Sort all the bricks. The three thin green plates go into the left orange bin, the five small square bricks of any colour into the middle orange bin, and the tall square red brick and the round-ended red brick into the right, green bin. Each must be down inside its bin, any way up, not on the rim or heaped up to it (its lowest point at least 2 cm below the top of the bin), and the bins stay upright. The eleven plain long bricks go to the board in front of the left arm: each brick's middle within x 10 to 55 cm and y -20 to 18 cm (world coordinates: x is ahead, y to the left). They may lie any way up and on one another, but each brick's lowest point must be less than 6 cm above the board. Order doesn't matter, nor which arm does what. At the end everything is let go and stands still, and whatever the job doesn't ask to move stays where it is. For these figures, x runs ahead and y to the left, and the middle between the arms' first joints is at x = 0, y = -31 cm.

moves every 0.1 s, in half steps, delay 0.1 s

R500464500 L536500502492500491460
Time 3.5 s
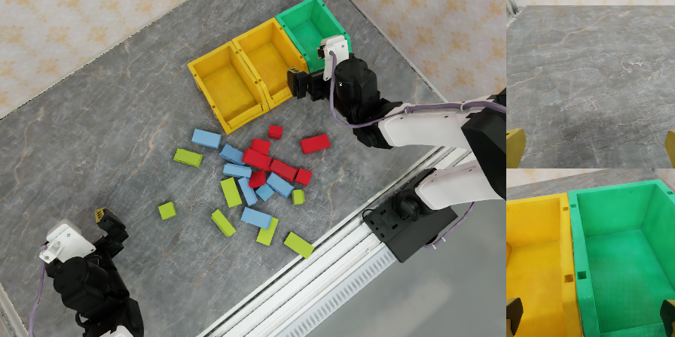C579 R533675347463546581592508538093 L408672253438547563573505568093

R500428500 L570502502483500483460
R486406482487502500463 L602498503470500470471
R469396467476506502463 L609490501462494464490
R466444448455512497480 L603498489453488460495
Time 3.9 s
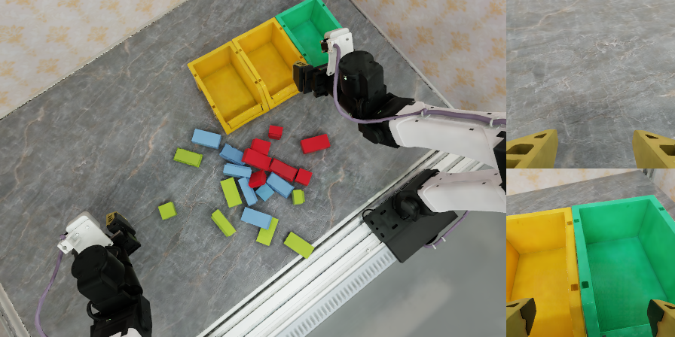C579 R531661346461547580592510539057 L423670257448560561577503563045

R477504431436518490500 L600518469442486454500
R495546429423526483500 L596530454436486452500
R503556432420532480500 L595534449433488453500
R504554434421534479500 L605536449431490452500
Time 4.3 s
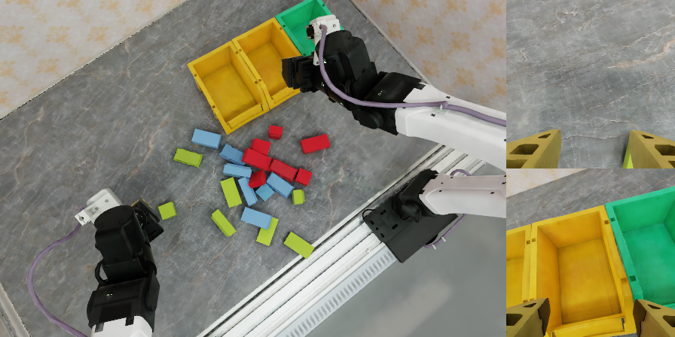C579 R523660338466569564594519529056 L438669260462580545577500564044

R503548432424534478500 L614532450431494449500
R501542428424534478500 L625524453432494447500
R499538424425534477500 L632520453433494446500
R498536419426534475500 L650514452440494453500
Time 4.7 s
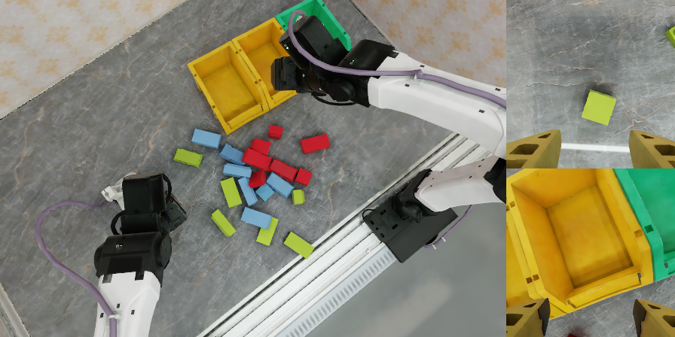C579 R520665332480589541598518509056 L455671261483596522577499564044

R498534412427534474500 L663510451447494461500
R494536404430534470500 L641506450460494473500
R490536396434534468500 L609504457469490485500
R492532397450526473500 L555502459476488492500
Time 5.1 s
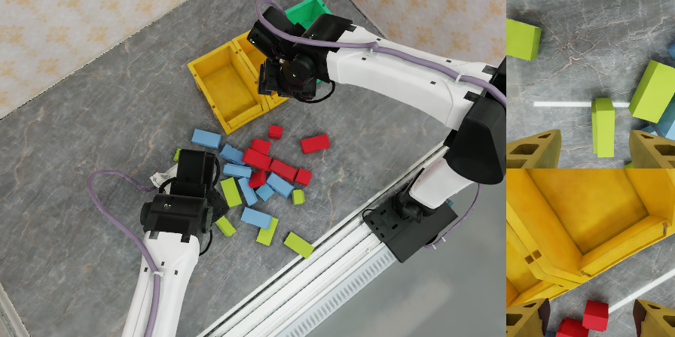C579 R513670323492599514599510491056 L479672259498600508579497561044

R494528401467518481500 L521502468481488496500
R508512429481512486500 L503502472484492498500
R513506455487510488500 L502502474486494499500
R525506473490508487500 L501502476486496499500
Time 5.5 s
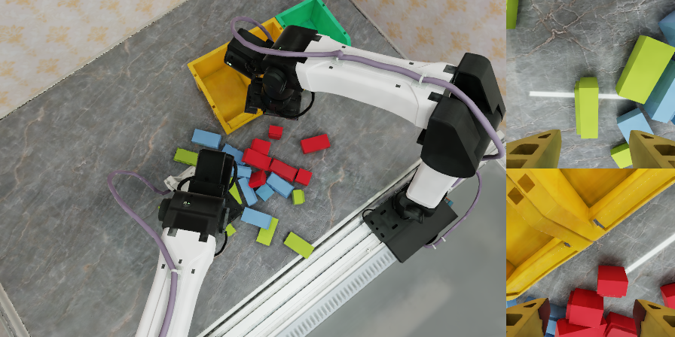C579 R509673314494600504599506485056 L482672259499600506577497564044

R527506477491506486500 L501502476486496499500
R528506479491504486500 L501500478487498500500
R528506479491504486500 L500500483490498500500
R525506479492504487500 L498500489494500501500
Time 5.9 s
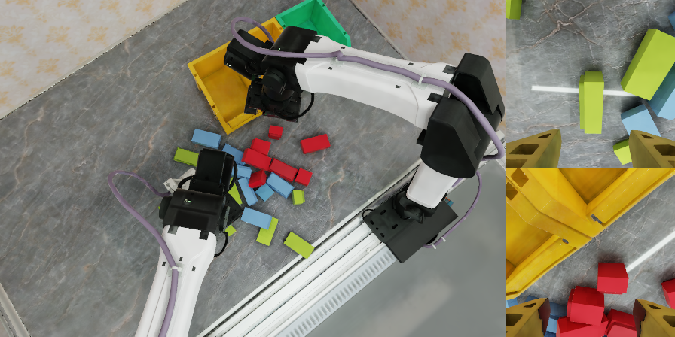C579 R510673313496600503599504483056 L482672256499600501576500565044

R520504483493502490500 L499500494
R514504488496500492500
R506504492496500495500
R502504497
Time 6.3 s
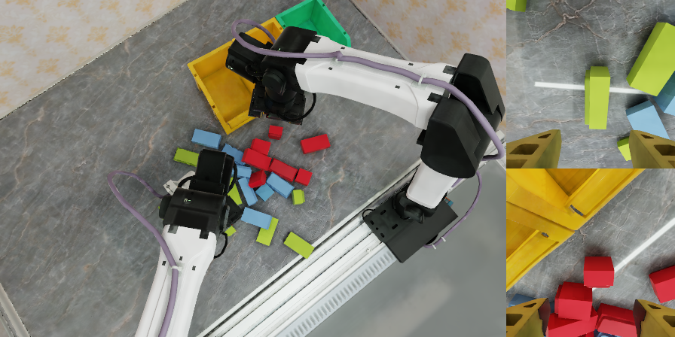C579 R513673311500600501598500482056 L482672255499600499576501566044

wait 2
R496498502
R496498502
R496498502
R496498502
R496498502
R496498502
R496498502
R499512492502498501500 L506518495501502498500
R501526481502496501500 L514536488501506498500
R503540482 L511552488
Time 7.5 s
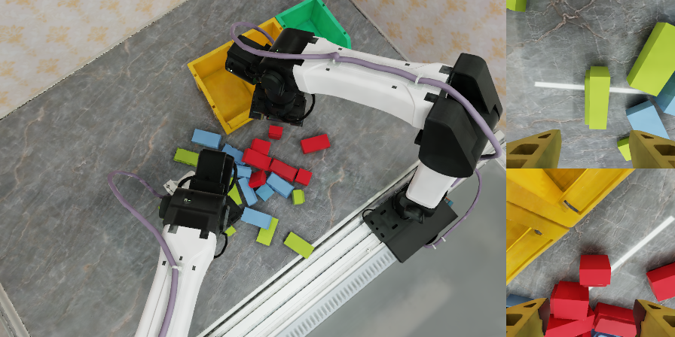C579 R513675309502600499599497483056 L482673255499600499576501565044

R499546492 L512560491
R491528506505500506500 L508542503
R487514510506500509500 L506528505
R488508509505500506500 L505516504
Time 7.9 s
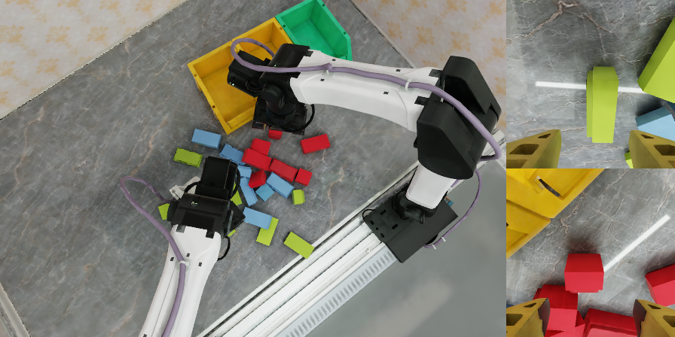C579 R514680307503600499599497484056 L482679254499600498576502565044

R492508507 L506514499
R495508504 L504514495
R495508504 L504512495
R496536505 L504534495
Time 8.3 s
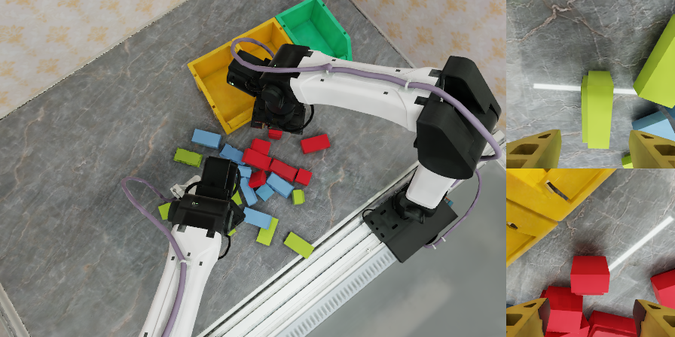C579 R514680308502600499599498484056 L483681254499600499576501564044

R498562503 L504556501
R498554503 L504548501
R494532505 L504530505
R488506509 L504506511
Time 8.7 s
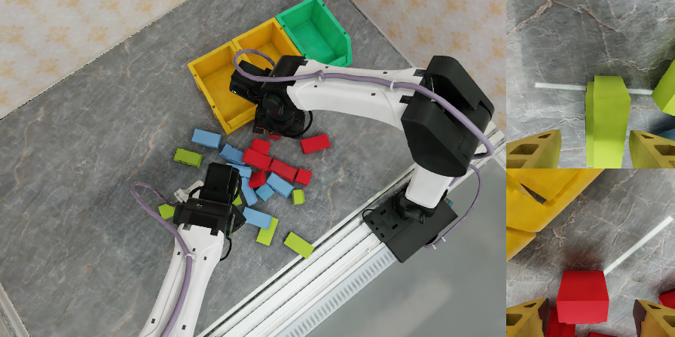C579 R515688307503600499599497484056 L483687253499600498577502564044

R490498507 L503500510
R494500505500500503492 L502500504
R496500505502500501492
R498500503502500501464 L500502500500500500466
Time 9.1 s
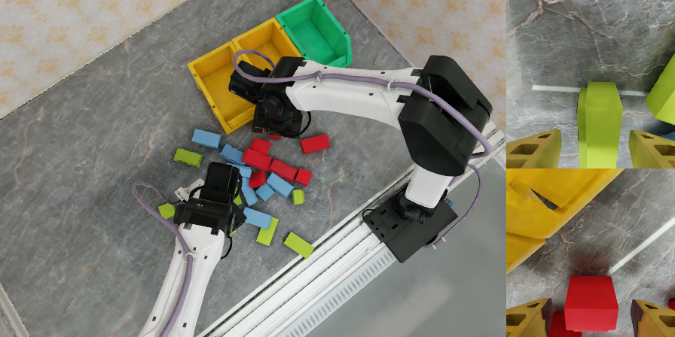C579 R514688308502600500599498484049 L483687254499600500577501564044

R499498502500500500468 L501502498500500500466
R500496503500500500484 L501502498500500500482
R502496501500500500487 L500500497500500500488
R502458501500500500487 L493468492500500500488
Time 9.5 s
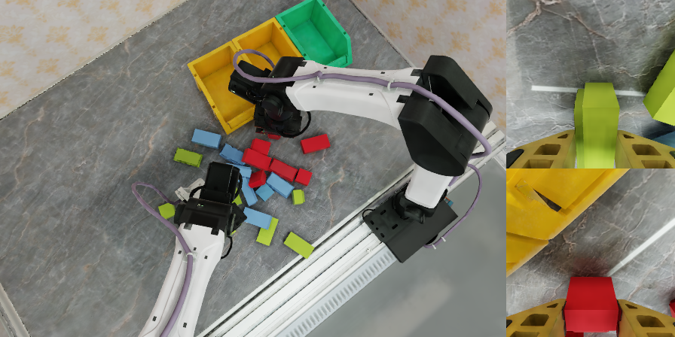C579 R513688308501600500599499484030 L483688254499600500577501564023

R502422501500500500487 L487434488500500500488
R499372522506510499490 L447422458
R501332538511520498490 L408414432
R511340576527546497490 L375436407
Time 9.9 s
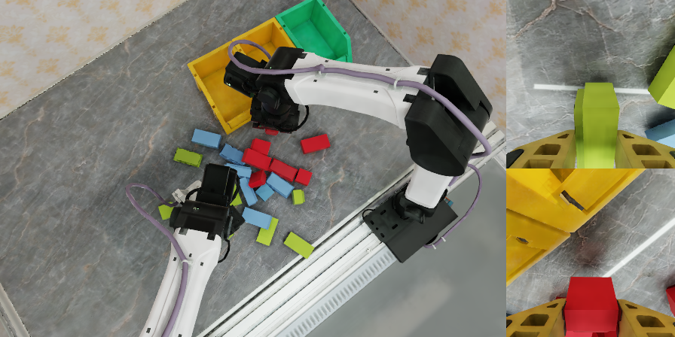C579 R510680310500600501599500483030 L480683252500600501577500564023

R528368600538568493490 L361470385493502502490
R542420621544584495490 L375496387490506503490
R542456635548592496490 L388504399494510501490
R535498638547590500490 L411512422497512500490
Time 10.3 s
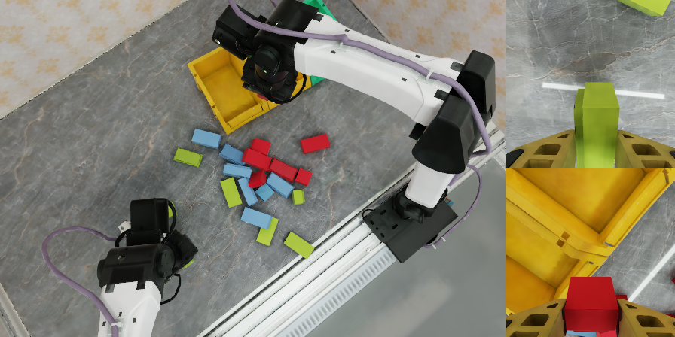C579 R508661327499598521587511452030 L456680234500600499573501568023

R522520641550586507490 L431520442502514501490
R516540636549574514490 L459528472503514502490
R511550630547564517490 L475534494508512503490
R515576608535544513490 L483518510509510504490
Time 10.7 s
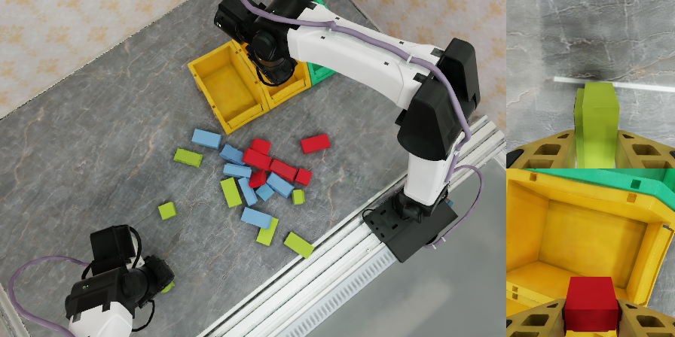C579 R510667344507592538564525427030 L449685225501600496576502565023

R514592592524528508490 L486506512509506504490
R512582571518516503490 L487498510506502505490
R509562559515510504490 L489498504
R505528544515506504490 L490498503
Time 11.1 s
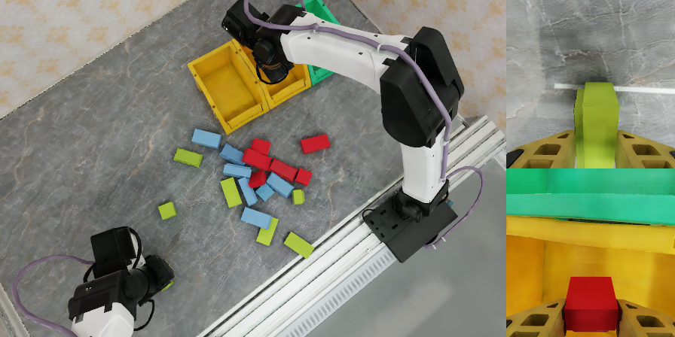C579 R512681352510591541556529422030 L448686226500600498577501563023

R505508534512504501490 L492498501
R510498527510504500490 L492498501
R512498524508504496490 L493498500
R515500521508504496490 L496498499
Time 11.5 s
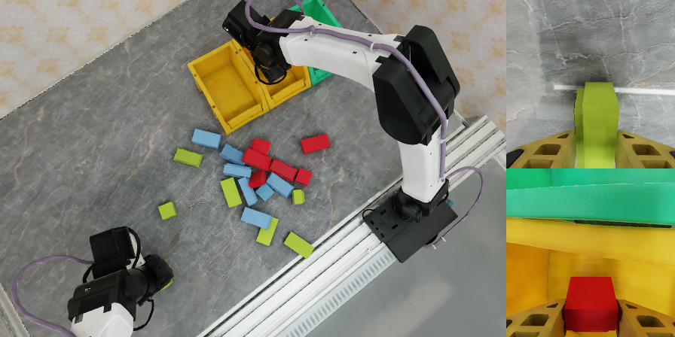C579 R511684354508590544554533423030 L448686226500600499577501564023

R517500520506504495490
R514500518505504496490
R512502511
R506502505
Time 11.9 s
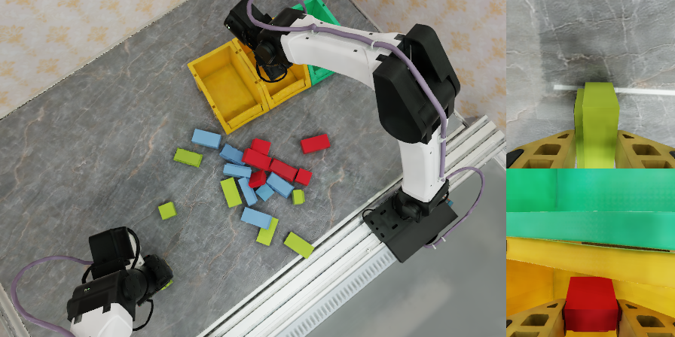C579 R513684357510588546553534422030 L448686226500600499577501564023

hold
hold
hold
hold
hold
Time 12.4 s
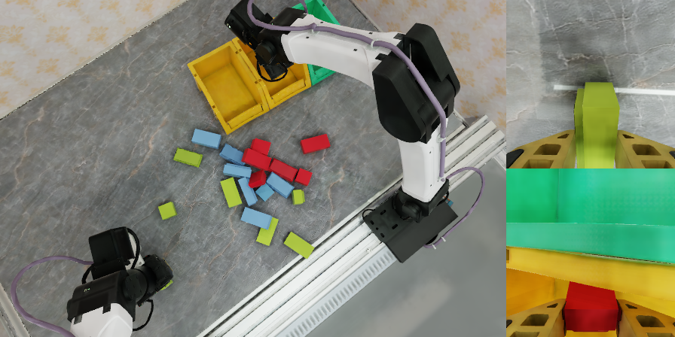C579 R513684357510588546553535423030 L448686226500600499577500564023

hold
hold
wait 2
R498496499500498500514 L500496500500500500514
R498490499500498500510 L500492500500500500510
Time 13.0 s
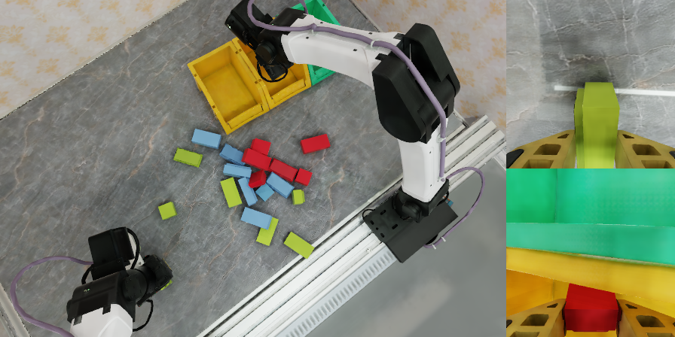C579 R513684357511588546553534423032 L447686226499600500577501564025

R498458499500498500507 L503460502500500500507
R498426499 L506430502
R505378484498500506511 L551426522498490499525
R515340466496502509511 L597438540497478498525
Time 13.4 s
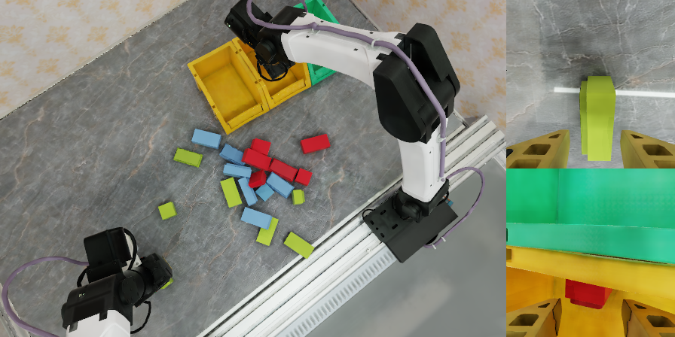C579 R513681357511588546554533423044 L447679229498600503577500564045

R542356419482506521507 L640470546492464494513
R561384381468510533500 L645488546488446493500
R573446358455516541500 L640500549488432493500
R574498353443518543500 L640504554488424496500
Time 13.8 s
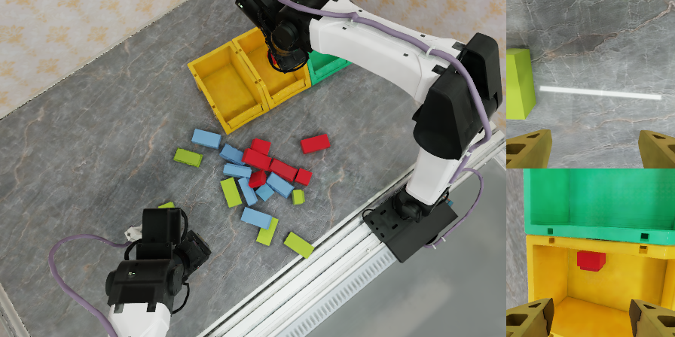C579 R520662346501592539549534419051 L471675239499600504570498571057

R562530359438520544500 L640502556491426496500
R548534364437520548500 L642502558491428498500
R540530363440520550500 L634506552491440498500
R535524362445520554500 L628512545488452499500
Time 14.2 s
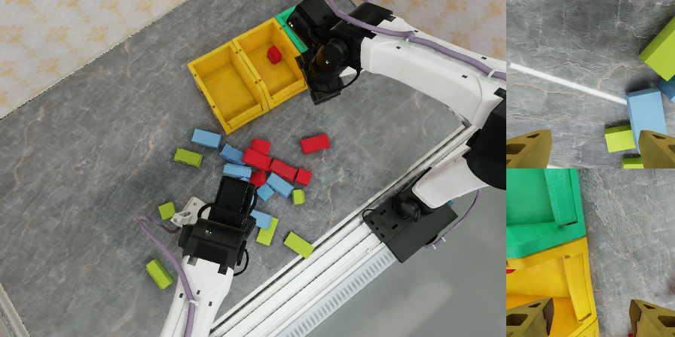C579 R535672325490599510536513408051 L495674251501600505549495587057

R529524367457516548500 L588528525487464500500
R524526376466514542500 L554542508486474502500
R507526413481510533500 L522538491485482504500
R494526448491508526500 L513526492489488502500
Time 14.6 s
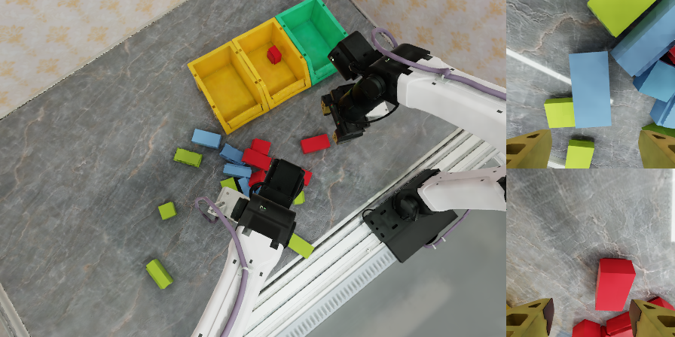C579 R545681304477597491529498404051 L506678255500600502538498592057

R479508482497506520500 L510514497492492501500
R475492497499506519500 L510510497494494501500
R473480503500506517500 L510510497494494501500
R478480499498506516500 L508510499494494501500
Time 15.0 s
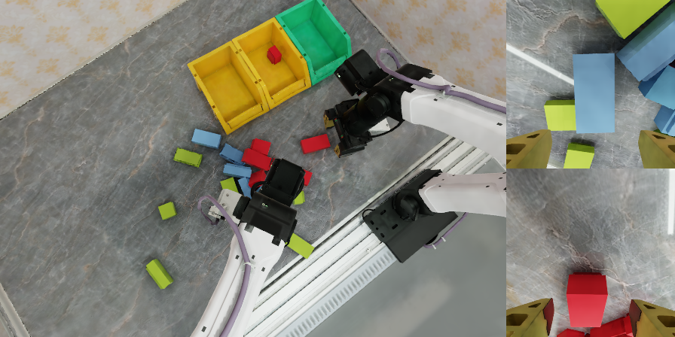C579 R545684302474596491529499404051 L506679255500600502536498593057

R481482496498506513500 L508510496494496501500
R484482495496506512500 L506506495494498501500
R486484495497504510500 L504504491
R491488496498504506500 L502500491
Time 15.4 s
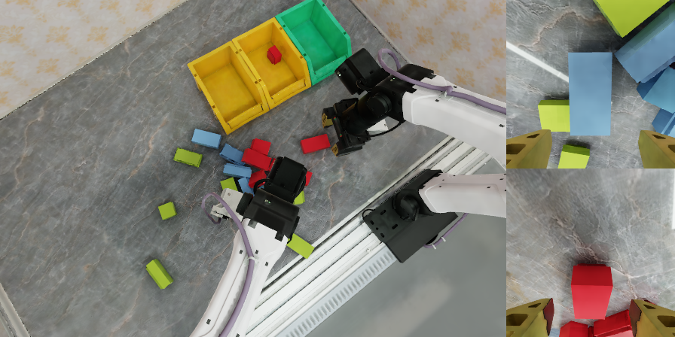C579 R543683302470595491528500404051 L507680256500600501534499594057

R495492496 L499500492
L498500493
L499500494
hold
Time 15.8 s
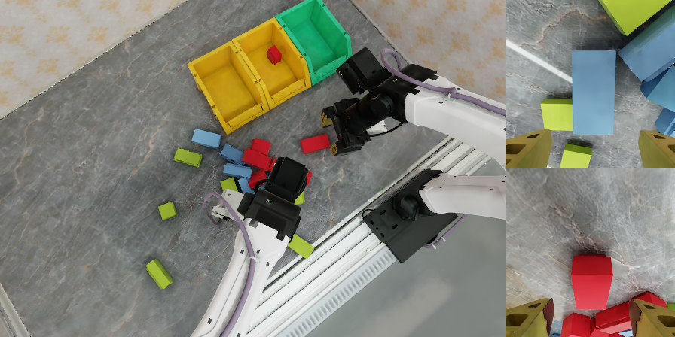C579 R542682302468594491526500403051 L507680255499600500534500594057

hold
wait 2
R490536497 L499526502
R474572495 L497552500498502499500
R476570495 L497552500
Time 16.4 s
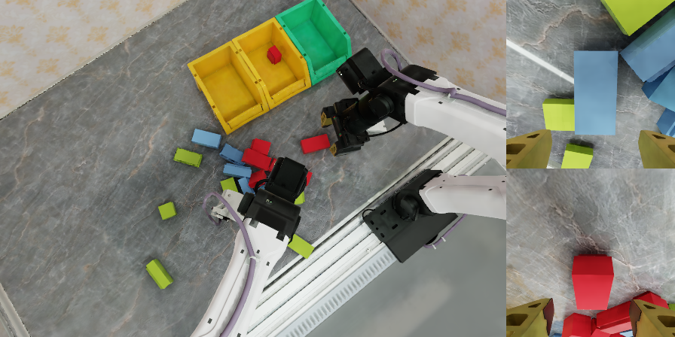C579 R541684302468594491526500403051 L507681255499600499534501594057

R483548500 L499542502
R486516515505502504500 L504520508504502495500
R490510513 L504510511506502495500
R495510506 L503510510505502496500
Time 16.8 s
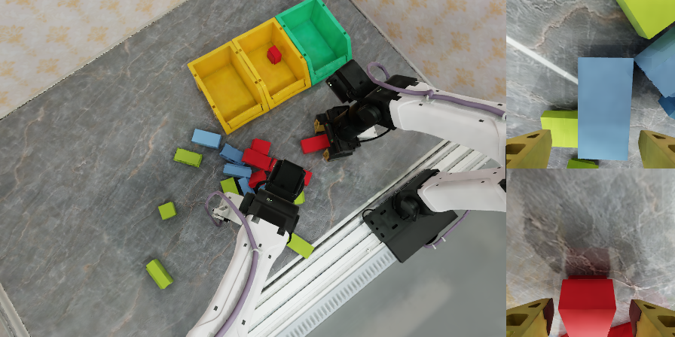C579 R540689301468594490526499403051 L507685254498600497534504594057

R498510503 L502510507505504496500
R502510501501500498466 L501508506504504498491
R503506500500498497466 L502506504501502498491
R504502498500498497482 L501500506501502498463
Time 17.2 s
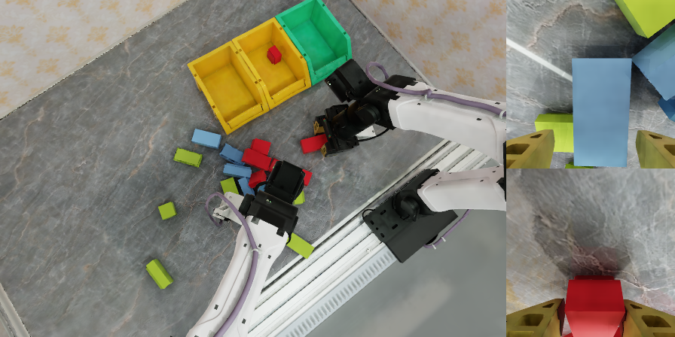C579 R538689302466594491526500403032 L507687254500600498535502594049

R508500496500498497486 L500498503501500498468
R505466496503498502486 L499496502500500500484
R502434494506498505486 L497496500500500500487
R471400469518480513490 L497460500500500500487
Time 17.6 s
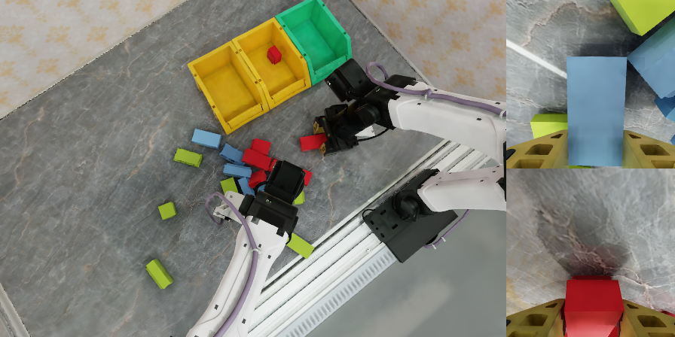C579 R539688302465594492526501403032 L507687255500600499536501593030

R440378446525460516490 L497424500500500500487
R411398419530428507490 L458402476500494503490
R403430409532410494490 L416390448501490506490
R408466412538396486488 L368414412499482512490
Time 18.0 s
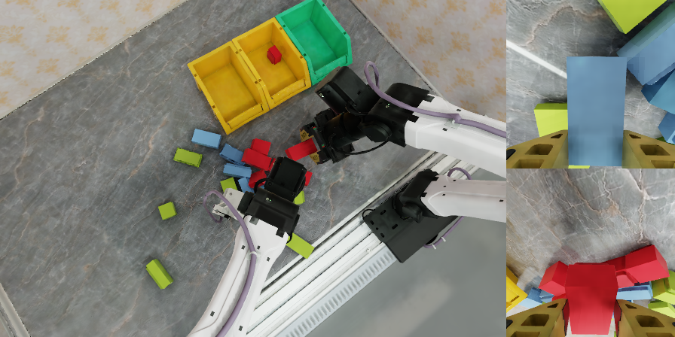C579 R526673292459591494549516414024 L506680255501600500535500594030

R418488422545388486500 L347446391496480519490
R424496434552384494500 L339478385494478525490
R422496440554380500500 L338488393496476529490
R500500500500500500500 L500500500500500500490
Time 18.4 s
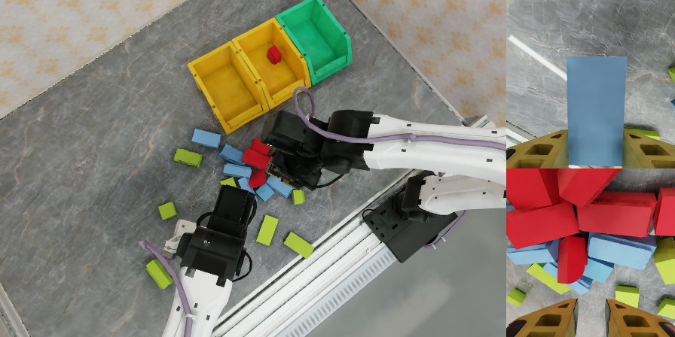C579 R510672274469594489591526467018 L482673238496600499521502598031

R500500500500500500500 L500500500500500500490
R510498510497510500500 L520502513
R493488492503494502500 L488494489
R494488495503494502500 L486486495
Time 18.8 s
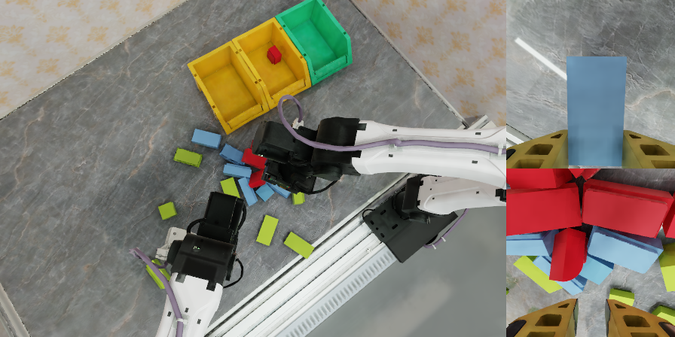C579 R511674274470595489590524465018 L482675238496600497522504597031

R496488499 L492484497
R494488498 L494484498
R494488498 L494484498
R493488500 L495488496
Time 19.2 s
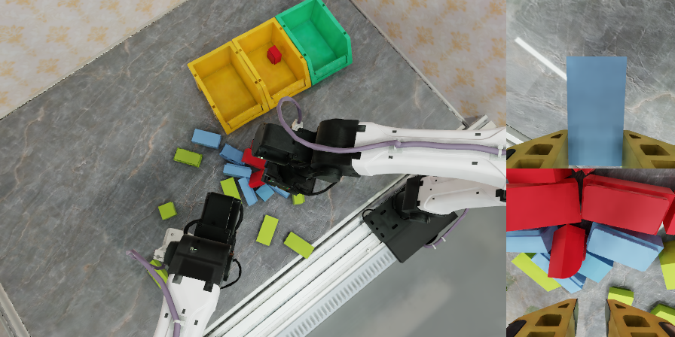C579 R511674274470595489591524465018 L482674239496600499522502598031

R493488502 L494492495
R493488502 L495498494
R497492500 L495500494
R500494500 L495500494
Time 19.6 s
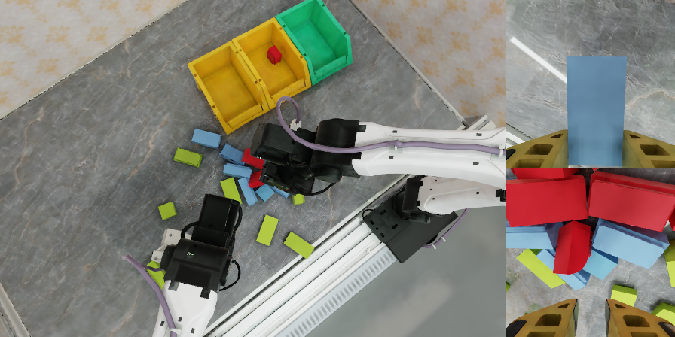C579 R509673274469594489590526466018 L482673239497600500521500598031

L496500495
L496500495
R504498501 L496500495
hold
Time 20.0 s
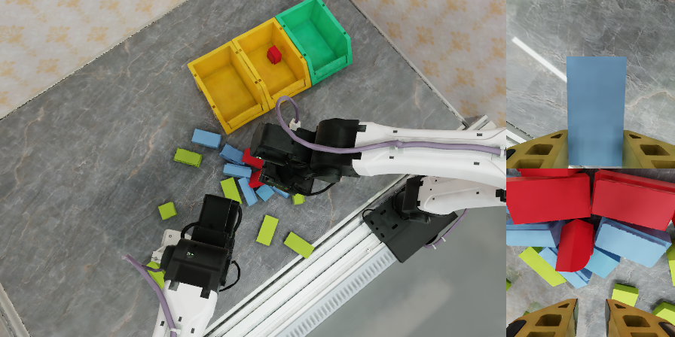C579 R509672274469594489591526467018 L482673238497600499521501598031

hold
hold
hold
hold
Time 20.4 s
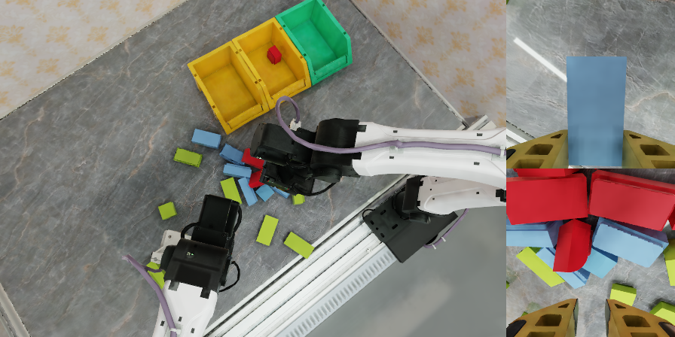C579 R510672273470595489591525467018 L482673238496600499521502598031

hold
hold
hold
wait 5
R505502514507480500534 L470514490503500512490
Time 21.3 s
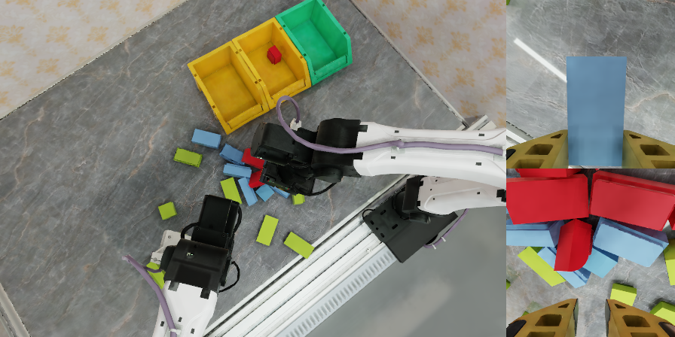C579 R510672274469595489591526467018 L481673238496600499521502598031

R509500524516460499534 L440528480506500522490
R514500535524430498518 L425550480510500530490
R517500545532408497500 L425562497517502535490
R518506546535392493500 L453564517518506526490
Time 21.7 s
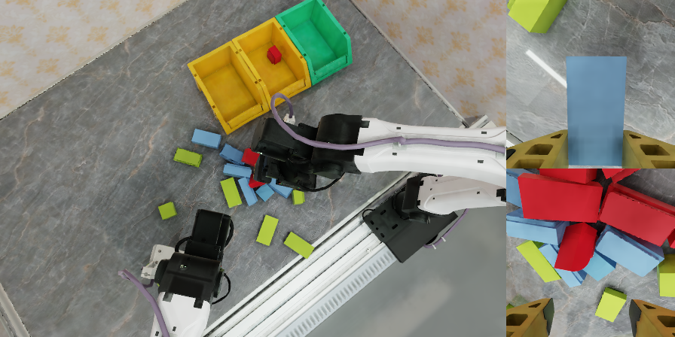C579 R511671276470595490595529489051 L473679230485599496518507598031

R523516542537384487500 L473560533519506514490
R525522536535380483500 L489536544518506506490
R527522537532378484500 L496524542513506502490
R527520537529376484500 L498514533509506502490
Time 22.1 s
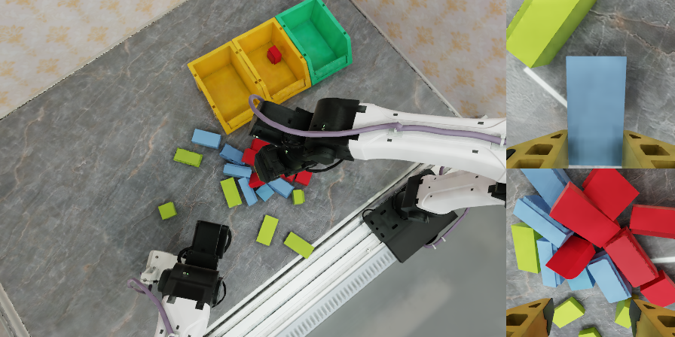C579 R513670282477597494583523552051 L469686230477597501519503598031

R526518539527374483500 L499512524506506502490
R524518538524374481500 L499512519504504501490
R524518538521374481500 L497512518
R527520540518374479500 L498510513
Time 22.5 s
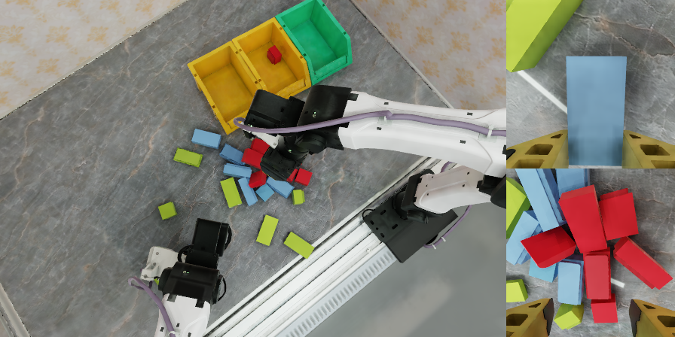C579 R515670288485599497539509592051 L469687232477597504520501598031

R529520541515372479500 L498506509
R529522544512376477500 L501504506
R530524547509380477500
R529538541504414481500
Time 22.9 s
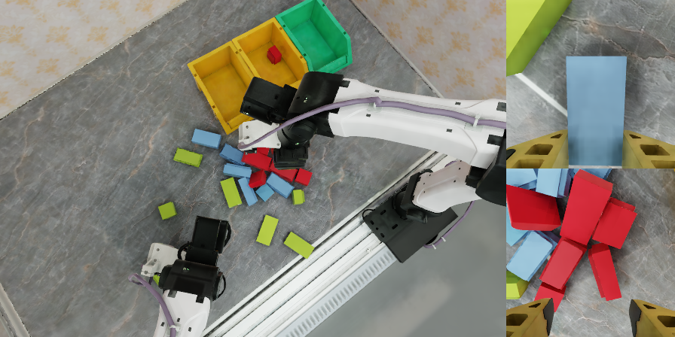C579 R518670295492600501480498598051 L468688233477597505521500598031

R528552536499444484500
R522546521497472488500
R514542511496486489500
R510536503496492492500
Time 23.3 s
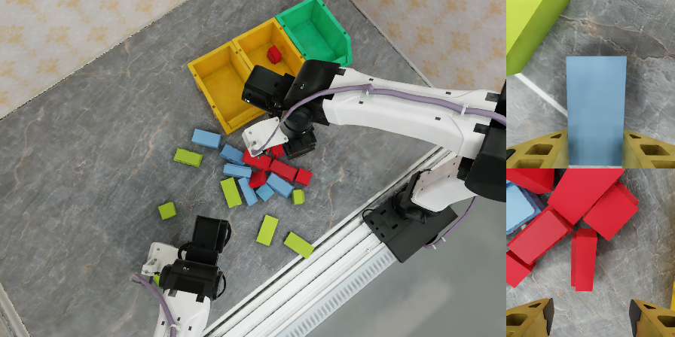C579 R520672300496600502459497591051 L468688234477597505521500598031

R510536500495496494500
R510534500495500494500
R510534500495502494500
R507530500495502494500
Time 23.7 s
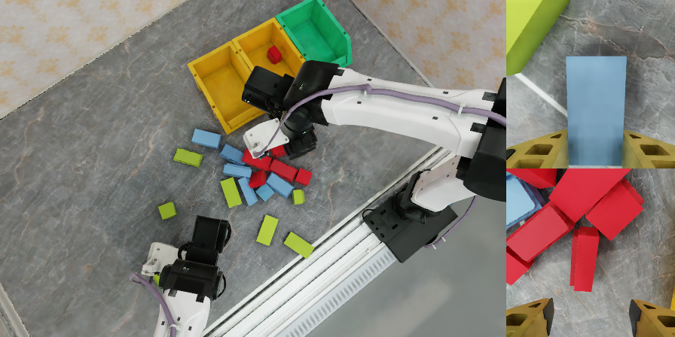C579 R521674300498600501457498590051 L468688234477597505521500598031

R502518501
R500506500
hold
hold
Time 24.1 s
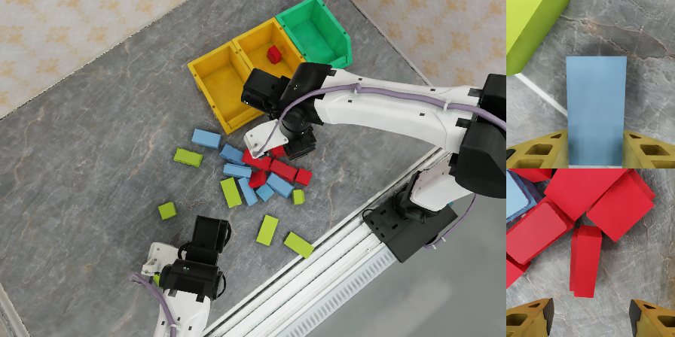C579 R521677300500600500457500590051 L468688233477597505521500598031

hold
R508518493499510502500 L500496497499500502514
R514538488499520502500 L500492497499500502509
R513534490499520502500 L500460497500500500506
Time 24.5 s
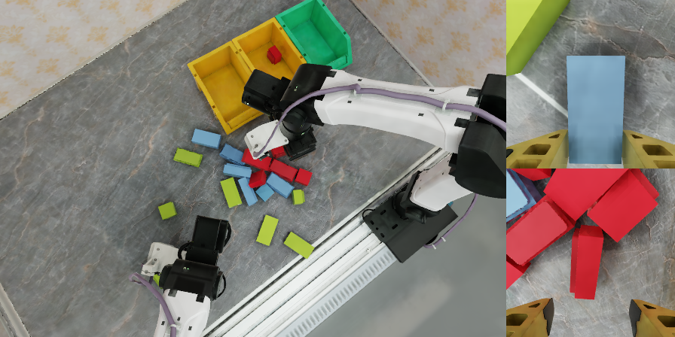C579 R523679300501600500458501591051 L468688234477597505521500598037

R497512498501516506500 L500428497
R484494505503512510500 L472398484502488497500
R488490503502510507500 L444382471508476493500
R492490501501508506500 L404412439508450489500
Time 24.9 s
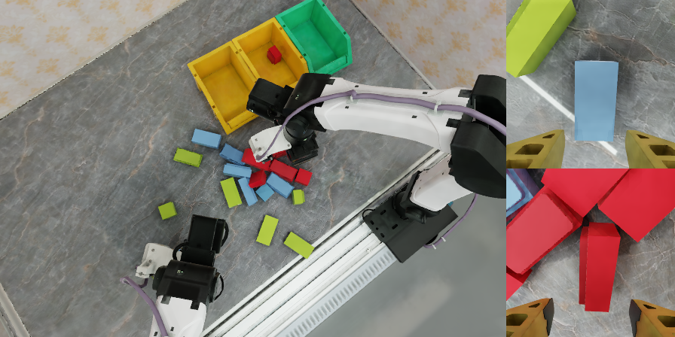C579 R524683299502600499462501593051 L466680233477597505517499599039

R493490500501508506500 L386448415506434482500
R493520500501506506500 L385478407506418475500
R493548500 L393496406505412469500
R497546498 L402498417509410467500
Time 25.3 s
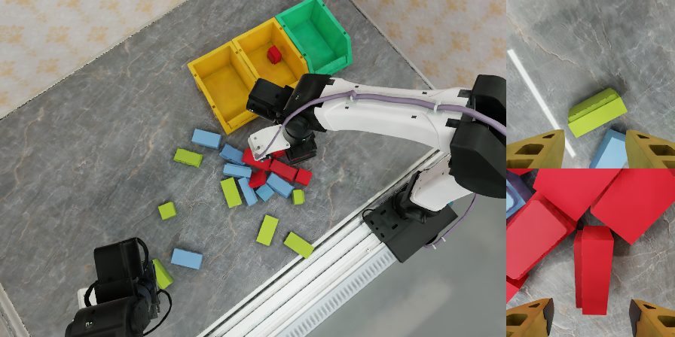C579 R524685299500600500465500594051 L440672220481598500466493594039

R494530498 L403496426512408467500
R492516501 L403496433511416471500
R493512500 L394492444512422474500
R498512496 L392486455513446482500
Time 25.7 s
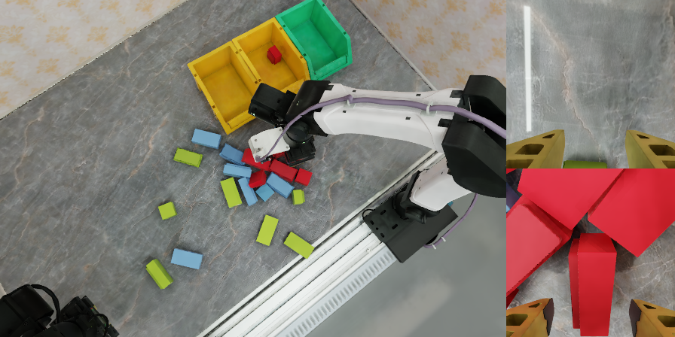C579 R523687299498600501466498594051 L423673206493600495426498567039

R501512496 L391484456511466488500
R501512496497500498489 L417484468510488493500
R502508497497498498489 L440486480511502496500
R502504497498498499463 L473486500511508496500
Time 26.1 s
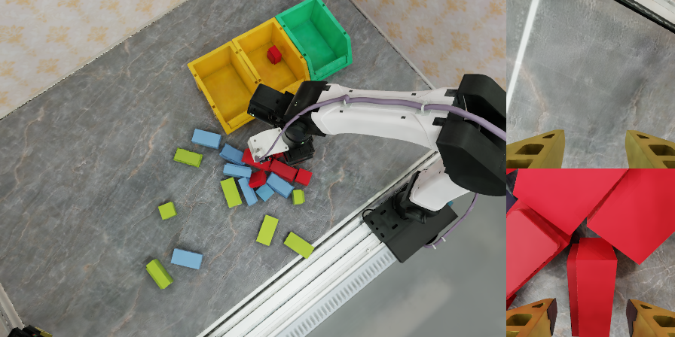C579 R523689299499600500466499594041 L404673195499600495412501547039

R501500498498498499469 L490486510511508496500
R501498498500500500485 L498486516510506497500
R501496498500500500487 L501486516510504497500
R503462500501498498487 L502486514510504497500
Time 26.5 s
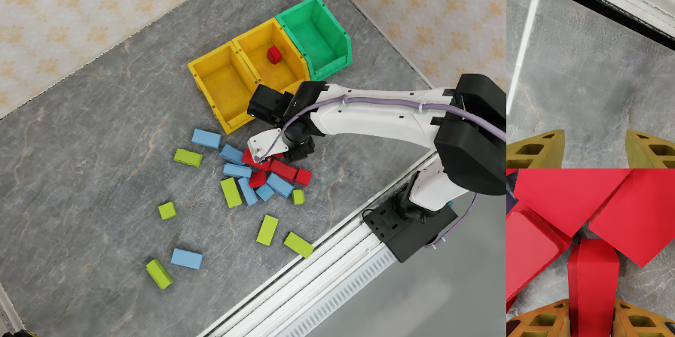C579 R523689299499600500466500594023 L403673194499600495413502549039

R503430500501500498487 L501486516510504497500
R500378497 L500488513507502498500
R494334495 L501492508
R474346451502494501490 L503496502
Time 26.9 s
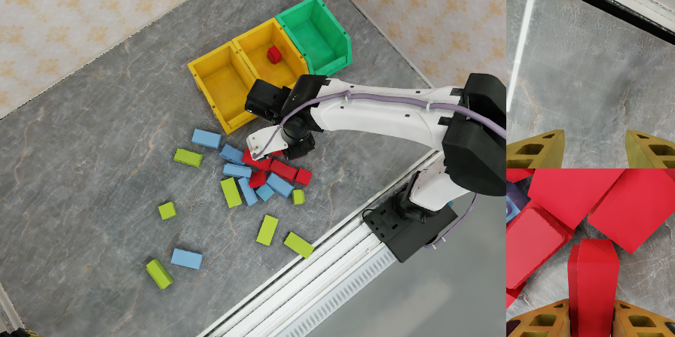C579 R522681299499600499466500594023 L402672196500600498413501550039

R467380403500490497490
R458442359497482490490
R451480351498482489490
R441506362500484490490
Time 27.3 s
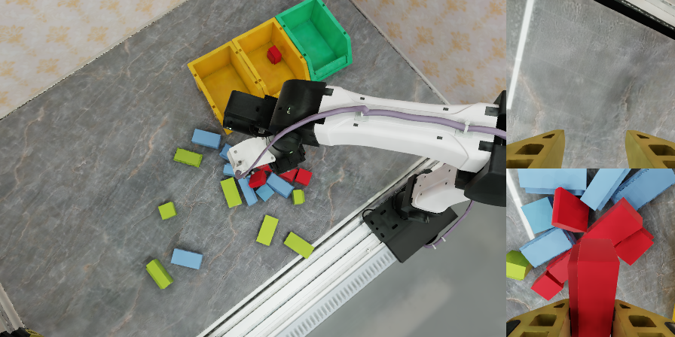C579 R511666282496600500455498589023 L403671196501600499413501550039

R433518368500484493490
R426518371501482496490
R421514372503482500490
R415514370502482501490
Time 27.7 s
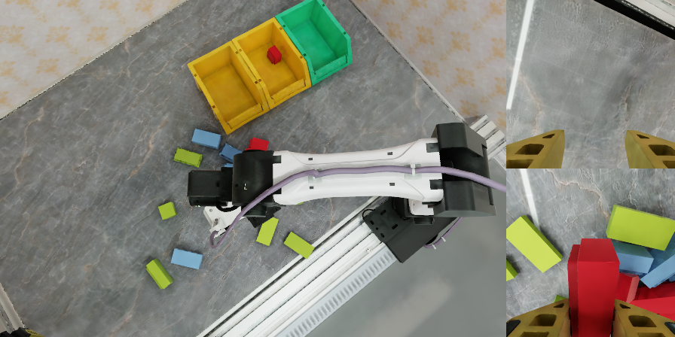C579 R500671263500600499445501584023 L403671196501600499413501550039

R418516369502482501490
R427520376503486500490
R437522384504490498490
R456528408504496495490
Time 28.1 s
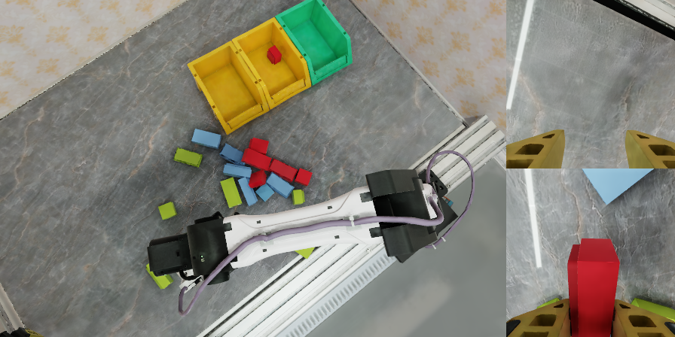C579 R485677242498600499436500577023 L403671196501600499413501550039

R471534429
R491536461504502495490
R500536480504502495490
R501520488
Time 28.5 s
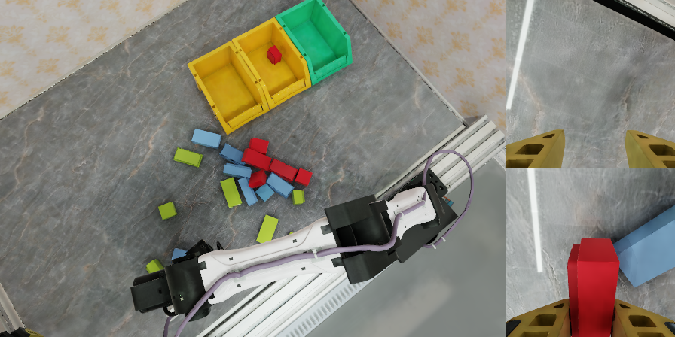C579 R479684231500600499435501576023 L403671196501600499413501550039

R501512488
R500508490
R501506488
R503506490
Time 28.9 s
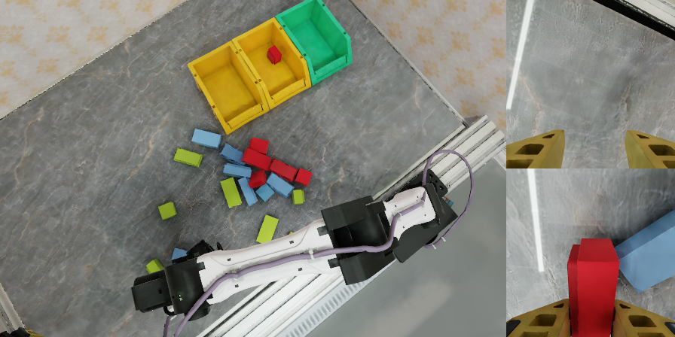C579 R479685231500600499436501577023 L403671196501600499413501550039

R503506490
R502506491
R502506494
hold
hold
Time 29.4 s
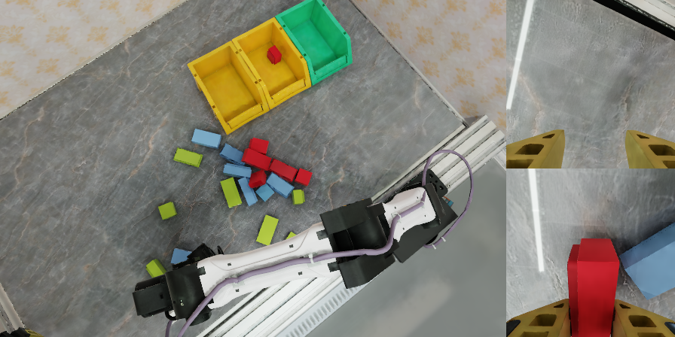C579 R480686230500600499435501576023 L403671196501600499413501550039

hold
hold
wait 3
R499494502502500501514
R499490502502500501510
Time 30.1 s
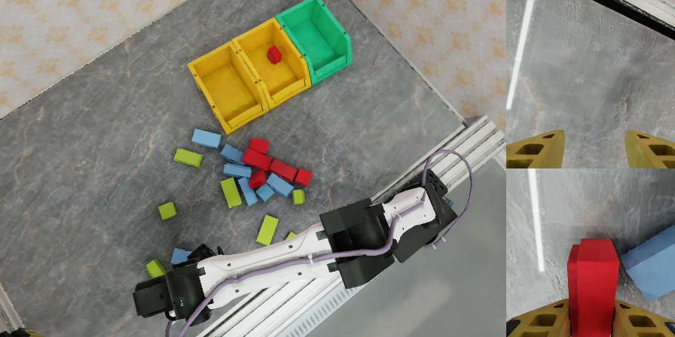C579 R479686230500600499435501576024 L403671196501600499413501550039

R500458503502500501507
R502426504
R534400525500486500521
R570390550501470498521
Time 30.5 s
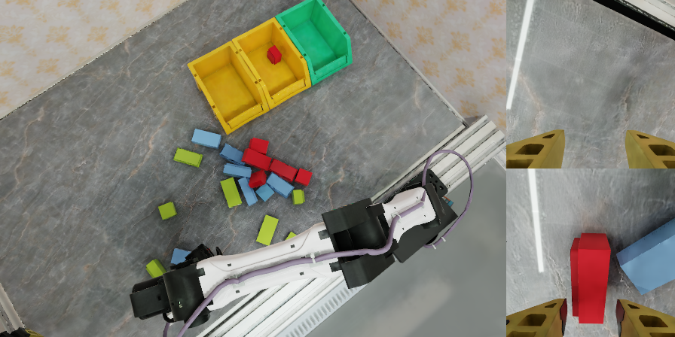C579 R478682229498600499435500576042 L403671196501600499413501550039

R616426579502446497511
R633452593500426500500
R617488597498424506500
R589512585495428514500
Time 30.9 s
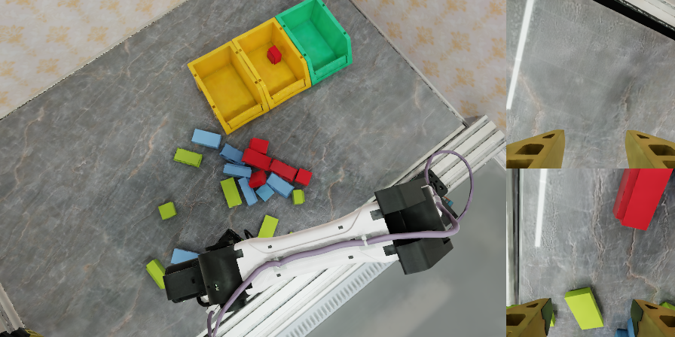C579 R502677242508600501417506556053 L403671196501600499413501550039

R546524556494448518500
R512526534494464518500
R482506514495478521500
R474492508496486519500
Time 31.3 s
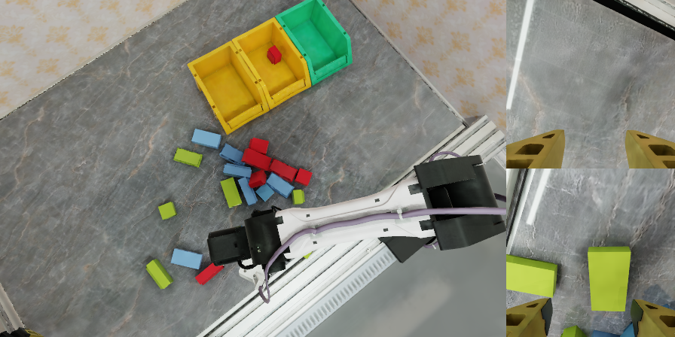C579 R512685249507600500408506539053 L403671196501600499413501550039

R478480506496492515500
R484476508498494513500
R488476509498496509500
R491476508498496509500
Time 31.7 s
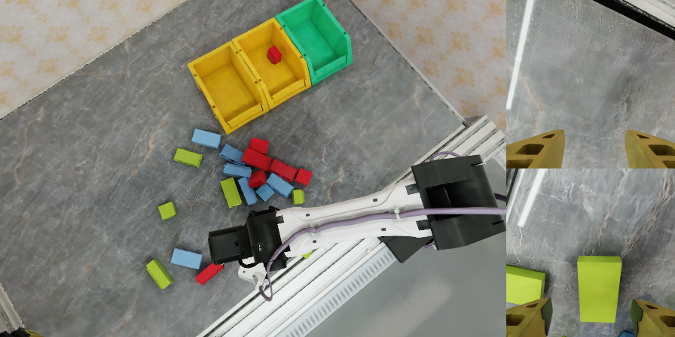C579 R510685249503600500407503537053 L403671196501600499413501550039

R494478508500498507500
R496482505
R500492503
hold
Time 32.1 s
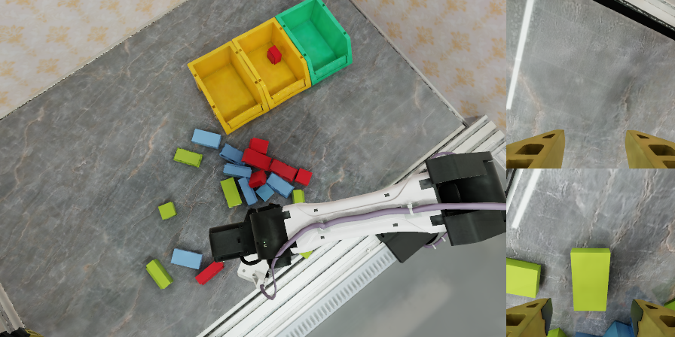C579 R508682249499600499407500536053 L403671196501600499413501550039

hold
hold
R504540505500500497494
R507578510500500497494
R507572508
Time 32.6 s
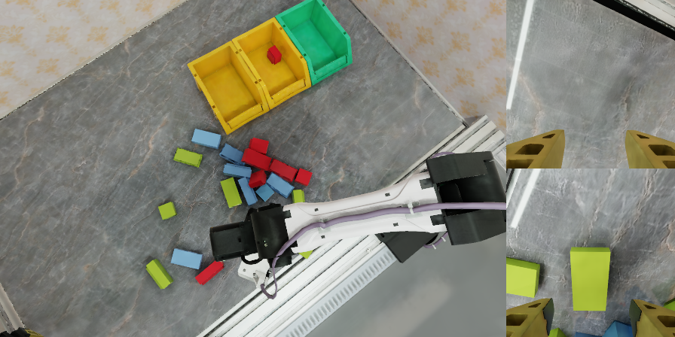C579 R509684250500600499407500536049 L403671196501600499413501550039

R497552500
R486528495
R489520494
R495520496
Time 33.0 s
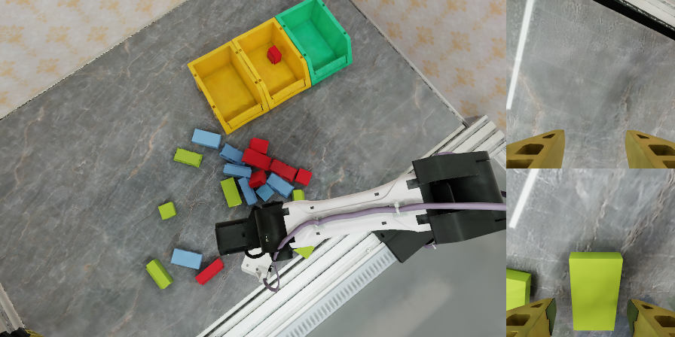C579 R510689251499600499407499536048 L403671196501600499413501550039

R498520496
R500520497500500497469
R500514497498500499469
R500506497500500500484
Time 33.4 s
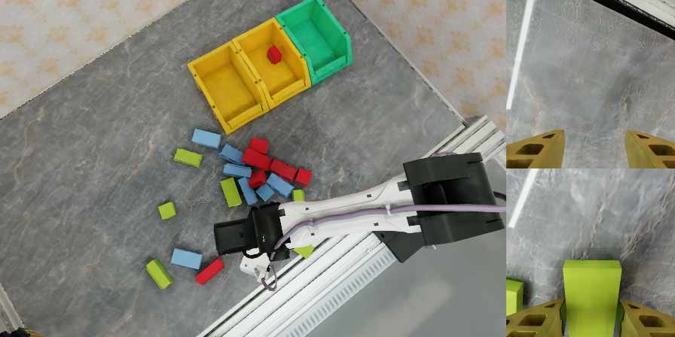C579 R509691251500600499407500536031 L403671196501600499413501550039

R501504498500500500487
R500470500500500500487
R500436500500500500487
R495390521500502500490
R488350543502504501490
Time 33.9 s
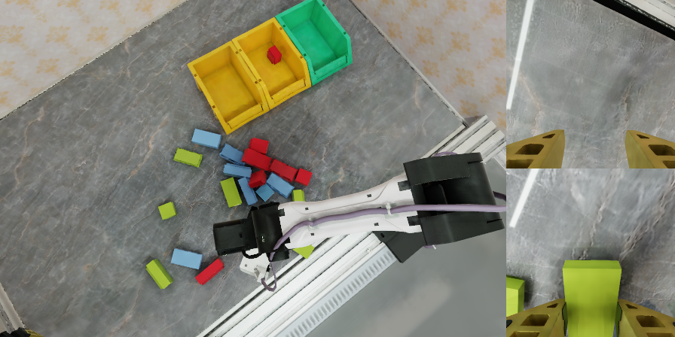C579 R509689251501600500407501536030 L403671196501600499413501550039

R483348587503514502490
R491368620503520500490
R498410643506528495490
R499438649508530493490
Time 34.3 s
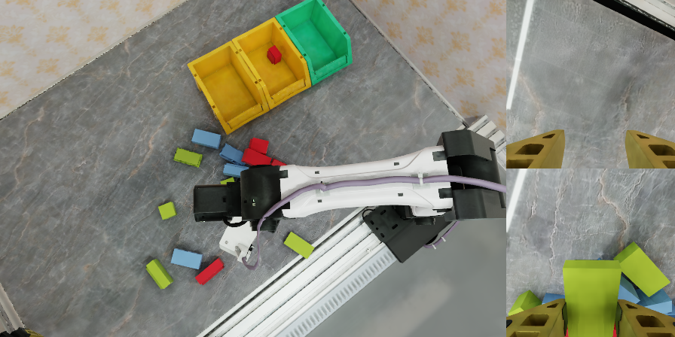C579 R501670265494600500411495545030 L403671196501600499413501550039

R492462648508532493490
R484482645506534495490
R482492646505538496490
R477492645506538499490
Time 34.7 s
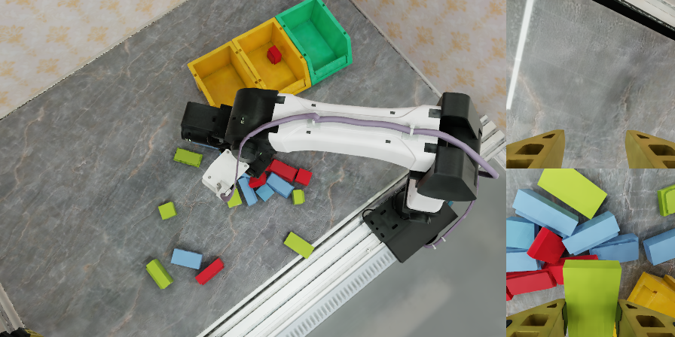C579 R495666294493600505425492565030 L403671196501600499413501550039

R476490637506536499490
R476490629504534501490
R484496612503530500490
R488498600501526498490
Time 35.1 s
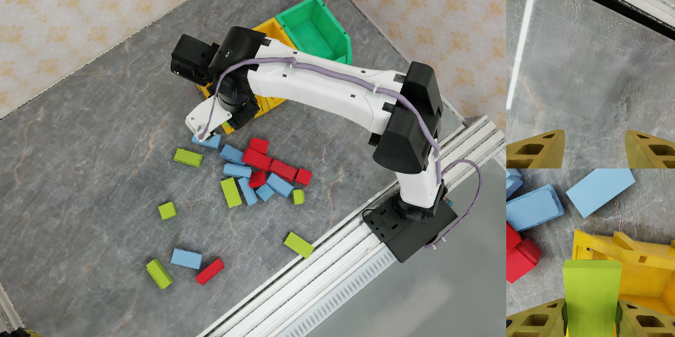C579 R489667318490599510438486577030 L403671196501600499413501550039

R492506584500522497490
R494512572498520496490
R498528556496516495490
R501542546496512495490
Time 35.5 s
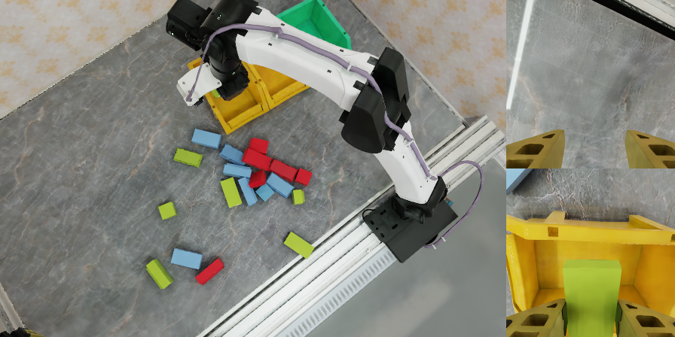C579 R485670333490599512446484582030 L403671196501600499413501550039

R505566526496510495490
R501582516498506496490
R494578511
R489570512
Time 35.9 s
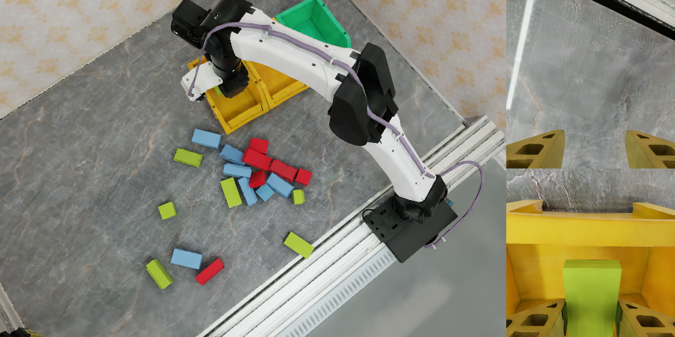C579 R486682335494599509447489584030 L403671196501600499413501550039

R489542512502504504490
R492518511504504505490
R494504508
R497500508
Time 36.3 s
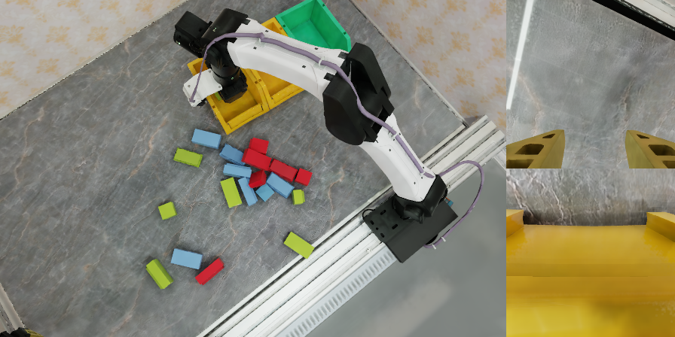C579 R485688336493599510447488584030 L403671196501600499413501550039

R498496506
R499496504
R500496503
R500496503
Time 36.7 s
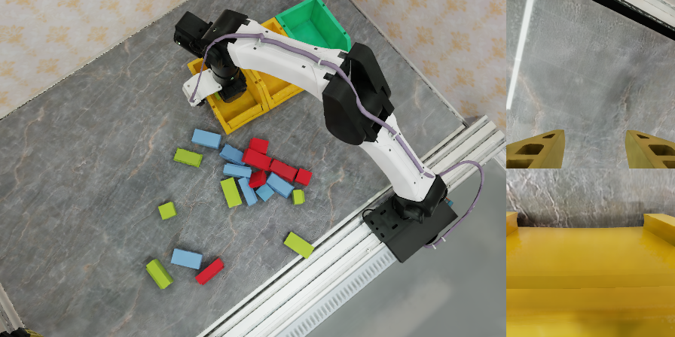C579 R485688337493599510447487584030 L403671196501600499413501550039

R502496501
hold
hold
hold
hold
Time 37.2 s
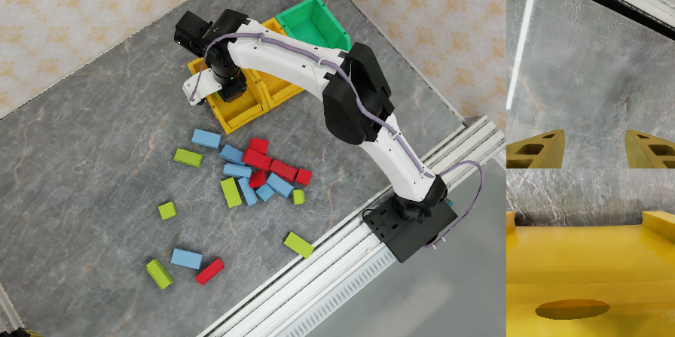C579 R485688337493599510449487585030 L403671196501600499413501550039

R500494500500500500514
R500488500500500500510
R499452502500500500507 L525500526503508500536
R499416502 L554500552503514500536
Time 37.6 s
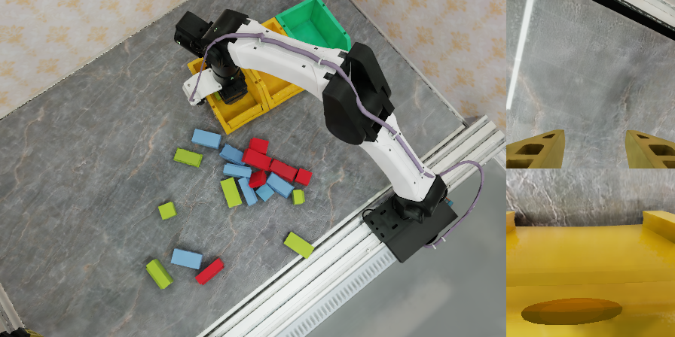C579 R485687337493599510449487585041 L403671196501600499413501550057

R513384472500506500511 L590502587503530500518
R534380438495512496511 L620504606502540497500
R568420381489526492507 L630506614502546497500
R578440344488538493500 L631508612504548495500
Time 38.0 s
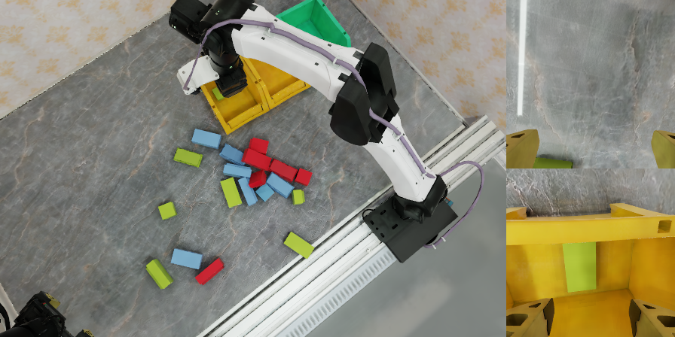C579 R488673334492599512455486588051 L418670214499600501428499569075

R575464319487552498500 L632508608504552495500
R550476328492564507500 L630508606505556496500
R544488343494576511500 L627508607504560498500
R543494348494584511500 L623508613504562498500
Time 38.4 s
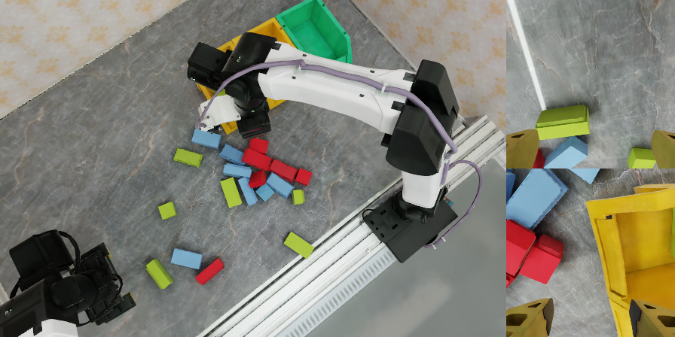C579 R503671305501600506479494598051 L439670232500600503457497590075

R544492346493588512500 L620508621504564501500
R545492342493588512500 L618508622504564501500
R547492339493586510500 L621508619504564501500
R549494337491586508500 L619510618504564501500
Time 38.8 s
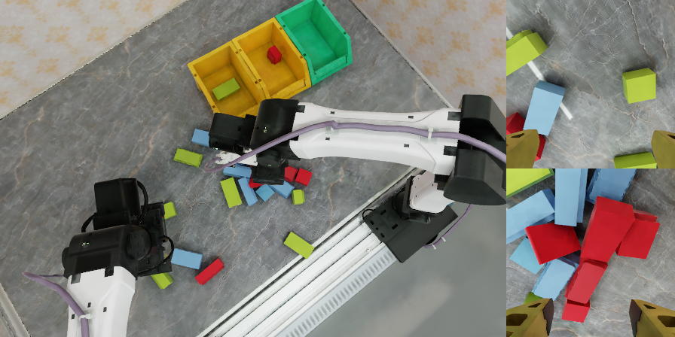C579 R513671280502600506517494598051 L459670253501600507491494599075

R551498336490580507500 L620510616503560502500
R557502338491574506500 L620512614502558504500
R556516347492556504500 L622514608499548504500
R553532355492540504500 L620516596494538505500
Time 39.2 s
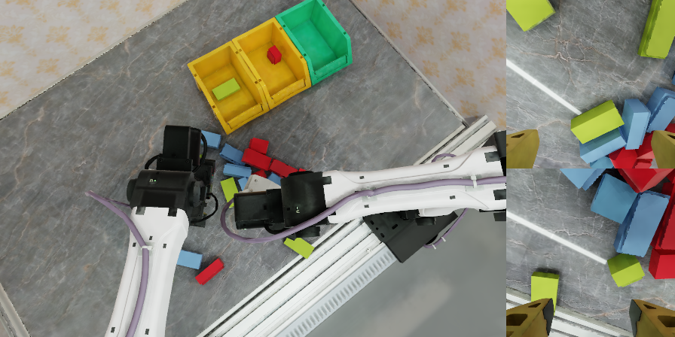C579 R521673257502600503543496590051 L477670273503599513518487598075

R534548401494528505500 L608524580489524504500
R514554444494522505500 L596530566485512506500
R495534474495516506500 L561548528481504506500
R489516484495508506500 L534562501480500507500
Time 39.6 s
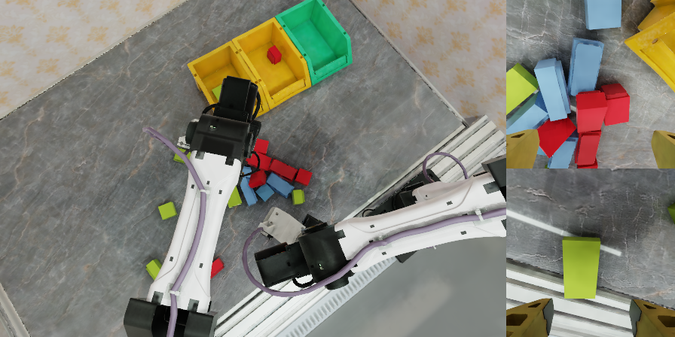C579 R528681243502600502554497584051 L498670295506598518532481593075

R491506486495504504500 L507556473478498509500
R500506490 L499542474482498507500
R504506491 L497528480488498506500
R506506492 L498524483488498506500
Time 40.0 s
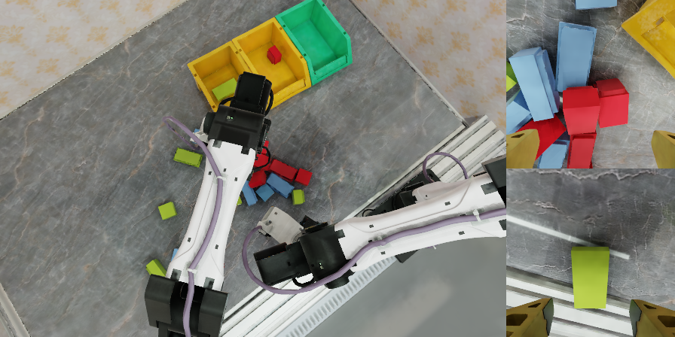C579 R526681242499600501556500583051 L499674294505599513532486594075

R505504494 L499524484488500506500
R506504495 L498524483490500507500
R505504496 L495526484491500506500
R504502498 L495520486492500504500
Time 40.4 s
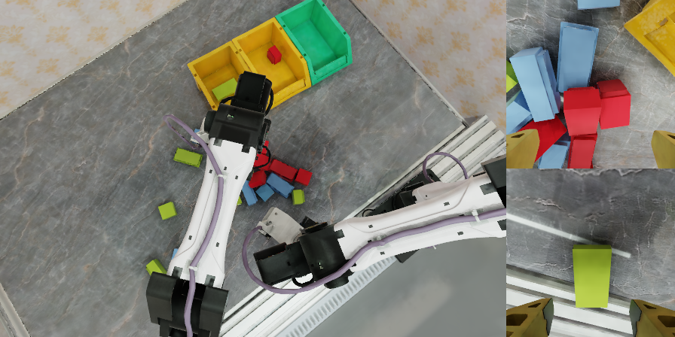C579 R526682241499600500557500582051 L499675293505599511531488594075

L497516488494500505500
L497514490495500504500
L498508493
L501504496
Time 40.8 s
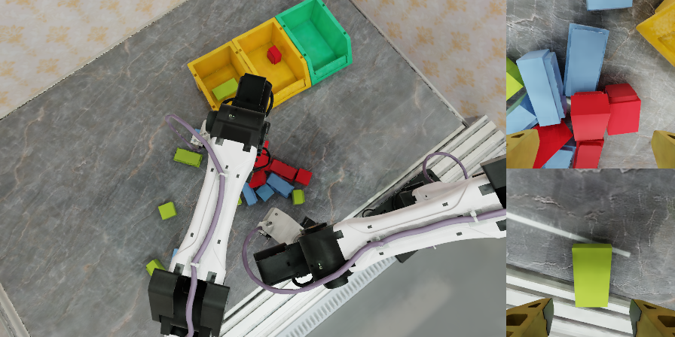C579 R527682241500600500556500583051 L498677292503600509531491595075

hold
hold
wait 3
L500520503
L501542506500498500500
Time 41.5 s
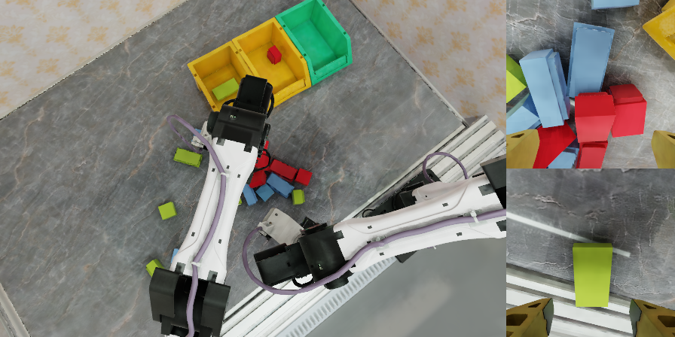C579 R527682241500600500556500583051 L498677291503600508531492595075

R503522500 L503536510
R503546500 L506518522507500498500
R501560498 L506506522508500499500
R495558496 L505502521508500499500
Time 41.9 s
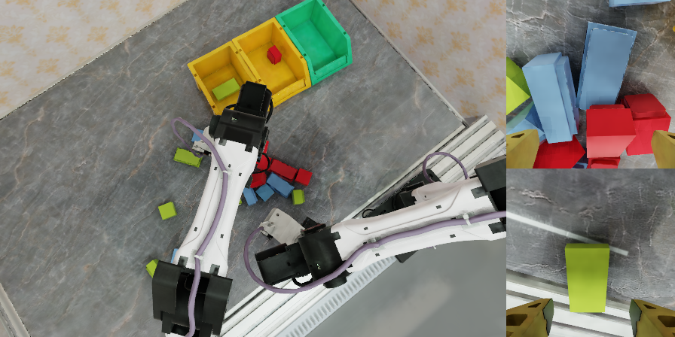C579 R529688242504600501556497583051 L498682290502600504531495595075

R483532493498500509500 L506502519508500499500
R480514493497500510500 L506502519507500498500
R479502495498500509500 L504500515506500499482
R482502494498500509500 L503498510503500500482
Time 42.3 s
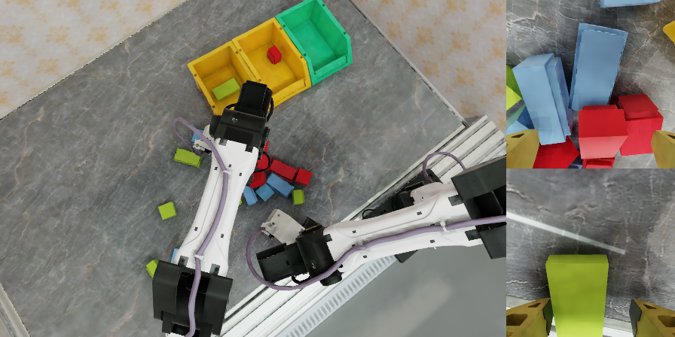C579 R530691242504600501556496583051 L498683291502600506531493595066

R484502495498500509500 L501496508503500500460
R484502495498500509500 L503496510504500498460
R484504495500500507466 L503494510504500498475
R484504495498500506466 L502492507504500498487
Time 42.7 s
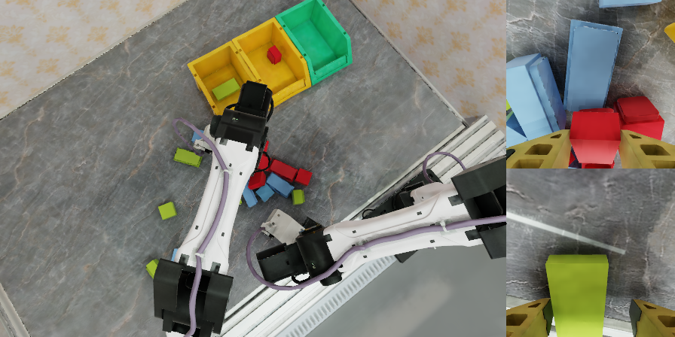C579 R529691241503600501555497583043 L498683291502600506531494595031

R487502498498500506481 L502458507503500500487
R488502499499500504487 L502424507503500500487
R488468506499500504487 L494378498507500498490
R488434513500500503487 L481356476504500498490
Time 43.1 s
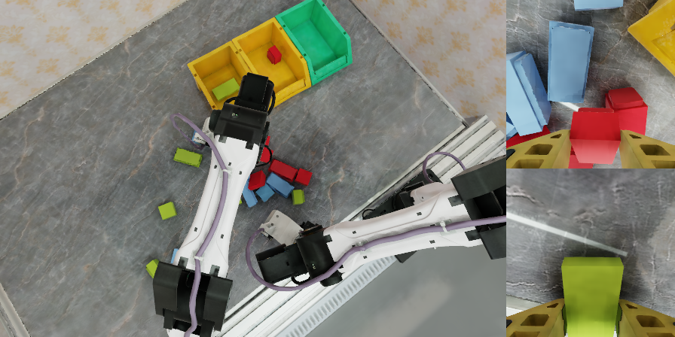C579 R529691241502600501555498583030 L500674297504599514531485594031

R467410555501488506490 L430380440488496496490
R453388594501474506490 L388390422482492491490
R448400638506460502490 L347420407480488483490
R457418652510444497490 L333440403483486475490
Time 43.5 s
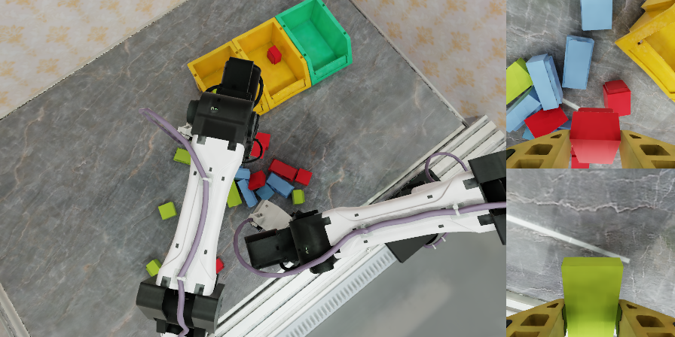C579 R520682248497600499553502585030 L490663293504599511527488596031

R466436654514428495490 L345458403487488468490
R466450654514418491490 L367466421495492464490
R463458654516412489490 L379476428497492460490
R461458653516410489490 L382478430498492459490
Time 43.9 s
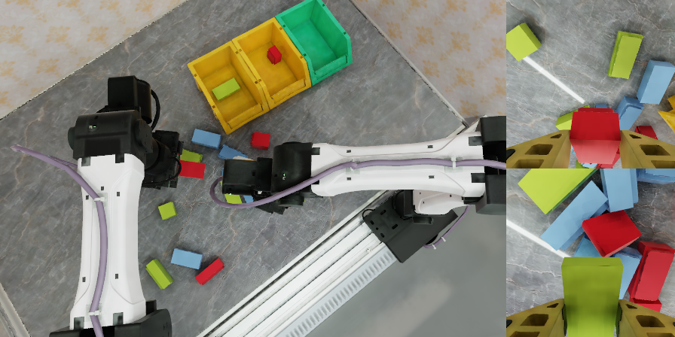C579 R508673276493600504526498597030 L457661279515599502510496599031

R460454652514410491490 L382482428503494460490
R461452650514410491490 L385486420506494462490
R462458646514416488490 L396508418502498464490
R465466641512420487490 L404524421497498463490
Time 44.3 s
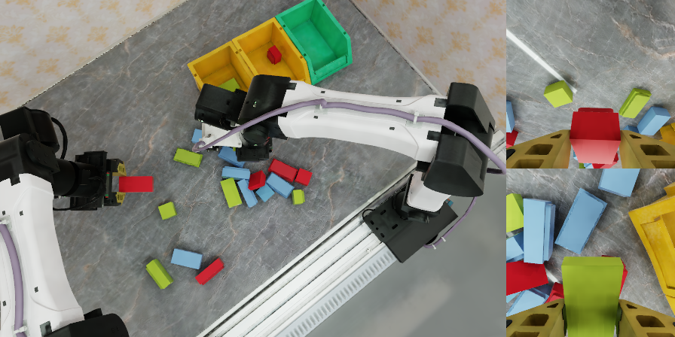C579 R497668302490599509489490599030 L431662270527596507498493600031

R472478629509430484490 L428550436495502466490
R480488617506438485490 L444574448493504470490
R488500600504450485490 L477582463492508474490
R492510588504458485490 L497584478492508477490
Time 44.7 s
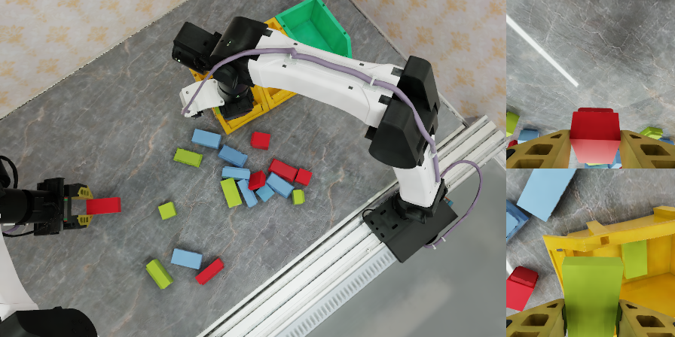C579 R488667321489599512464485592030 L416673262535594504493498600031

R498526573501468486490 L513572490497508480490
R501536563500478487490 L516562495501504486490
R510556547498486489490 L516534495504502488490
R513570537499492492490 L516510499506502489490
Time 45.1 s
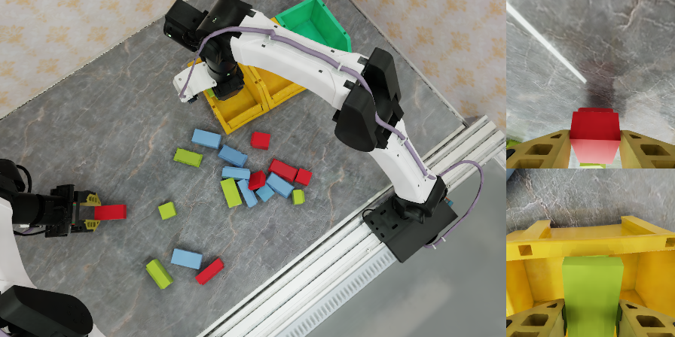C579 R483673333489599512451484586030 L415686260540592499496503600031

R514580528499496492490 L514500498506502489490
R517596527497498490490 L518498496503502490490
R518594526497500488490 L519496494501502488490
R519592524498500486490 L520496493501502488490
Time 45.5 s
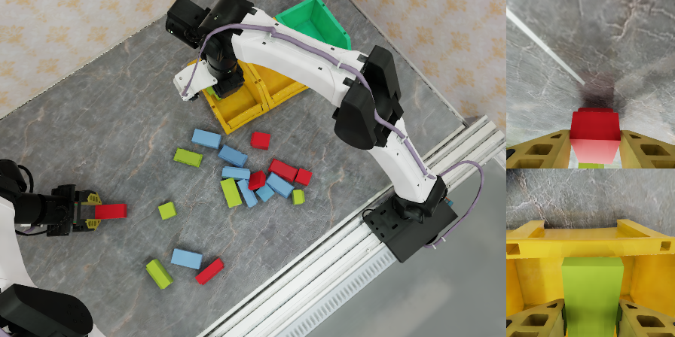C579 R483673333486598511449483584030 L414686261539592500496501600031

R521590525499502484490 L519496491501500488490
R522590524498502483490 L516496492500500490490
R522590524498502483490 L512494494500500493490
R523588522498504483490 L505492496
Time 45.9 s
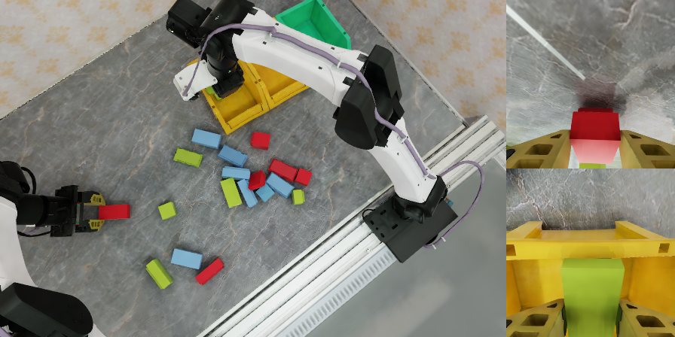C579 R482674334486598512448483584030 L417687261542591501497500600031

R523588522498504483490 L505494494
R523588522498504483490 L503494492
R523588522498502483490 L502494494
R523588522498502483490 L499494494
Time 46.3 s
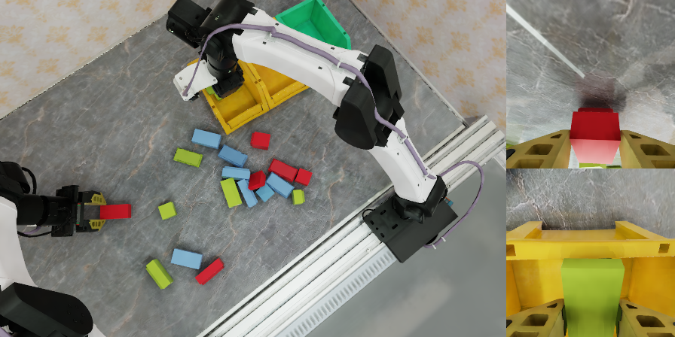C579 R482674334486598512448483584030 L417686260544590501497500600031

R523588522498504483490 L498496496
R523588522498504483490 L497496498
R523588522498504483490 L497496500
R523588522498504483490
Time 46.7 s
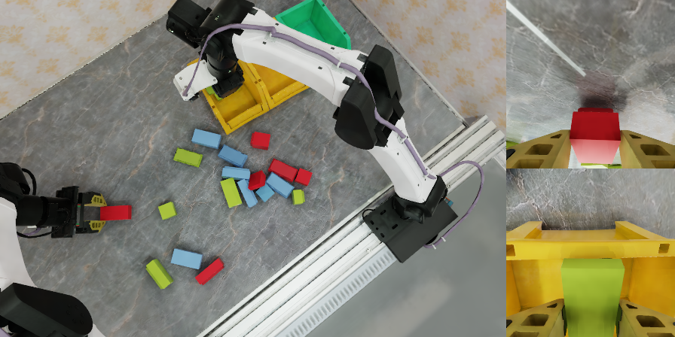C579 R482674334486598512448483584030 L417686260544590500497501600031

R523588522498504483490
R523588522498502483490
R523588522498502483490
R523588522498504483490
R523588522498504483490
R523588522498504483490
R523588522498504483490
R500500500500500500490 L500500500
hold
R502504501
R505504506
R505504506
R505504506
R505504506
R504504505 L498498503
R504504505 L496496505
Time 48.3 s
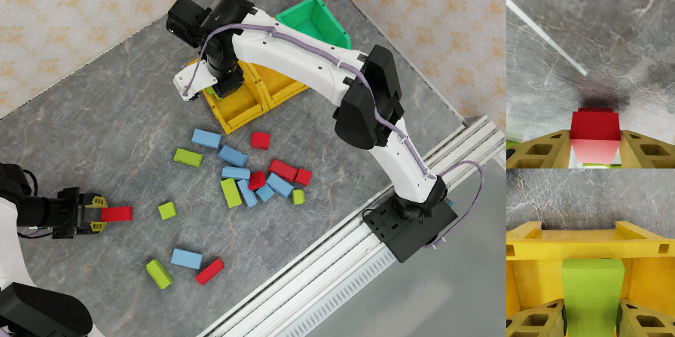C579 R482674334486598512448483584030 L418687259545589500497502600031

R505504506 L496496505
R505504506 L496498505
R505504506 L496498505
R504504505 L496500505
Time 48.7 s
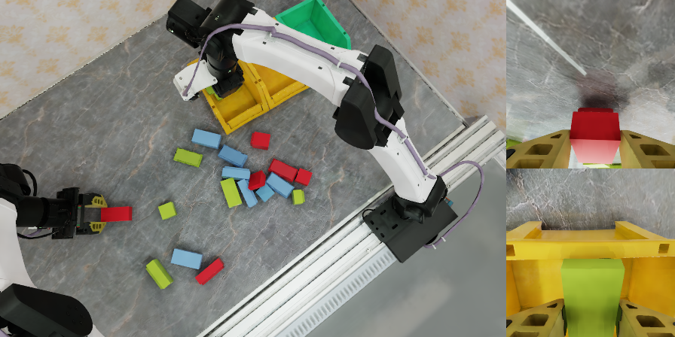C579 R482674334486598512448483584030 L418686259544590500497501600031

R505504506 L498502503
R505504506 L498502503
R504504505
R503504502
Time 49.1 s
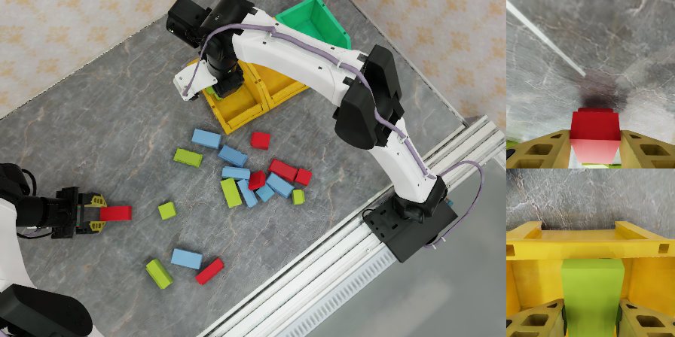C579 R482674334486598512448483584030 L417686259544590501497501600031

R502504501
R502504501
R512496511499502492490
R525490521498506483490
R530496527498504483490
R544502525496504485490
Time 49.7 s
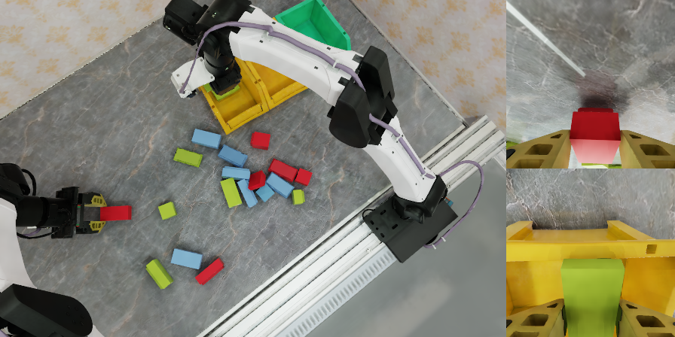C579 R481674336486598513449482584030 L417686260544590501497501600031

R545522513495502486490
R532540507494500488490
R517550498496498492490
R500548500
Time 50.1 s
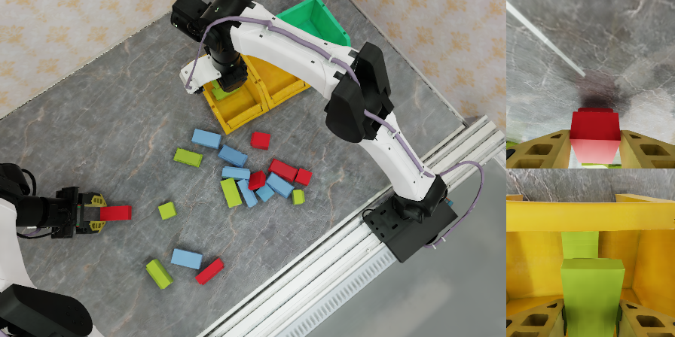C579 R487680338494599510450488586030 L417686260544590501497501600031

R496538502
R491524506
R491508506
R494498505
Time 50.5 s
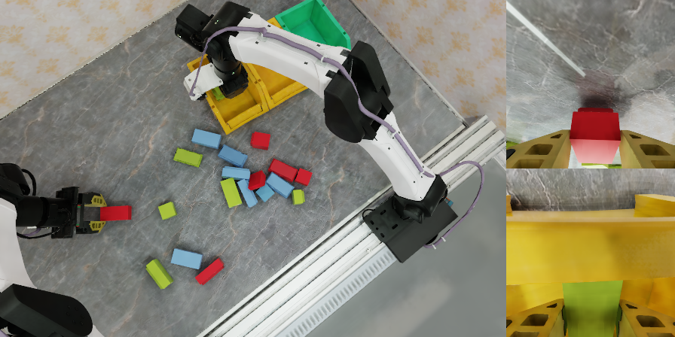C579 R486686339494599511450488586030 L417686260544590501497501600031

R499496502
R500496500
R501496498
R501494498
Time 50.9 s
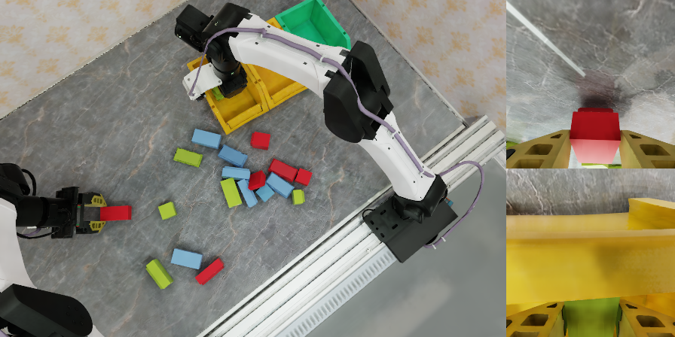C579 R486686339493599511450487586030 L417686260544590501497501600031

R501494498
R501494498
R501494498
R501494498
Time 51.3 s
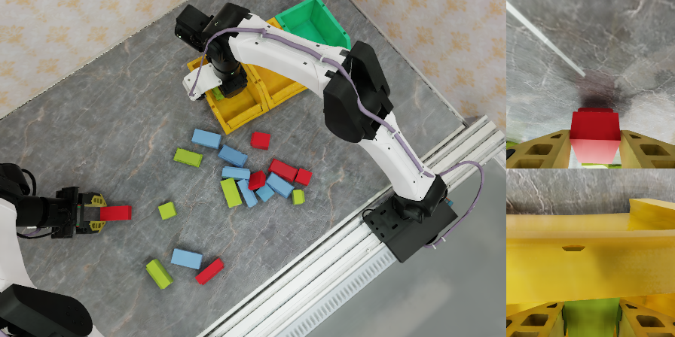C579 R486686339493599511449487585030 L417686260544590501497501600031

R501494498
R503494500
R503494500
R503490500500500500514 L500496500498500499514
R501486498500500500509 L500492500498500499510
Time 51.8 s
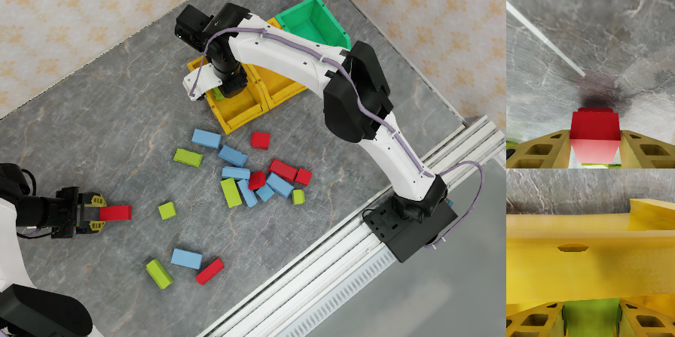C579 R486686339493599511449487585031 L417686260544590501497501600032

R500454500500500500506 L500462500498500499507
R500422500 L502434497
R505388479505492504526 L507420490
R521378451506482502526 L512418484494500495500
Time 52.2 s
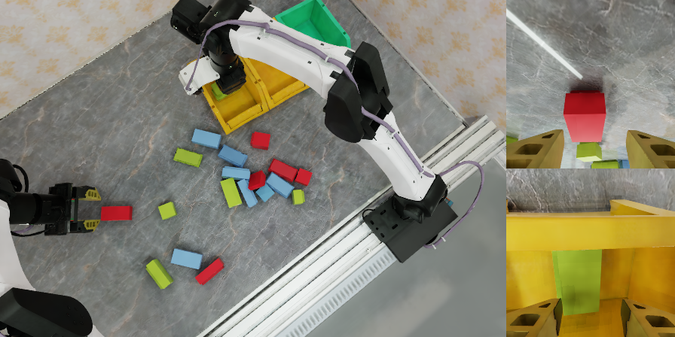C579 R483676341489598514449483584051 L415679262541591504497497600040

R545400402504452485514 L517442478492500491500
R546400365504422478500 L517462478492500491500
R543428345507396478500 L517478478492500494500
R545464345509384477500 L514484481492500494500
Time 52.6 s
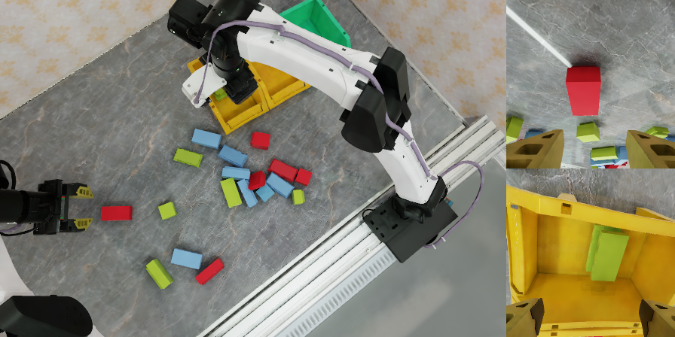C579 R489665324494599513425488565064 L416674262542591503497498600040

R550494358516380482500 L512484484494500495500
R533500378522378497500 L512486484494500495500
R519502380526380509500 L511486486495500496500
R509502377525382516500 L511486486495500496500
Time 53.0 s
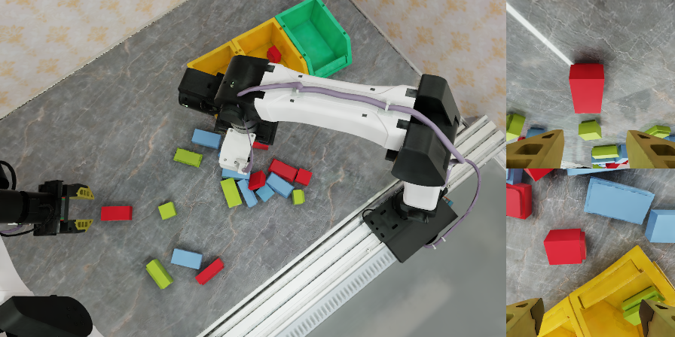C579 R500668299501599514400500509064 L416674261542591502497499600040

R504518381514406505500 L511488486495500494500
R502534390504430491500 L511494486495500494500
R496548432501462486500 L512498484493500492500
R505564464499482482500 L511498486493500492500
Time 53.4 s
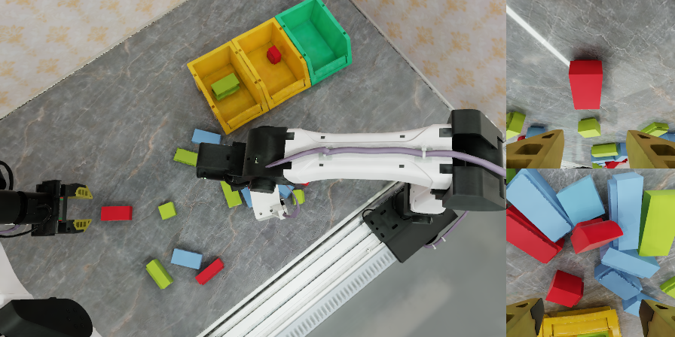C579 R501672280496599516406502466064 L416672261542591503497498600040

R508554489500494487500 L511498486493500492500
R505530496499498494500 L511498486493500492500
R504510498 L511498486492500494500
R504506498 L514498485492500494500
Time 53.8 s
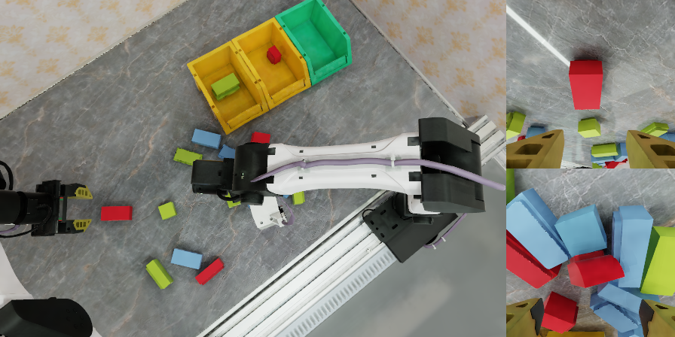C579 R502677279502599516407508464064 L416672261542591503497498600040

R502506497 L512498487493500492500
R504506498 L512498487492500494500
R504506498 L514498485492500494500
R504504498 L514498485492500494500
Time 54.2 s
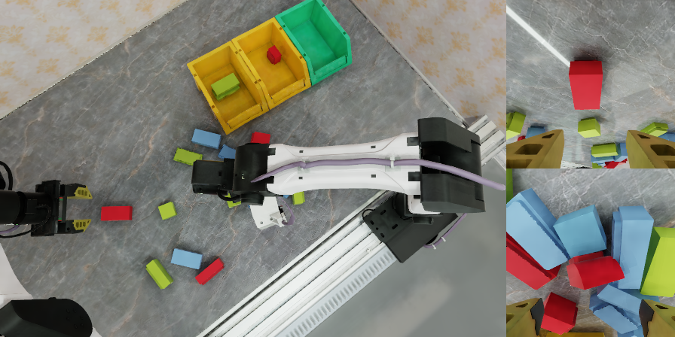C579 R502678279503599516407508464064 L416672261542591503497498600040

L514498485493500492500
R498496499 L514498485493500492500
R498496499 L514498485492500494500
R500496497 L514498485492500494500
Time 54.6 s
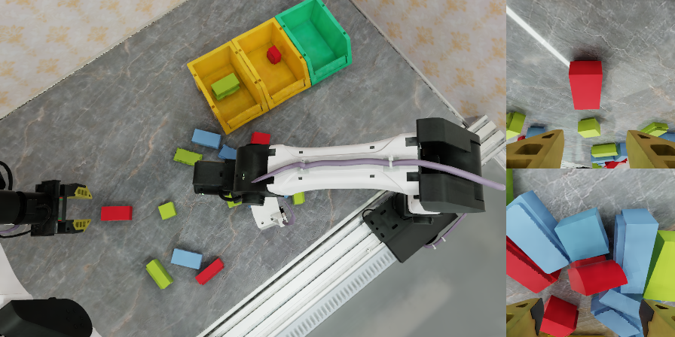C579 R502679279502599516407508464064 L416672261542591503497498600040

R500496497 L514498485492500494500
R500496497 L514498485492500494500
R498496499 L514498485492500494500
R498496499 L514498485492500494500
R498496499 L514498485492500494500
R500494490491504498491 L514498485492500494500
R500490483484508495491 L514498485492500494500
R501488478482510494494 L514498485492500494500
R501486476479512492500 L514498485492500494500
R506492482483510490500 L512498484492500494500
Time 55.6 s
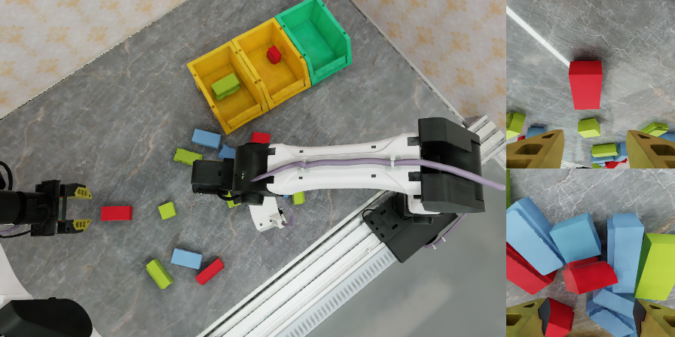C579 R501677277501599511407505464056 L416672261542591503497498600040

R511500488488510489500 L512498484492500494500
R515506494491508488500 L512498484492500494500
R514508495494508488500 L512498484492500494500
R511508498496508489500 L512498484492500494500
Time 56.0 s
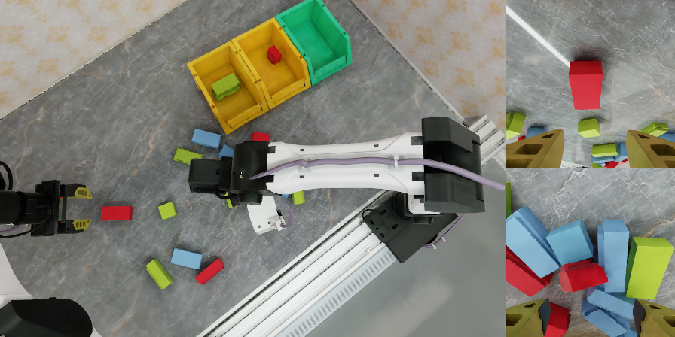C579 R501676275501600508407504464056 L416672261542591503497498600040

R511508498496508489500 L511498486492500494500
R510530500496508492500 L511498486492500494500
R509552502496506495500 L511496486492500494500
R508546503 L511496486492500494500
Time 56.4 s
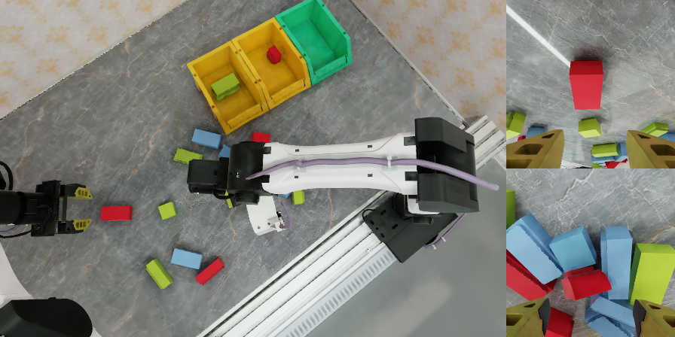C579 R502678275506600506406507466056 L416672261542591503497498600040

R504536505 L511496486492500494500
R495520506 L511496486492500494500
R492514507 L511496486492500494500
R495514506 L511496486492500494500
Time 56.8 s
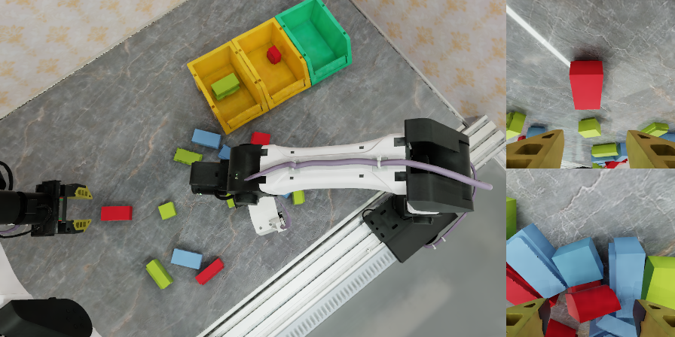C579 R503681274507600505406509467056 L416673261542591503497498600040

R495514506 L511496486492500494500
R496512505500502503492 L511494486494500495500
R495506504502500501492 L512492487494500495500
R497504500500500500465 L511492486494500495500
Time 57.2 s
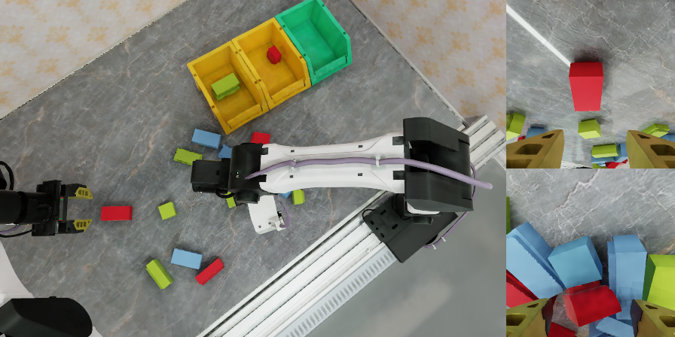C579 R503682275506600505406507467049 L416673261542591503497498600040

R499504502500500500468 L511492486494500495500
R500502500500500500482 L511492486494500495500
R500500500500500500482 L511492486494500495500
R502480501500500500482 L511492486494500495500
R500460500 L511492486494500495500
R500442500 L512492487494500495500
R502426501 L512492487495500494500
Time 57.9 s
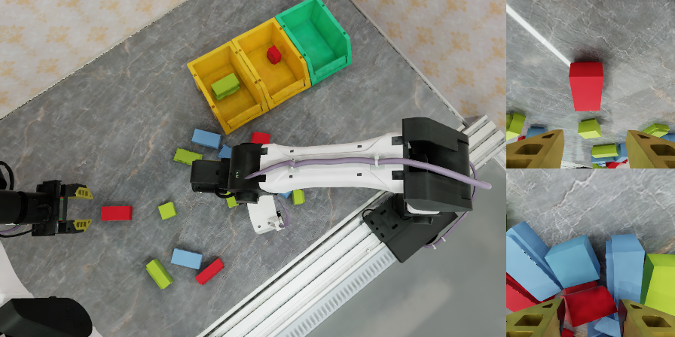C579 R502681275506600505406507467035 L416673261542591503497498600040

R506430499 L512492484494500495500
R513438500 L511492486494500495500
R516448499 L512492487495500494500
R513454500 L511492486494500495500
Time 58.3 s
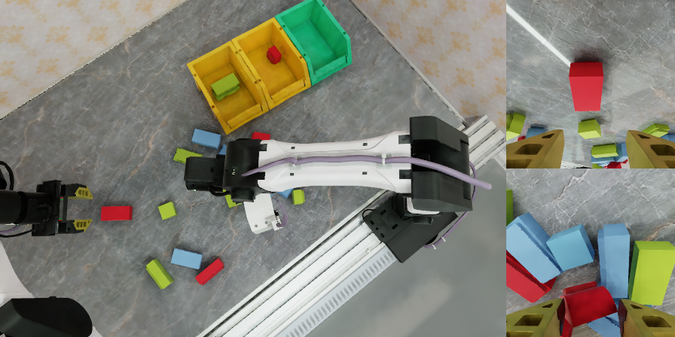C579 R501677275506600505406508467035 L416673261542591503497498600040

R510458500 L512492487494500495500
R507460500 L512492487494500495500
R506460499 L511492486494500495500
R506464499 L511492486495500494500
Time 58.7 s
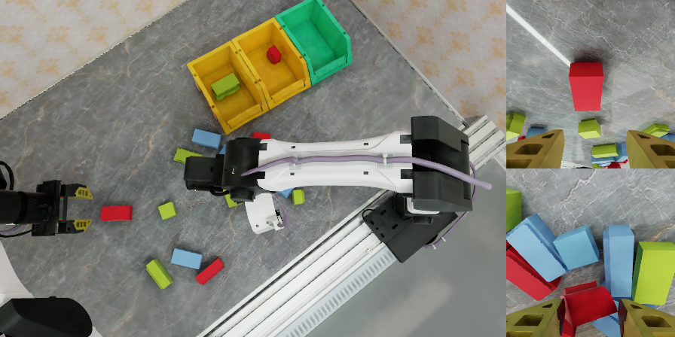C579 R502675275507600505406508467035 L416673261542591503497498600040

R506472499 L511494486494500495500
R504486501 L514492485494500495500
L514494485494500495500
L511494486494500495500
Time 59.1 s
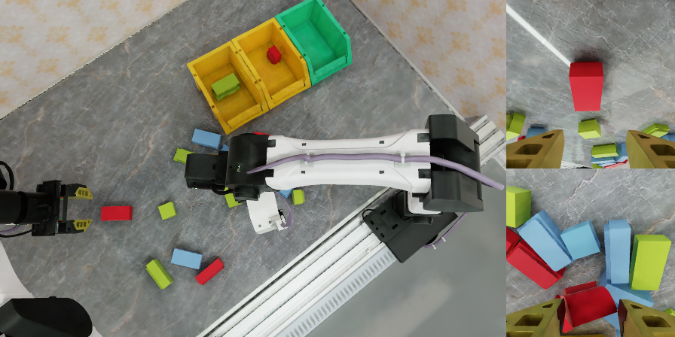C579 R503671275506600505406507467035 L416673261542591503497498600040

L511494486494500495500
R497504500 L511494486494500495500
R497504500 L512494484494500495500
L511494486494500495500
L511494486494500495500
L512494487494500495500
L511494486494500495500
L511494486495500494500
R499470504 L539494494500512497540
R501438508 L568494503504524501540
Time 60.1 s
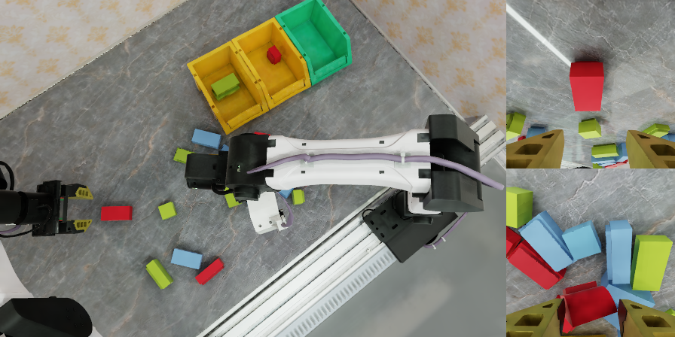C579 R503671275506600505406507468035 L416673261543590502497499600050

R519418549503510502490 L587494517514542508520
R544414585507520500490 L589494541529556519500
R570436621510534503490 L574502555539562524500
R573452636512542507490 L552514568547564527500
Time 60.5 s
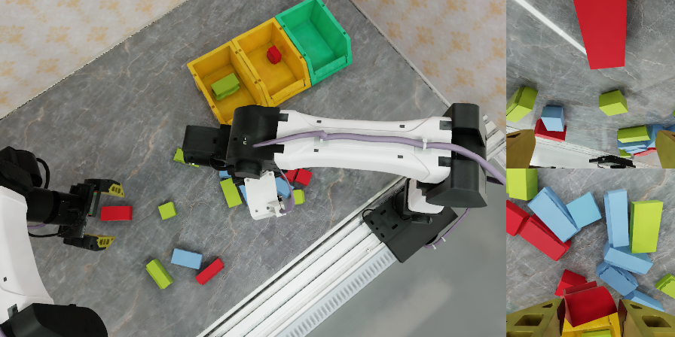C579 R503660284502600505403503477035 L434670257545589490518502598080

R571472642516548512490 L532522584555566530500
R571494642519552511490 L527526592557568530500
R563506644520558517490 L527524595559570528500
R548506650522562524490 L529520599557572527500
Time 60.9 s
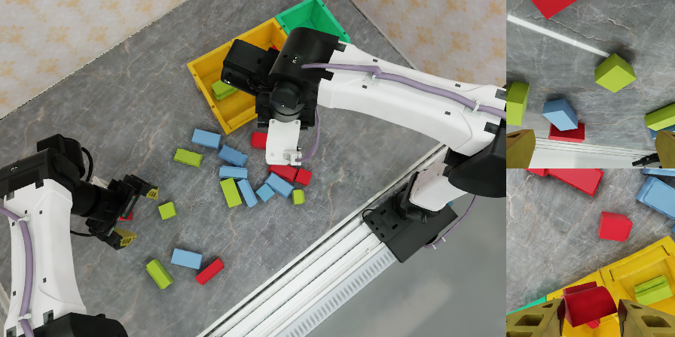C579 R516655308499600510400499507035 L447671257537592484550495587080

R542500655525566531490 L531518600557574527500
R537498659525566533490 L533518599555574526500
R542496658522562534490 L537516597552574524500
R548496657521556533490 L539514601552574521500
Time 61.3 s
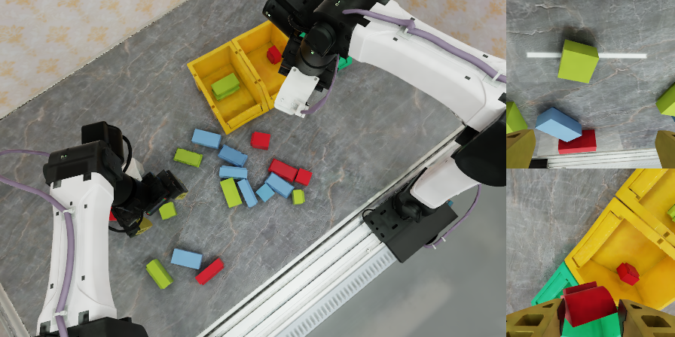C579 R527656332494598519410486542035 L457671261526595483578490562080

R537504645517548530490 L544514605550574520500
R520512634513540530490 L549512609551576518500
R498524620513528527490 L559510616550576517500
R491530613512524524490 L567510622548576516500
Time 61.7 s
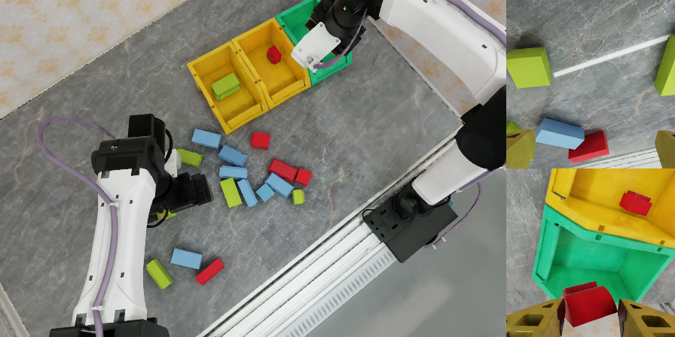C579 R538656352490596526427475564035 L467672263515597481596491527080

R485554598512516521490 L577512624545572513500
R479574589511510518490 L583526616536566512500
R466594569510504513490 L587538607528546509500
R460610550508500509490 L591542599524528505500
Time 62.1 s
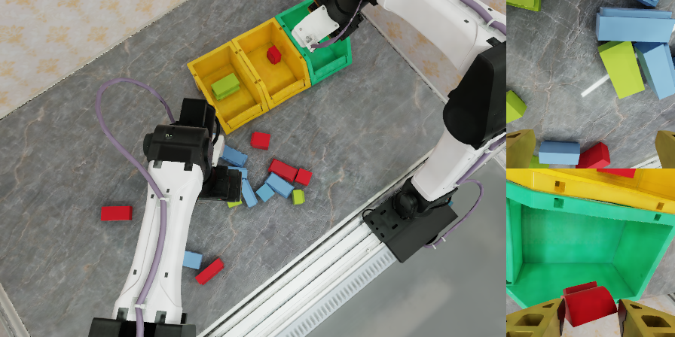C579 R540664364487595529435470570035 L480670271504599488599495490080

R457602531507500508490 L572552591522514501500
R458586523507500508490 L554562582523504499500
R463552523508500509490 L531556573521498498500
R467530518510498507490 L518544573524496498500
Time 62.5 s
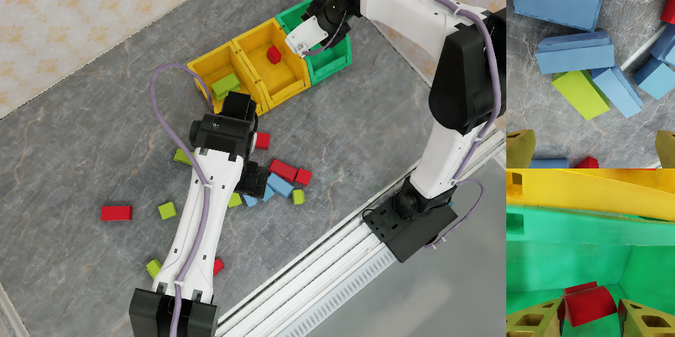C579 R538678368487595529437469571035 L491673274500599486598497478080

R470522510508498506490 L514540575525496496500
R473522503504496505490 L514538575525496496500
R476524499 L514538575525496496500
R477524501 L514538575525496496500
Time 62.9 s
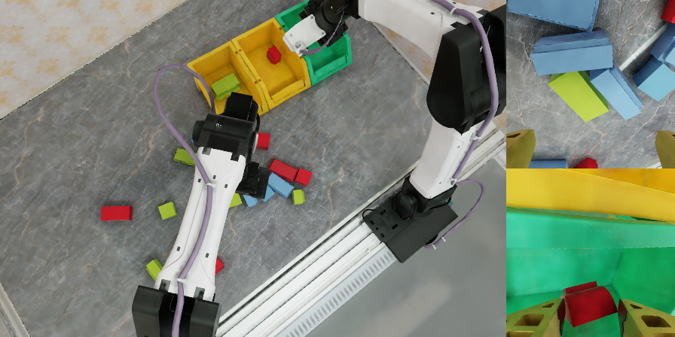C579 R537678369485594532438466571035 L491674274500599486598497479080

R480522500 L516532576528496496500
R486516502 L517518575529498494500
R493506502 L516504569529498494500
R496500505 L513500560526500495500
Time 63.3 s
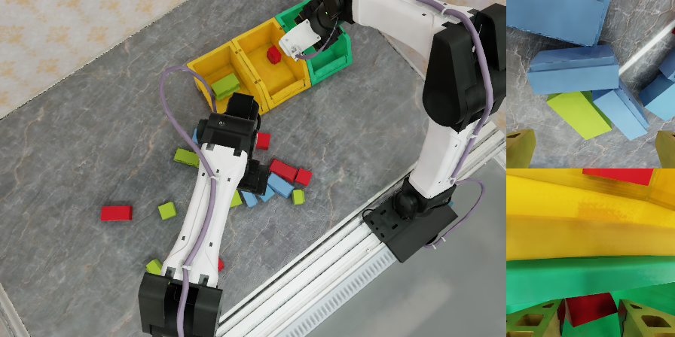C579 R534681369484594531437466570035 L491678276500599487598498480080

L511502546521500495500
L508504533515500496500
L507502525511500498500
L504502515507500498500
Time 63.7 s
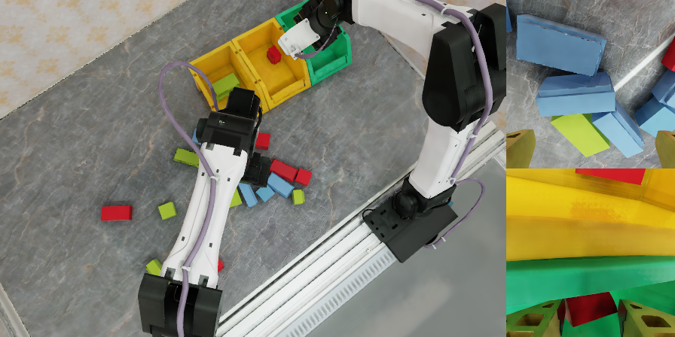C579 R534681370483593532437465569035 L492678282501600496598498480080

L502502507
hold
hold
L501502496
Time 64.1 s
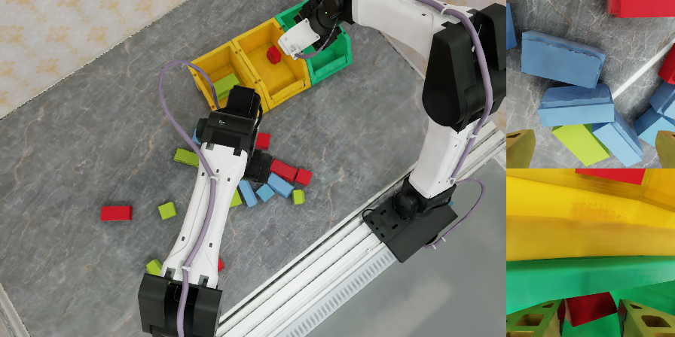C579 R534681370483593532437465569035 L493678284502600498598498480080

L499502494
L499502494
L499502494
L499502494
L501502496
L501500496
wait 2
L487504498499492504510
L471510499500482507510
L474508501500482507506
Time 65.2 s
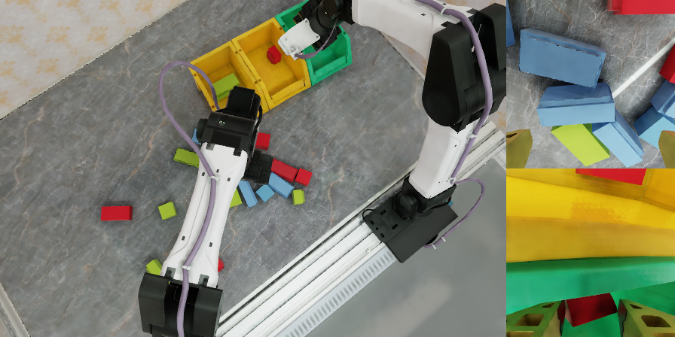C579 R534681370483593532437465569035 L492679283501600497598498481087

L478500506502486504500
L486494512505492504500
L490494510506494502500
R501496498500500500514 L492494511506496502500
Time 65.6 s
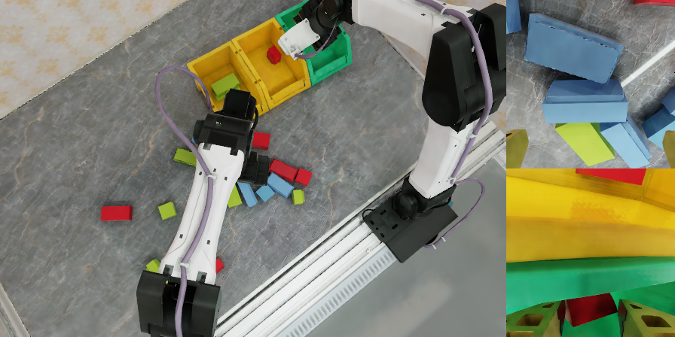C579 R534681370483593532437465569035 L490681282500600495599499487090

R500490500500500500509 L492494511506496502500
R500462500501500498507 L493522510
R499432502 L494550505
R499398504503500500505 L496546502
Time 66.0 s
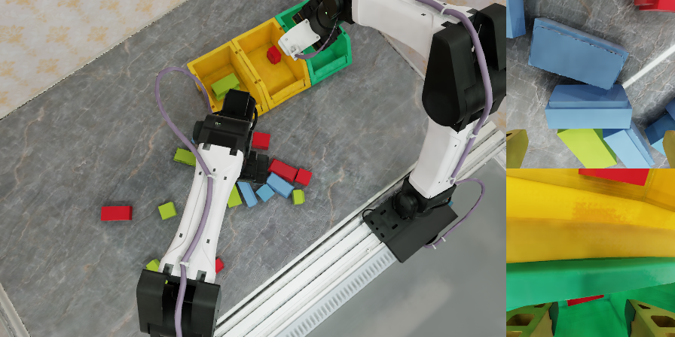C579 R534680369484594531437466570045 L490683282499600496599500488090

R498372506506500502505 L500522510
R496370485503504502500 L501500518507500500500
R493374462502506501500 L500498513
R482400430496516502500 L501500508503500500490
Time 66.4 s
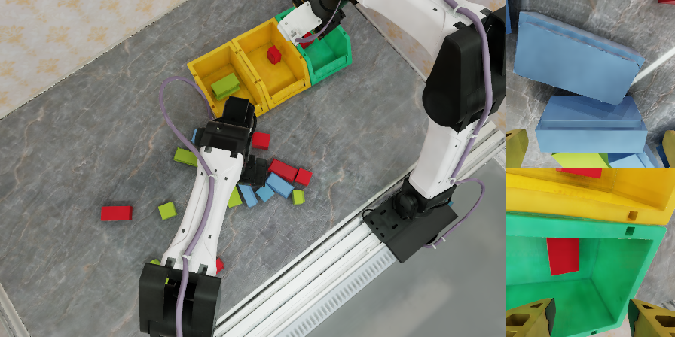C579 R533668370483594531437466570049 L489687282499600496599500488090

R474422411492524504500 L501500508503500500490
R474450401488536503500 L502500507501500498463
R479474400483544502500 L501498506501500498469
R487494400480554500500 L501496506501500498484
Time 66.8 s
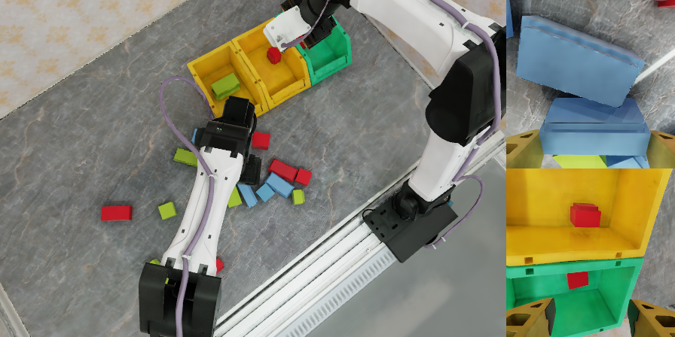C579 R524661356483595525446470579049 L489687282499600497599501488063

R491504401478558499500 L501494506501500498487
R489504404480562497500 L501460506501502498487
R486502405481564499500 L502426504501502498487
R486502405482566497500 L487382498
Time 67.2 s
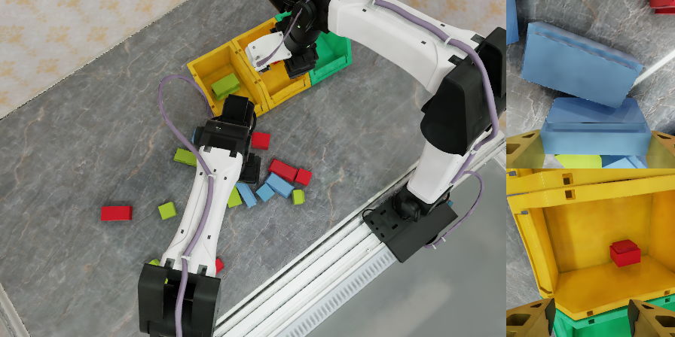C579 R519666342489598515464482591049 L489685284499600499599500489063

R486508405482566494500 L466360482494502501490
R486510405482564494500 L412394465489502502490
R485514406483562493500 L366440448486504502490
R487522406484556491500 L338492437483504502490
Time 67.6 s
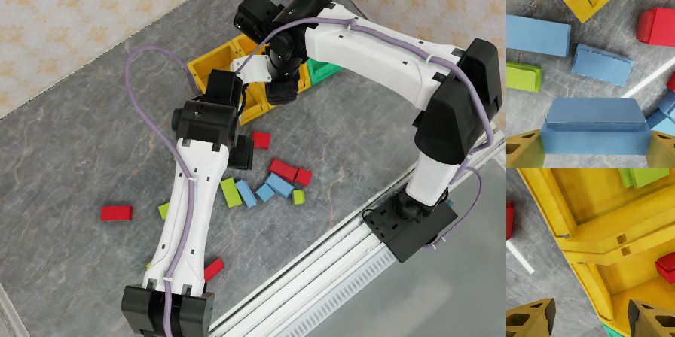C579 R512669325494600508494492599049 L479668287500600502600500492063

R483526405484552491500 L333508443490508500490
R481534404486540492500 L345510460498514499490
R480540406489530492500 L353510480508518499490
R486548428492520494500 L362510492513518500490
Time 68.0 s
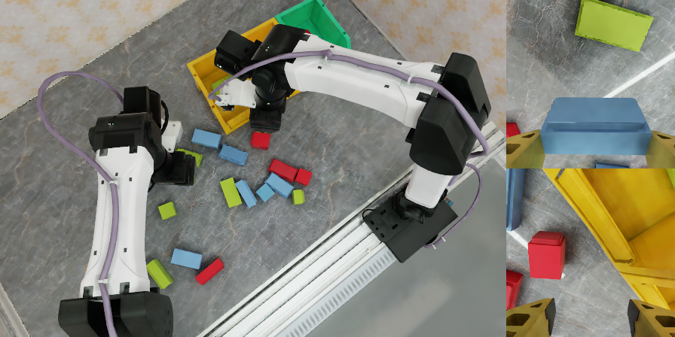C579 R508674309499600502512498599049 L450675278501600493600499496063

R487554453497516498500 L366512493512518501490
R490538483502512501500 L394520496512518501490
R490520500504508505500 L418536496507518500490
R488504506504504505500 L457550498503518500490
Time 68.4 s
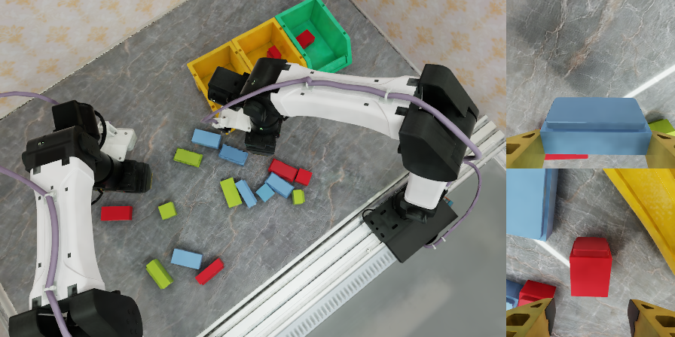C579 R508680302502600499517501599049 L428677276500600499600500496063

R491500506504502505500 L483560500500516500490
R495498504 L502552501498514499490
R495498504 L506536502498512499490
R498498503 L506520502500510500490
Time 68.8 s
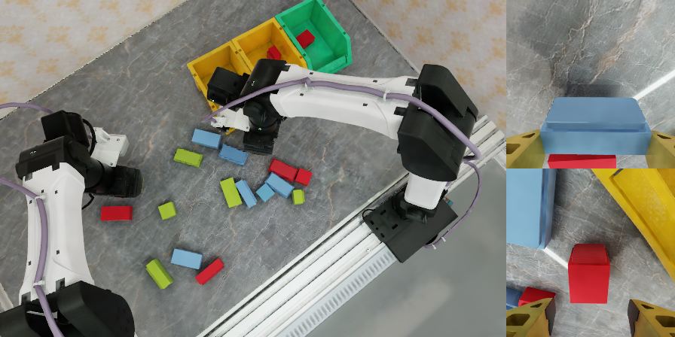C579 R507681303500600500518500598049 L425683276499600499600501492063

L507512500498508499490
L508512496497508498490
L508510496497508498490
L508510496497506498490
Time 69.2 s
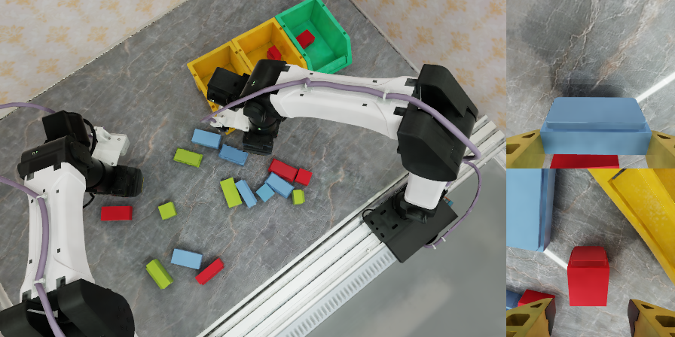C579 R506681303500600500518500598049 L425684277499600500600501491063

R500496503 L508510496
R502496501 L508508496
R500496500 L507506498
L506502499
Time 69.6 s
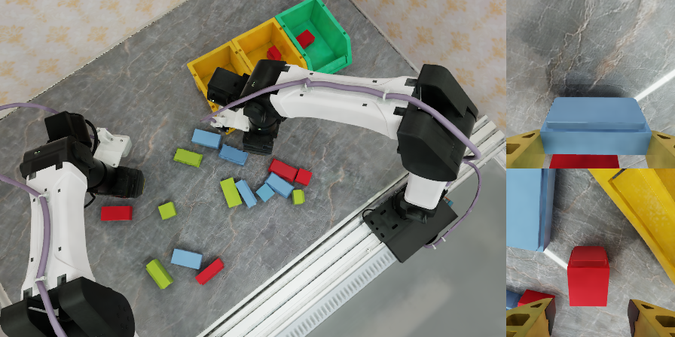C579 R507681303500600500518500598049 L426685276500600499599500489063

R499494502
R499494502
R497496500
R497496500
R497524498
R497552498
R498550496
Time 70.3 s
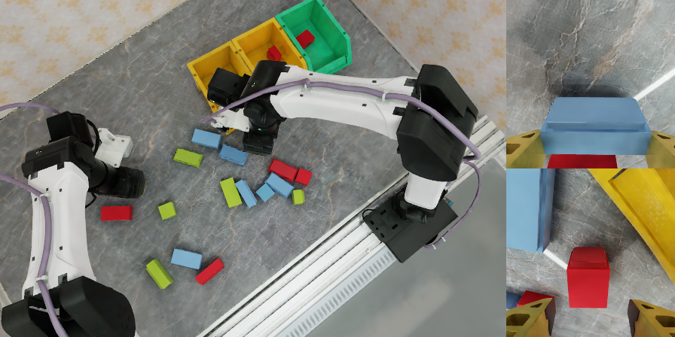C579 R507683303500600500518500598049 L426685276500600499599500488063

R494534498
R492522501 L500496500500500500514
R494520501 L500492500500500500510
R498520499 L500462500500500500507
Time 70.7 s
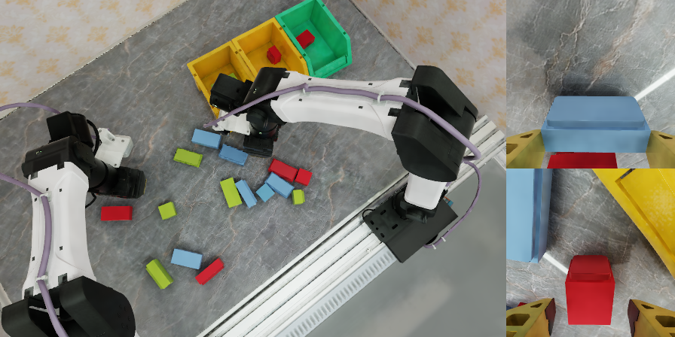C579 R506685303498600501518499598049 L426685276500600499599500488074

R502520497 L500434500
R502518497496502495468 L522416507502490501485
R504512498498500496468 L546412512500482503485
R504504498498500496483 L580434510500464503493
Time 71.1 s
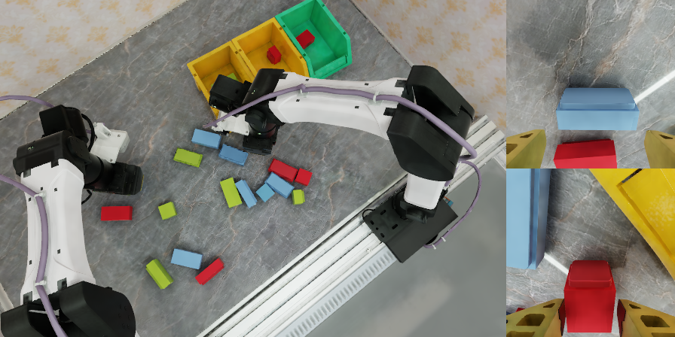C579 R506686303498600501518499598032 L427680278499600500599501489062

R504500498500500497487 L596448511501450506500
R504468498500500497487 L598460513507432508500
R506434499498500496487 L590460512509420512500
R521390523498494496490 L581460515513412512500
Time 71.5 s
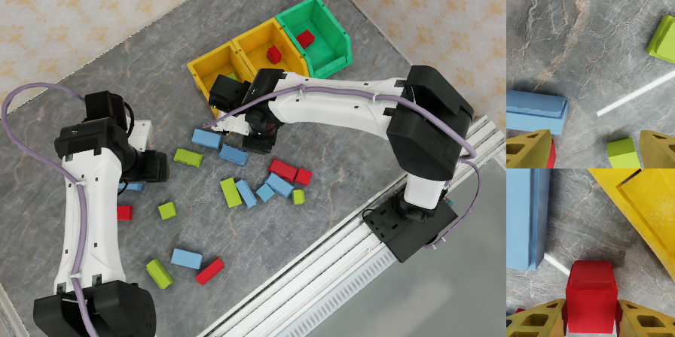C579 R506686303499600501518500598031 L444678281498600497600502508058

R534352548498488499490 L575458526518408513500
R568356583498472499490 L574460528522406514500
R598368610500458497490 L575462533525404513500
R617398624499442494490 L577464537526406512500
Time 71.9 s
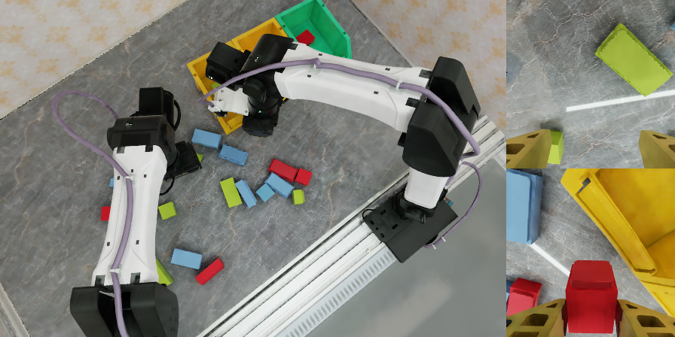C579 R509669315498600501512499599031 L462678283493600497587508548058

R619420625499428494490 L579466541526408512500
R620438624498420496490 L580468547527414510500
R622452625496416495490 L581480542523420509500
R610474614496422492490 L577498530511436508500
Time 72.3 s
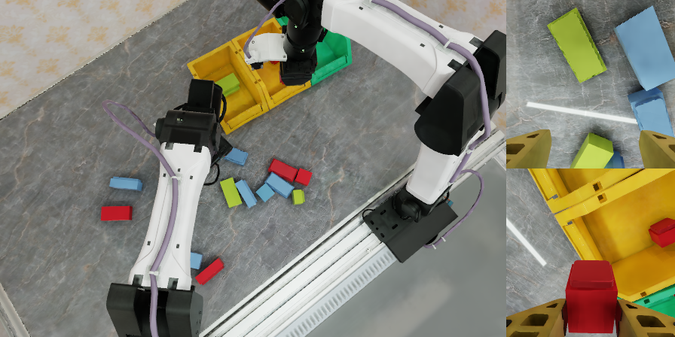C579 R526659339496600504485496599031 L478675289489599507564502577058

R597488597494428491490 L576506522505452506500
R580498577493438492490 L549514511502466507500
R568502566493446492490 L526522499498476506500
R553534549494460495490 L499512494497482508500
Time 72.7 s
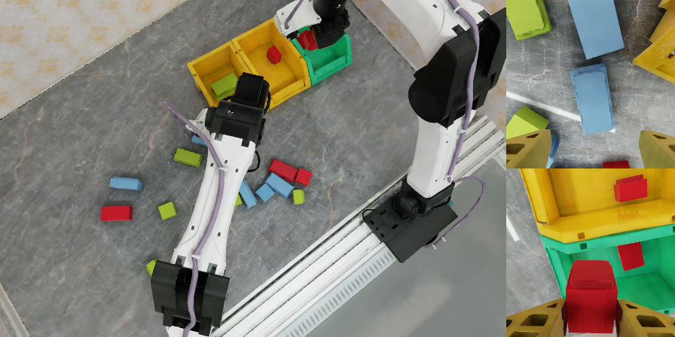C579 R538660357497600503460496592031 L492679293488599507552500586058

R541564535494470495490 L487500498500486507500
R517594510495478496490 L483490500501490506500
R494612501497484498490 L483484500501492506500
R484598498500490500490 L484484501501494506500
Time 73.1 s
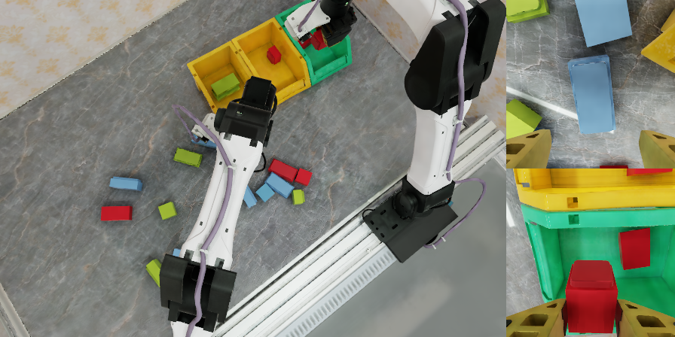C579 R542674358501600497451503587031 L493682293487599506549501587058

R475572507506494502490 L483484500501494506500
R476536509509494504490 L486486499501496506500
R483514510508496503490 L487492498
R496502509 L491494498
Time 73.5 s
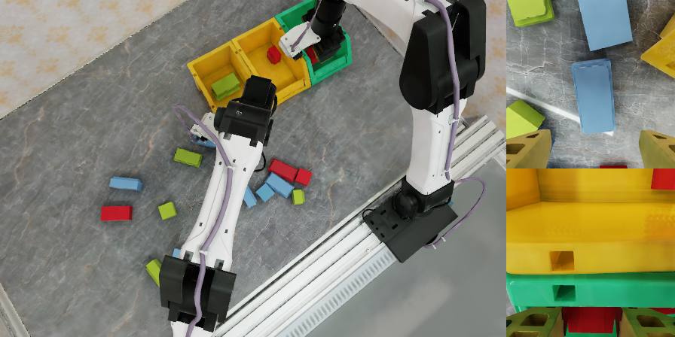C579 R539683358500600499449501586031 L492680292485599506548502588058

R502498507 L494494501
R504498501 L496496502
R506498499
R506498499
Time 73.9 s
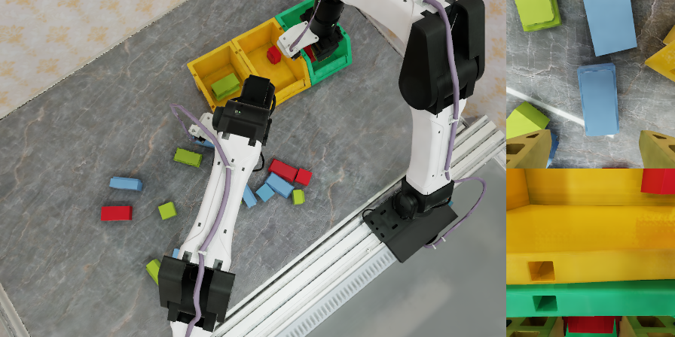C579 R539683359499600500449499586031 L491680293484599506547502588058

R506498499
R506498499
R506498499
R504500498
R503498500
R501498498 L507502500506492512500
L512502501511484523500
L512516501514480528500
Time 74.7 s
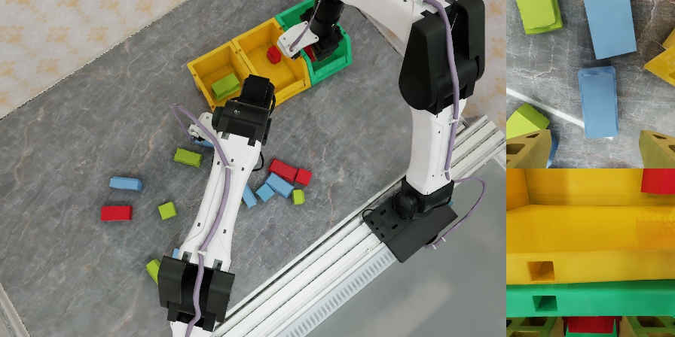C579 R539683359499600500449499586031 L490679293480598507543502590058

L514530501514482528500
L508532499509486519500
L499532502506490512500
L496528505504494508500
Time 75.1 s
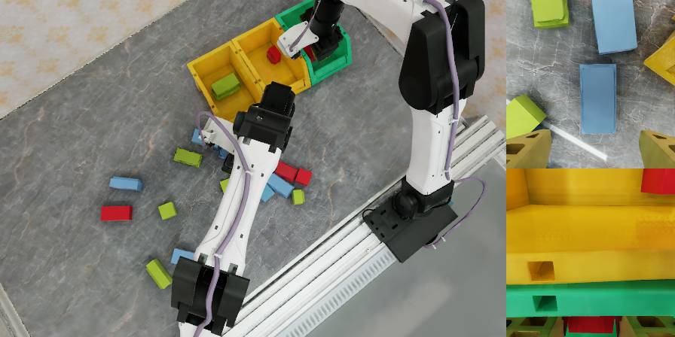C579 R539683359499600500449499586031 L493680292470595510538502593058

L498524506502496504500
L501522506
L502522504
L495540506
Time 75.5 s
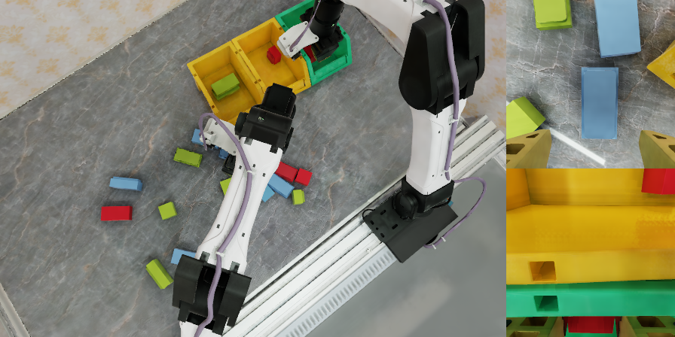C579 R539683358499600500449500586031 L492681292469594510536502593058

L487558508
L490548507
L493526510
L496506512
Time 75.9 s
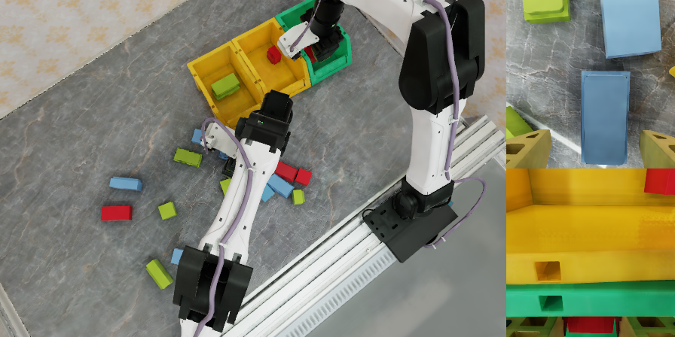C579 R539683358499600499449500586031 L491689292468594509536503593058

L498500506
L496500502
L494500501
R500496503500498500514 L496498499500502500490
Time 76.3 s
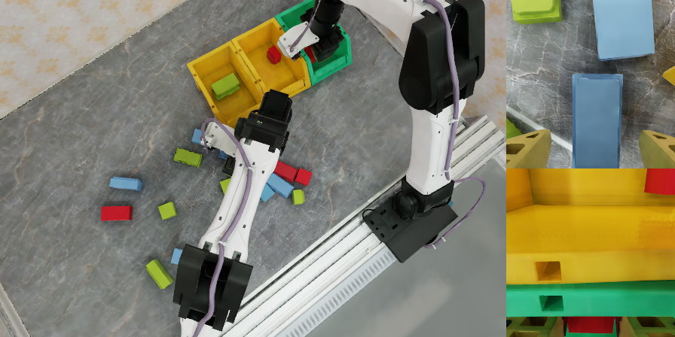C579 R539683358499600499449500586031 L491689293468594511535501593058

R500492503500500500510 L497494500500502500490
R499458502500500500507 L499494502500502500464
R501430498 L500492503502502501468
R499388494500500500515 L502492501502502501484
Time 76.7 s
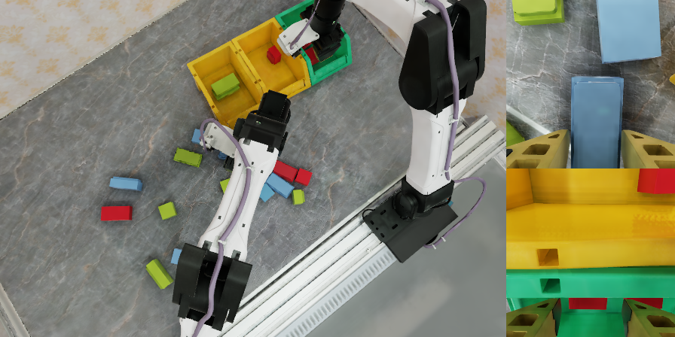C579 R538678360499600501448499586041 L490689293468594510535502594031

R501360486497500498515 L502490501502502501487
R476376442493500500508 L502458501500502500487
R449408400487502500500 L502426501501502498487
R423470356480504500500 L497378498507502498490
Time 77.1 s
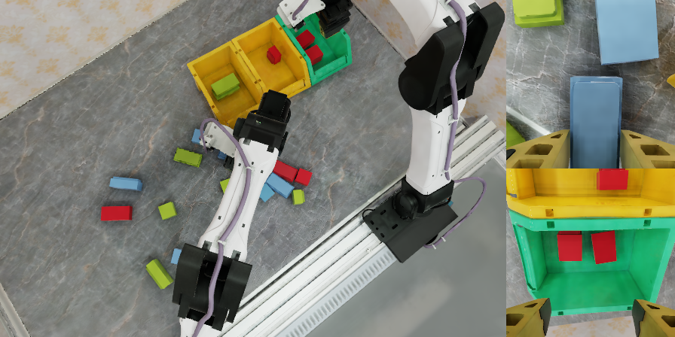C579 R534658359497600503448496585055 L491686294468594512536500593031

R401484347485508506500 L488350483508502499490
R398494352491516516500 L444366444499500502490
R394500367493520522500 L408378419493500502490
R385508383497524528500 L376420396492500501490
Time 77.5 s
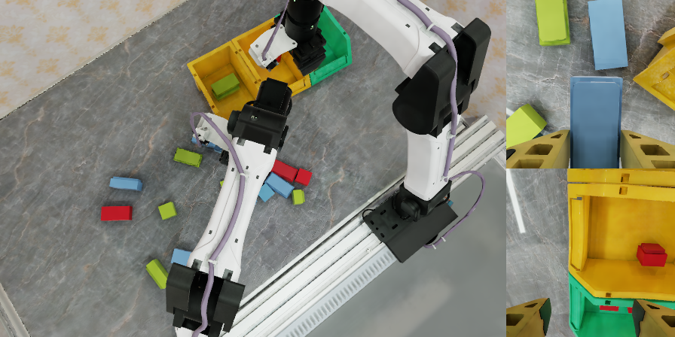C579 R520660334499600494446505584055 L486671290468594513536499593031

R373512389499524532500 L367464394494500501490
R369512388497524535500 L377494404
R366508386495524536500 L390502426511506496490
R366506386495526536500 L395502437516508495490
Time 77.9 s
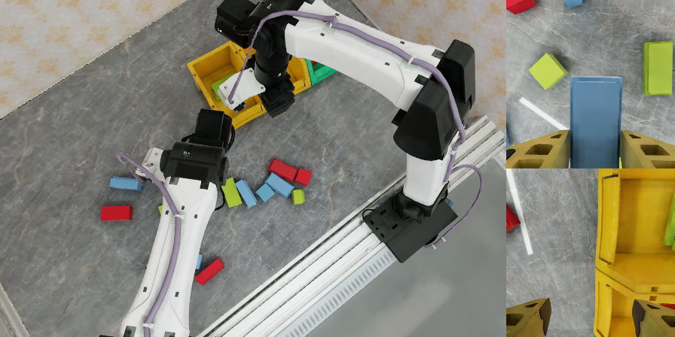C579 R506664316494599492449504586055 L464669271466594503533509594031

R366506386493526537500 L394500441518508496490
R365506383493524537500 L393500443518510496490
R365508383489524534500 L394502444516510495490
R365514383490522530500 L394506441516512495490
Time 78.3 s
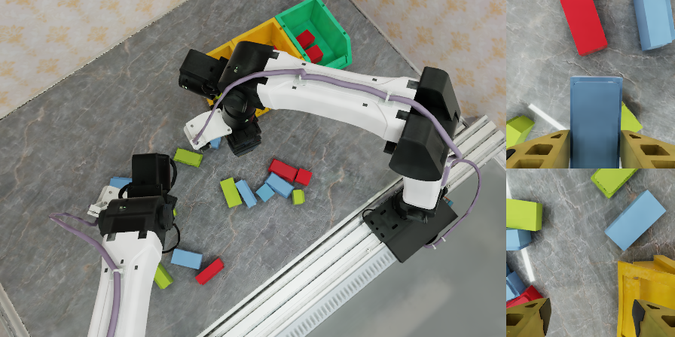C579 R486667295481598491454500589055 L441673252465594503531509595031

R366526381488520526500 L394508441516512495490
R361530385489518522500 L395508440516514495490
R360524386492518521500 L394508444516516495490
R371518402495516521500 L400508453517518498490
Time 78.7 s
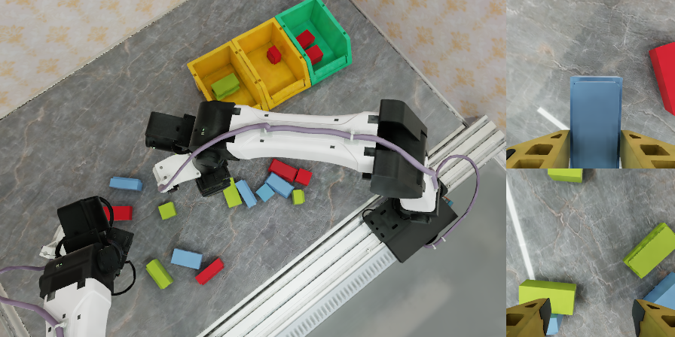C579 R470673275477597488457501590055 L421677235467595501528509596031

R389520415496514519500 L405510460517520498490
R422528447496514515500 L427518478517520500490
R443534473498512513500 L442524492517520500490
R459522492499512512500 L468532513517518500490
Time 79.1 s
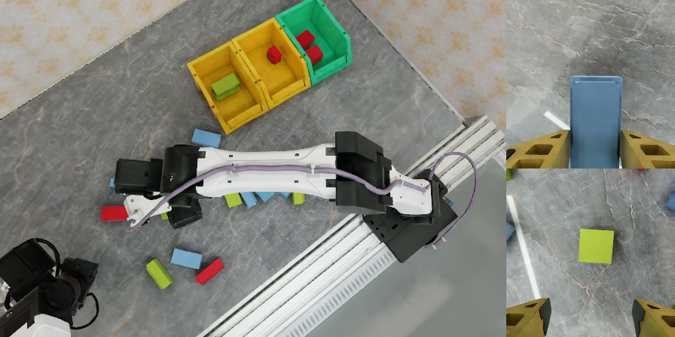C579 R460678263475596486459502591055 L406682223468595501529508595031

R462510497500510513500 L484538525517516500490
R467504498500508513500 L495530531516512499490
R466502495500506513500 L497516530516508499490
R466502495499504512500 L495500531514506501490
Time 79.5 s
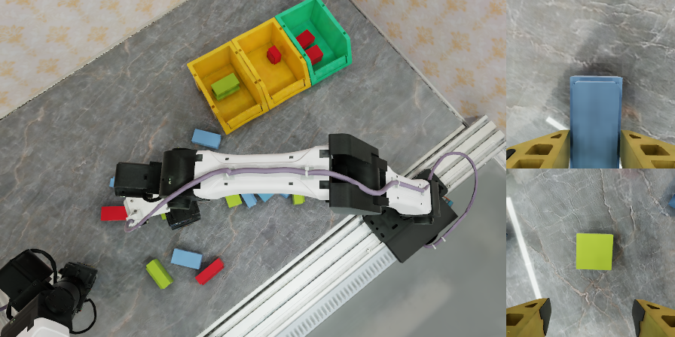C579 R459679264474596487461502592055 L405687223469595504534507594031

R469502495499504512500 L496498529514504501490
R472500494499504512500 L499500524511504498490
R476496495499502512500 L501500523511504498490
R484496495500500507500 L503500520510504497490
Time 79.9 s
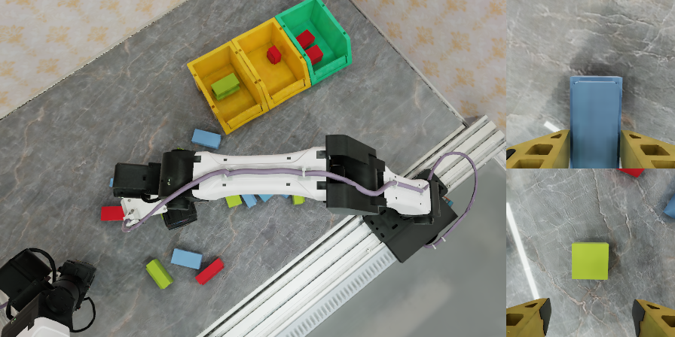C579 R456679263470595488463500593055 L404686225467594507535505594031

R494498498 L502500514507502498490
L502502507
L502502504
hold
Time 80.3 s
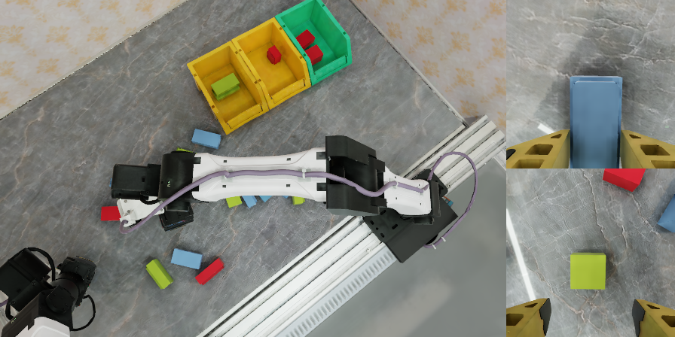C579 R455679263469594488463500593055 L404687227468594510536502593031

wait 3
R494528495
R486554489
R478570486
R478572486
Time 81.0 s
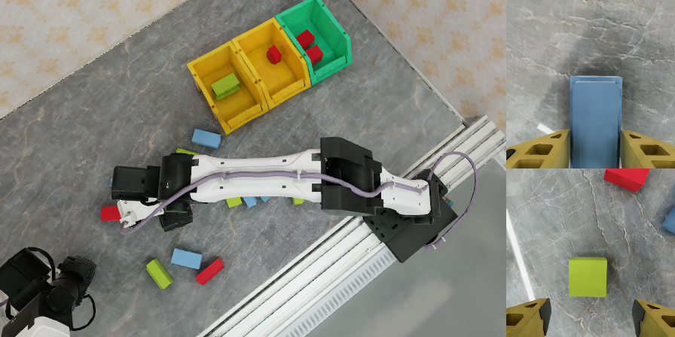C579 R453685262470594487462500592055 L404687227469594510536502593031

R484544491
R487516498
R489498502500502507500
R493496502
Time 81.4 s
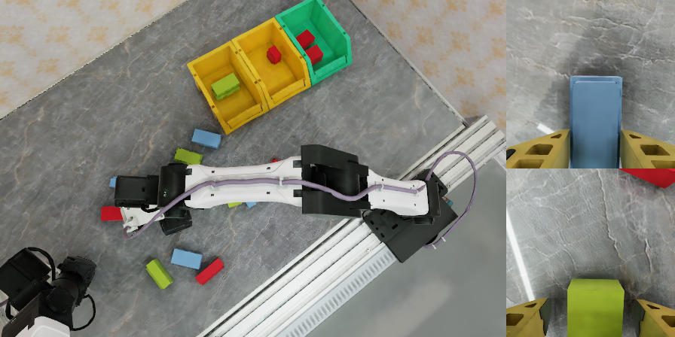C579 R452691261470594487462500592055 L404687227469594510536502593031

hold
hold
R503500500500500500493
R500496500500500500493
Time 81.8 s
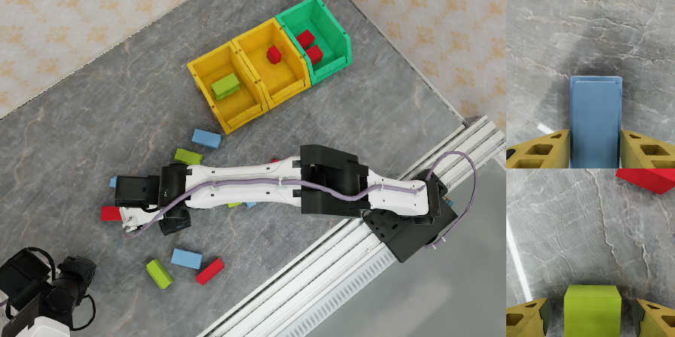C579 R451692261469594487462500592052 L404687227469594510536502593031

R502494501500500500464 L501496498500500500514
R502494501500500500468 L500492500500500500510
R502492501500500500484 L500462500500500500507
R502492501500500500487 L500434500
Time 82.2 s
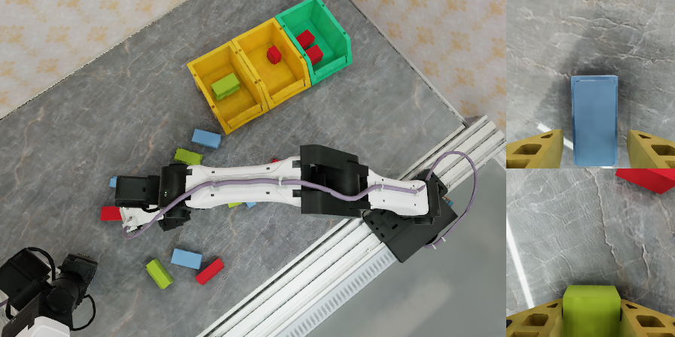C579 R451692261469594487462500592030 L404687227469594510536502593040

R507460508500500500487 L509408514500504500540
R512428511500500500487 L520392527502508501540
R537400547503500502490 L545414543498520499524
R558374583505498506490 L570444554495528494505
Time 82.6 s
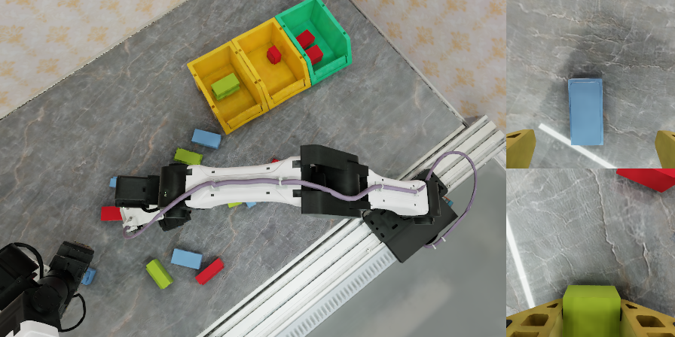C579 R452690261470595487462501592030 L405675232468594513540501592082

R580372617509496512490 L580470557492538491500
R596390643513496512490 L580482560492542491500
R602422645516492512490 L572488564492548491500
R599442635517488510490 L574494568492554491500
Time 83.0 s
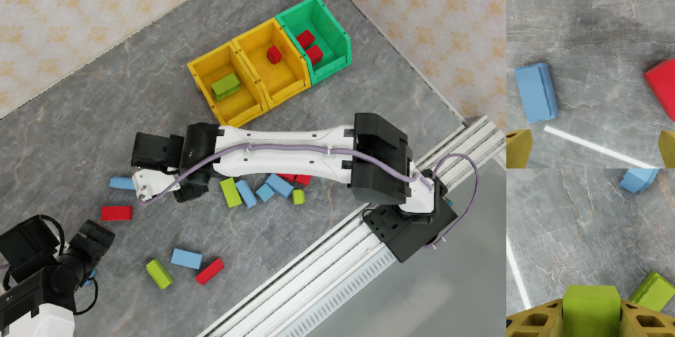C579 R467674281466594492465495594030 L417672243474595516558502581084

R588444627518484516490 L573494569493560492500
R581436630520482520490 L575494570495564494500
R581430630521482523490 L574492572496568495500
R580428627522480524490 L575492573498570496500
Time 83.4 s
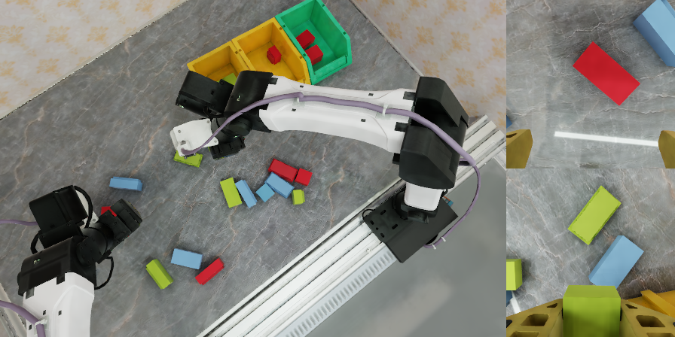C579 R481671300465594499464488593030 L427673253481596519577502564084

R581432622521480523490 L575492573501572496500
R582434621520478520490 L577492574501572496500
R586440623519478519490 L577492574502572497500
R594444625520478517490 L578492576505570496500
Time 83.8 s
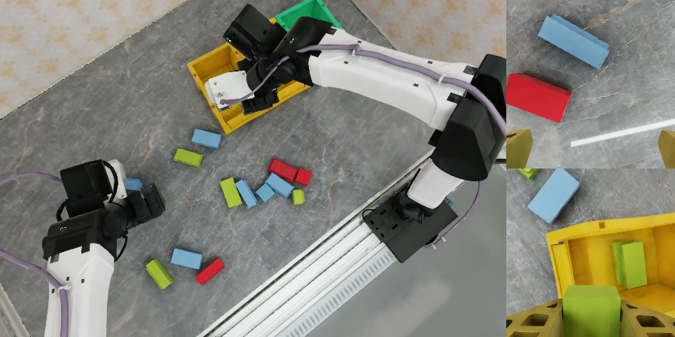C579 R497663326457590508464476590030 L440674267491596525595501530084

R585454610516478515490 L580492574507568498500
R571458595515478514490 L578492576508564499500
R546476576512478514490 L578492576508560499500
R529498569509478512490 L579492578510556500500
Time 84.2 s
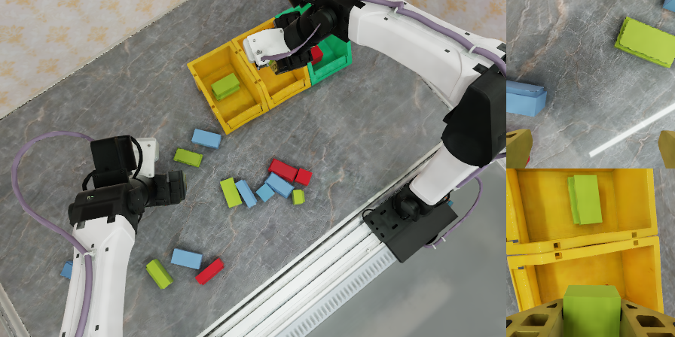C579 R511660343454588513464468588030 L450675277499596528600500503084

R502560551503482510490 L578492580508546499500
R477608541501484508490 L579492578507538500500
R457620521501488508490 L577496577506526499500
R451618509501490508490 L578502570501516498500
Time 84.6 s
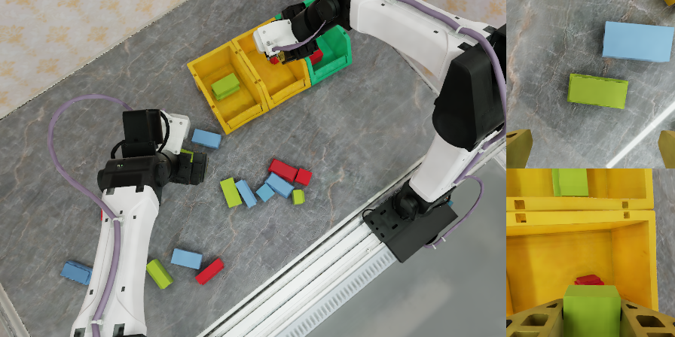C579 R513674351453588511460468586030 L463675293505594533598501480084

R451582506506492509490 L557516547498510499500
R449554502507492510490 L537528527
R462526501506494509490 L515522506
R476520499501496508490 L505508506
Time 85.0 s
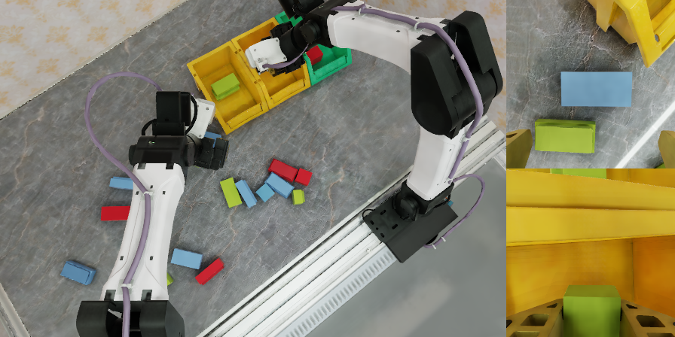C579 R507684352451586513458464583030 L471680299508595531597501475084

R490516497 L501494508
R494508495 L500492510
R495508494 L500492510
R496510492493500502490 L500492510
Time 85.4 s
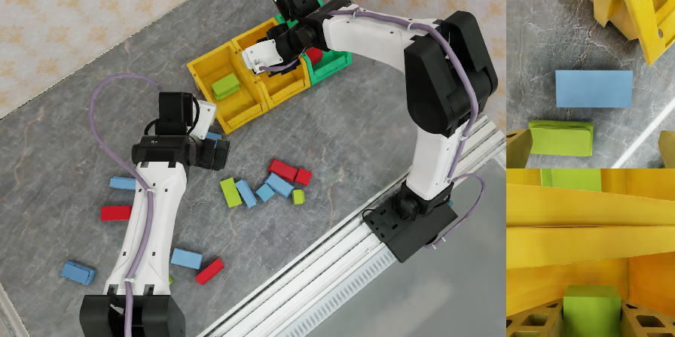C579 R506685353450585514458462583030 L471680299508595531597500475084

R496510492493500502490 L498492509
R498508493 L499496504
R498502496
hold
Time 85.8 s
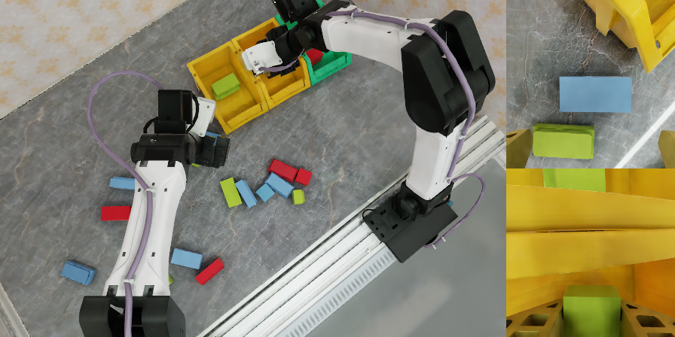C579 R506686352449585511459464584030 L471679300508594532597501476084

hold
hold
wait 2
L503526510
L506552519
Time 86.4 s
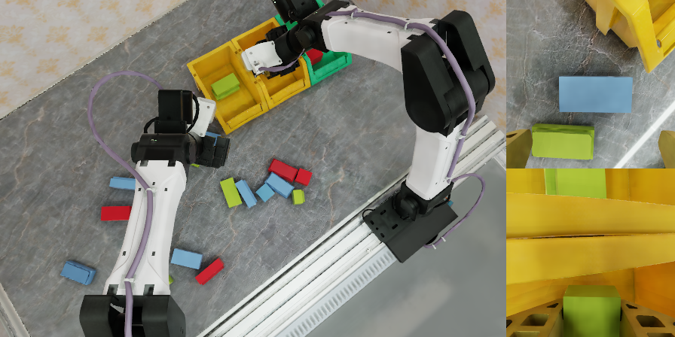C579 R505686352449585511459464584030 L471679300508594532597500476084

L508566526
L510566530
L510532530508500499500
L507502530513500500500
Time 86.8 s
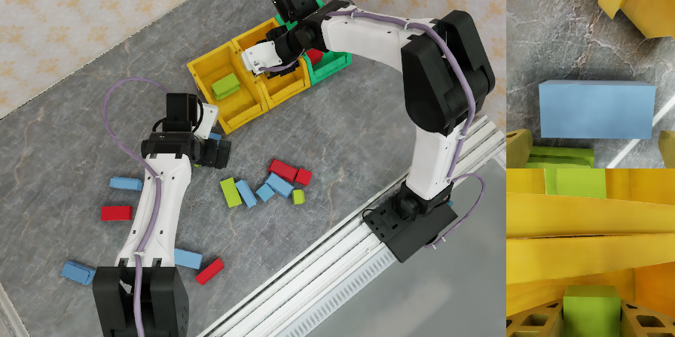C579 R505686352449585511459464584030 L471690300508596527597499476084

R500496500501500498514 L505496524511500498500
R500492500501500498510 L504498518508502499500
R502462501501500498507 L504498515507502500500
R502434501 L504498515506502499500
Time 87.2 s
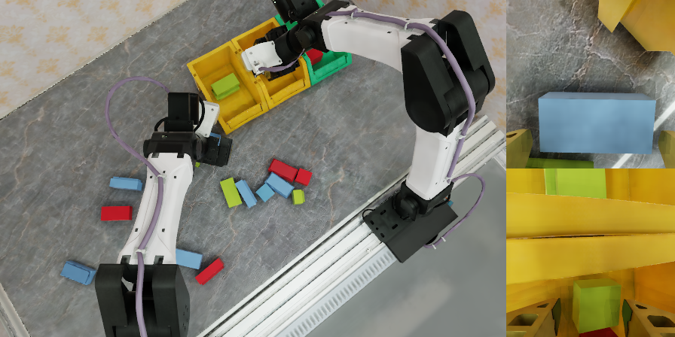C579 R505686352449585511459464584041 L472690302508595529597500476084

R499400502503500500507 L503498512
R500372503504500501507 L504498508
R501354498504500501505 L504496505503502500465
R505344494 L503496502503502500465
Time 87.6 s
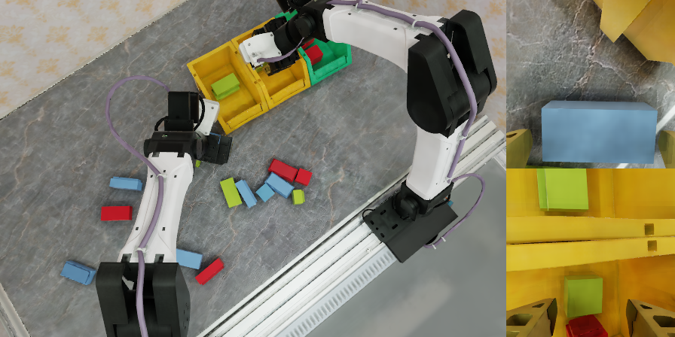C579 R504676353449585510459465584047 L472690304508595531597500476067

R496356472501502498500 L501494498500500500482
R488374449497506498500 L502492497500500500487
R472412420489514492500 L502460497500500500487
R460438403487522488500 L502426497500500500487
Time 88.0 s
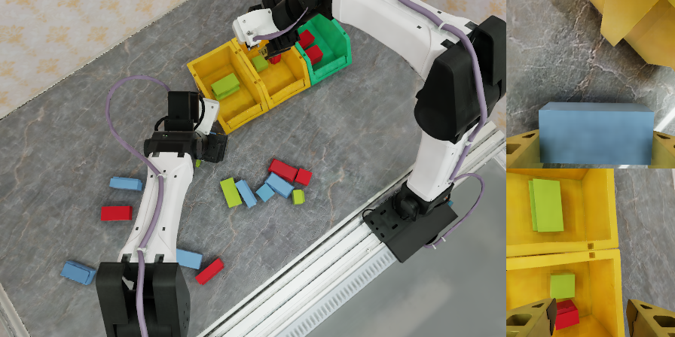C579 R500660350448585510460466585047 L472690304508594532597500476063

R455464402484532485500 L487388473
R458476409483542483500 L473366443
R460482423485550484500 L446390388
R460490430484556481500 L425424352
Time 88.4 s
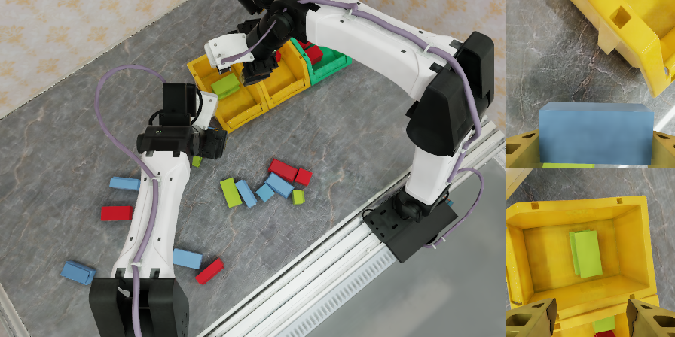C579 R490660332457590505469480593047 L471676302507594534597501476063

R461508431483558480500 L407476327493502500490
R461526431481560476500 L407504339
R465538429482560474500 L417510356504506498490
R464536431485560474500 L424504364510508500490
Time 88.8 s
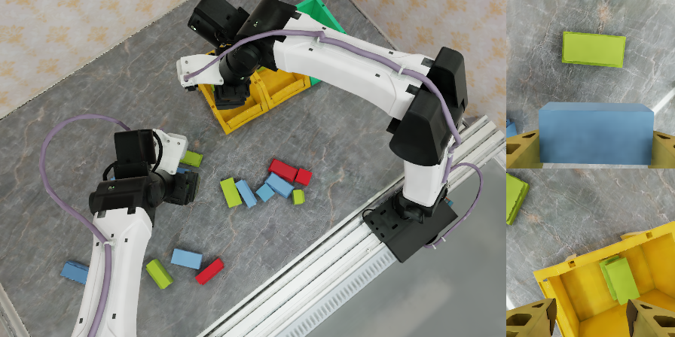C579 R480663319465594505491492599047 L455677273506596526598499480063

R462530430488558476500 L428502375513510500490
R461526431489556477500 L431504384514510501490
R464528431494552478500 L449520408513512500490
R467530431495546479500 L464534424510514500490
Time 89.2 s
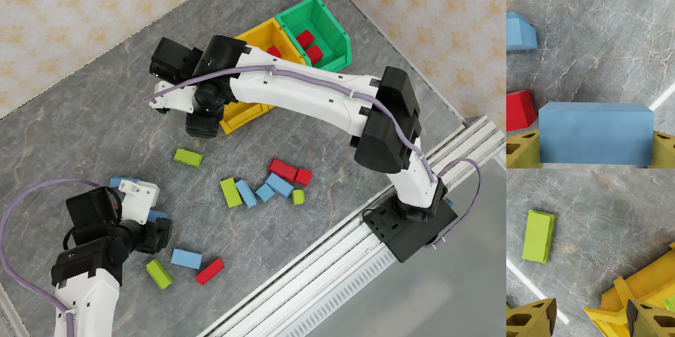C579 R470670306475597503514501599047 L442681252506596528598500482063

R470536430499534482500 L487540458508514499490
R472538434501524486500 L497540480508512499490
R485538456506516489500 L504522498510510500490
R494538478507512490500 L507514498507506498490
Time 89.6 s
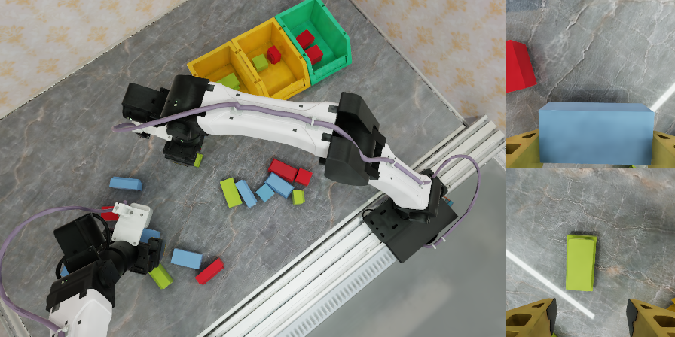C579 R464676295480598501525504597047 L439687247506595530598501478063

R500520500509508494500 L506508492504504495490
R503512510511506496500 L510508487501504496490
R504506511510502497500 L510508483499504494490
R504504511510502497500 L511510481499502494490
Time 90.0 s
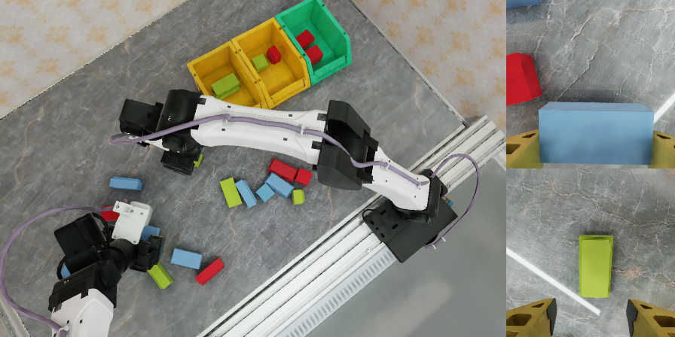C579 R464679292483599501528504596047 L439687249506594532597502476063

R504504508510500497500 L509506484
R506504509510500497500 L506500492
R504504508507500498500 L503494500
R502500504 L500494500
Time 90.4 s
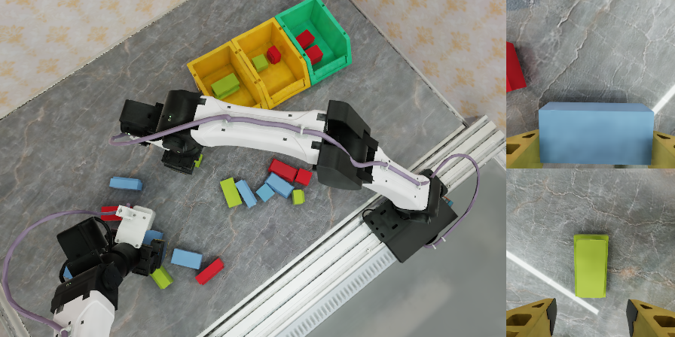C579 R464680293484599503529501596047 L440689247508595531597500476063

R497496500 L500494500
R498496499 L499494502
R497496498 L500494500
R498496499 L500496500
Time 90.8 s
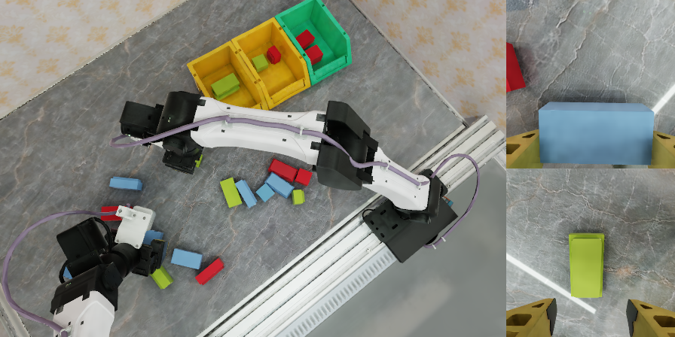C579 R464680293485599505529500596047 L440688247508594532597500476063

hold
hold
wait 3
R493524500
R488550499
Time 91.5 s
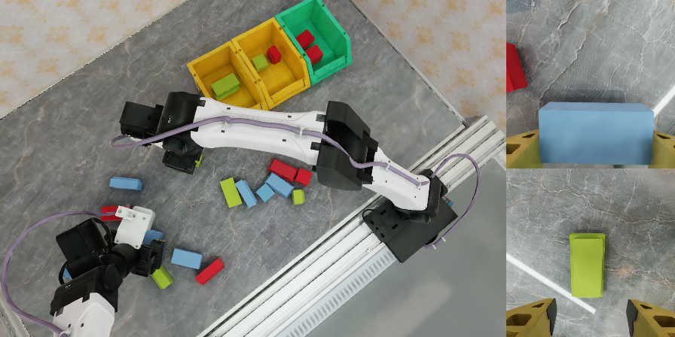C579 R464680293484599505529500596047 L440688247508594532597500476063

R486570499
R488582496
R491566496
R495542496
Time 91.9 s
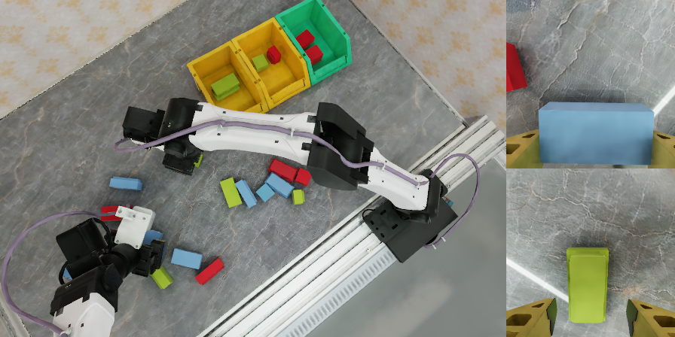C579 R462689293484599505529499596047 L440688246508594532597500476063

R498520496
R500514497
R504516495
R505516496
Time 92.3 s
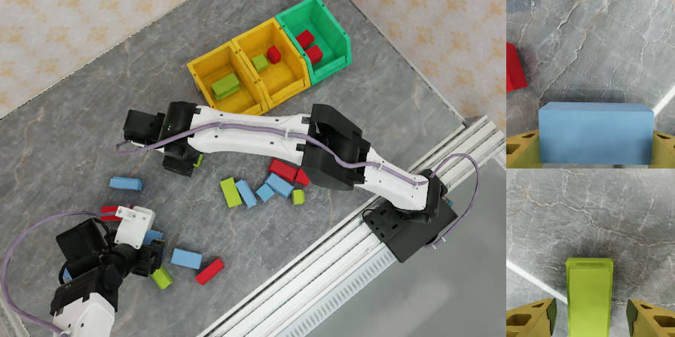C579 R461690293483598506529500596047 L440688246508594532597500476063

R505516496
R504512495
R502510497498500499470 L500496500500500500514
R501510498498500499470 L500492500500500500510
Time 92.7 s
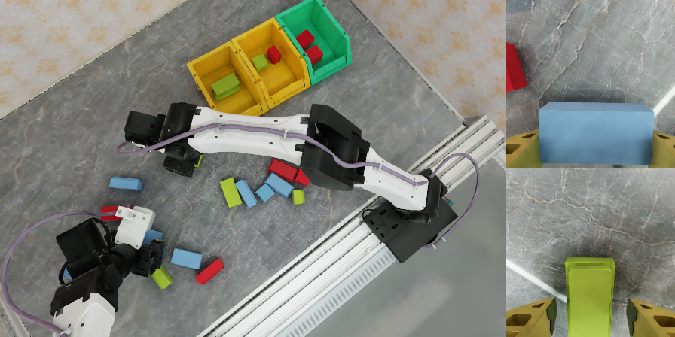C579 R462691293484599505528500596040 L440688246508594532597500476064

R501504498500500500483 L499464502500502500507
R501502498500500500487 L499438502
R501466498500500500487 L507414508497502500518
R501428498500500500487 L516404509496504502518
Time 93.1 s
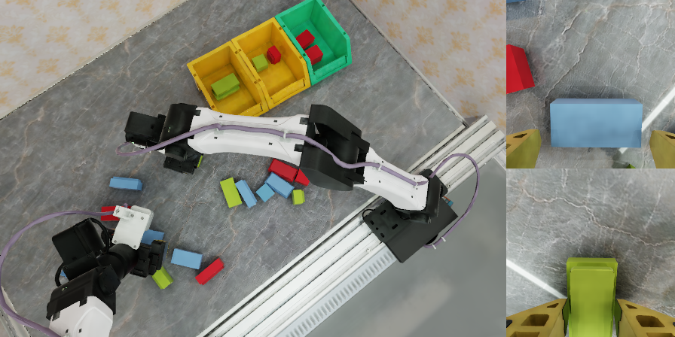C579 R462691293484599505528499596030 L439681248507594534597502476081

R505374506501498506490 L545430513489518504509
R511328516503496512490 L571458515483528510500
R541320538506476509490 L581486518476540515500
R568306563510456507490 L575500520473544520500
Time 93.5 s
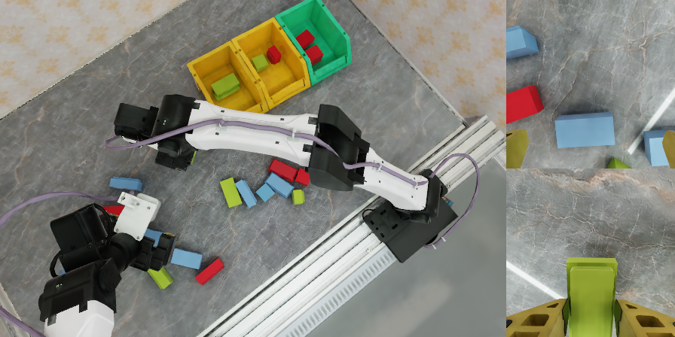C579 R460680293481598506527500596030 L447672253508594534593505464090

R591314599514434508490 L561512522471548523500
R611334629518420509490 L555520520471552526500
R622382635519414504490 L551518518471554526500
R619422625520410503490 L550516517472556524500
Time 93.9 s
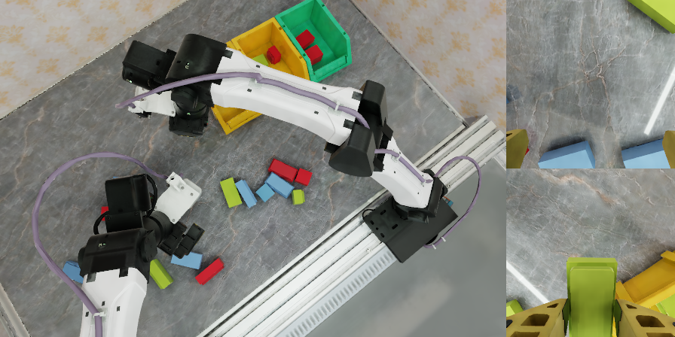C579 R472657314475596508498491600030 L462672260508597522578508438090

R598472600512414497490 L553516519472558524500
R575498583506418495490 L556516519472560521500
R544534568506432499490 L561518518470560520500
R527576557503444500490 L564518518470558517500
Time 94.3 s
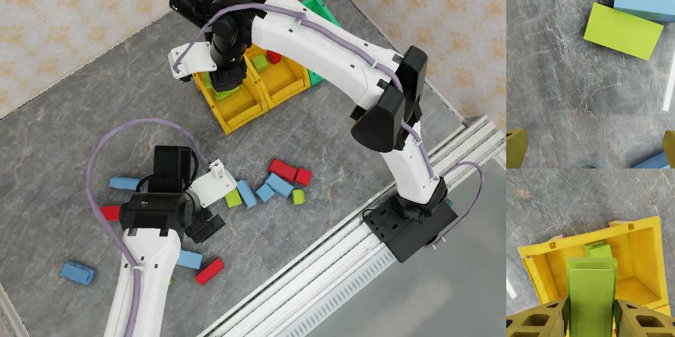C579 R484657330476597506469487594030 L473673267506599514559508420090

R504608538500460500490 L564522518473546517500
R481616533501474506490 L564526515475536514500
R467588525503484510490 L542540501478522513500
R465556521505488514490 L519552491482512511500
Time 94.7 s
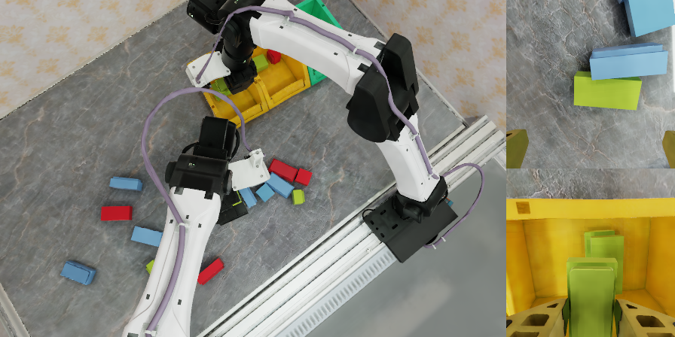C579 R487678335482598500452491587030 L488675275505600507537505407090

R473518517505492514490 L497544480483506512500
R480498513503494512490 L489532484487504510500
R490490510500496510490 L488526486487502510500
R496492505498496506490 L485524486488502509500
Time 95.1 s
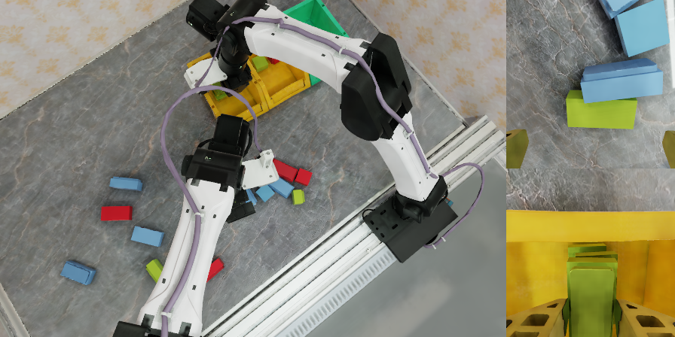C579 R484682337478597503452487587030 L489678275504600505536503407090

R499492502496496505490 L488524486488502509500
R500494500496494505490 L487524488488502509500
R499494502498496503490 L490520487488502509500
R500494500 L491510488492502507500
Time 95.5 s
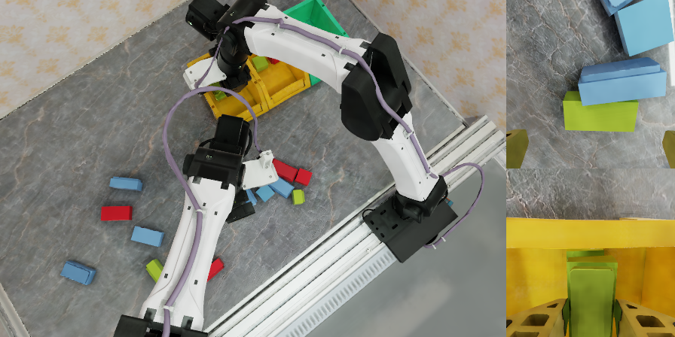C579 R484682336476597501450487586030 L488681274502600501536501407090

R502494504 L495498494
R502494504 L498492499
R502494504 L502492501
R502494504 L502494501
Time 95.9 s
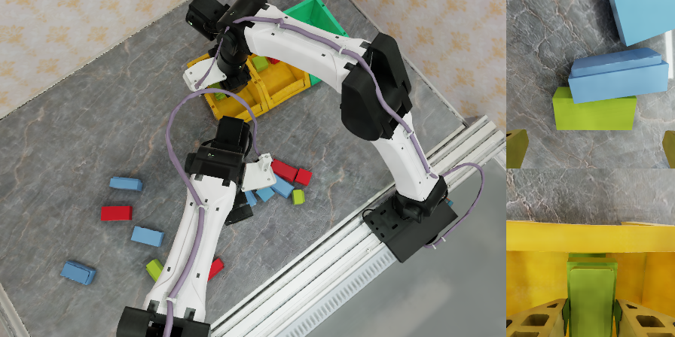C579 R483681336476597500449487585030 L487682273499600499535499406090

R501494506 L503494502
R499494504 L502496501
R498494503 L502496501
R498494503 L502496501
R498494503 L502496501
R496494502 L502496501
R499496502 L502496501
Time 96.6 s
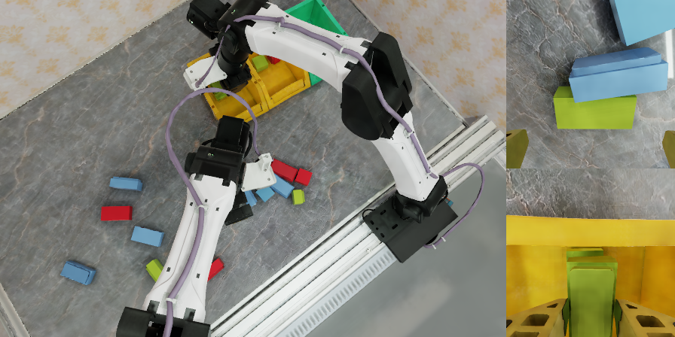C579 R483681337475597501450487585030 L487681273499600499535499406090

L502496501
L502496501
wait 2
L498532499
L495570496
L495568496
L496550502
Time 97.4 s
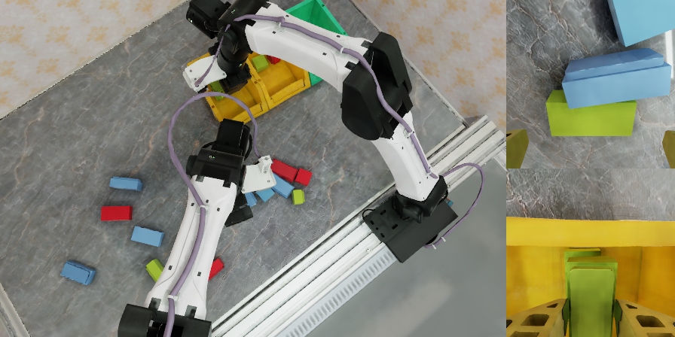C579 R483681337475597501450486585030 L487686271499600498535498406090

L500530513
L498528509
L498526503500498500490
L497524498497498500490
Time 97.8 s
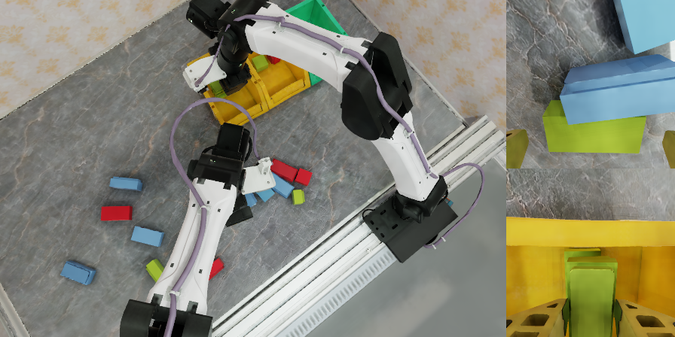C579 R483681337475597501450486585030 L487688273500600501535501406087

R501496498500500500514 L498516496497498500464
R501492498500500500510 L498506496497498500469
R501456498500500500507 L500498497498498499484
R500420500 L500496497498500499487
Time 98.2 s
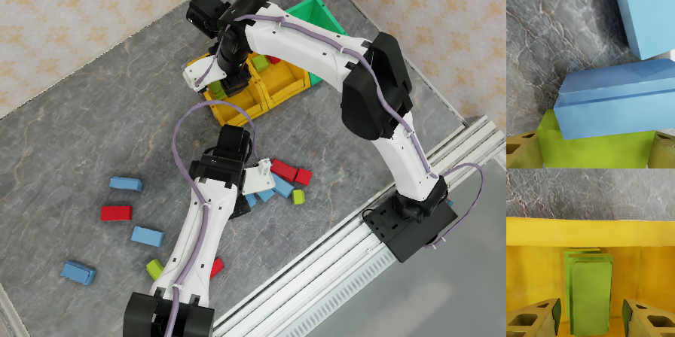C579 R483681337475597501450486585041 L487690272500600500535500406063

R523400465498504499500 L495466496500500500487
R550408425496508492500 L490438493499500502487
R588458374487518480500 L448416476
R598480351488528479500 L407398464
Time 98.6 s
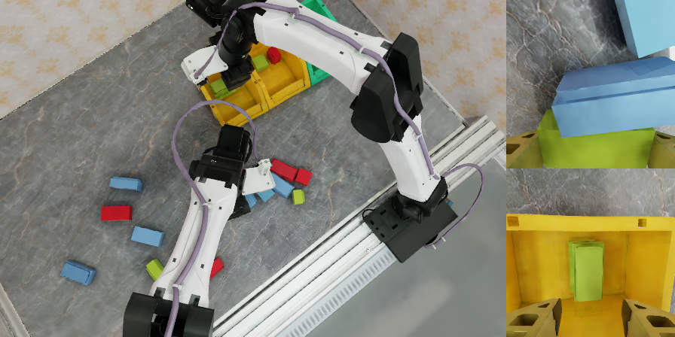C579 R489668332476597501453487587040 L487689272499600499534499406063

R593502340493534480500 L369406448
R582512352497540480500 L354428432
R575514369502546484500 L374466429496506499490
R573516375504550485500 L395492437496508499490
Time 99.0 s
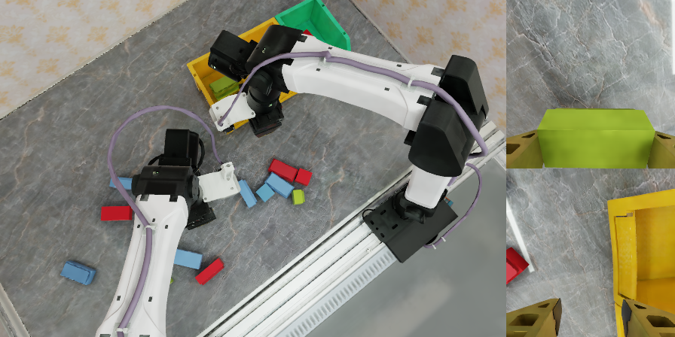C579 R505671304491599496463501593040 L464680265499600501539501408063

R577516373505550486500 L429516455498510499490
R579518370507548488500 L452528474503510500490
R578520374508540493500 L475526497510510500490
R576524380508532496500 L487524510512508501490
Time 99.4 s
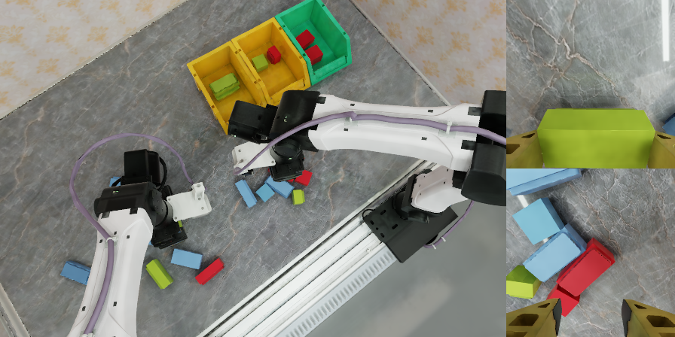C579 R518674283499600497478503597040 L454686257500600495537495407063

R552532416507526500500 L495510514512504501490
R530540450508520503500 L495500514509502502490
R507530483506516505500 L496494509
R498514496505512506500 L496492505
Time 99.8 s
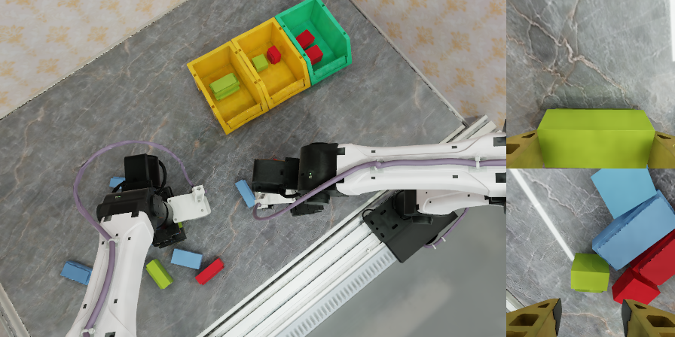C579 R528681269503600498487503599040 L454689259500600499535499406063

R490500500505508506500 L497492500
R494498501506504505500 L497492498
R500498500505502504500 L497492498
L497492498
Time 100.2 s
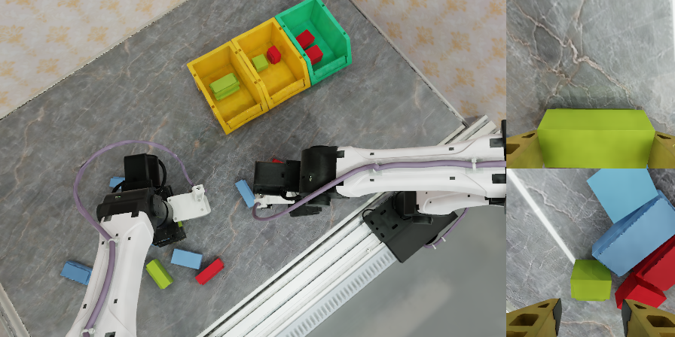C579 R527681269500600498489502599040 L453689259500600500534500406063

L498492499
L498492499
L498492499
L498494499
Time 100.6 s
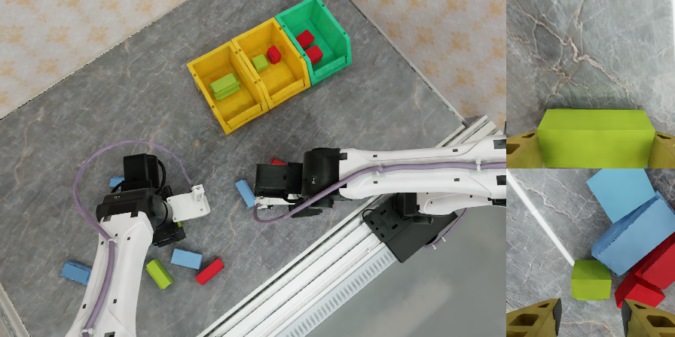C579 R527681269499600500490500599040 L453689259499600500534500406063

L500494497
L501494498
L501494498
L501496498
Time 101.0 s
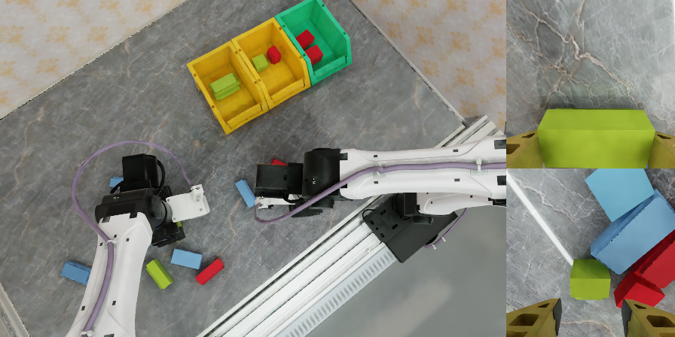C579 R527681269499600500490500600040 L453689259499600500535500406063

hold
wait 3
R501522498
R501546498
R501542498
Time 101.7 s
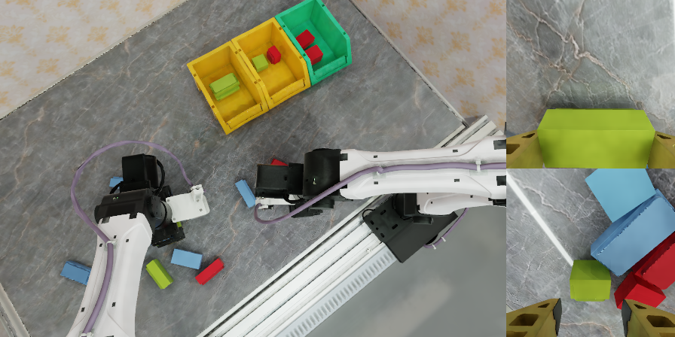C579 R528683269499600500490500599040 L453688259499600500535500406063

R496528499
R490514500
R493512500
R498514499
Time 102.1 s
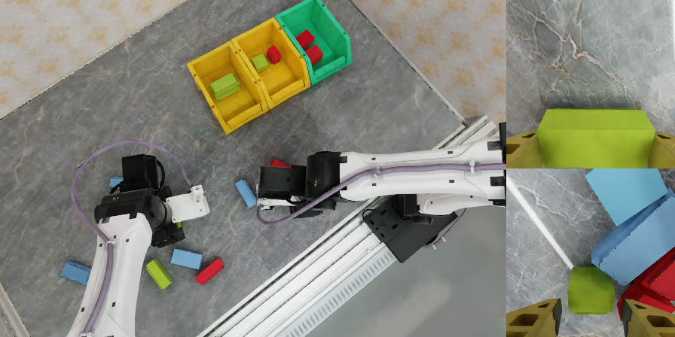C579 R527685269497600500490499599040 L453688258499600500535500406063

R500514500
R500510500
R500504500
R498498499501500498477
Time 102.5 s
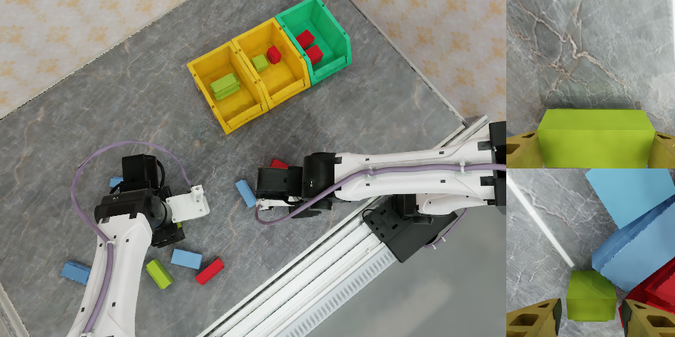C579 R527686269499600500490500599040 L453688258499600500535500406063

R498496499500500500477
R497494500500500500486 L502496501500500500514
R497492500500502500487 L502492501500500500510
R497462500500502500487 L500466503500500500507
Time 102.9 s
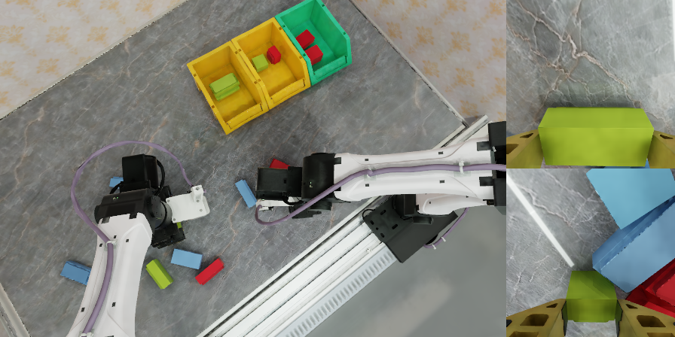C579 R527686269499600500490500599031 L453688258499600499535500406069

R497432500 L499440504
R496388519500500500490 L518424513503498500516
R499358539500498500490 L536422515503496500516
R503376587499490502490 L562448514498492499508
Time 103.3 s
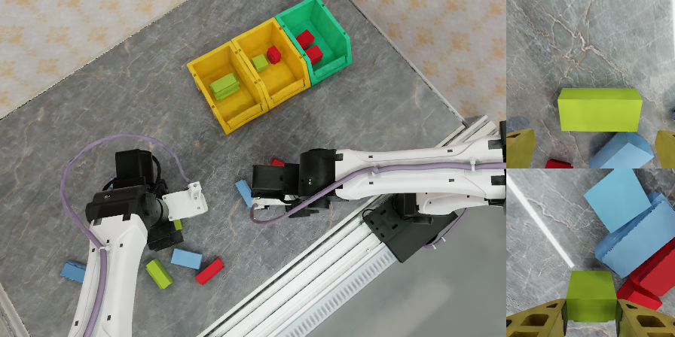C579 R523675270496600500490499599031 L454678260499600502534502406088

R512412626496482499490 L584472515496488499500
R518454647494470498490 L592490516494484498500
R507474645490458500490 L591502522496478499500
R498486643489448504490 L587512524494474498500
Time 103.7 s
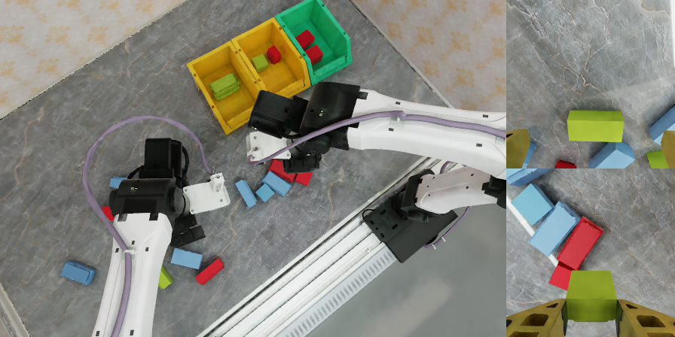C579 R521665292493600502489497599031 L466673263499600503535503406088

R492486646487444510490 L587522524491474498500
R491482643489444514490 L588524525491474498500
R490480637489446514490 L590522527493474500500
R490484614488452513490 L590526527493478500500
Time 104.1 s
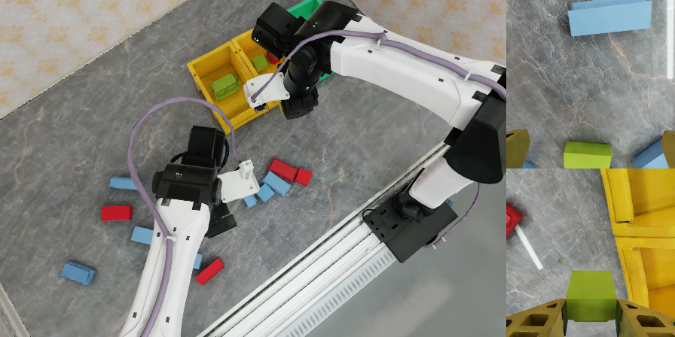C579 R519664323488599499470498595031 L483672268500600503542503409088

R489488599487456510490 L588530525493480500500
R493498577486464509490 L567546517493484500500
R494504565487468508490 L547558510493486500500
R495526546486476505490 L524552505494488501500
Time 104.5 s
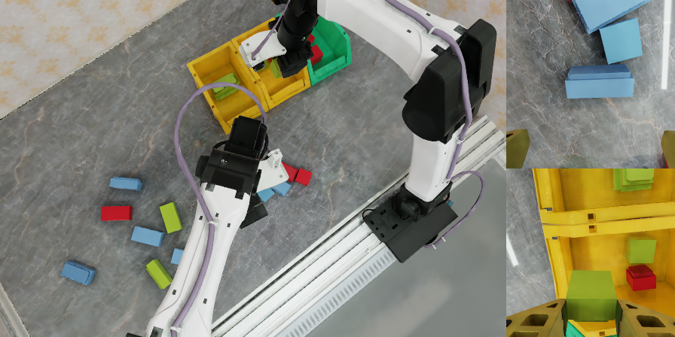C579 R515665342483599496455496589031 L495674271499600502546502411088

R493544537486482505490 L514542511496490499500
R488570506488486503490 L510534513498492499500
R482586487489492504490 L510532513498494499500
R477578481492494507490 L509530514
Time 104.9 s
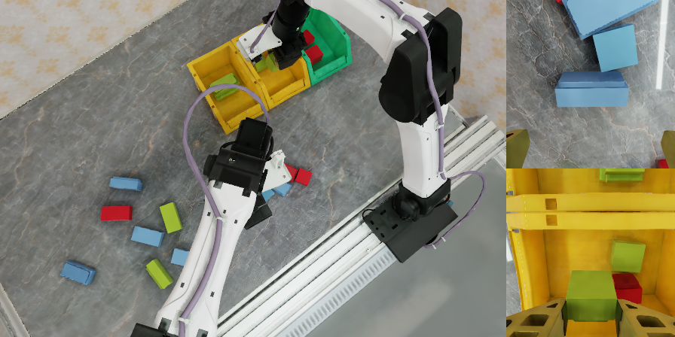C579 R514675346485598492450500587031 L495676270499600500548501413088

R473568483495496506490 L509530514
R470540490498496509490 L509524514
R476522492497498508490 L509512514
R485510494495500506490 L509500512
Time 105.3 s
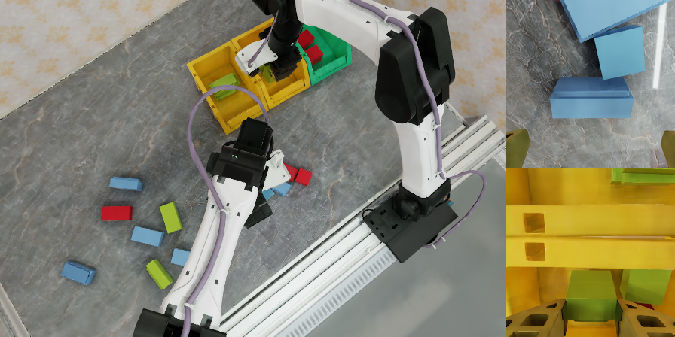C579 R512682345485598492448499586031 L495680271498600498550499413088

R493508492494500505490 L507496508
R494508491492500504490 L504498501
R496508489492502504490
R497508490493500502490
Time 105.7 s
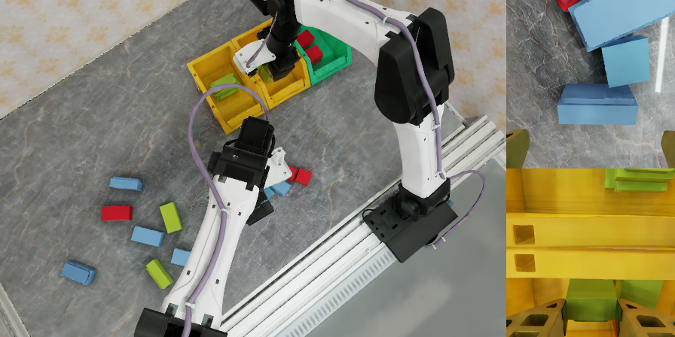C579 R511683345483598492448498585031 L496680272499600500550501414088

R500506493494502501490
R501504496
R502504497
hold
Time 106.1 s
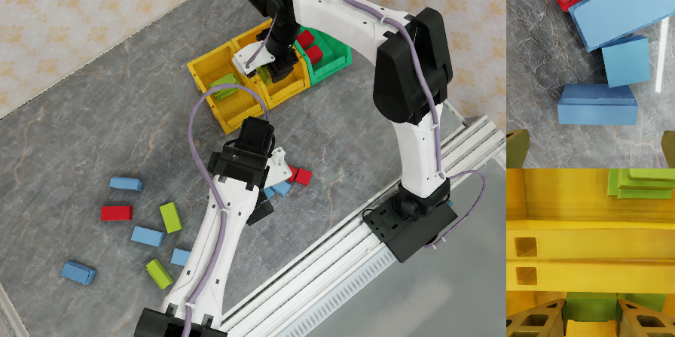C579 R510684344482598490448499586031 L496680272499600500550500414088

hold
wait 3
L502530497
L502560497
L502558494
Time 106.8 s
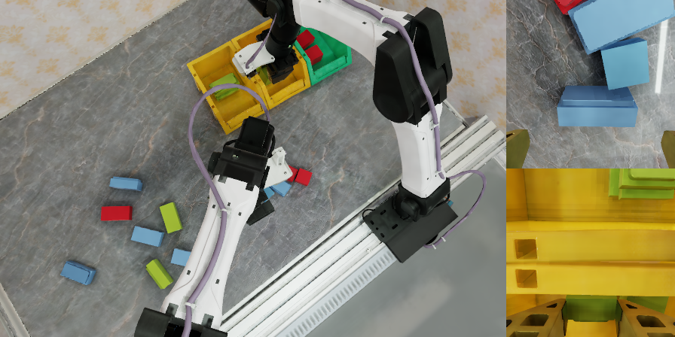C579 R510684344482598489449500586031 L496682272500600501550501413088

L501544496
R503494500500500500514 L500524503
R502490501500500500510 L499516502
R503462500500498500507 L498518496499500502492
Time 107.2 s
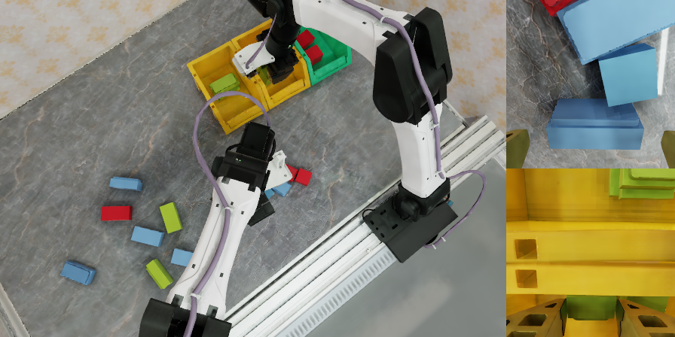C579 R510684344482598489449500586041 L497685272500600501550501413088

R501432498 L498518496497500500492
R500400500500498500511 L498516493497500500465
R498378503502498501511 L496510495497500500469
R504382478500498500507 L498504496499500502484
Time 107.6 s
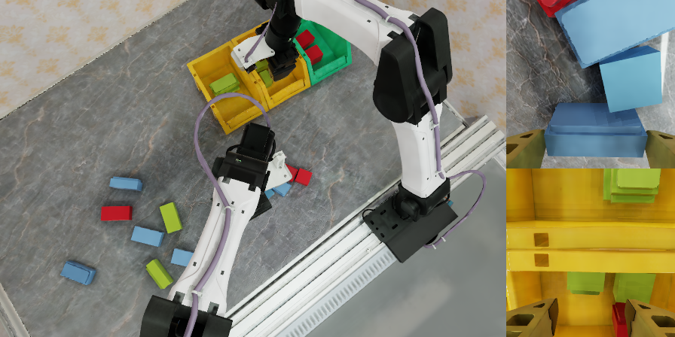C579 R509676345481598490449499586048 L497687272500600501550501413064

R511398448 L498502496499500502487
R514432414497496490500 L498468496499500502487
R505438392503492492500 L498434496499500502487
R503450382509490494500 L458408496499510502490
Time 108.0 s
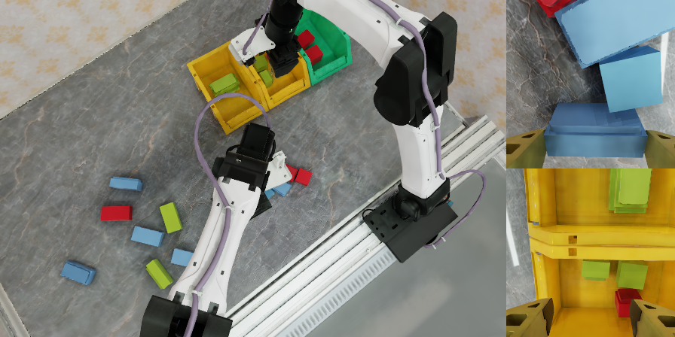C579 R510667336485598486447504585051 L497686272500600500550500413063

R500466393515490496500 L421386499500518500490
R497484413518492499500 L372402492500540500490
R490494426523492499500 L337416491502556501490
R485498429524492501500 L328434490503572500490
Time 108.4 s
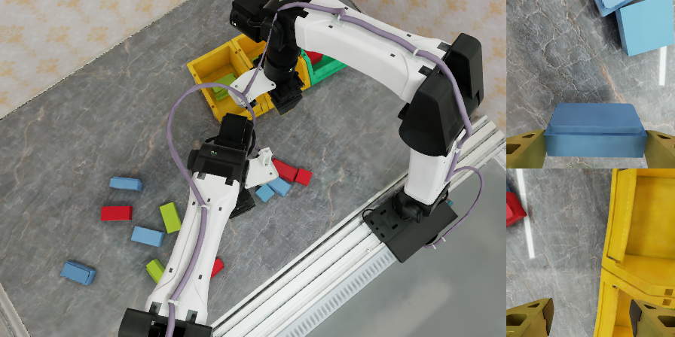C579 R511668316493599485441509581051 L481677274500600500541500409062

R482496430525492503500 L334454482502586501490
R481496429525492503500 L346466476499588502490
R481494429524492505500 L353468476499588502490
R481496429524494505500 L378476480502574501490
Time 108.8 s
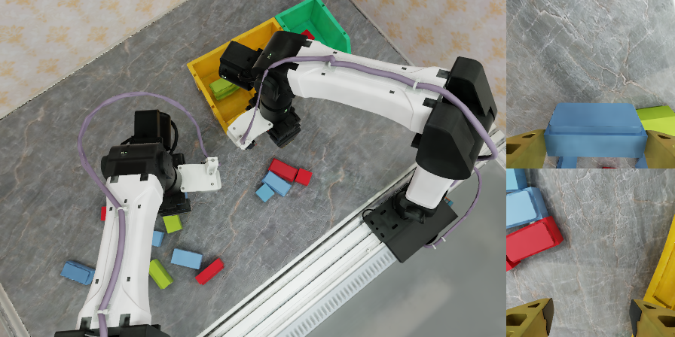C579 R511672300500599489436508576051 L454676273500600500509500400062

R482498427521494505500 L399486485500562503490
R482498427521496505500 L437512491500544503490
R480498426520498507500 L464540495500530503490
R480502426516500509500 L481556499499520502490
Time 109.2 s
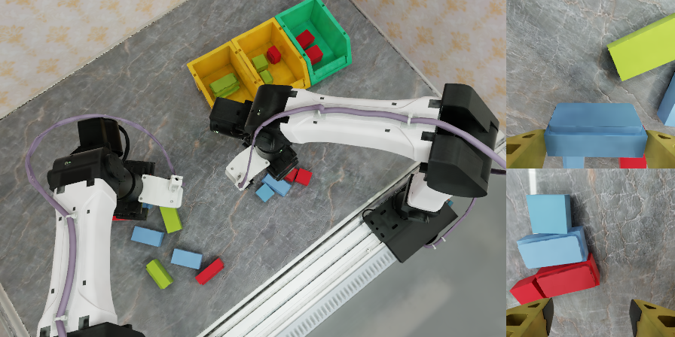C579 R511677284505600493432508572051 L442678271500600500488500401062

R479504425513502512500 L488560499499512502490
R479512445512504514500 L491534506503508502490
R477520463511506516500 L490508507505506504490
R477508491510506517500 L490494507505506504490
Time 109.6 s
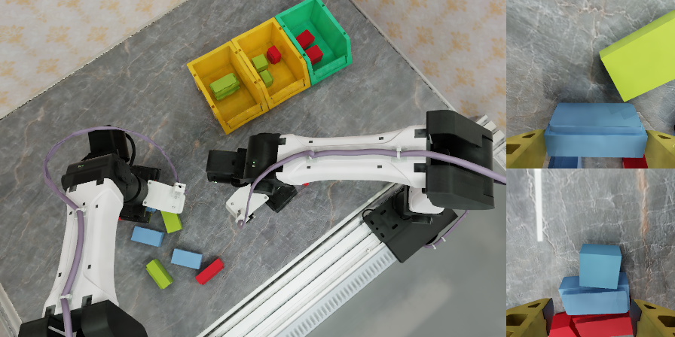C579 R511683271507600495431508572051 L442686271501600499484499401063

R474494505510504517500 L492492504
R473484510511502516500 L492492501
R476480509509500514500 L492492497
R480480507509500512500 L492492497
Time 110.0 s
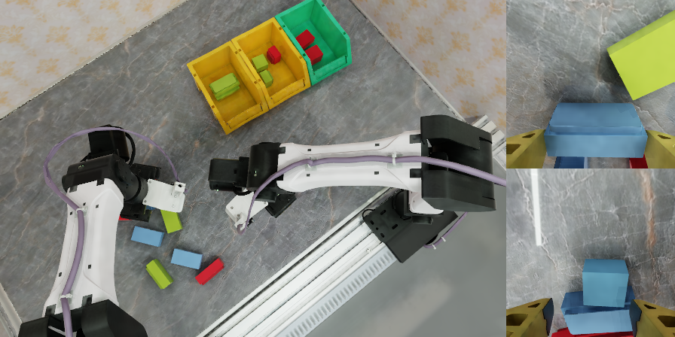C579 R510684271505600496433506574051 L442686271501600500483500401063

R482480507509498512500 L492492497
R484480505507498510500 L492492497
R486482505504498511500 L492492497
R489486504502500507500 L494492498
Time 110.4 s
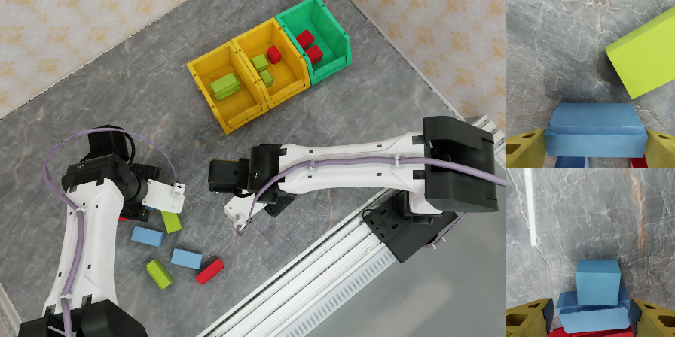C579 R509683271502600499432502573051 L441686271501600500482500402063

R493492502 L496492499
L498492499
L498492499
L498492499
L500492500
L500492500
L500492500
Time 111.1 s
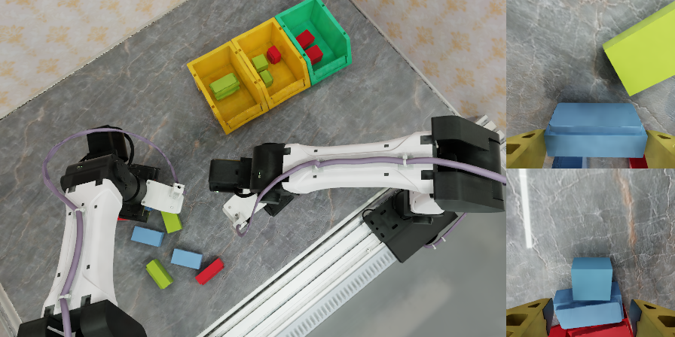C579 R508682272500600500432500573051 L441686271500600499482499402063

L500494503
L500494503
L500494503
L500496503
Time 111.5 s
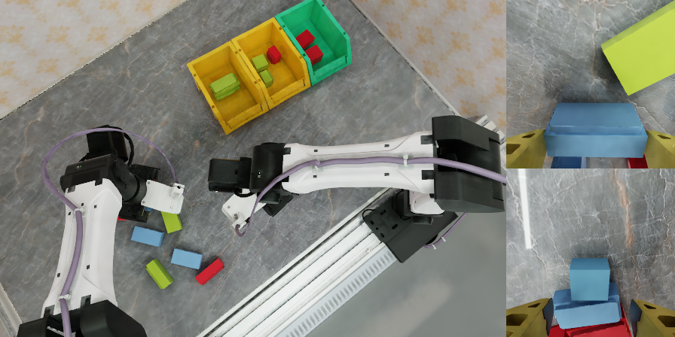C579 R508682272499600500432500573051 L441686271500600499482499402063

L500496503
L500496503
hold
hold
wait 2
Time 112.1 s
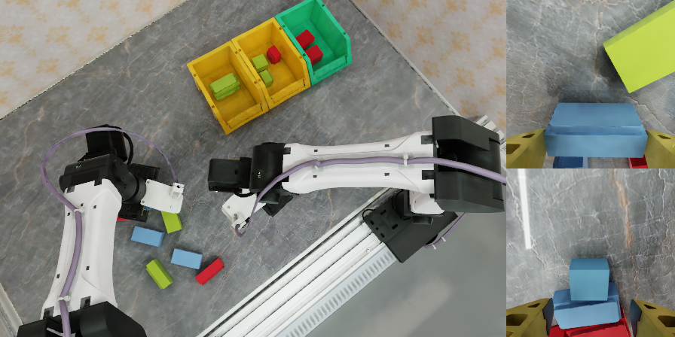C579 R508682272499600500432500573051 L441685271500600500482500402063

hold
R500536497
R498570493501498498500
R499568494
R505558494
R502532494
R501520496
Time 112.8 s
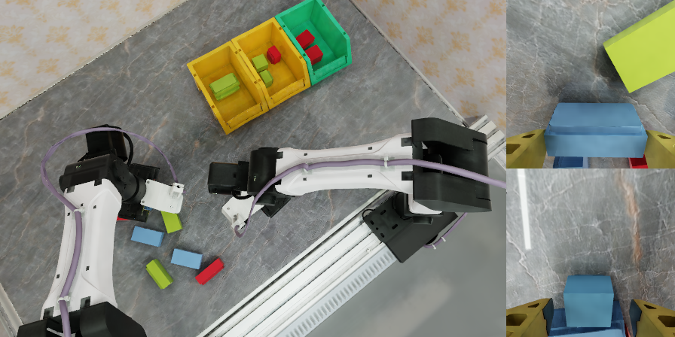C579 R507688272499600500432500573051 L441685271500600500482500402063

R506520495
R509522494
R509520494500500497465
R507516498500500497465
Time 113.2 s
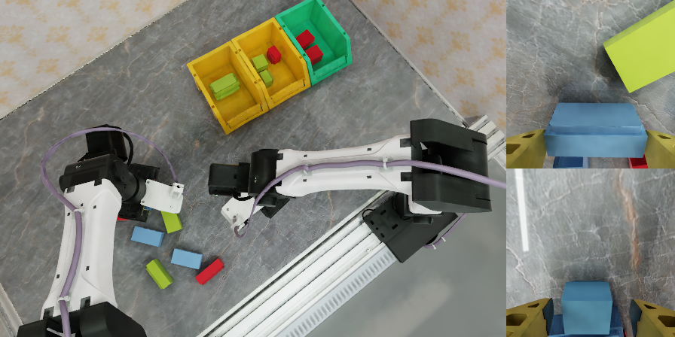C579 R507689271499600500432499573043 L441685271500600500482500402063

R503508500498500499482
R503506500498500499487
R503472500498500499487
R502440501498500499487
R503388502 L500496500500500500514
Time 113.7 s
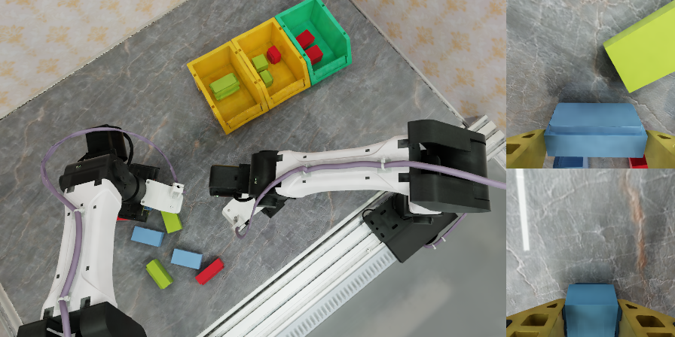C579 R507689271500600500432500573030 L441685271500600500482500402063

R501340506 L500492500500500500510
R511332546500502500490 L500460500500500500507
R530348584500504497490 L501430498
R552398628499508492490 L536410499498488499510
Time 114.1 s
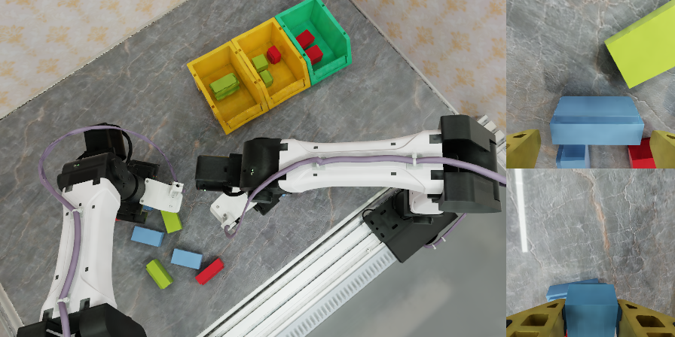C579 R502668275495600500433496574030 L441681272500600501482501402073

R560436651498508489490 L572406496498476499510
R554460652497506490490 L622446490492452497505
R541474650498502493490 L654486490491432496500
R535490648498500493490 L663518491491408496500
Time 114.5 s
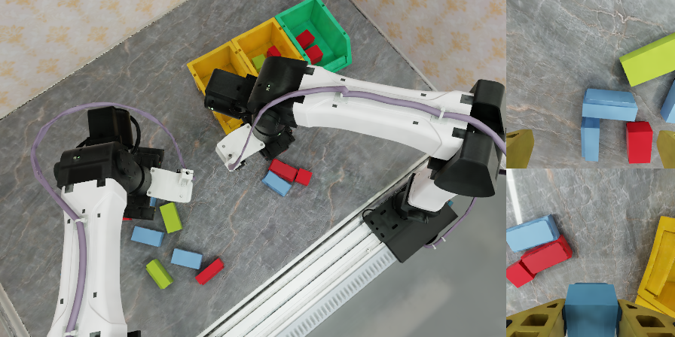C579 R507662298496600501442497581030 L452668275499600504493504400082

R536500646496500492490 L657528497492390497500
R541504640496500492490 L649532501494380498500
R544504635496500495490 L648538505494376498500
R544512615496498495490 L649544511494382498500
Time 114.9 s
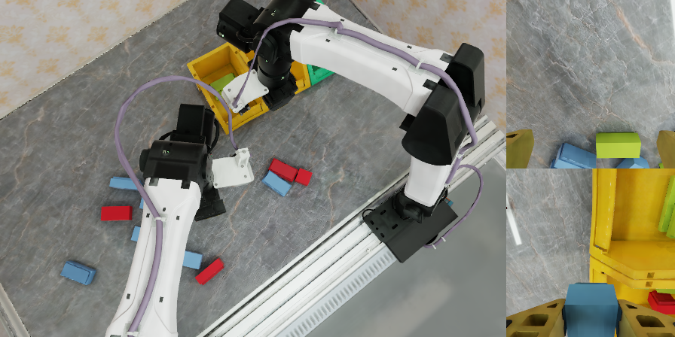C579 R511664324498600501448498585030 L479668275500600503535503407082

R539520599496496495490 L650554512491390498500
R533530577495494496490 L640558509490416500500
R530538567495494496490 L628560508490438500500
R521552548497494498490 L586568501489458502500
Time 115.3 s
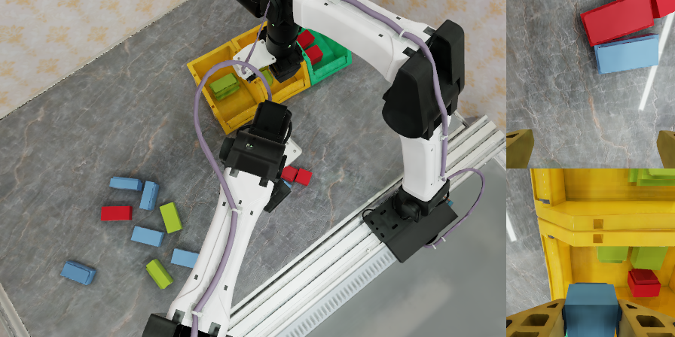C579 R516671341500600499450501587030 L507670277501600504573503432082

R509562539 L550578497489472502500
R503558527503494502490 L516568495490482503500
R509558519 L503556500493488502500
R510538517 L502550501493492502500
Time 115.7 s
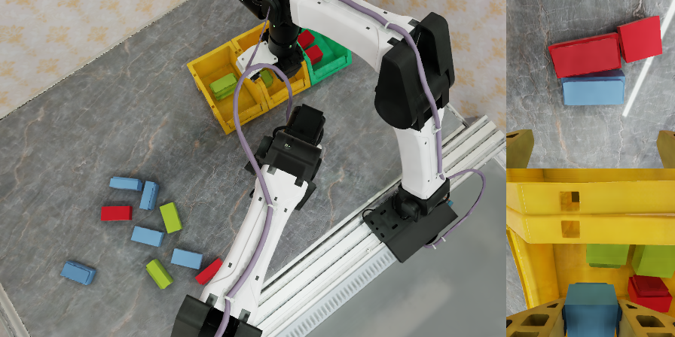C579 R517680344500600499449501586030 L514674277500600503579502439082

R508518516 L502550501493494502500
R508506516 L502550501493496502500
R512502511 L503550502493498502500
R513504510 L503546502
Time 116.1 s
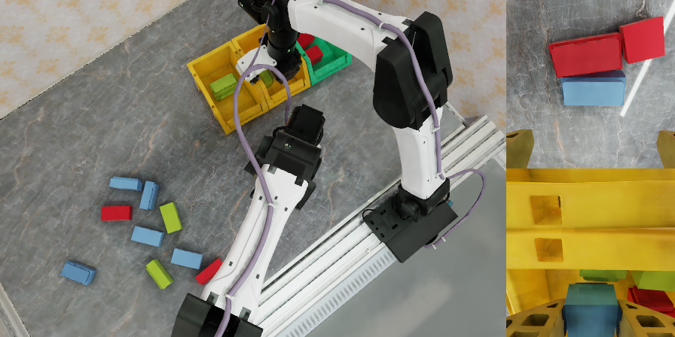C579 R516683345499600500449500586030 L514675276499600501580501441082

R516504509 L503530502
R514504505 L502512504
R509502502 L502500504
R504502498
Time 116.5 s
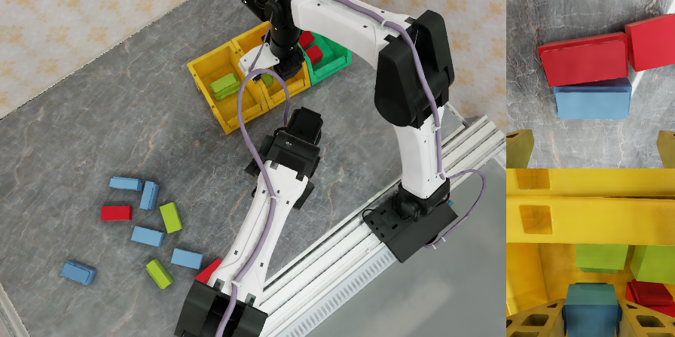C579 R518683346499600500448500586030 L514680277499600499581501441082

hold
hold
hold
L498522499
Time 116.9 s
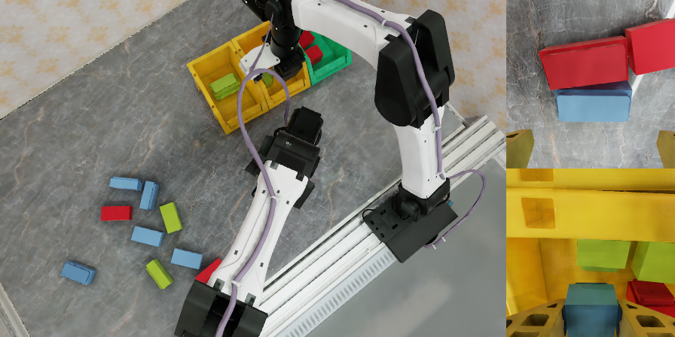C579 R518683346499600500448500585030 L514680277499600500581501441082

L498546499501498498500
L498556499
L502554504
L506528515505500496500
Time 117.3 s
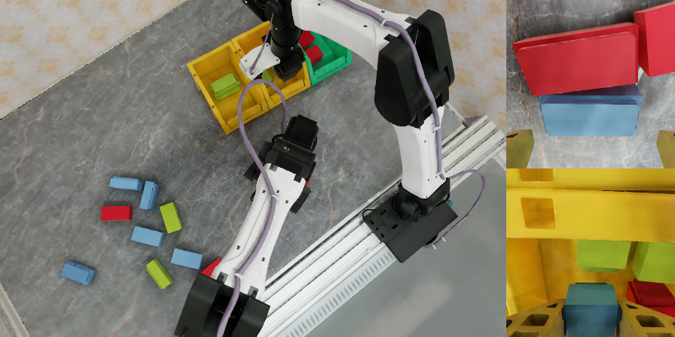C579 R518683346500600500448500585030 L513689274498600497581500441082

L506512515505500496500
L506504512
L504502508
R501496498498500499514 L501502506
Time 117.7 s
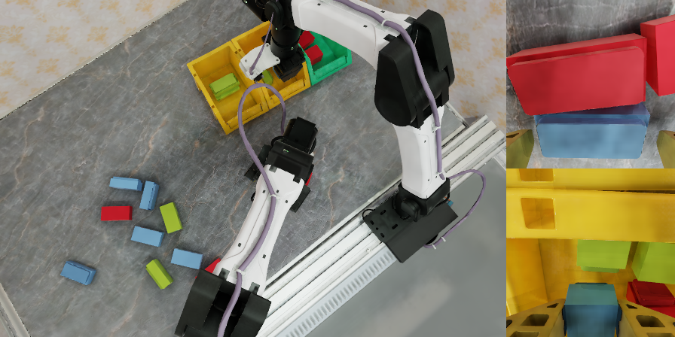C579 R518683346500600500448500585030 L513690276499600499581501441082

R501492498498500499510 L501502506
R501464496500500500507 L502500504501500498467
R501434496 L500498503500500500467
R505414474502508501507 L500492503501500498483
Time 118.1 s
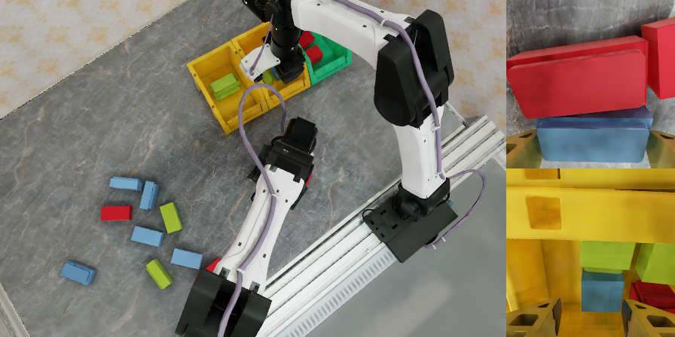C579 R519682345501600498448502585040 L513690276499600500581501441063

R506402452503514502507 L500490503501500498487
R517416420502528501505 L496462499501500498487
R518424399503538502500 L489434494501500498487
R516446388505548504500 L453412463
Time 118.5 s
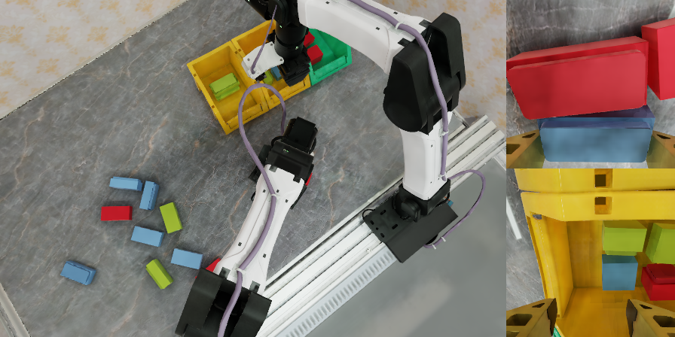C579 R521675337502600497455503589047 L513690276499600499581501441063

R513464392506556505500 L418394432
R509478404507564508500 L387396401
R500484416512568511500 L379410398
R495486419515570514500 L380438396505506496490
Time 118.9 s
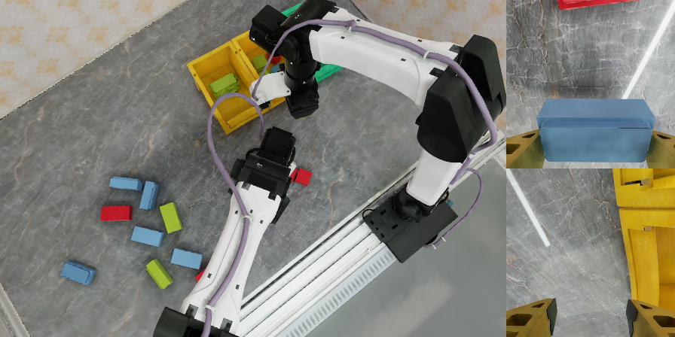C579 R526674319507600494475507597047 L500680265498600497583500444063

R491486418516572515500 L385456400507508498490
R488488419516570515500 L389462405508508496490
R488490419515570516500 L387460407510510497490
R491492418514564515500 L387460407510512497490
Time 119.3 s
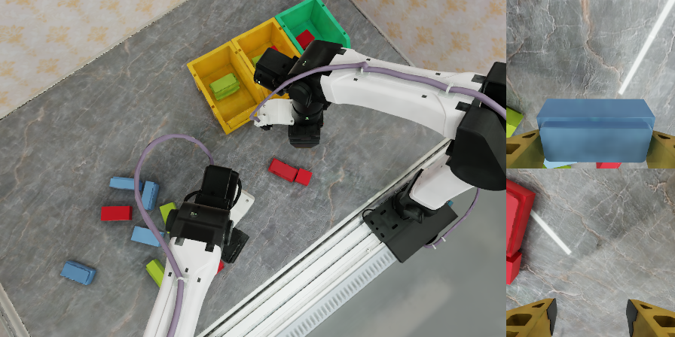C579 R530677301507600496508504600047 L477675245498600496585499447063

R492492417511560516500 L387464401510512497490
R491496418510550517500 L387468397506514499490
R490500416510540517500 L388472389503516500490
R486512435507528518500 L401484392500518500490
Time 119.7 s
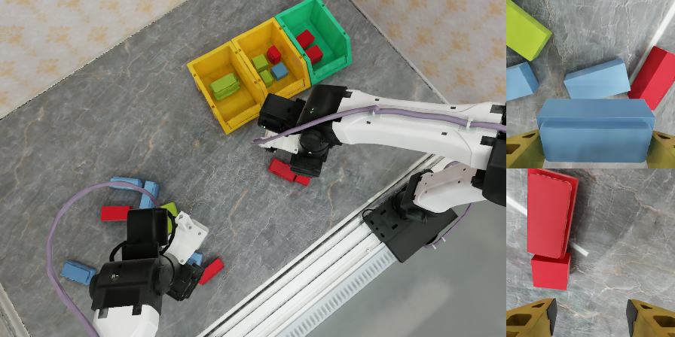C579 R533679286508600498528500596047 L456670231499600501586502450063

R482522454507520518500 L413496393496520499490
R476514482506516519500 L441520412494522498490
R470498493506512519500 L460540430494522498490
R464486501505508521500 L485568456498522499490
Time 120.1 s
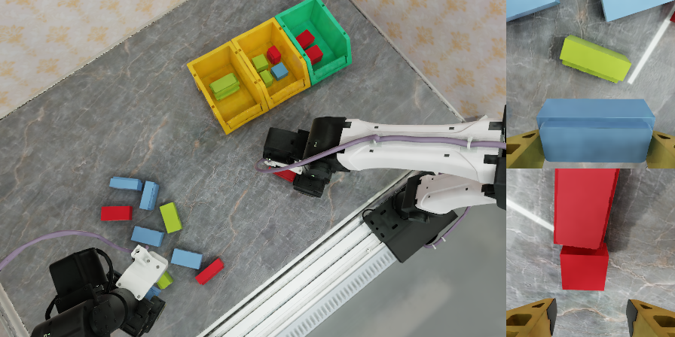C579 R535684280508600498534499594047 L443672218500600499586500450063

R467484501504506518500 L492586484504518501490
R473484500504504518500 L495578504508514503490
R474482498504504515500 L493564512509510504490
R478484499502502514500 L490532517511508506490
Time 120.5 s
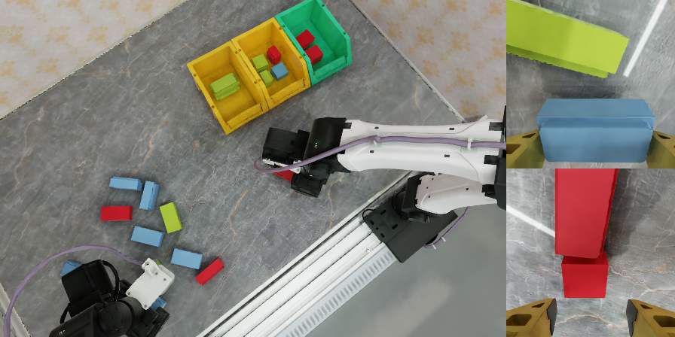C579 R533684280505600499536499593047 L443686212502600495583496445063

R486488499501502508500 L491512516511506506490
R490494500 L496502509506506505490
R494496501 L499500502503504502490
R496498499 L502500497
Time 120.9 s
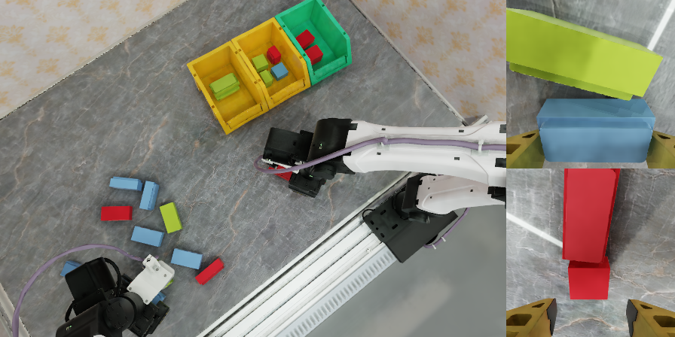C579 R531682280501600501537499593047 L442688215500600499583500444063

R497498500 L502500494
R497498500 L504500495
L502498497
hold
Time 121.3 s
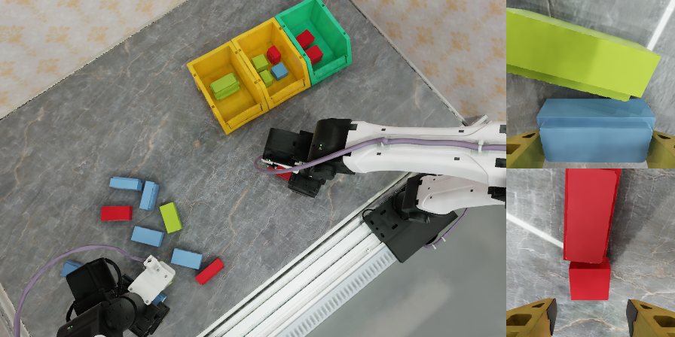C579 R531682280501600501537499593047 L442689214500600499582499443063

L500496500
L498496499
hold
hold
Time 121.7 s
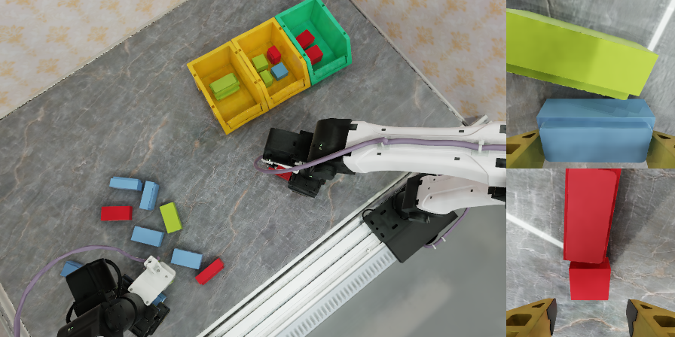C579 R531682280501600501537499593047 L442689214499600500582500442063

hold
hold
R497534500 L501496498500500500514
R496570499 L501492498500500500510
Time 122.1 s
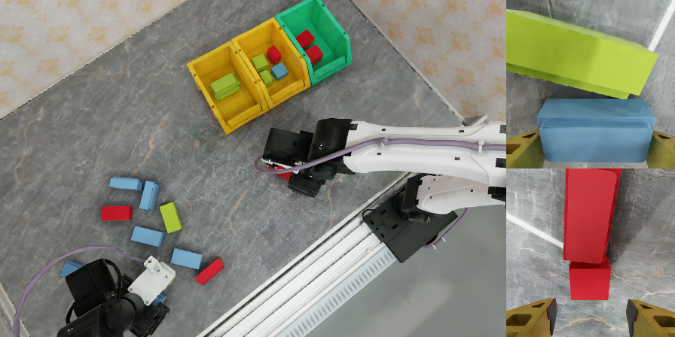C579 R531682280500600501537499593047 L442688215499600500582501442065

R501568498 L501464498500500500507
R512556494 L504436498
R508532496 L526430519497510498500
R510524497 L546436542497518498500
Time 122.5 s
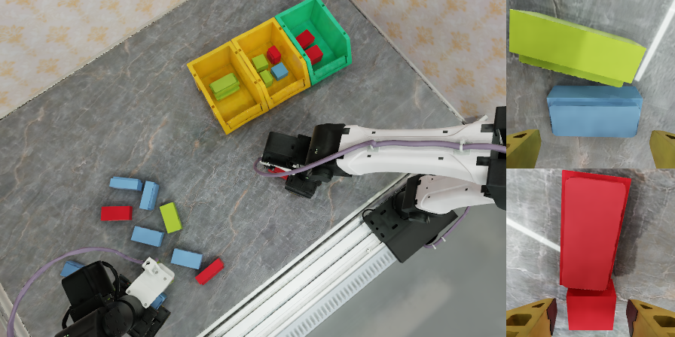C579 R529688281497600502537499593047 L442682216498600503581504441072

R516524495498500493500 L572462551495528496500
R519524494498500493500 L579480551494528495500
R519520494498500493470 L578490556494530495500
R514510495498500493470 L575492563495532496500
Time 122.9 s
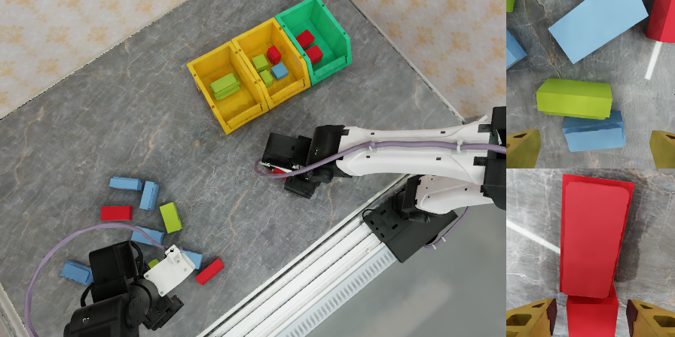C579 R530690280498600502537499593040 L452677225498600504568504426072

R504500498500500497484 L575492570498538496500
R504498498500500497487 L575492573500542497500
R504466498500500497487 L574494575501548496500
R504434498500500497487 L577494577502552497500
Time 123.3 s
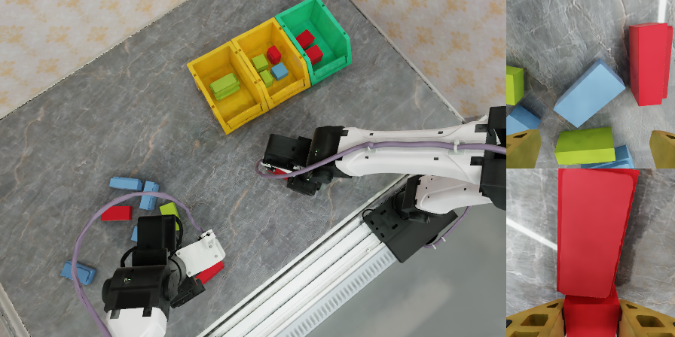C579 R530690280498600501537499593030 L466677236499600503545503411072

R504382501 L578494580504556498500
R502336504 L580494580505560496500
R498342546498488499490 L579496581505562496500
R505370584499478492490 L579496581504562498500
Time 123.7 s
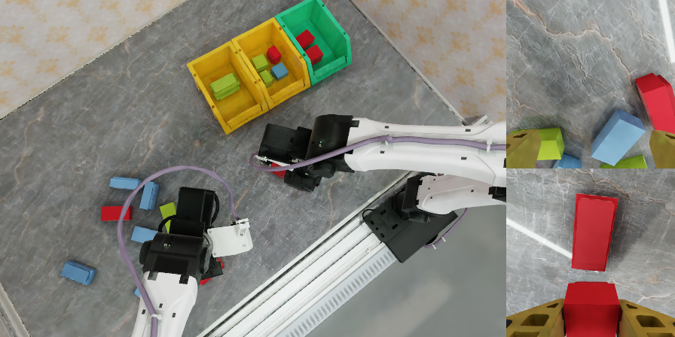C579 R526675282495600502536500593030 L477676246500600504520504402072

R510430624498458486490 L582498581504560498500
R508474640499440482490 L584500577501560498500
R506502649498424483490 L582502571500558500500
R502506656498414489490 L580502567497554500500
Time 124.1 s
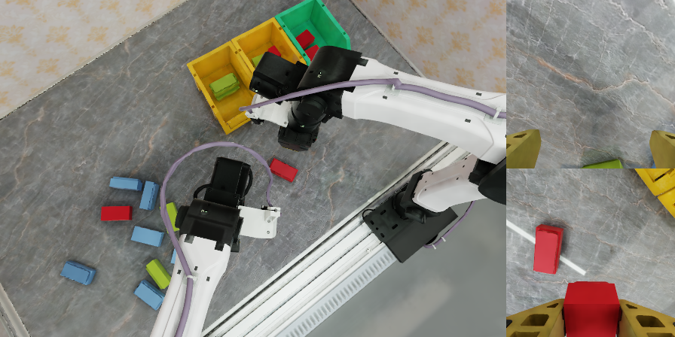C579 R522665305497600501520500598030 L491674262502600510486510401072

R495504651499416494490 L579504561496550502500
R490502637499418494490 L579506558496546502500
R490506614499428494490 L578508556493538502500
R492508598498438493490 L577510554492530504500
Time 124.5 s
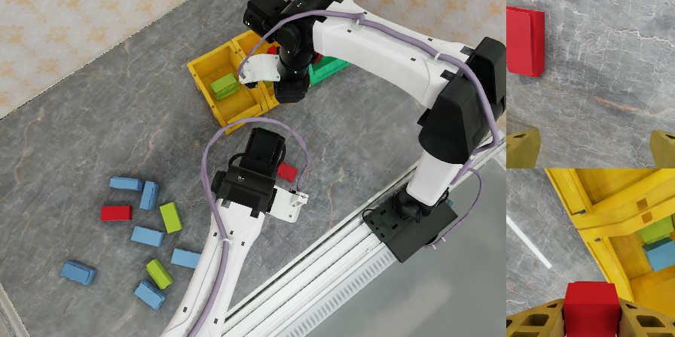C579 R517668331496600502486498599030 L504673274504599512463513408072

R499514582496452492490 L575514553490520503500
R504518572496462492490 L573520549488510503500
R505532551496474492490 L551538528488504503500
R502542534496482492490 L533554509486502505500
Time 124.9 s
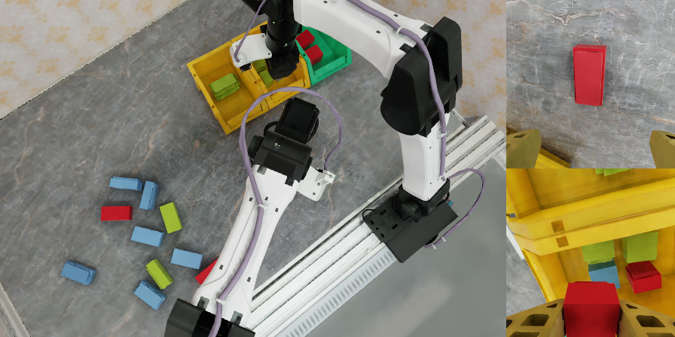C579 R513673344496600502468497595030 L517673287506599515455516412072

R500546513496490492490 L510550487484498505500
R495544506499494494490 L504536491488498503500
R494524508 L505522494492498501500
R501514508 L505516496493498502500
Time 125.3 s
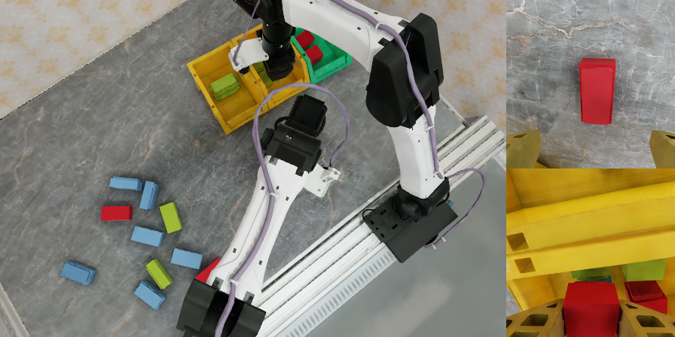C579 R513679345499600499465500594030 L518677286504599511454511412072

R505510504 L505516496494496501500
R507510500 L505518496494496501500
R507510500 L503520492492498501500
R508508499 L503518492494498501500
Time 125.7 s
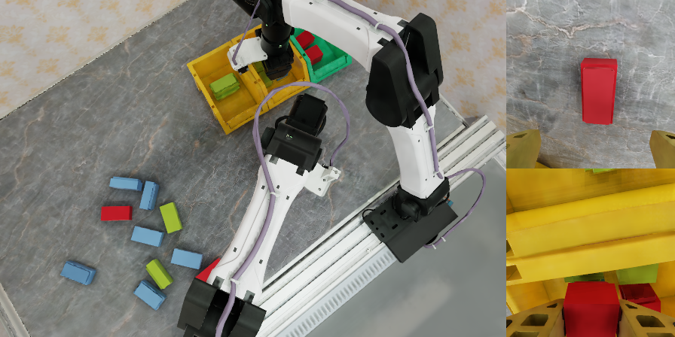C579 R512680345498600500465499594030 L518678286504599509454510412072

R508508499 L504508495
R507506500 L502500497
R506504499
R504502501
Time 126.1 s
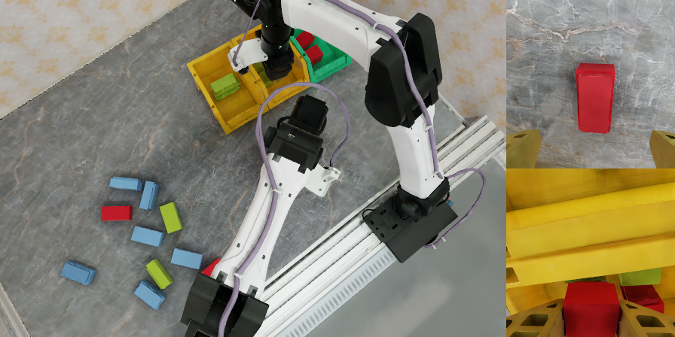C579 R513681345499600500465500594030 L518679286503600508455509411072

hold
hold
R503494500500500500514 L503524500498500499495
R503490500500500500510 L504550501498502499495
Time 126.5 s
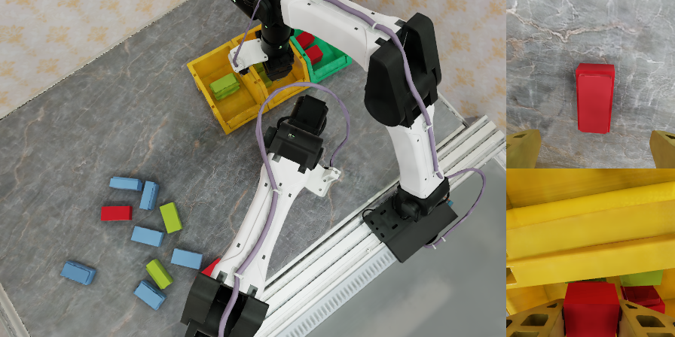C579 R513681345500600500464500593032 L518680285503600507455508411070

R503454500499500502507 L508564506
R501418498 L512568514
R532384491499506502500 L516550519506502495500
R564370480498512499500 L514532518506502495500
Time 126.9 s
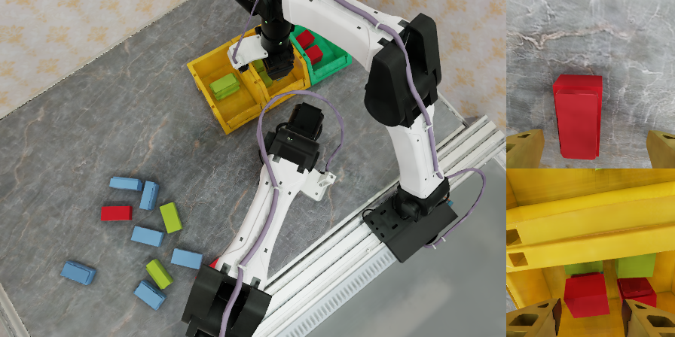C579 R512676346499600501464499593040 L517687284502600505455505411068

R622406453495526496500 L514516518506502495500
R658424448498542499500 L514510515506502495500
R681450447502554501500 L512510511505502496500
R665468465510560507500 L510510510
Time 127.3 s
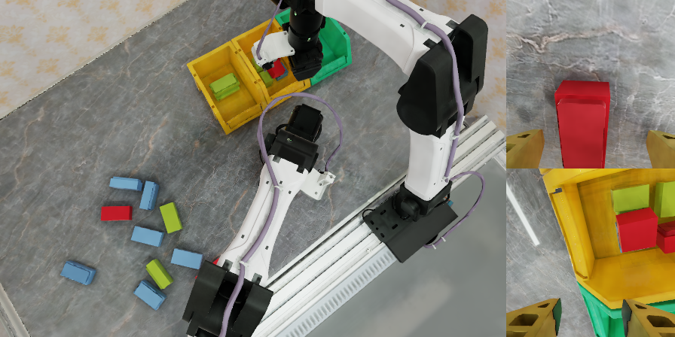C579 R535666336504600494477507597040 L518689285503600506455507411068

R645486476514552511500 L508510509502502497481
R635490478516544509500 L505510506501502498481
R603488489517528510500 L502508504500500500460
R576484499517514510500 L500502503500500500468
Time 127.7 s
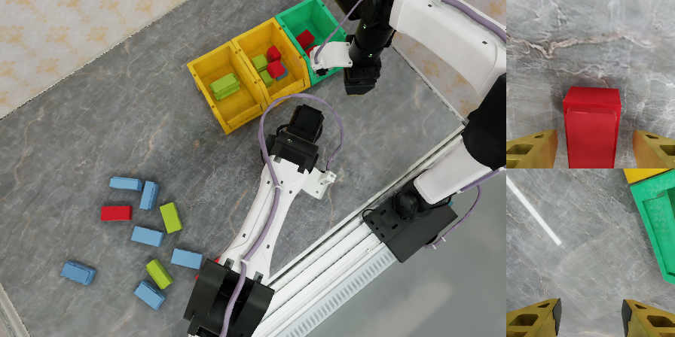C579 R560667329503600493502507600040 L519690286504600507454508411034

R537482507516504509500 L500496503500500500483
R514482511514500508500 L499494502500500500486
R500480513512500507500 L499456502500500500486
R500480510511500506500 L499420502500500500486
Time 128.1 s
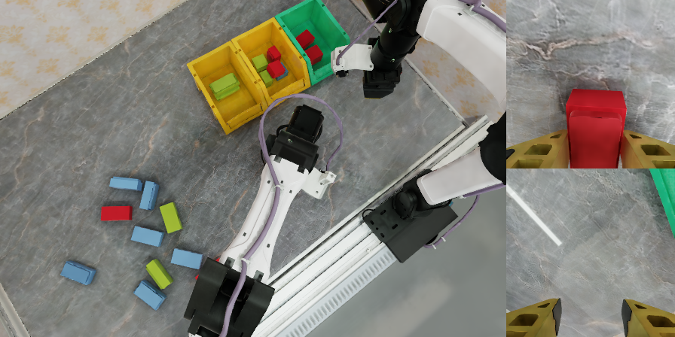C579 R565668329502600495503505600040 L519690286504600507454508411031

R501480508511502506500 L457402478500490500490
R501480508511502506500 L409404445494480501490
R500482507509502504500 L363426409489466502490
R499488504506502502500 L340424417497452498490
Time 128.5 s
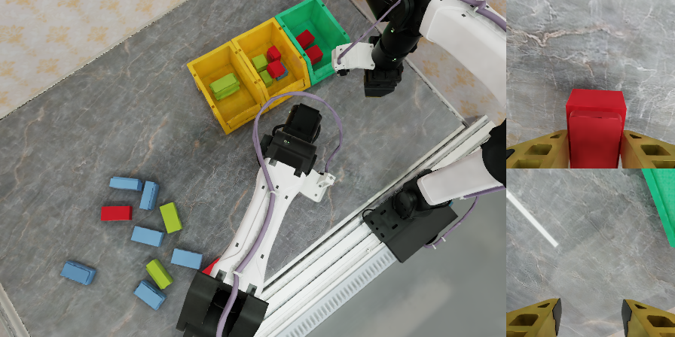C579 R565666330500600499503501600040 L511683279502600503459504409031

R499496502 L336434426504442498490
L347448434507438498490
L355458437507434498490
L356462436507432498490
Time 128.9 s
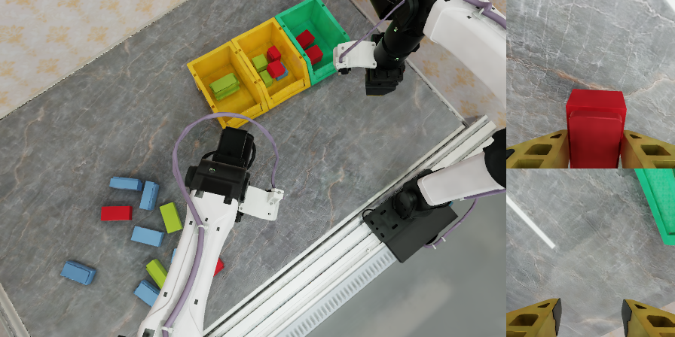C579 R565665330500600500503500600040 L484678264501600499489499401031

L353462433507430500490
L352462430506432502490
L354464429505436504490
L353468423505440504490
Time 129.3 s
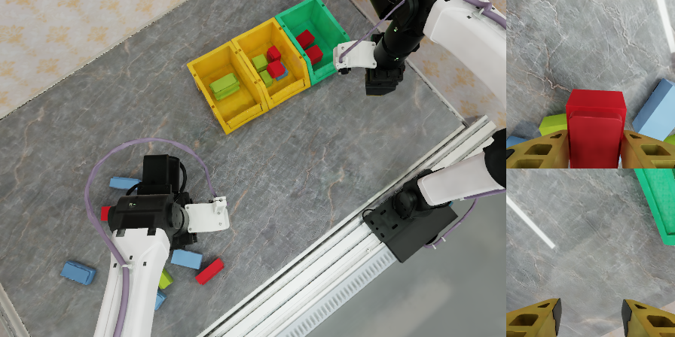C579 R565665330500600500503500600040 L459675252502600498526498404031

L355472420504448505490
L361476419502456507490
L387490434502474507490
L410506443501490506490
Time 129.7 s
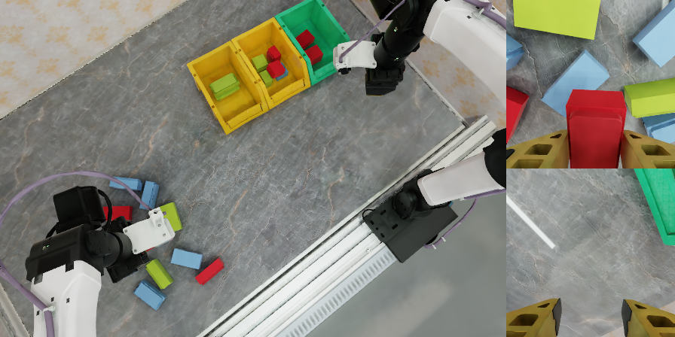C579 R565665330500600500503500600040 L435675240503600498554497416031

L445538464502502507490
L464562481504506508490
L479568492504508508490
L480562500504506508490
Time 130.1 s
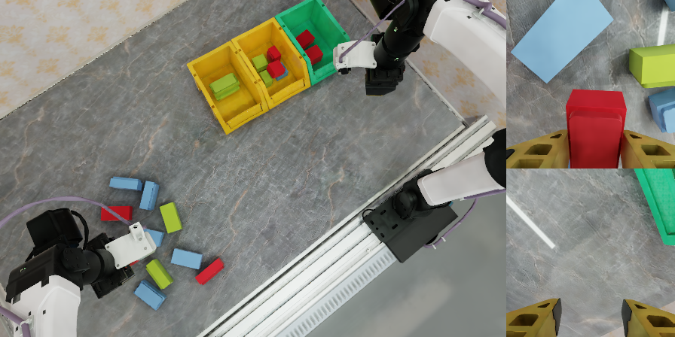C579 R565665330500600500503500600040 L431684234504600498555496416031

L478534506506504509490
L478512506506502509490
L480498503504500508490
L482496497500500507490
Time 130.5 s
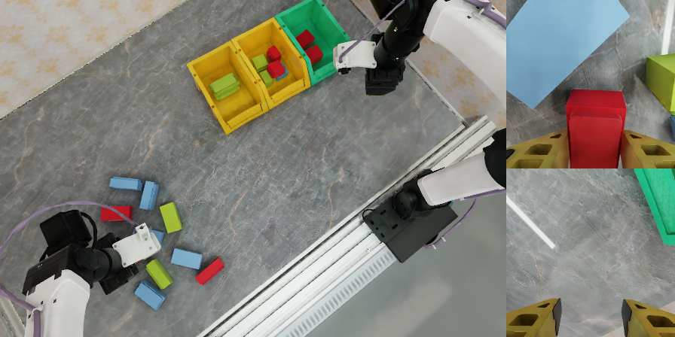C579 R565665330500600500503500600040 L430689236502600500554499416031

L486496492
L487496490
L487496490
L490496493
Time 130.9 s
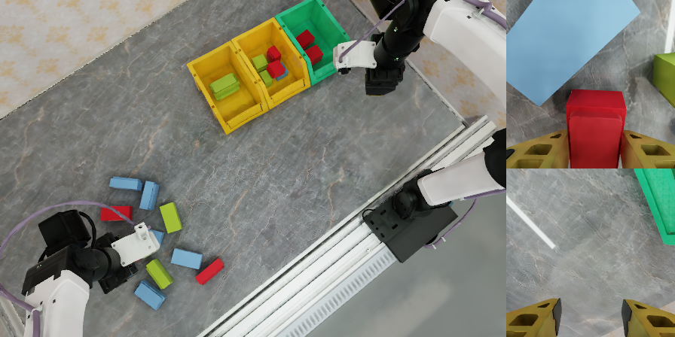C579 R565665330500600500503500600040 L429689236501600500554500416031

L495496494
L498496496
L500496497
L501496498
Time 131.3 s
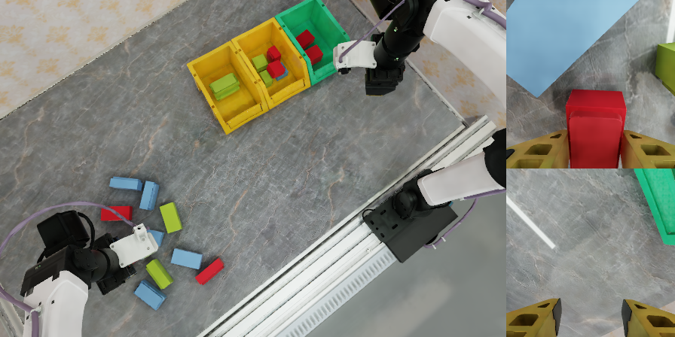C579 R565665330500600500503500600040 L428689235499600499554500416031

L501496498
L501496498
L501496498
L501496498
L501496498
L501496498
L501496498
L501492498501500498514
L501488498501500498510
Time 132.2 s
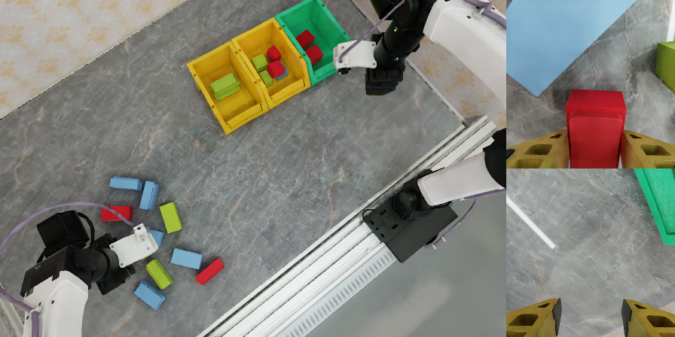C579 R565665330500600500503500600040 L428689235499600499554500416033

L503454500501500498507
L503420502
L501402506
L501402506
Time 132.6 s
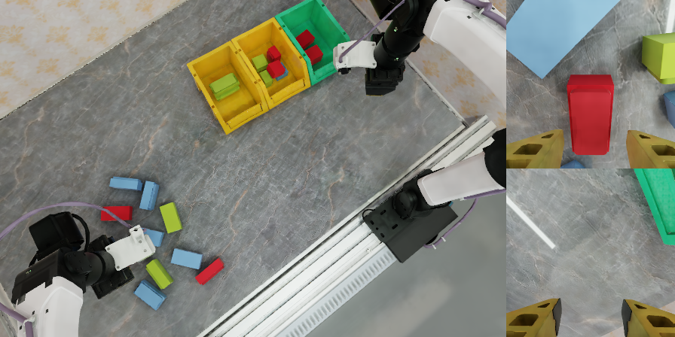C579 R565665330500600500503500600040 L427679236498600501554502416041

L508442496
L510474490494500495500
L509492492494500495500
L506494499
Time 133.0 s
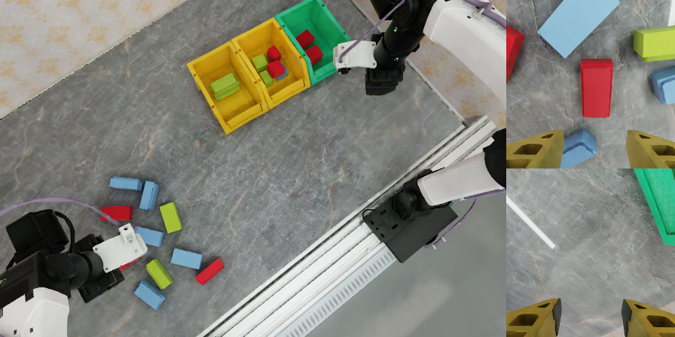C579 R565665330500600500503500600040 L428673235498600500554501416041

L502494504
L500494507
L498496509
L500498507
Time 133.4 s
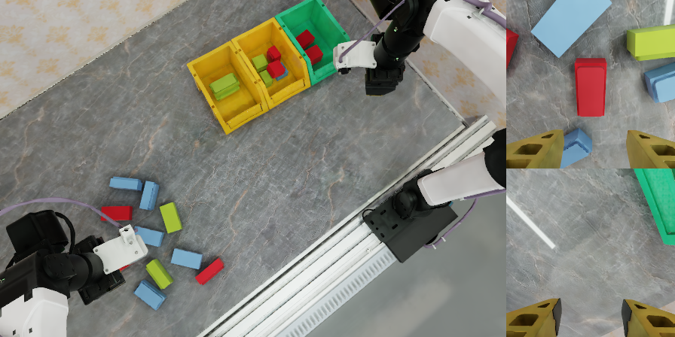C579 R565665330500600500503500600040 L428672235499600499554500416041

L502502504
L503504502
L502504501
hold
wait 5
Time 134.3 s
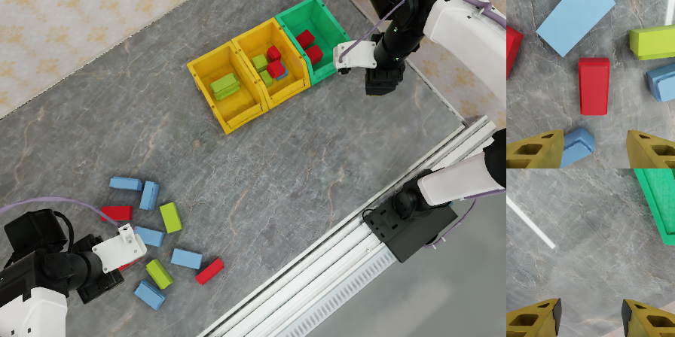C579 R565665330500600500503500600040 L428672235499600499554500416041

hold
hold
hold
hold
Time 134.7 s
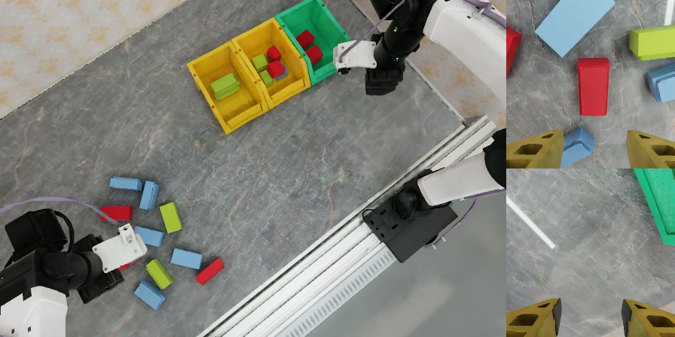C579 R565665330500600500503500600040 L428672235499600499554500416041

hold
hold
hold
hold
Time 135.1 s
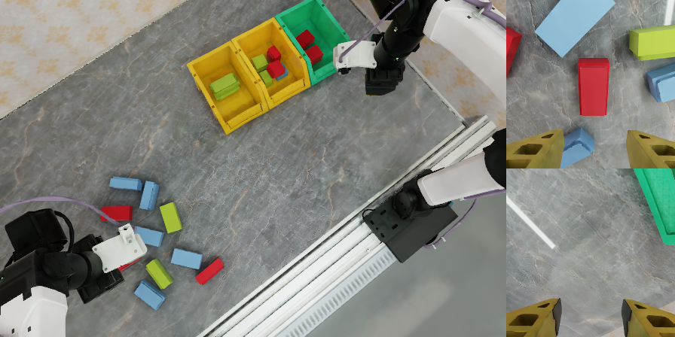C579 R565665330500600500503500600040 L428672235499600499554500416041

hold
hold
hold
hold
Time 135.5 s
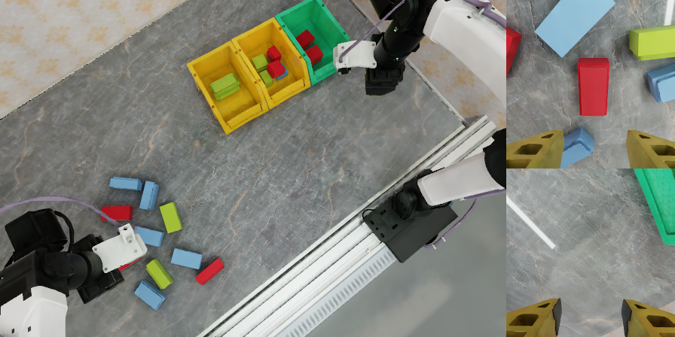C579 R565665330500600500503500600040 L428672235499600499554500416041

done
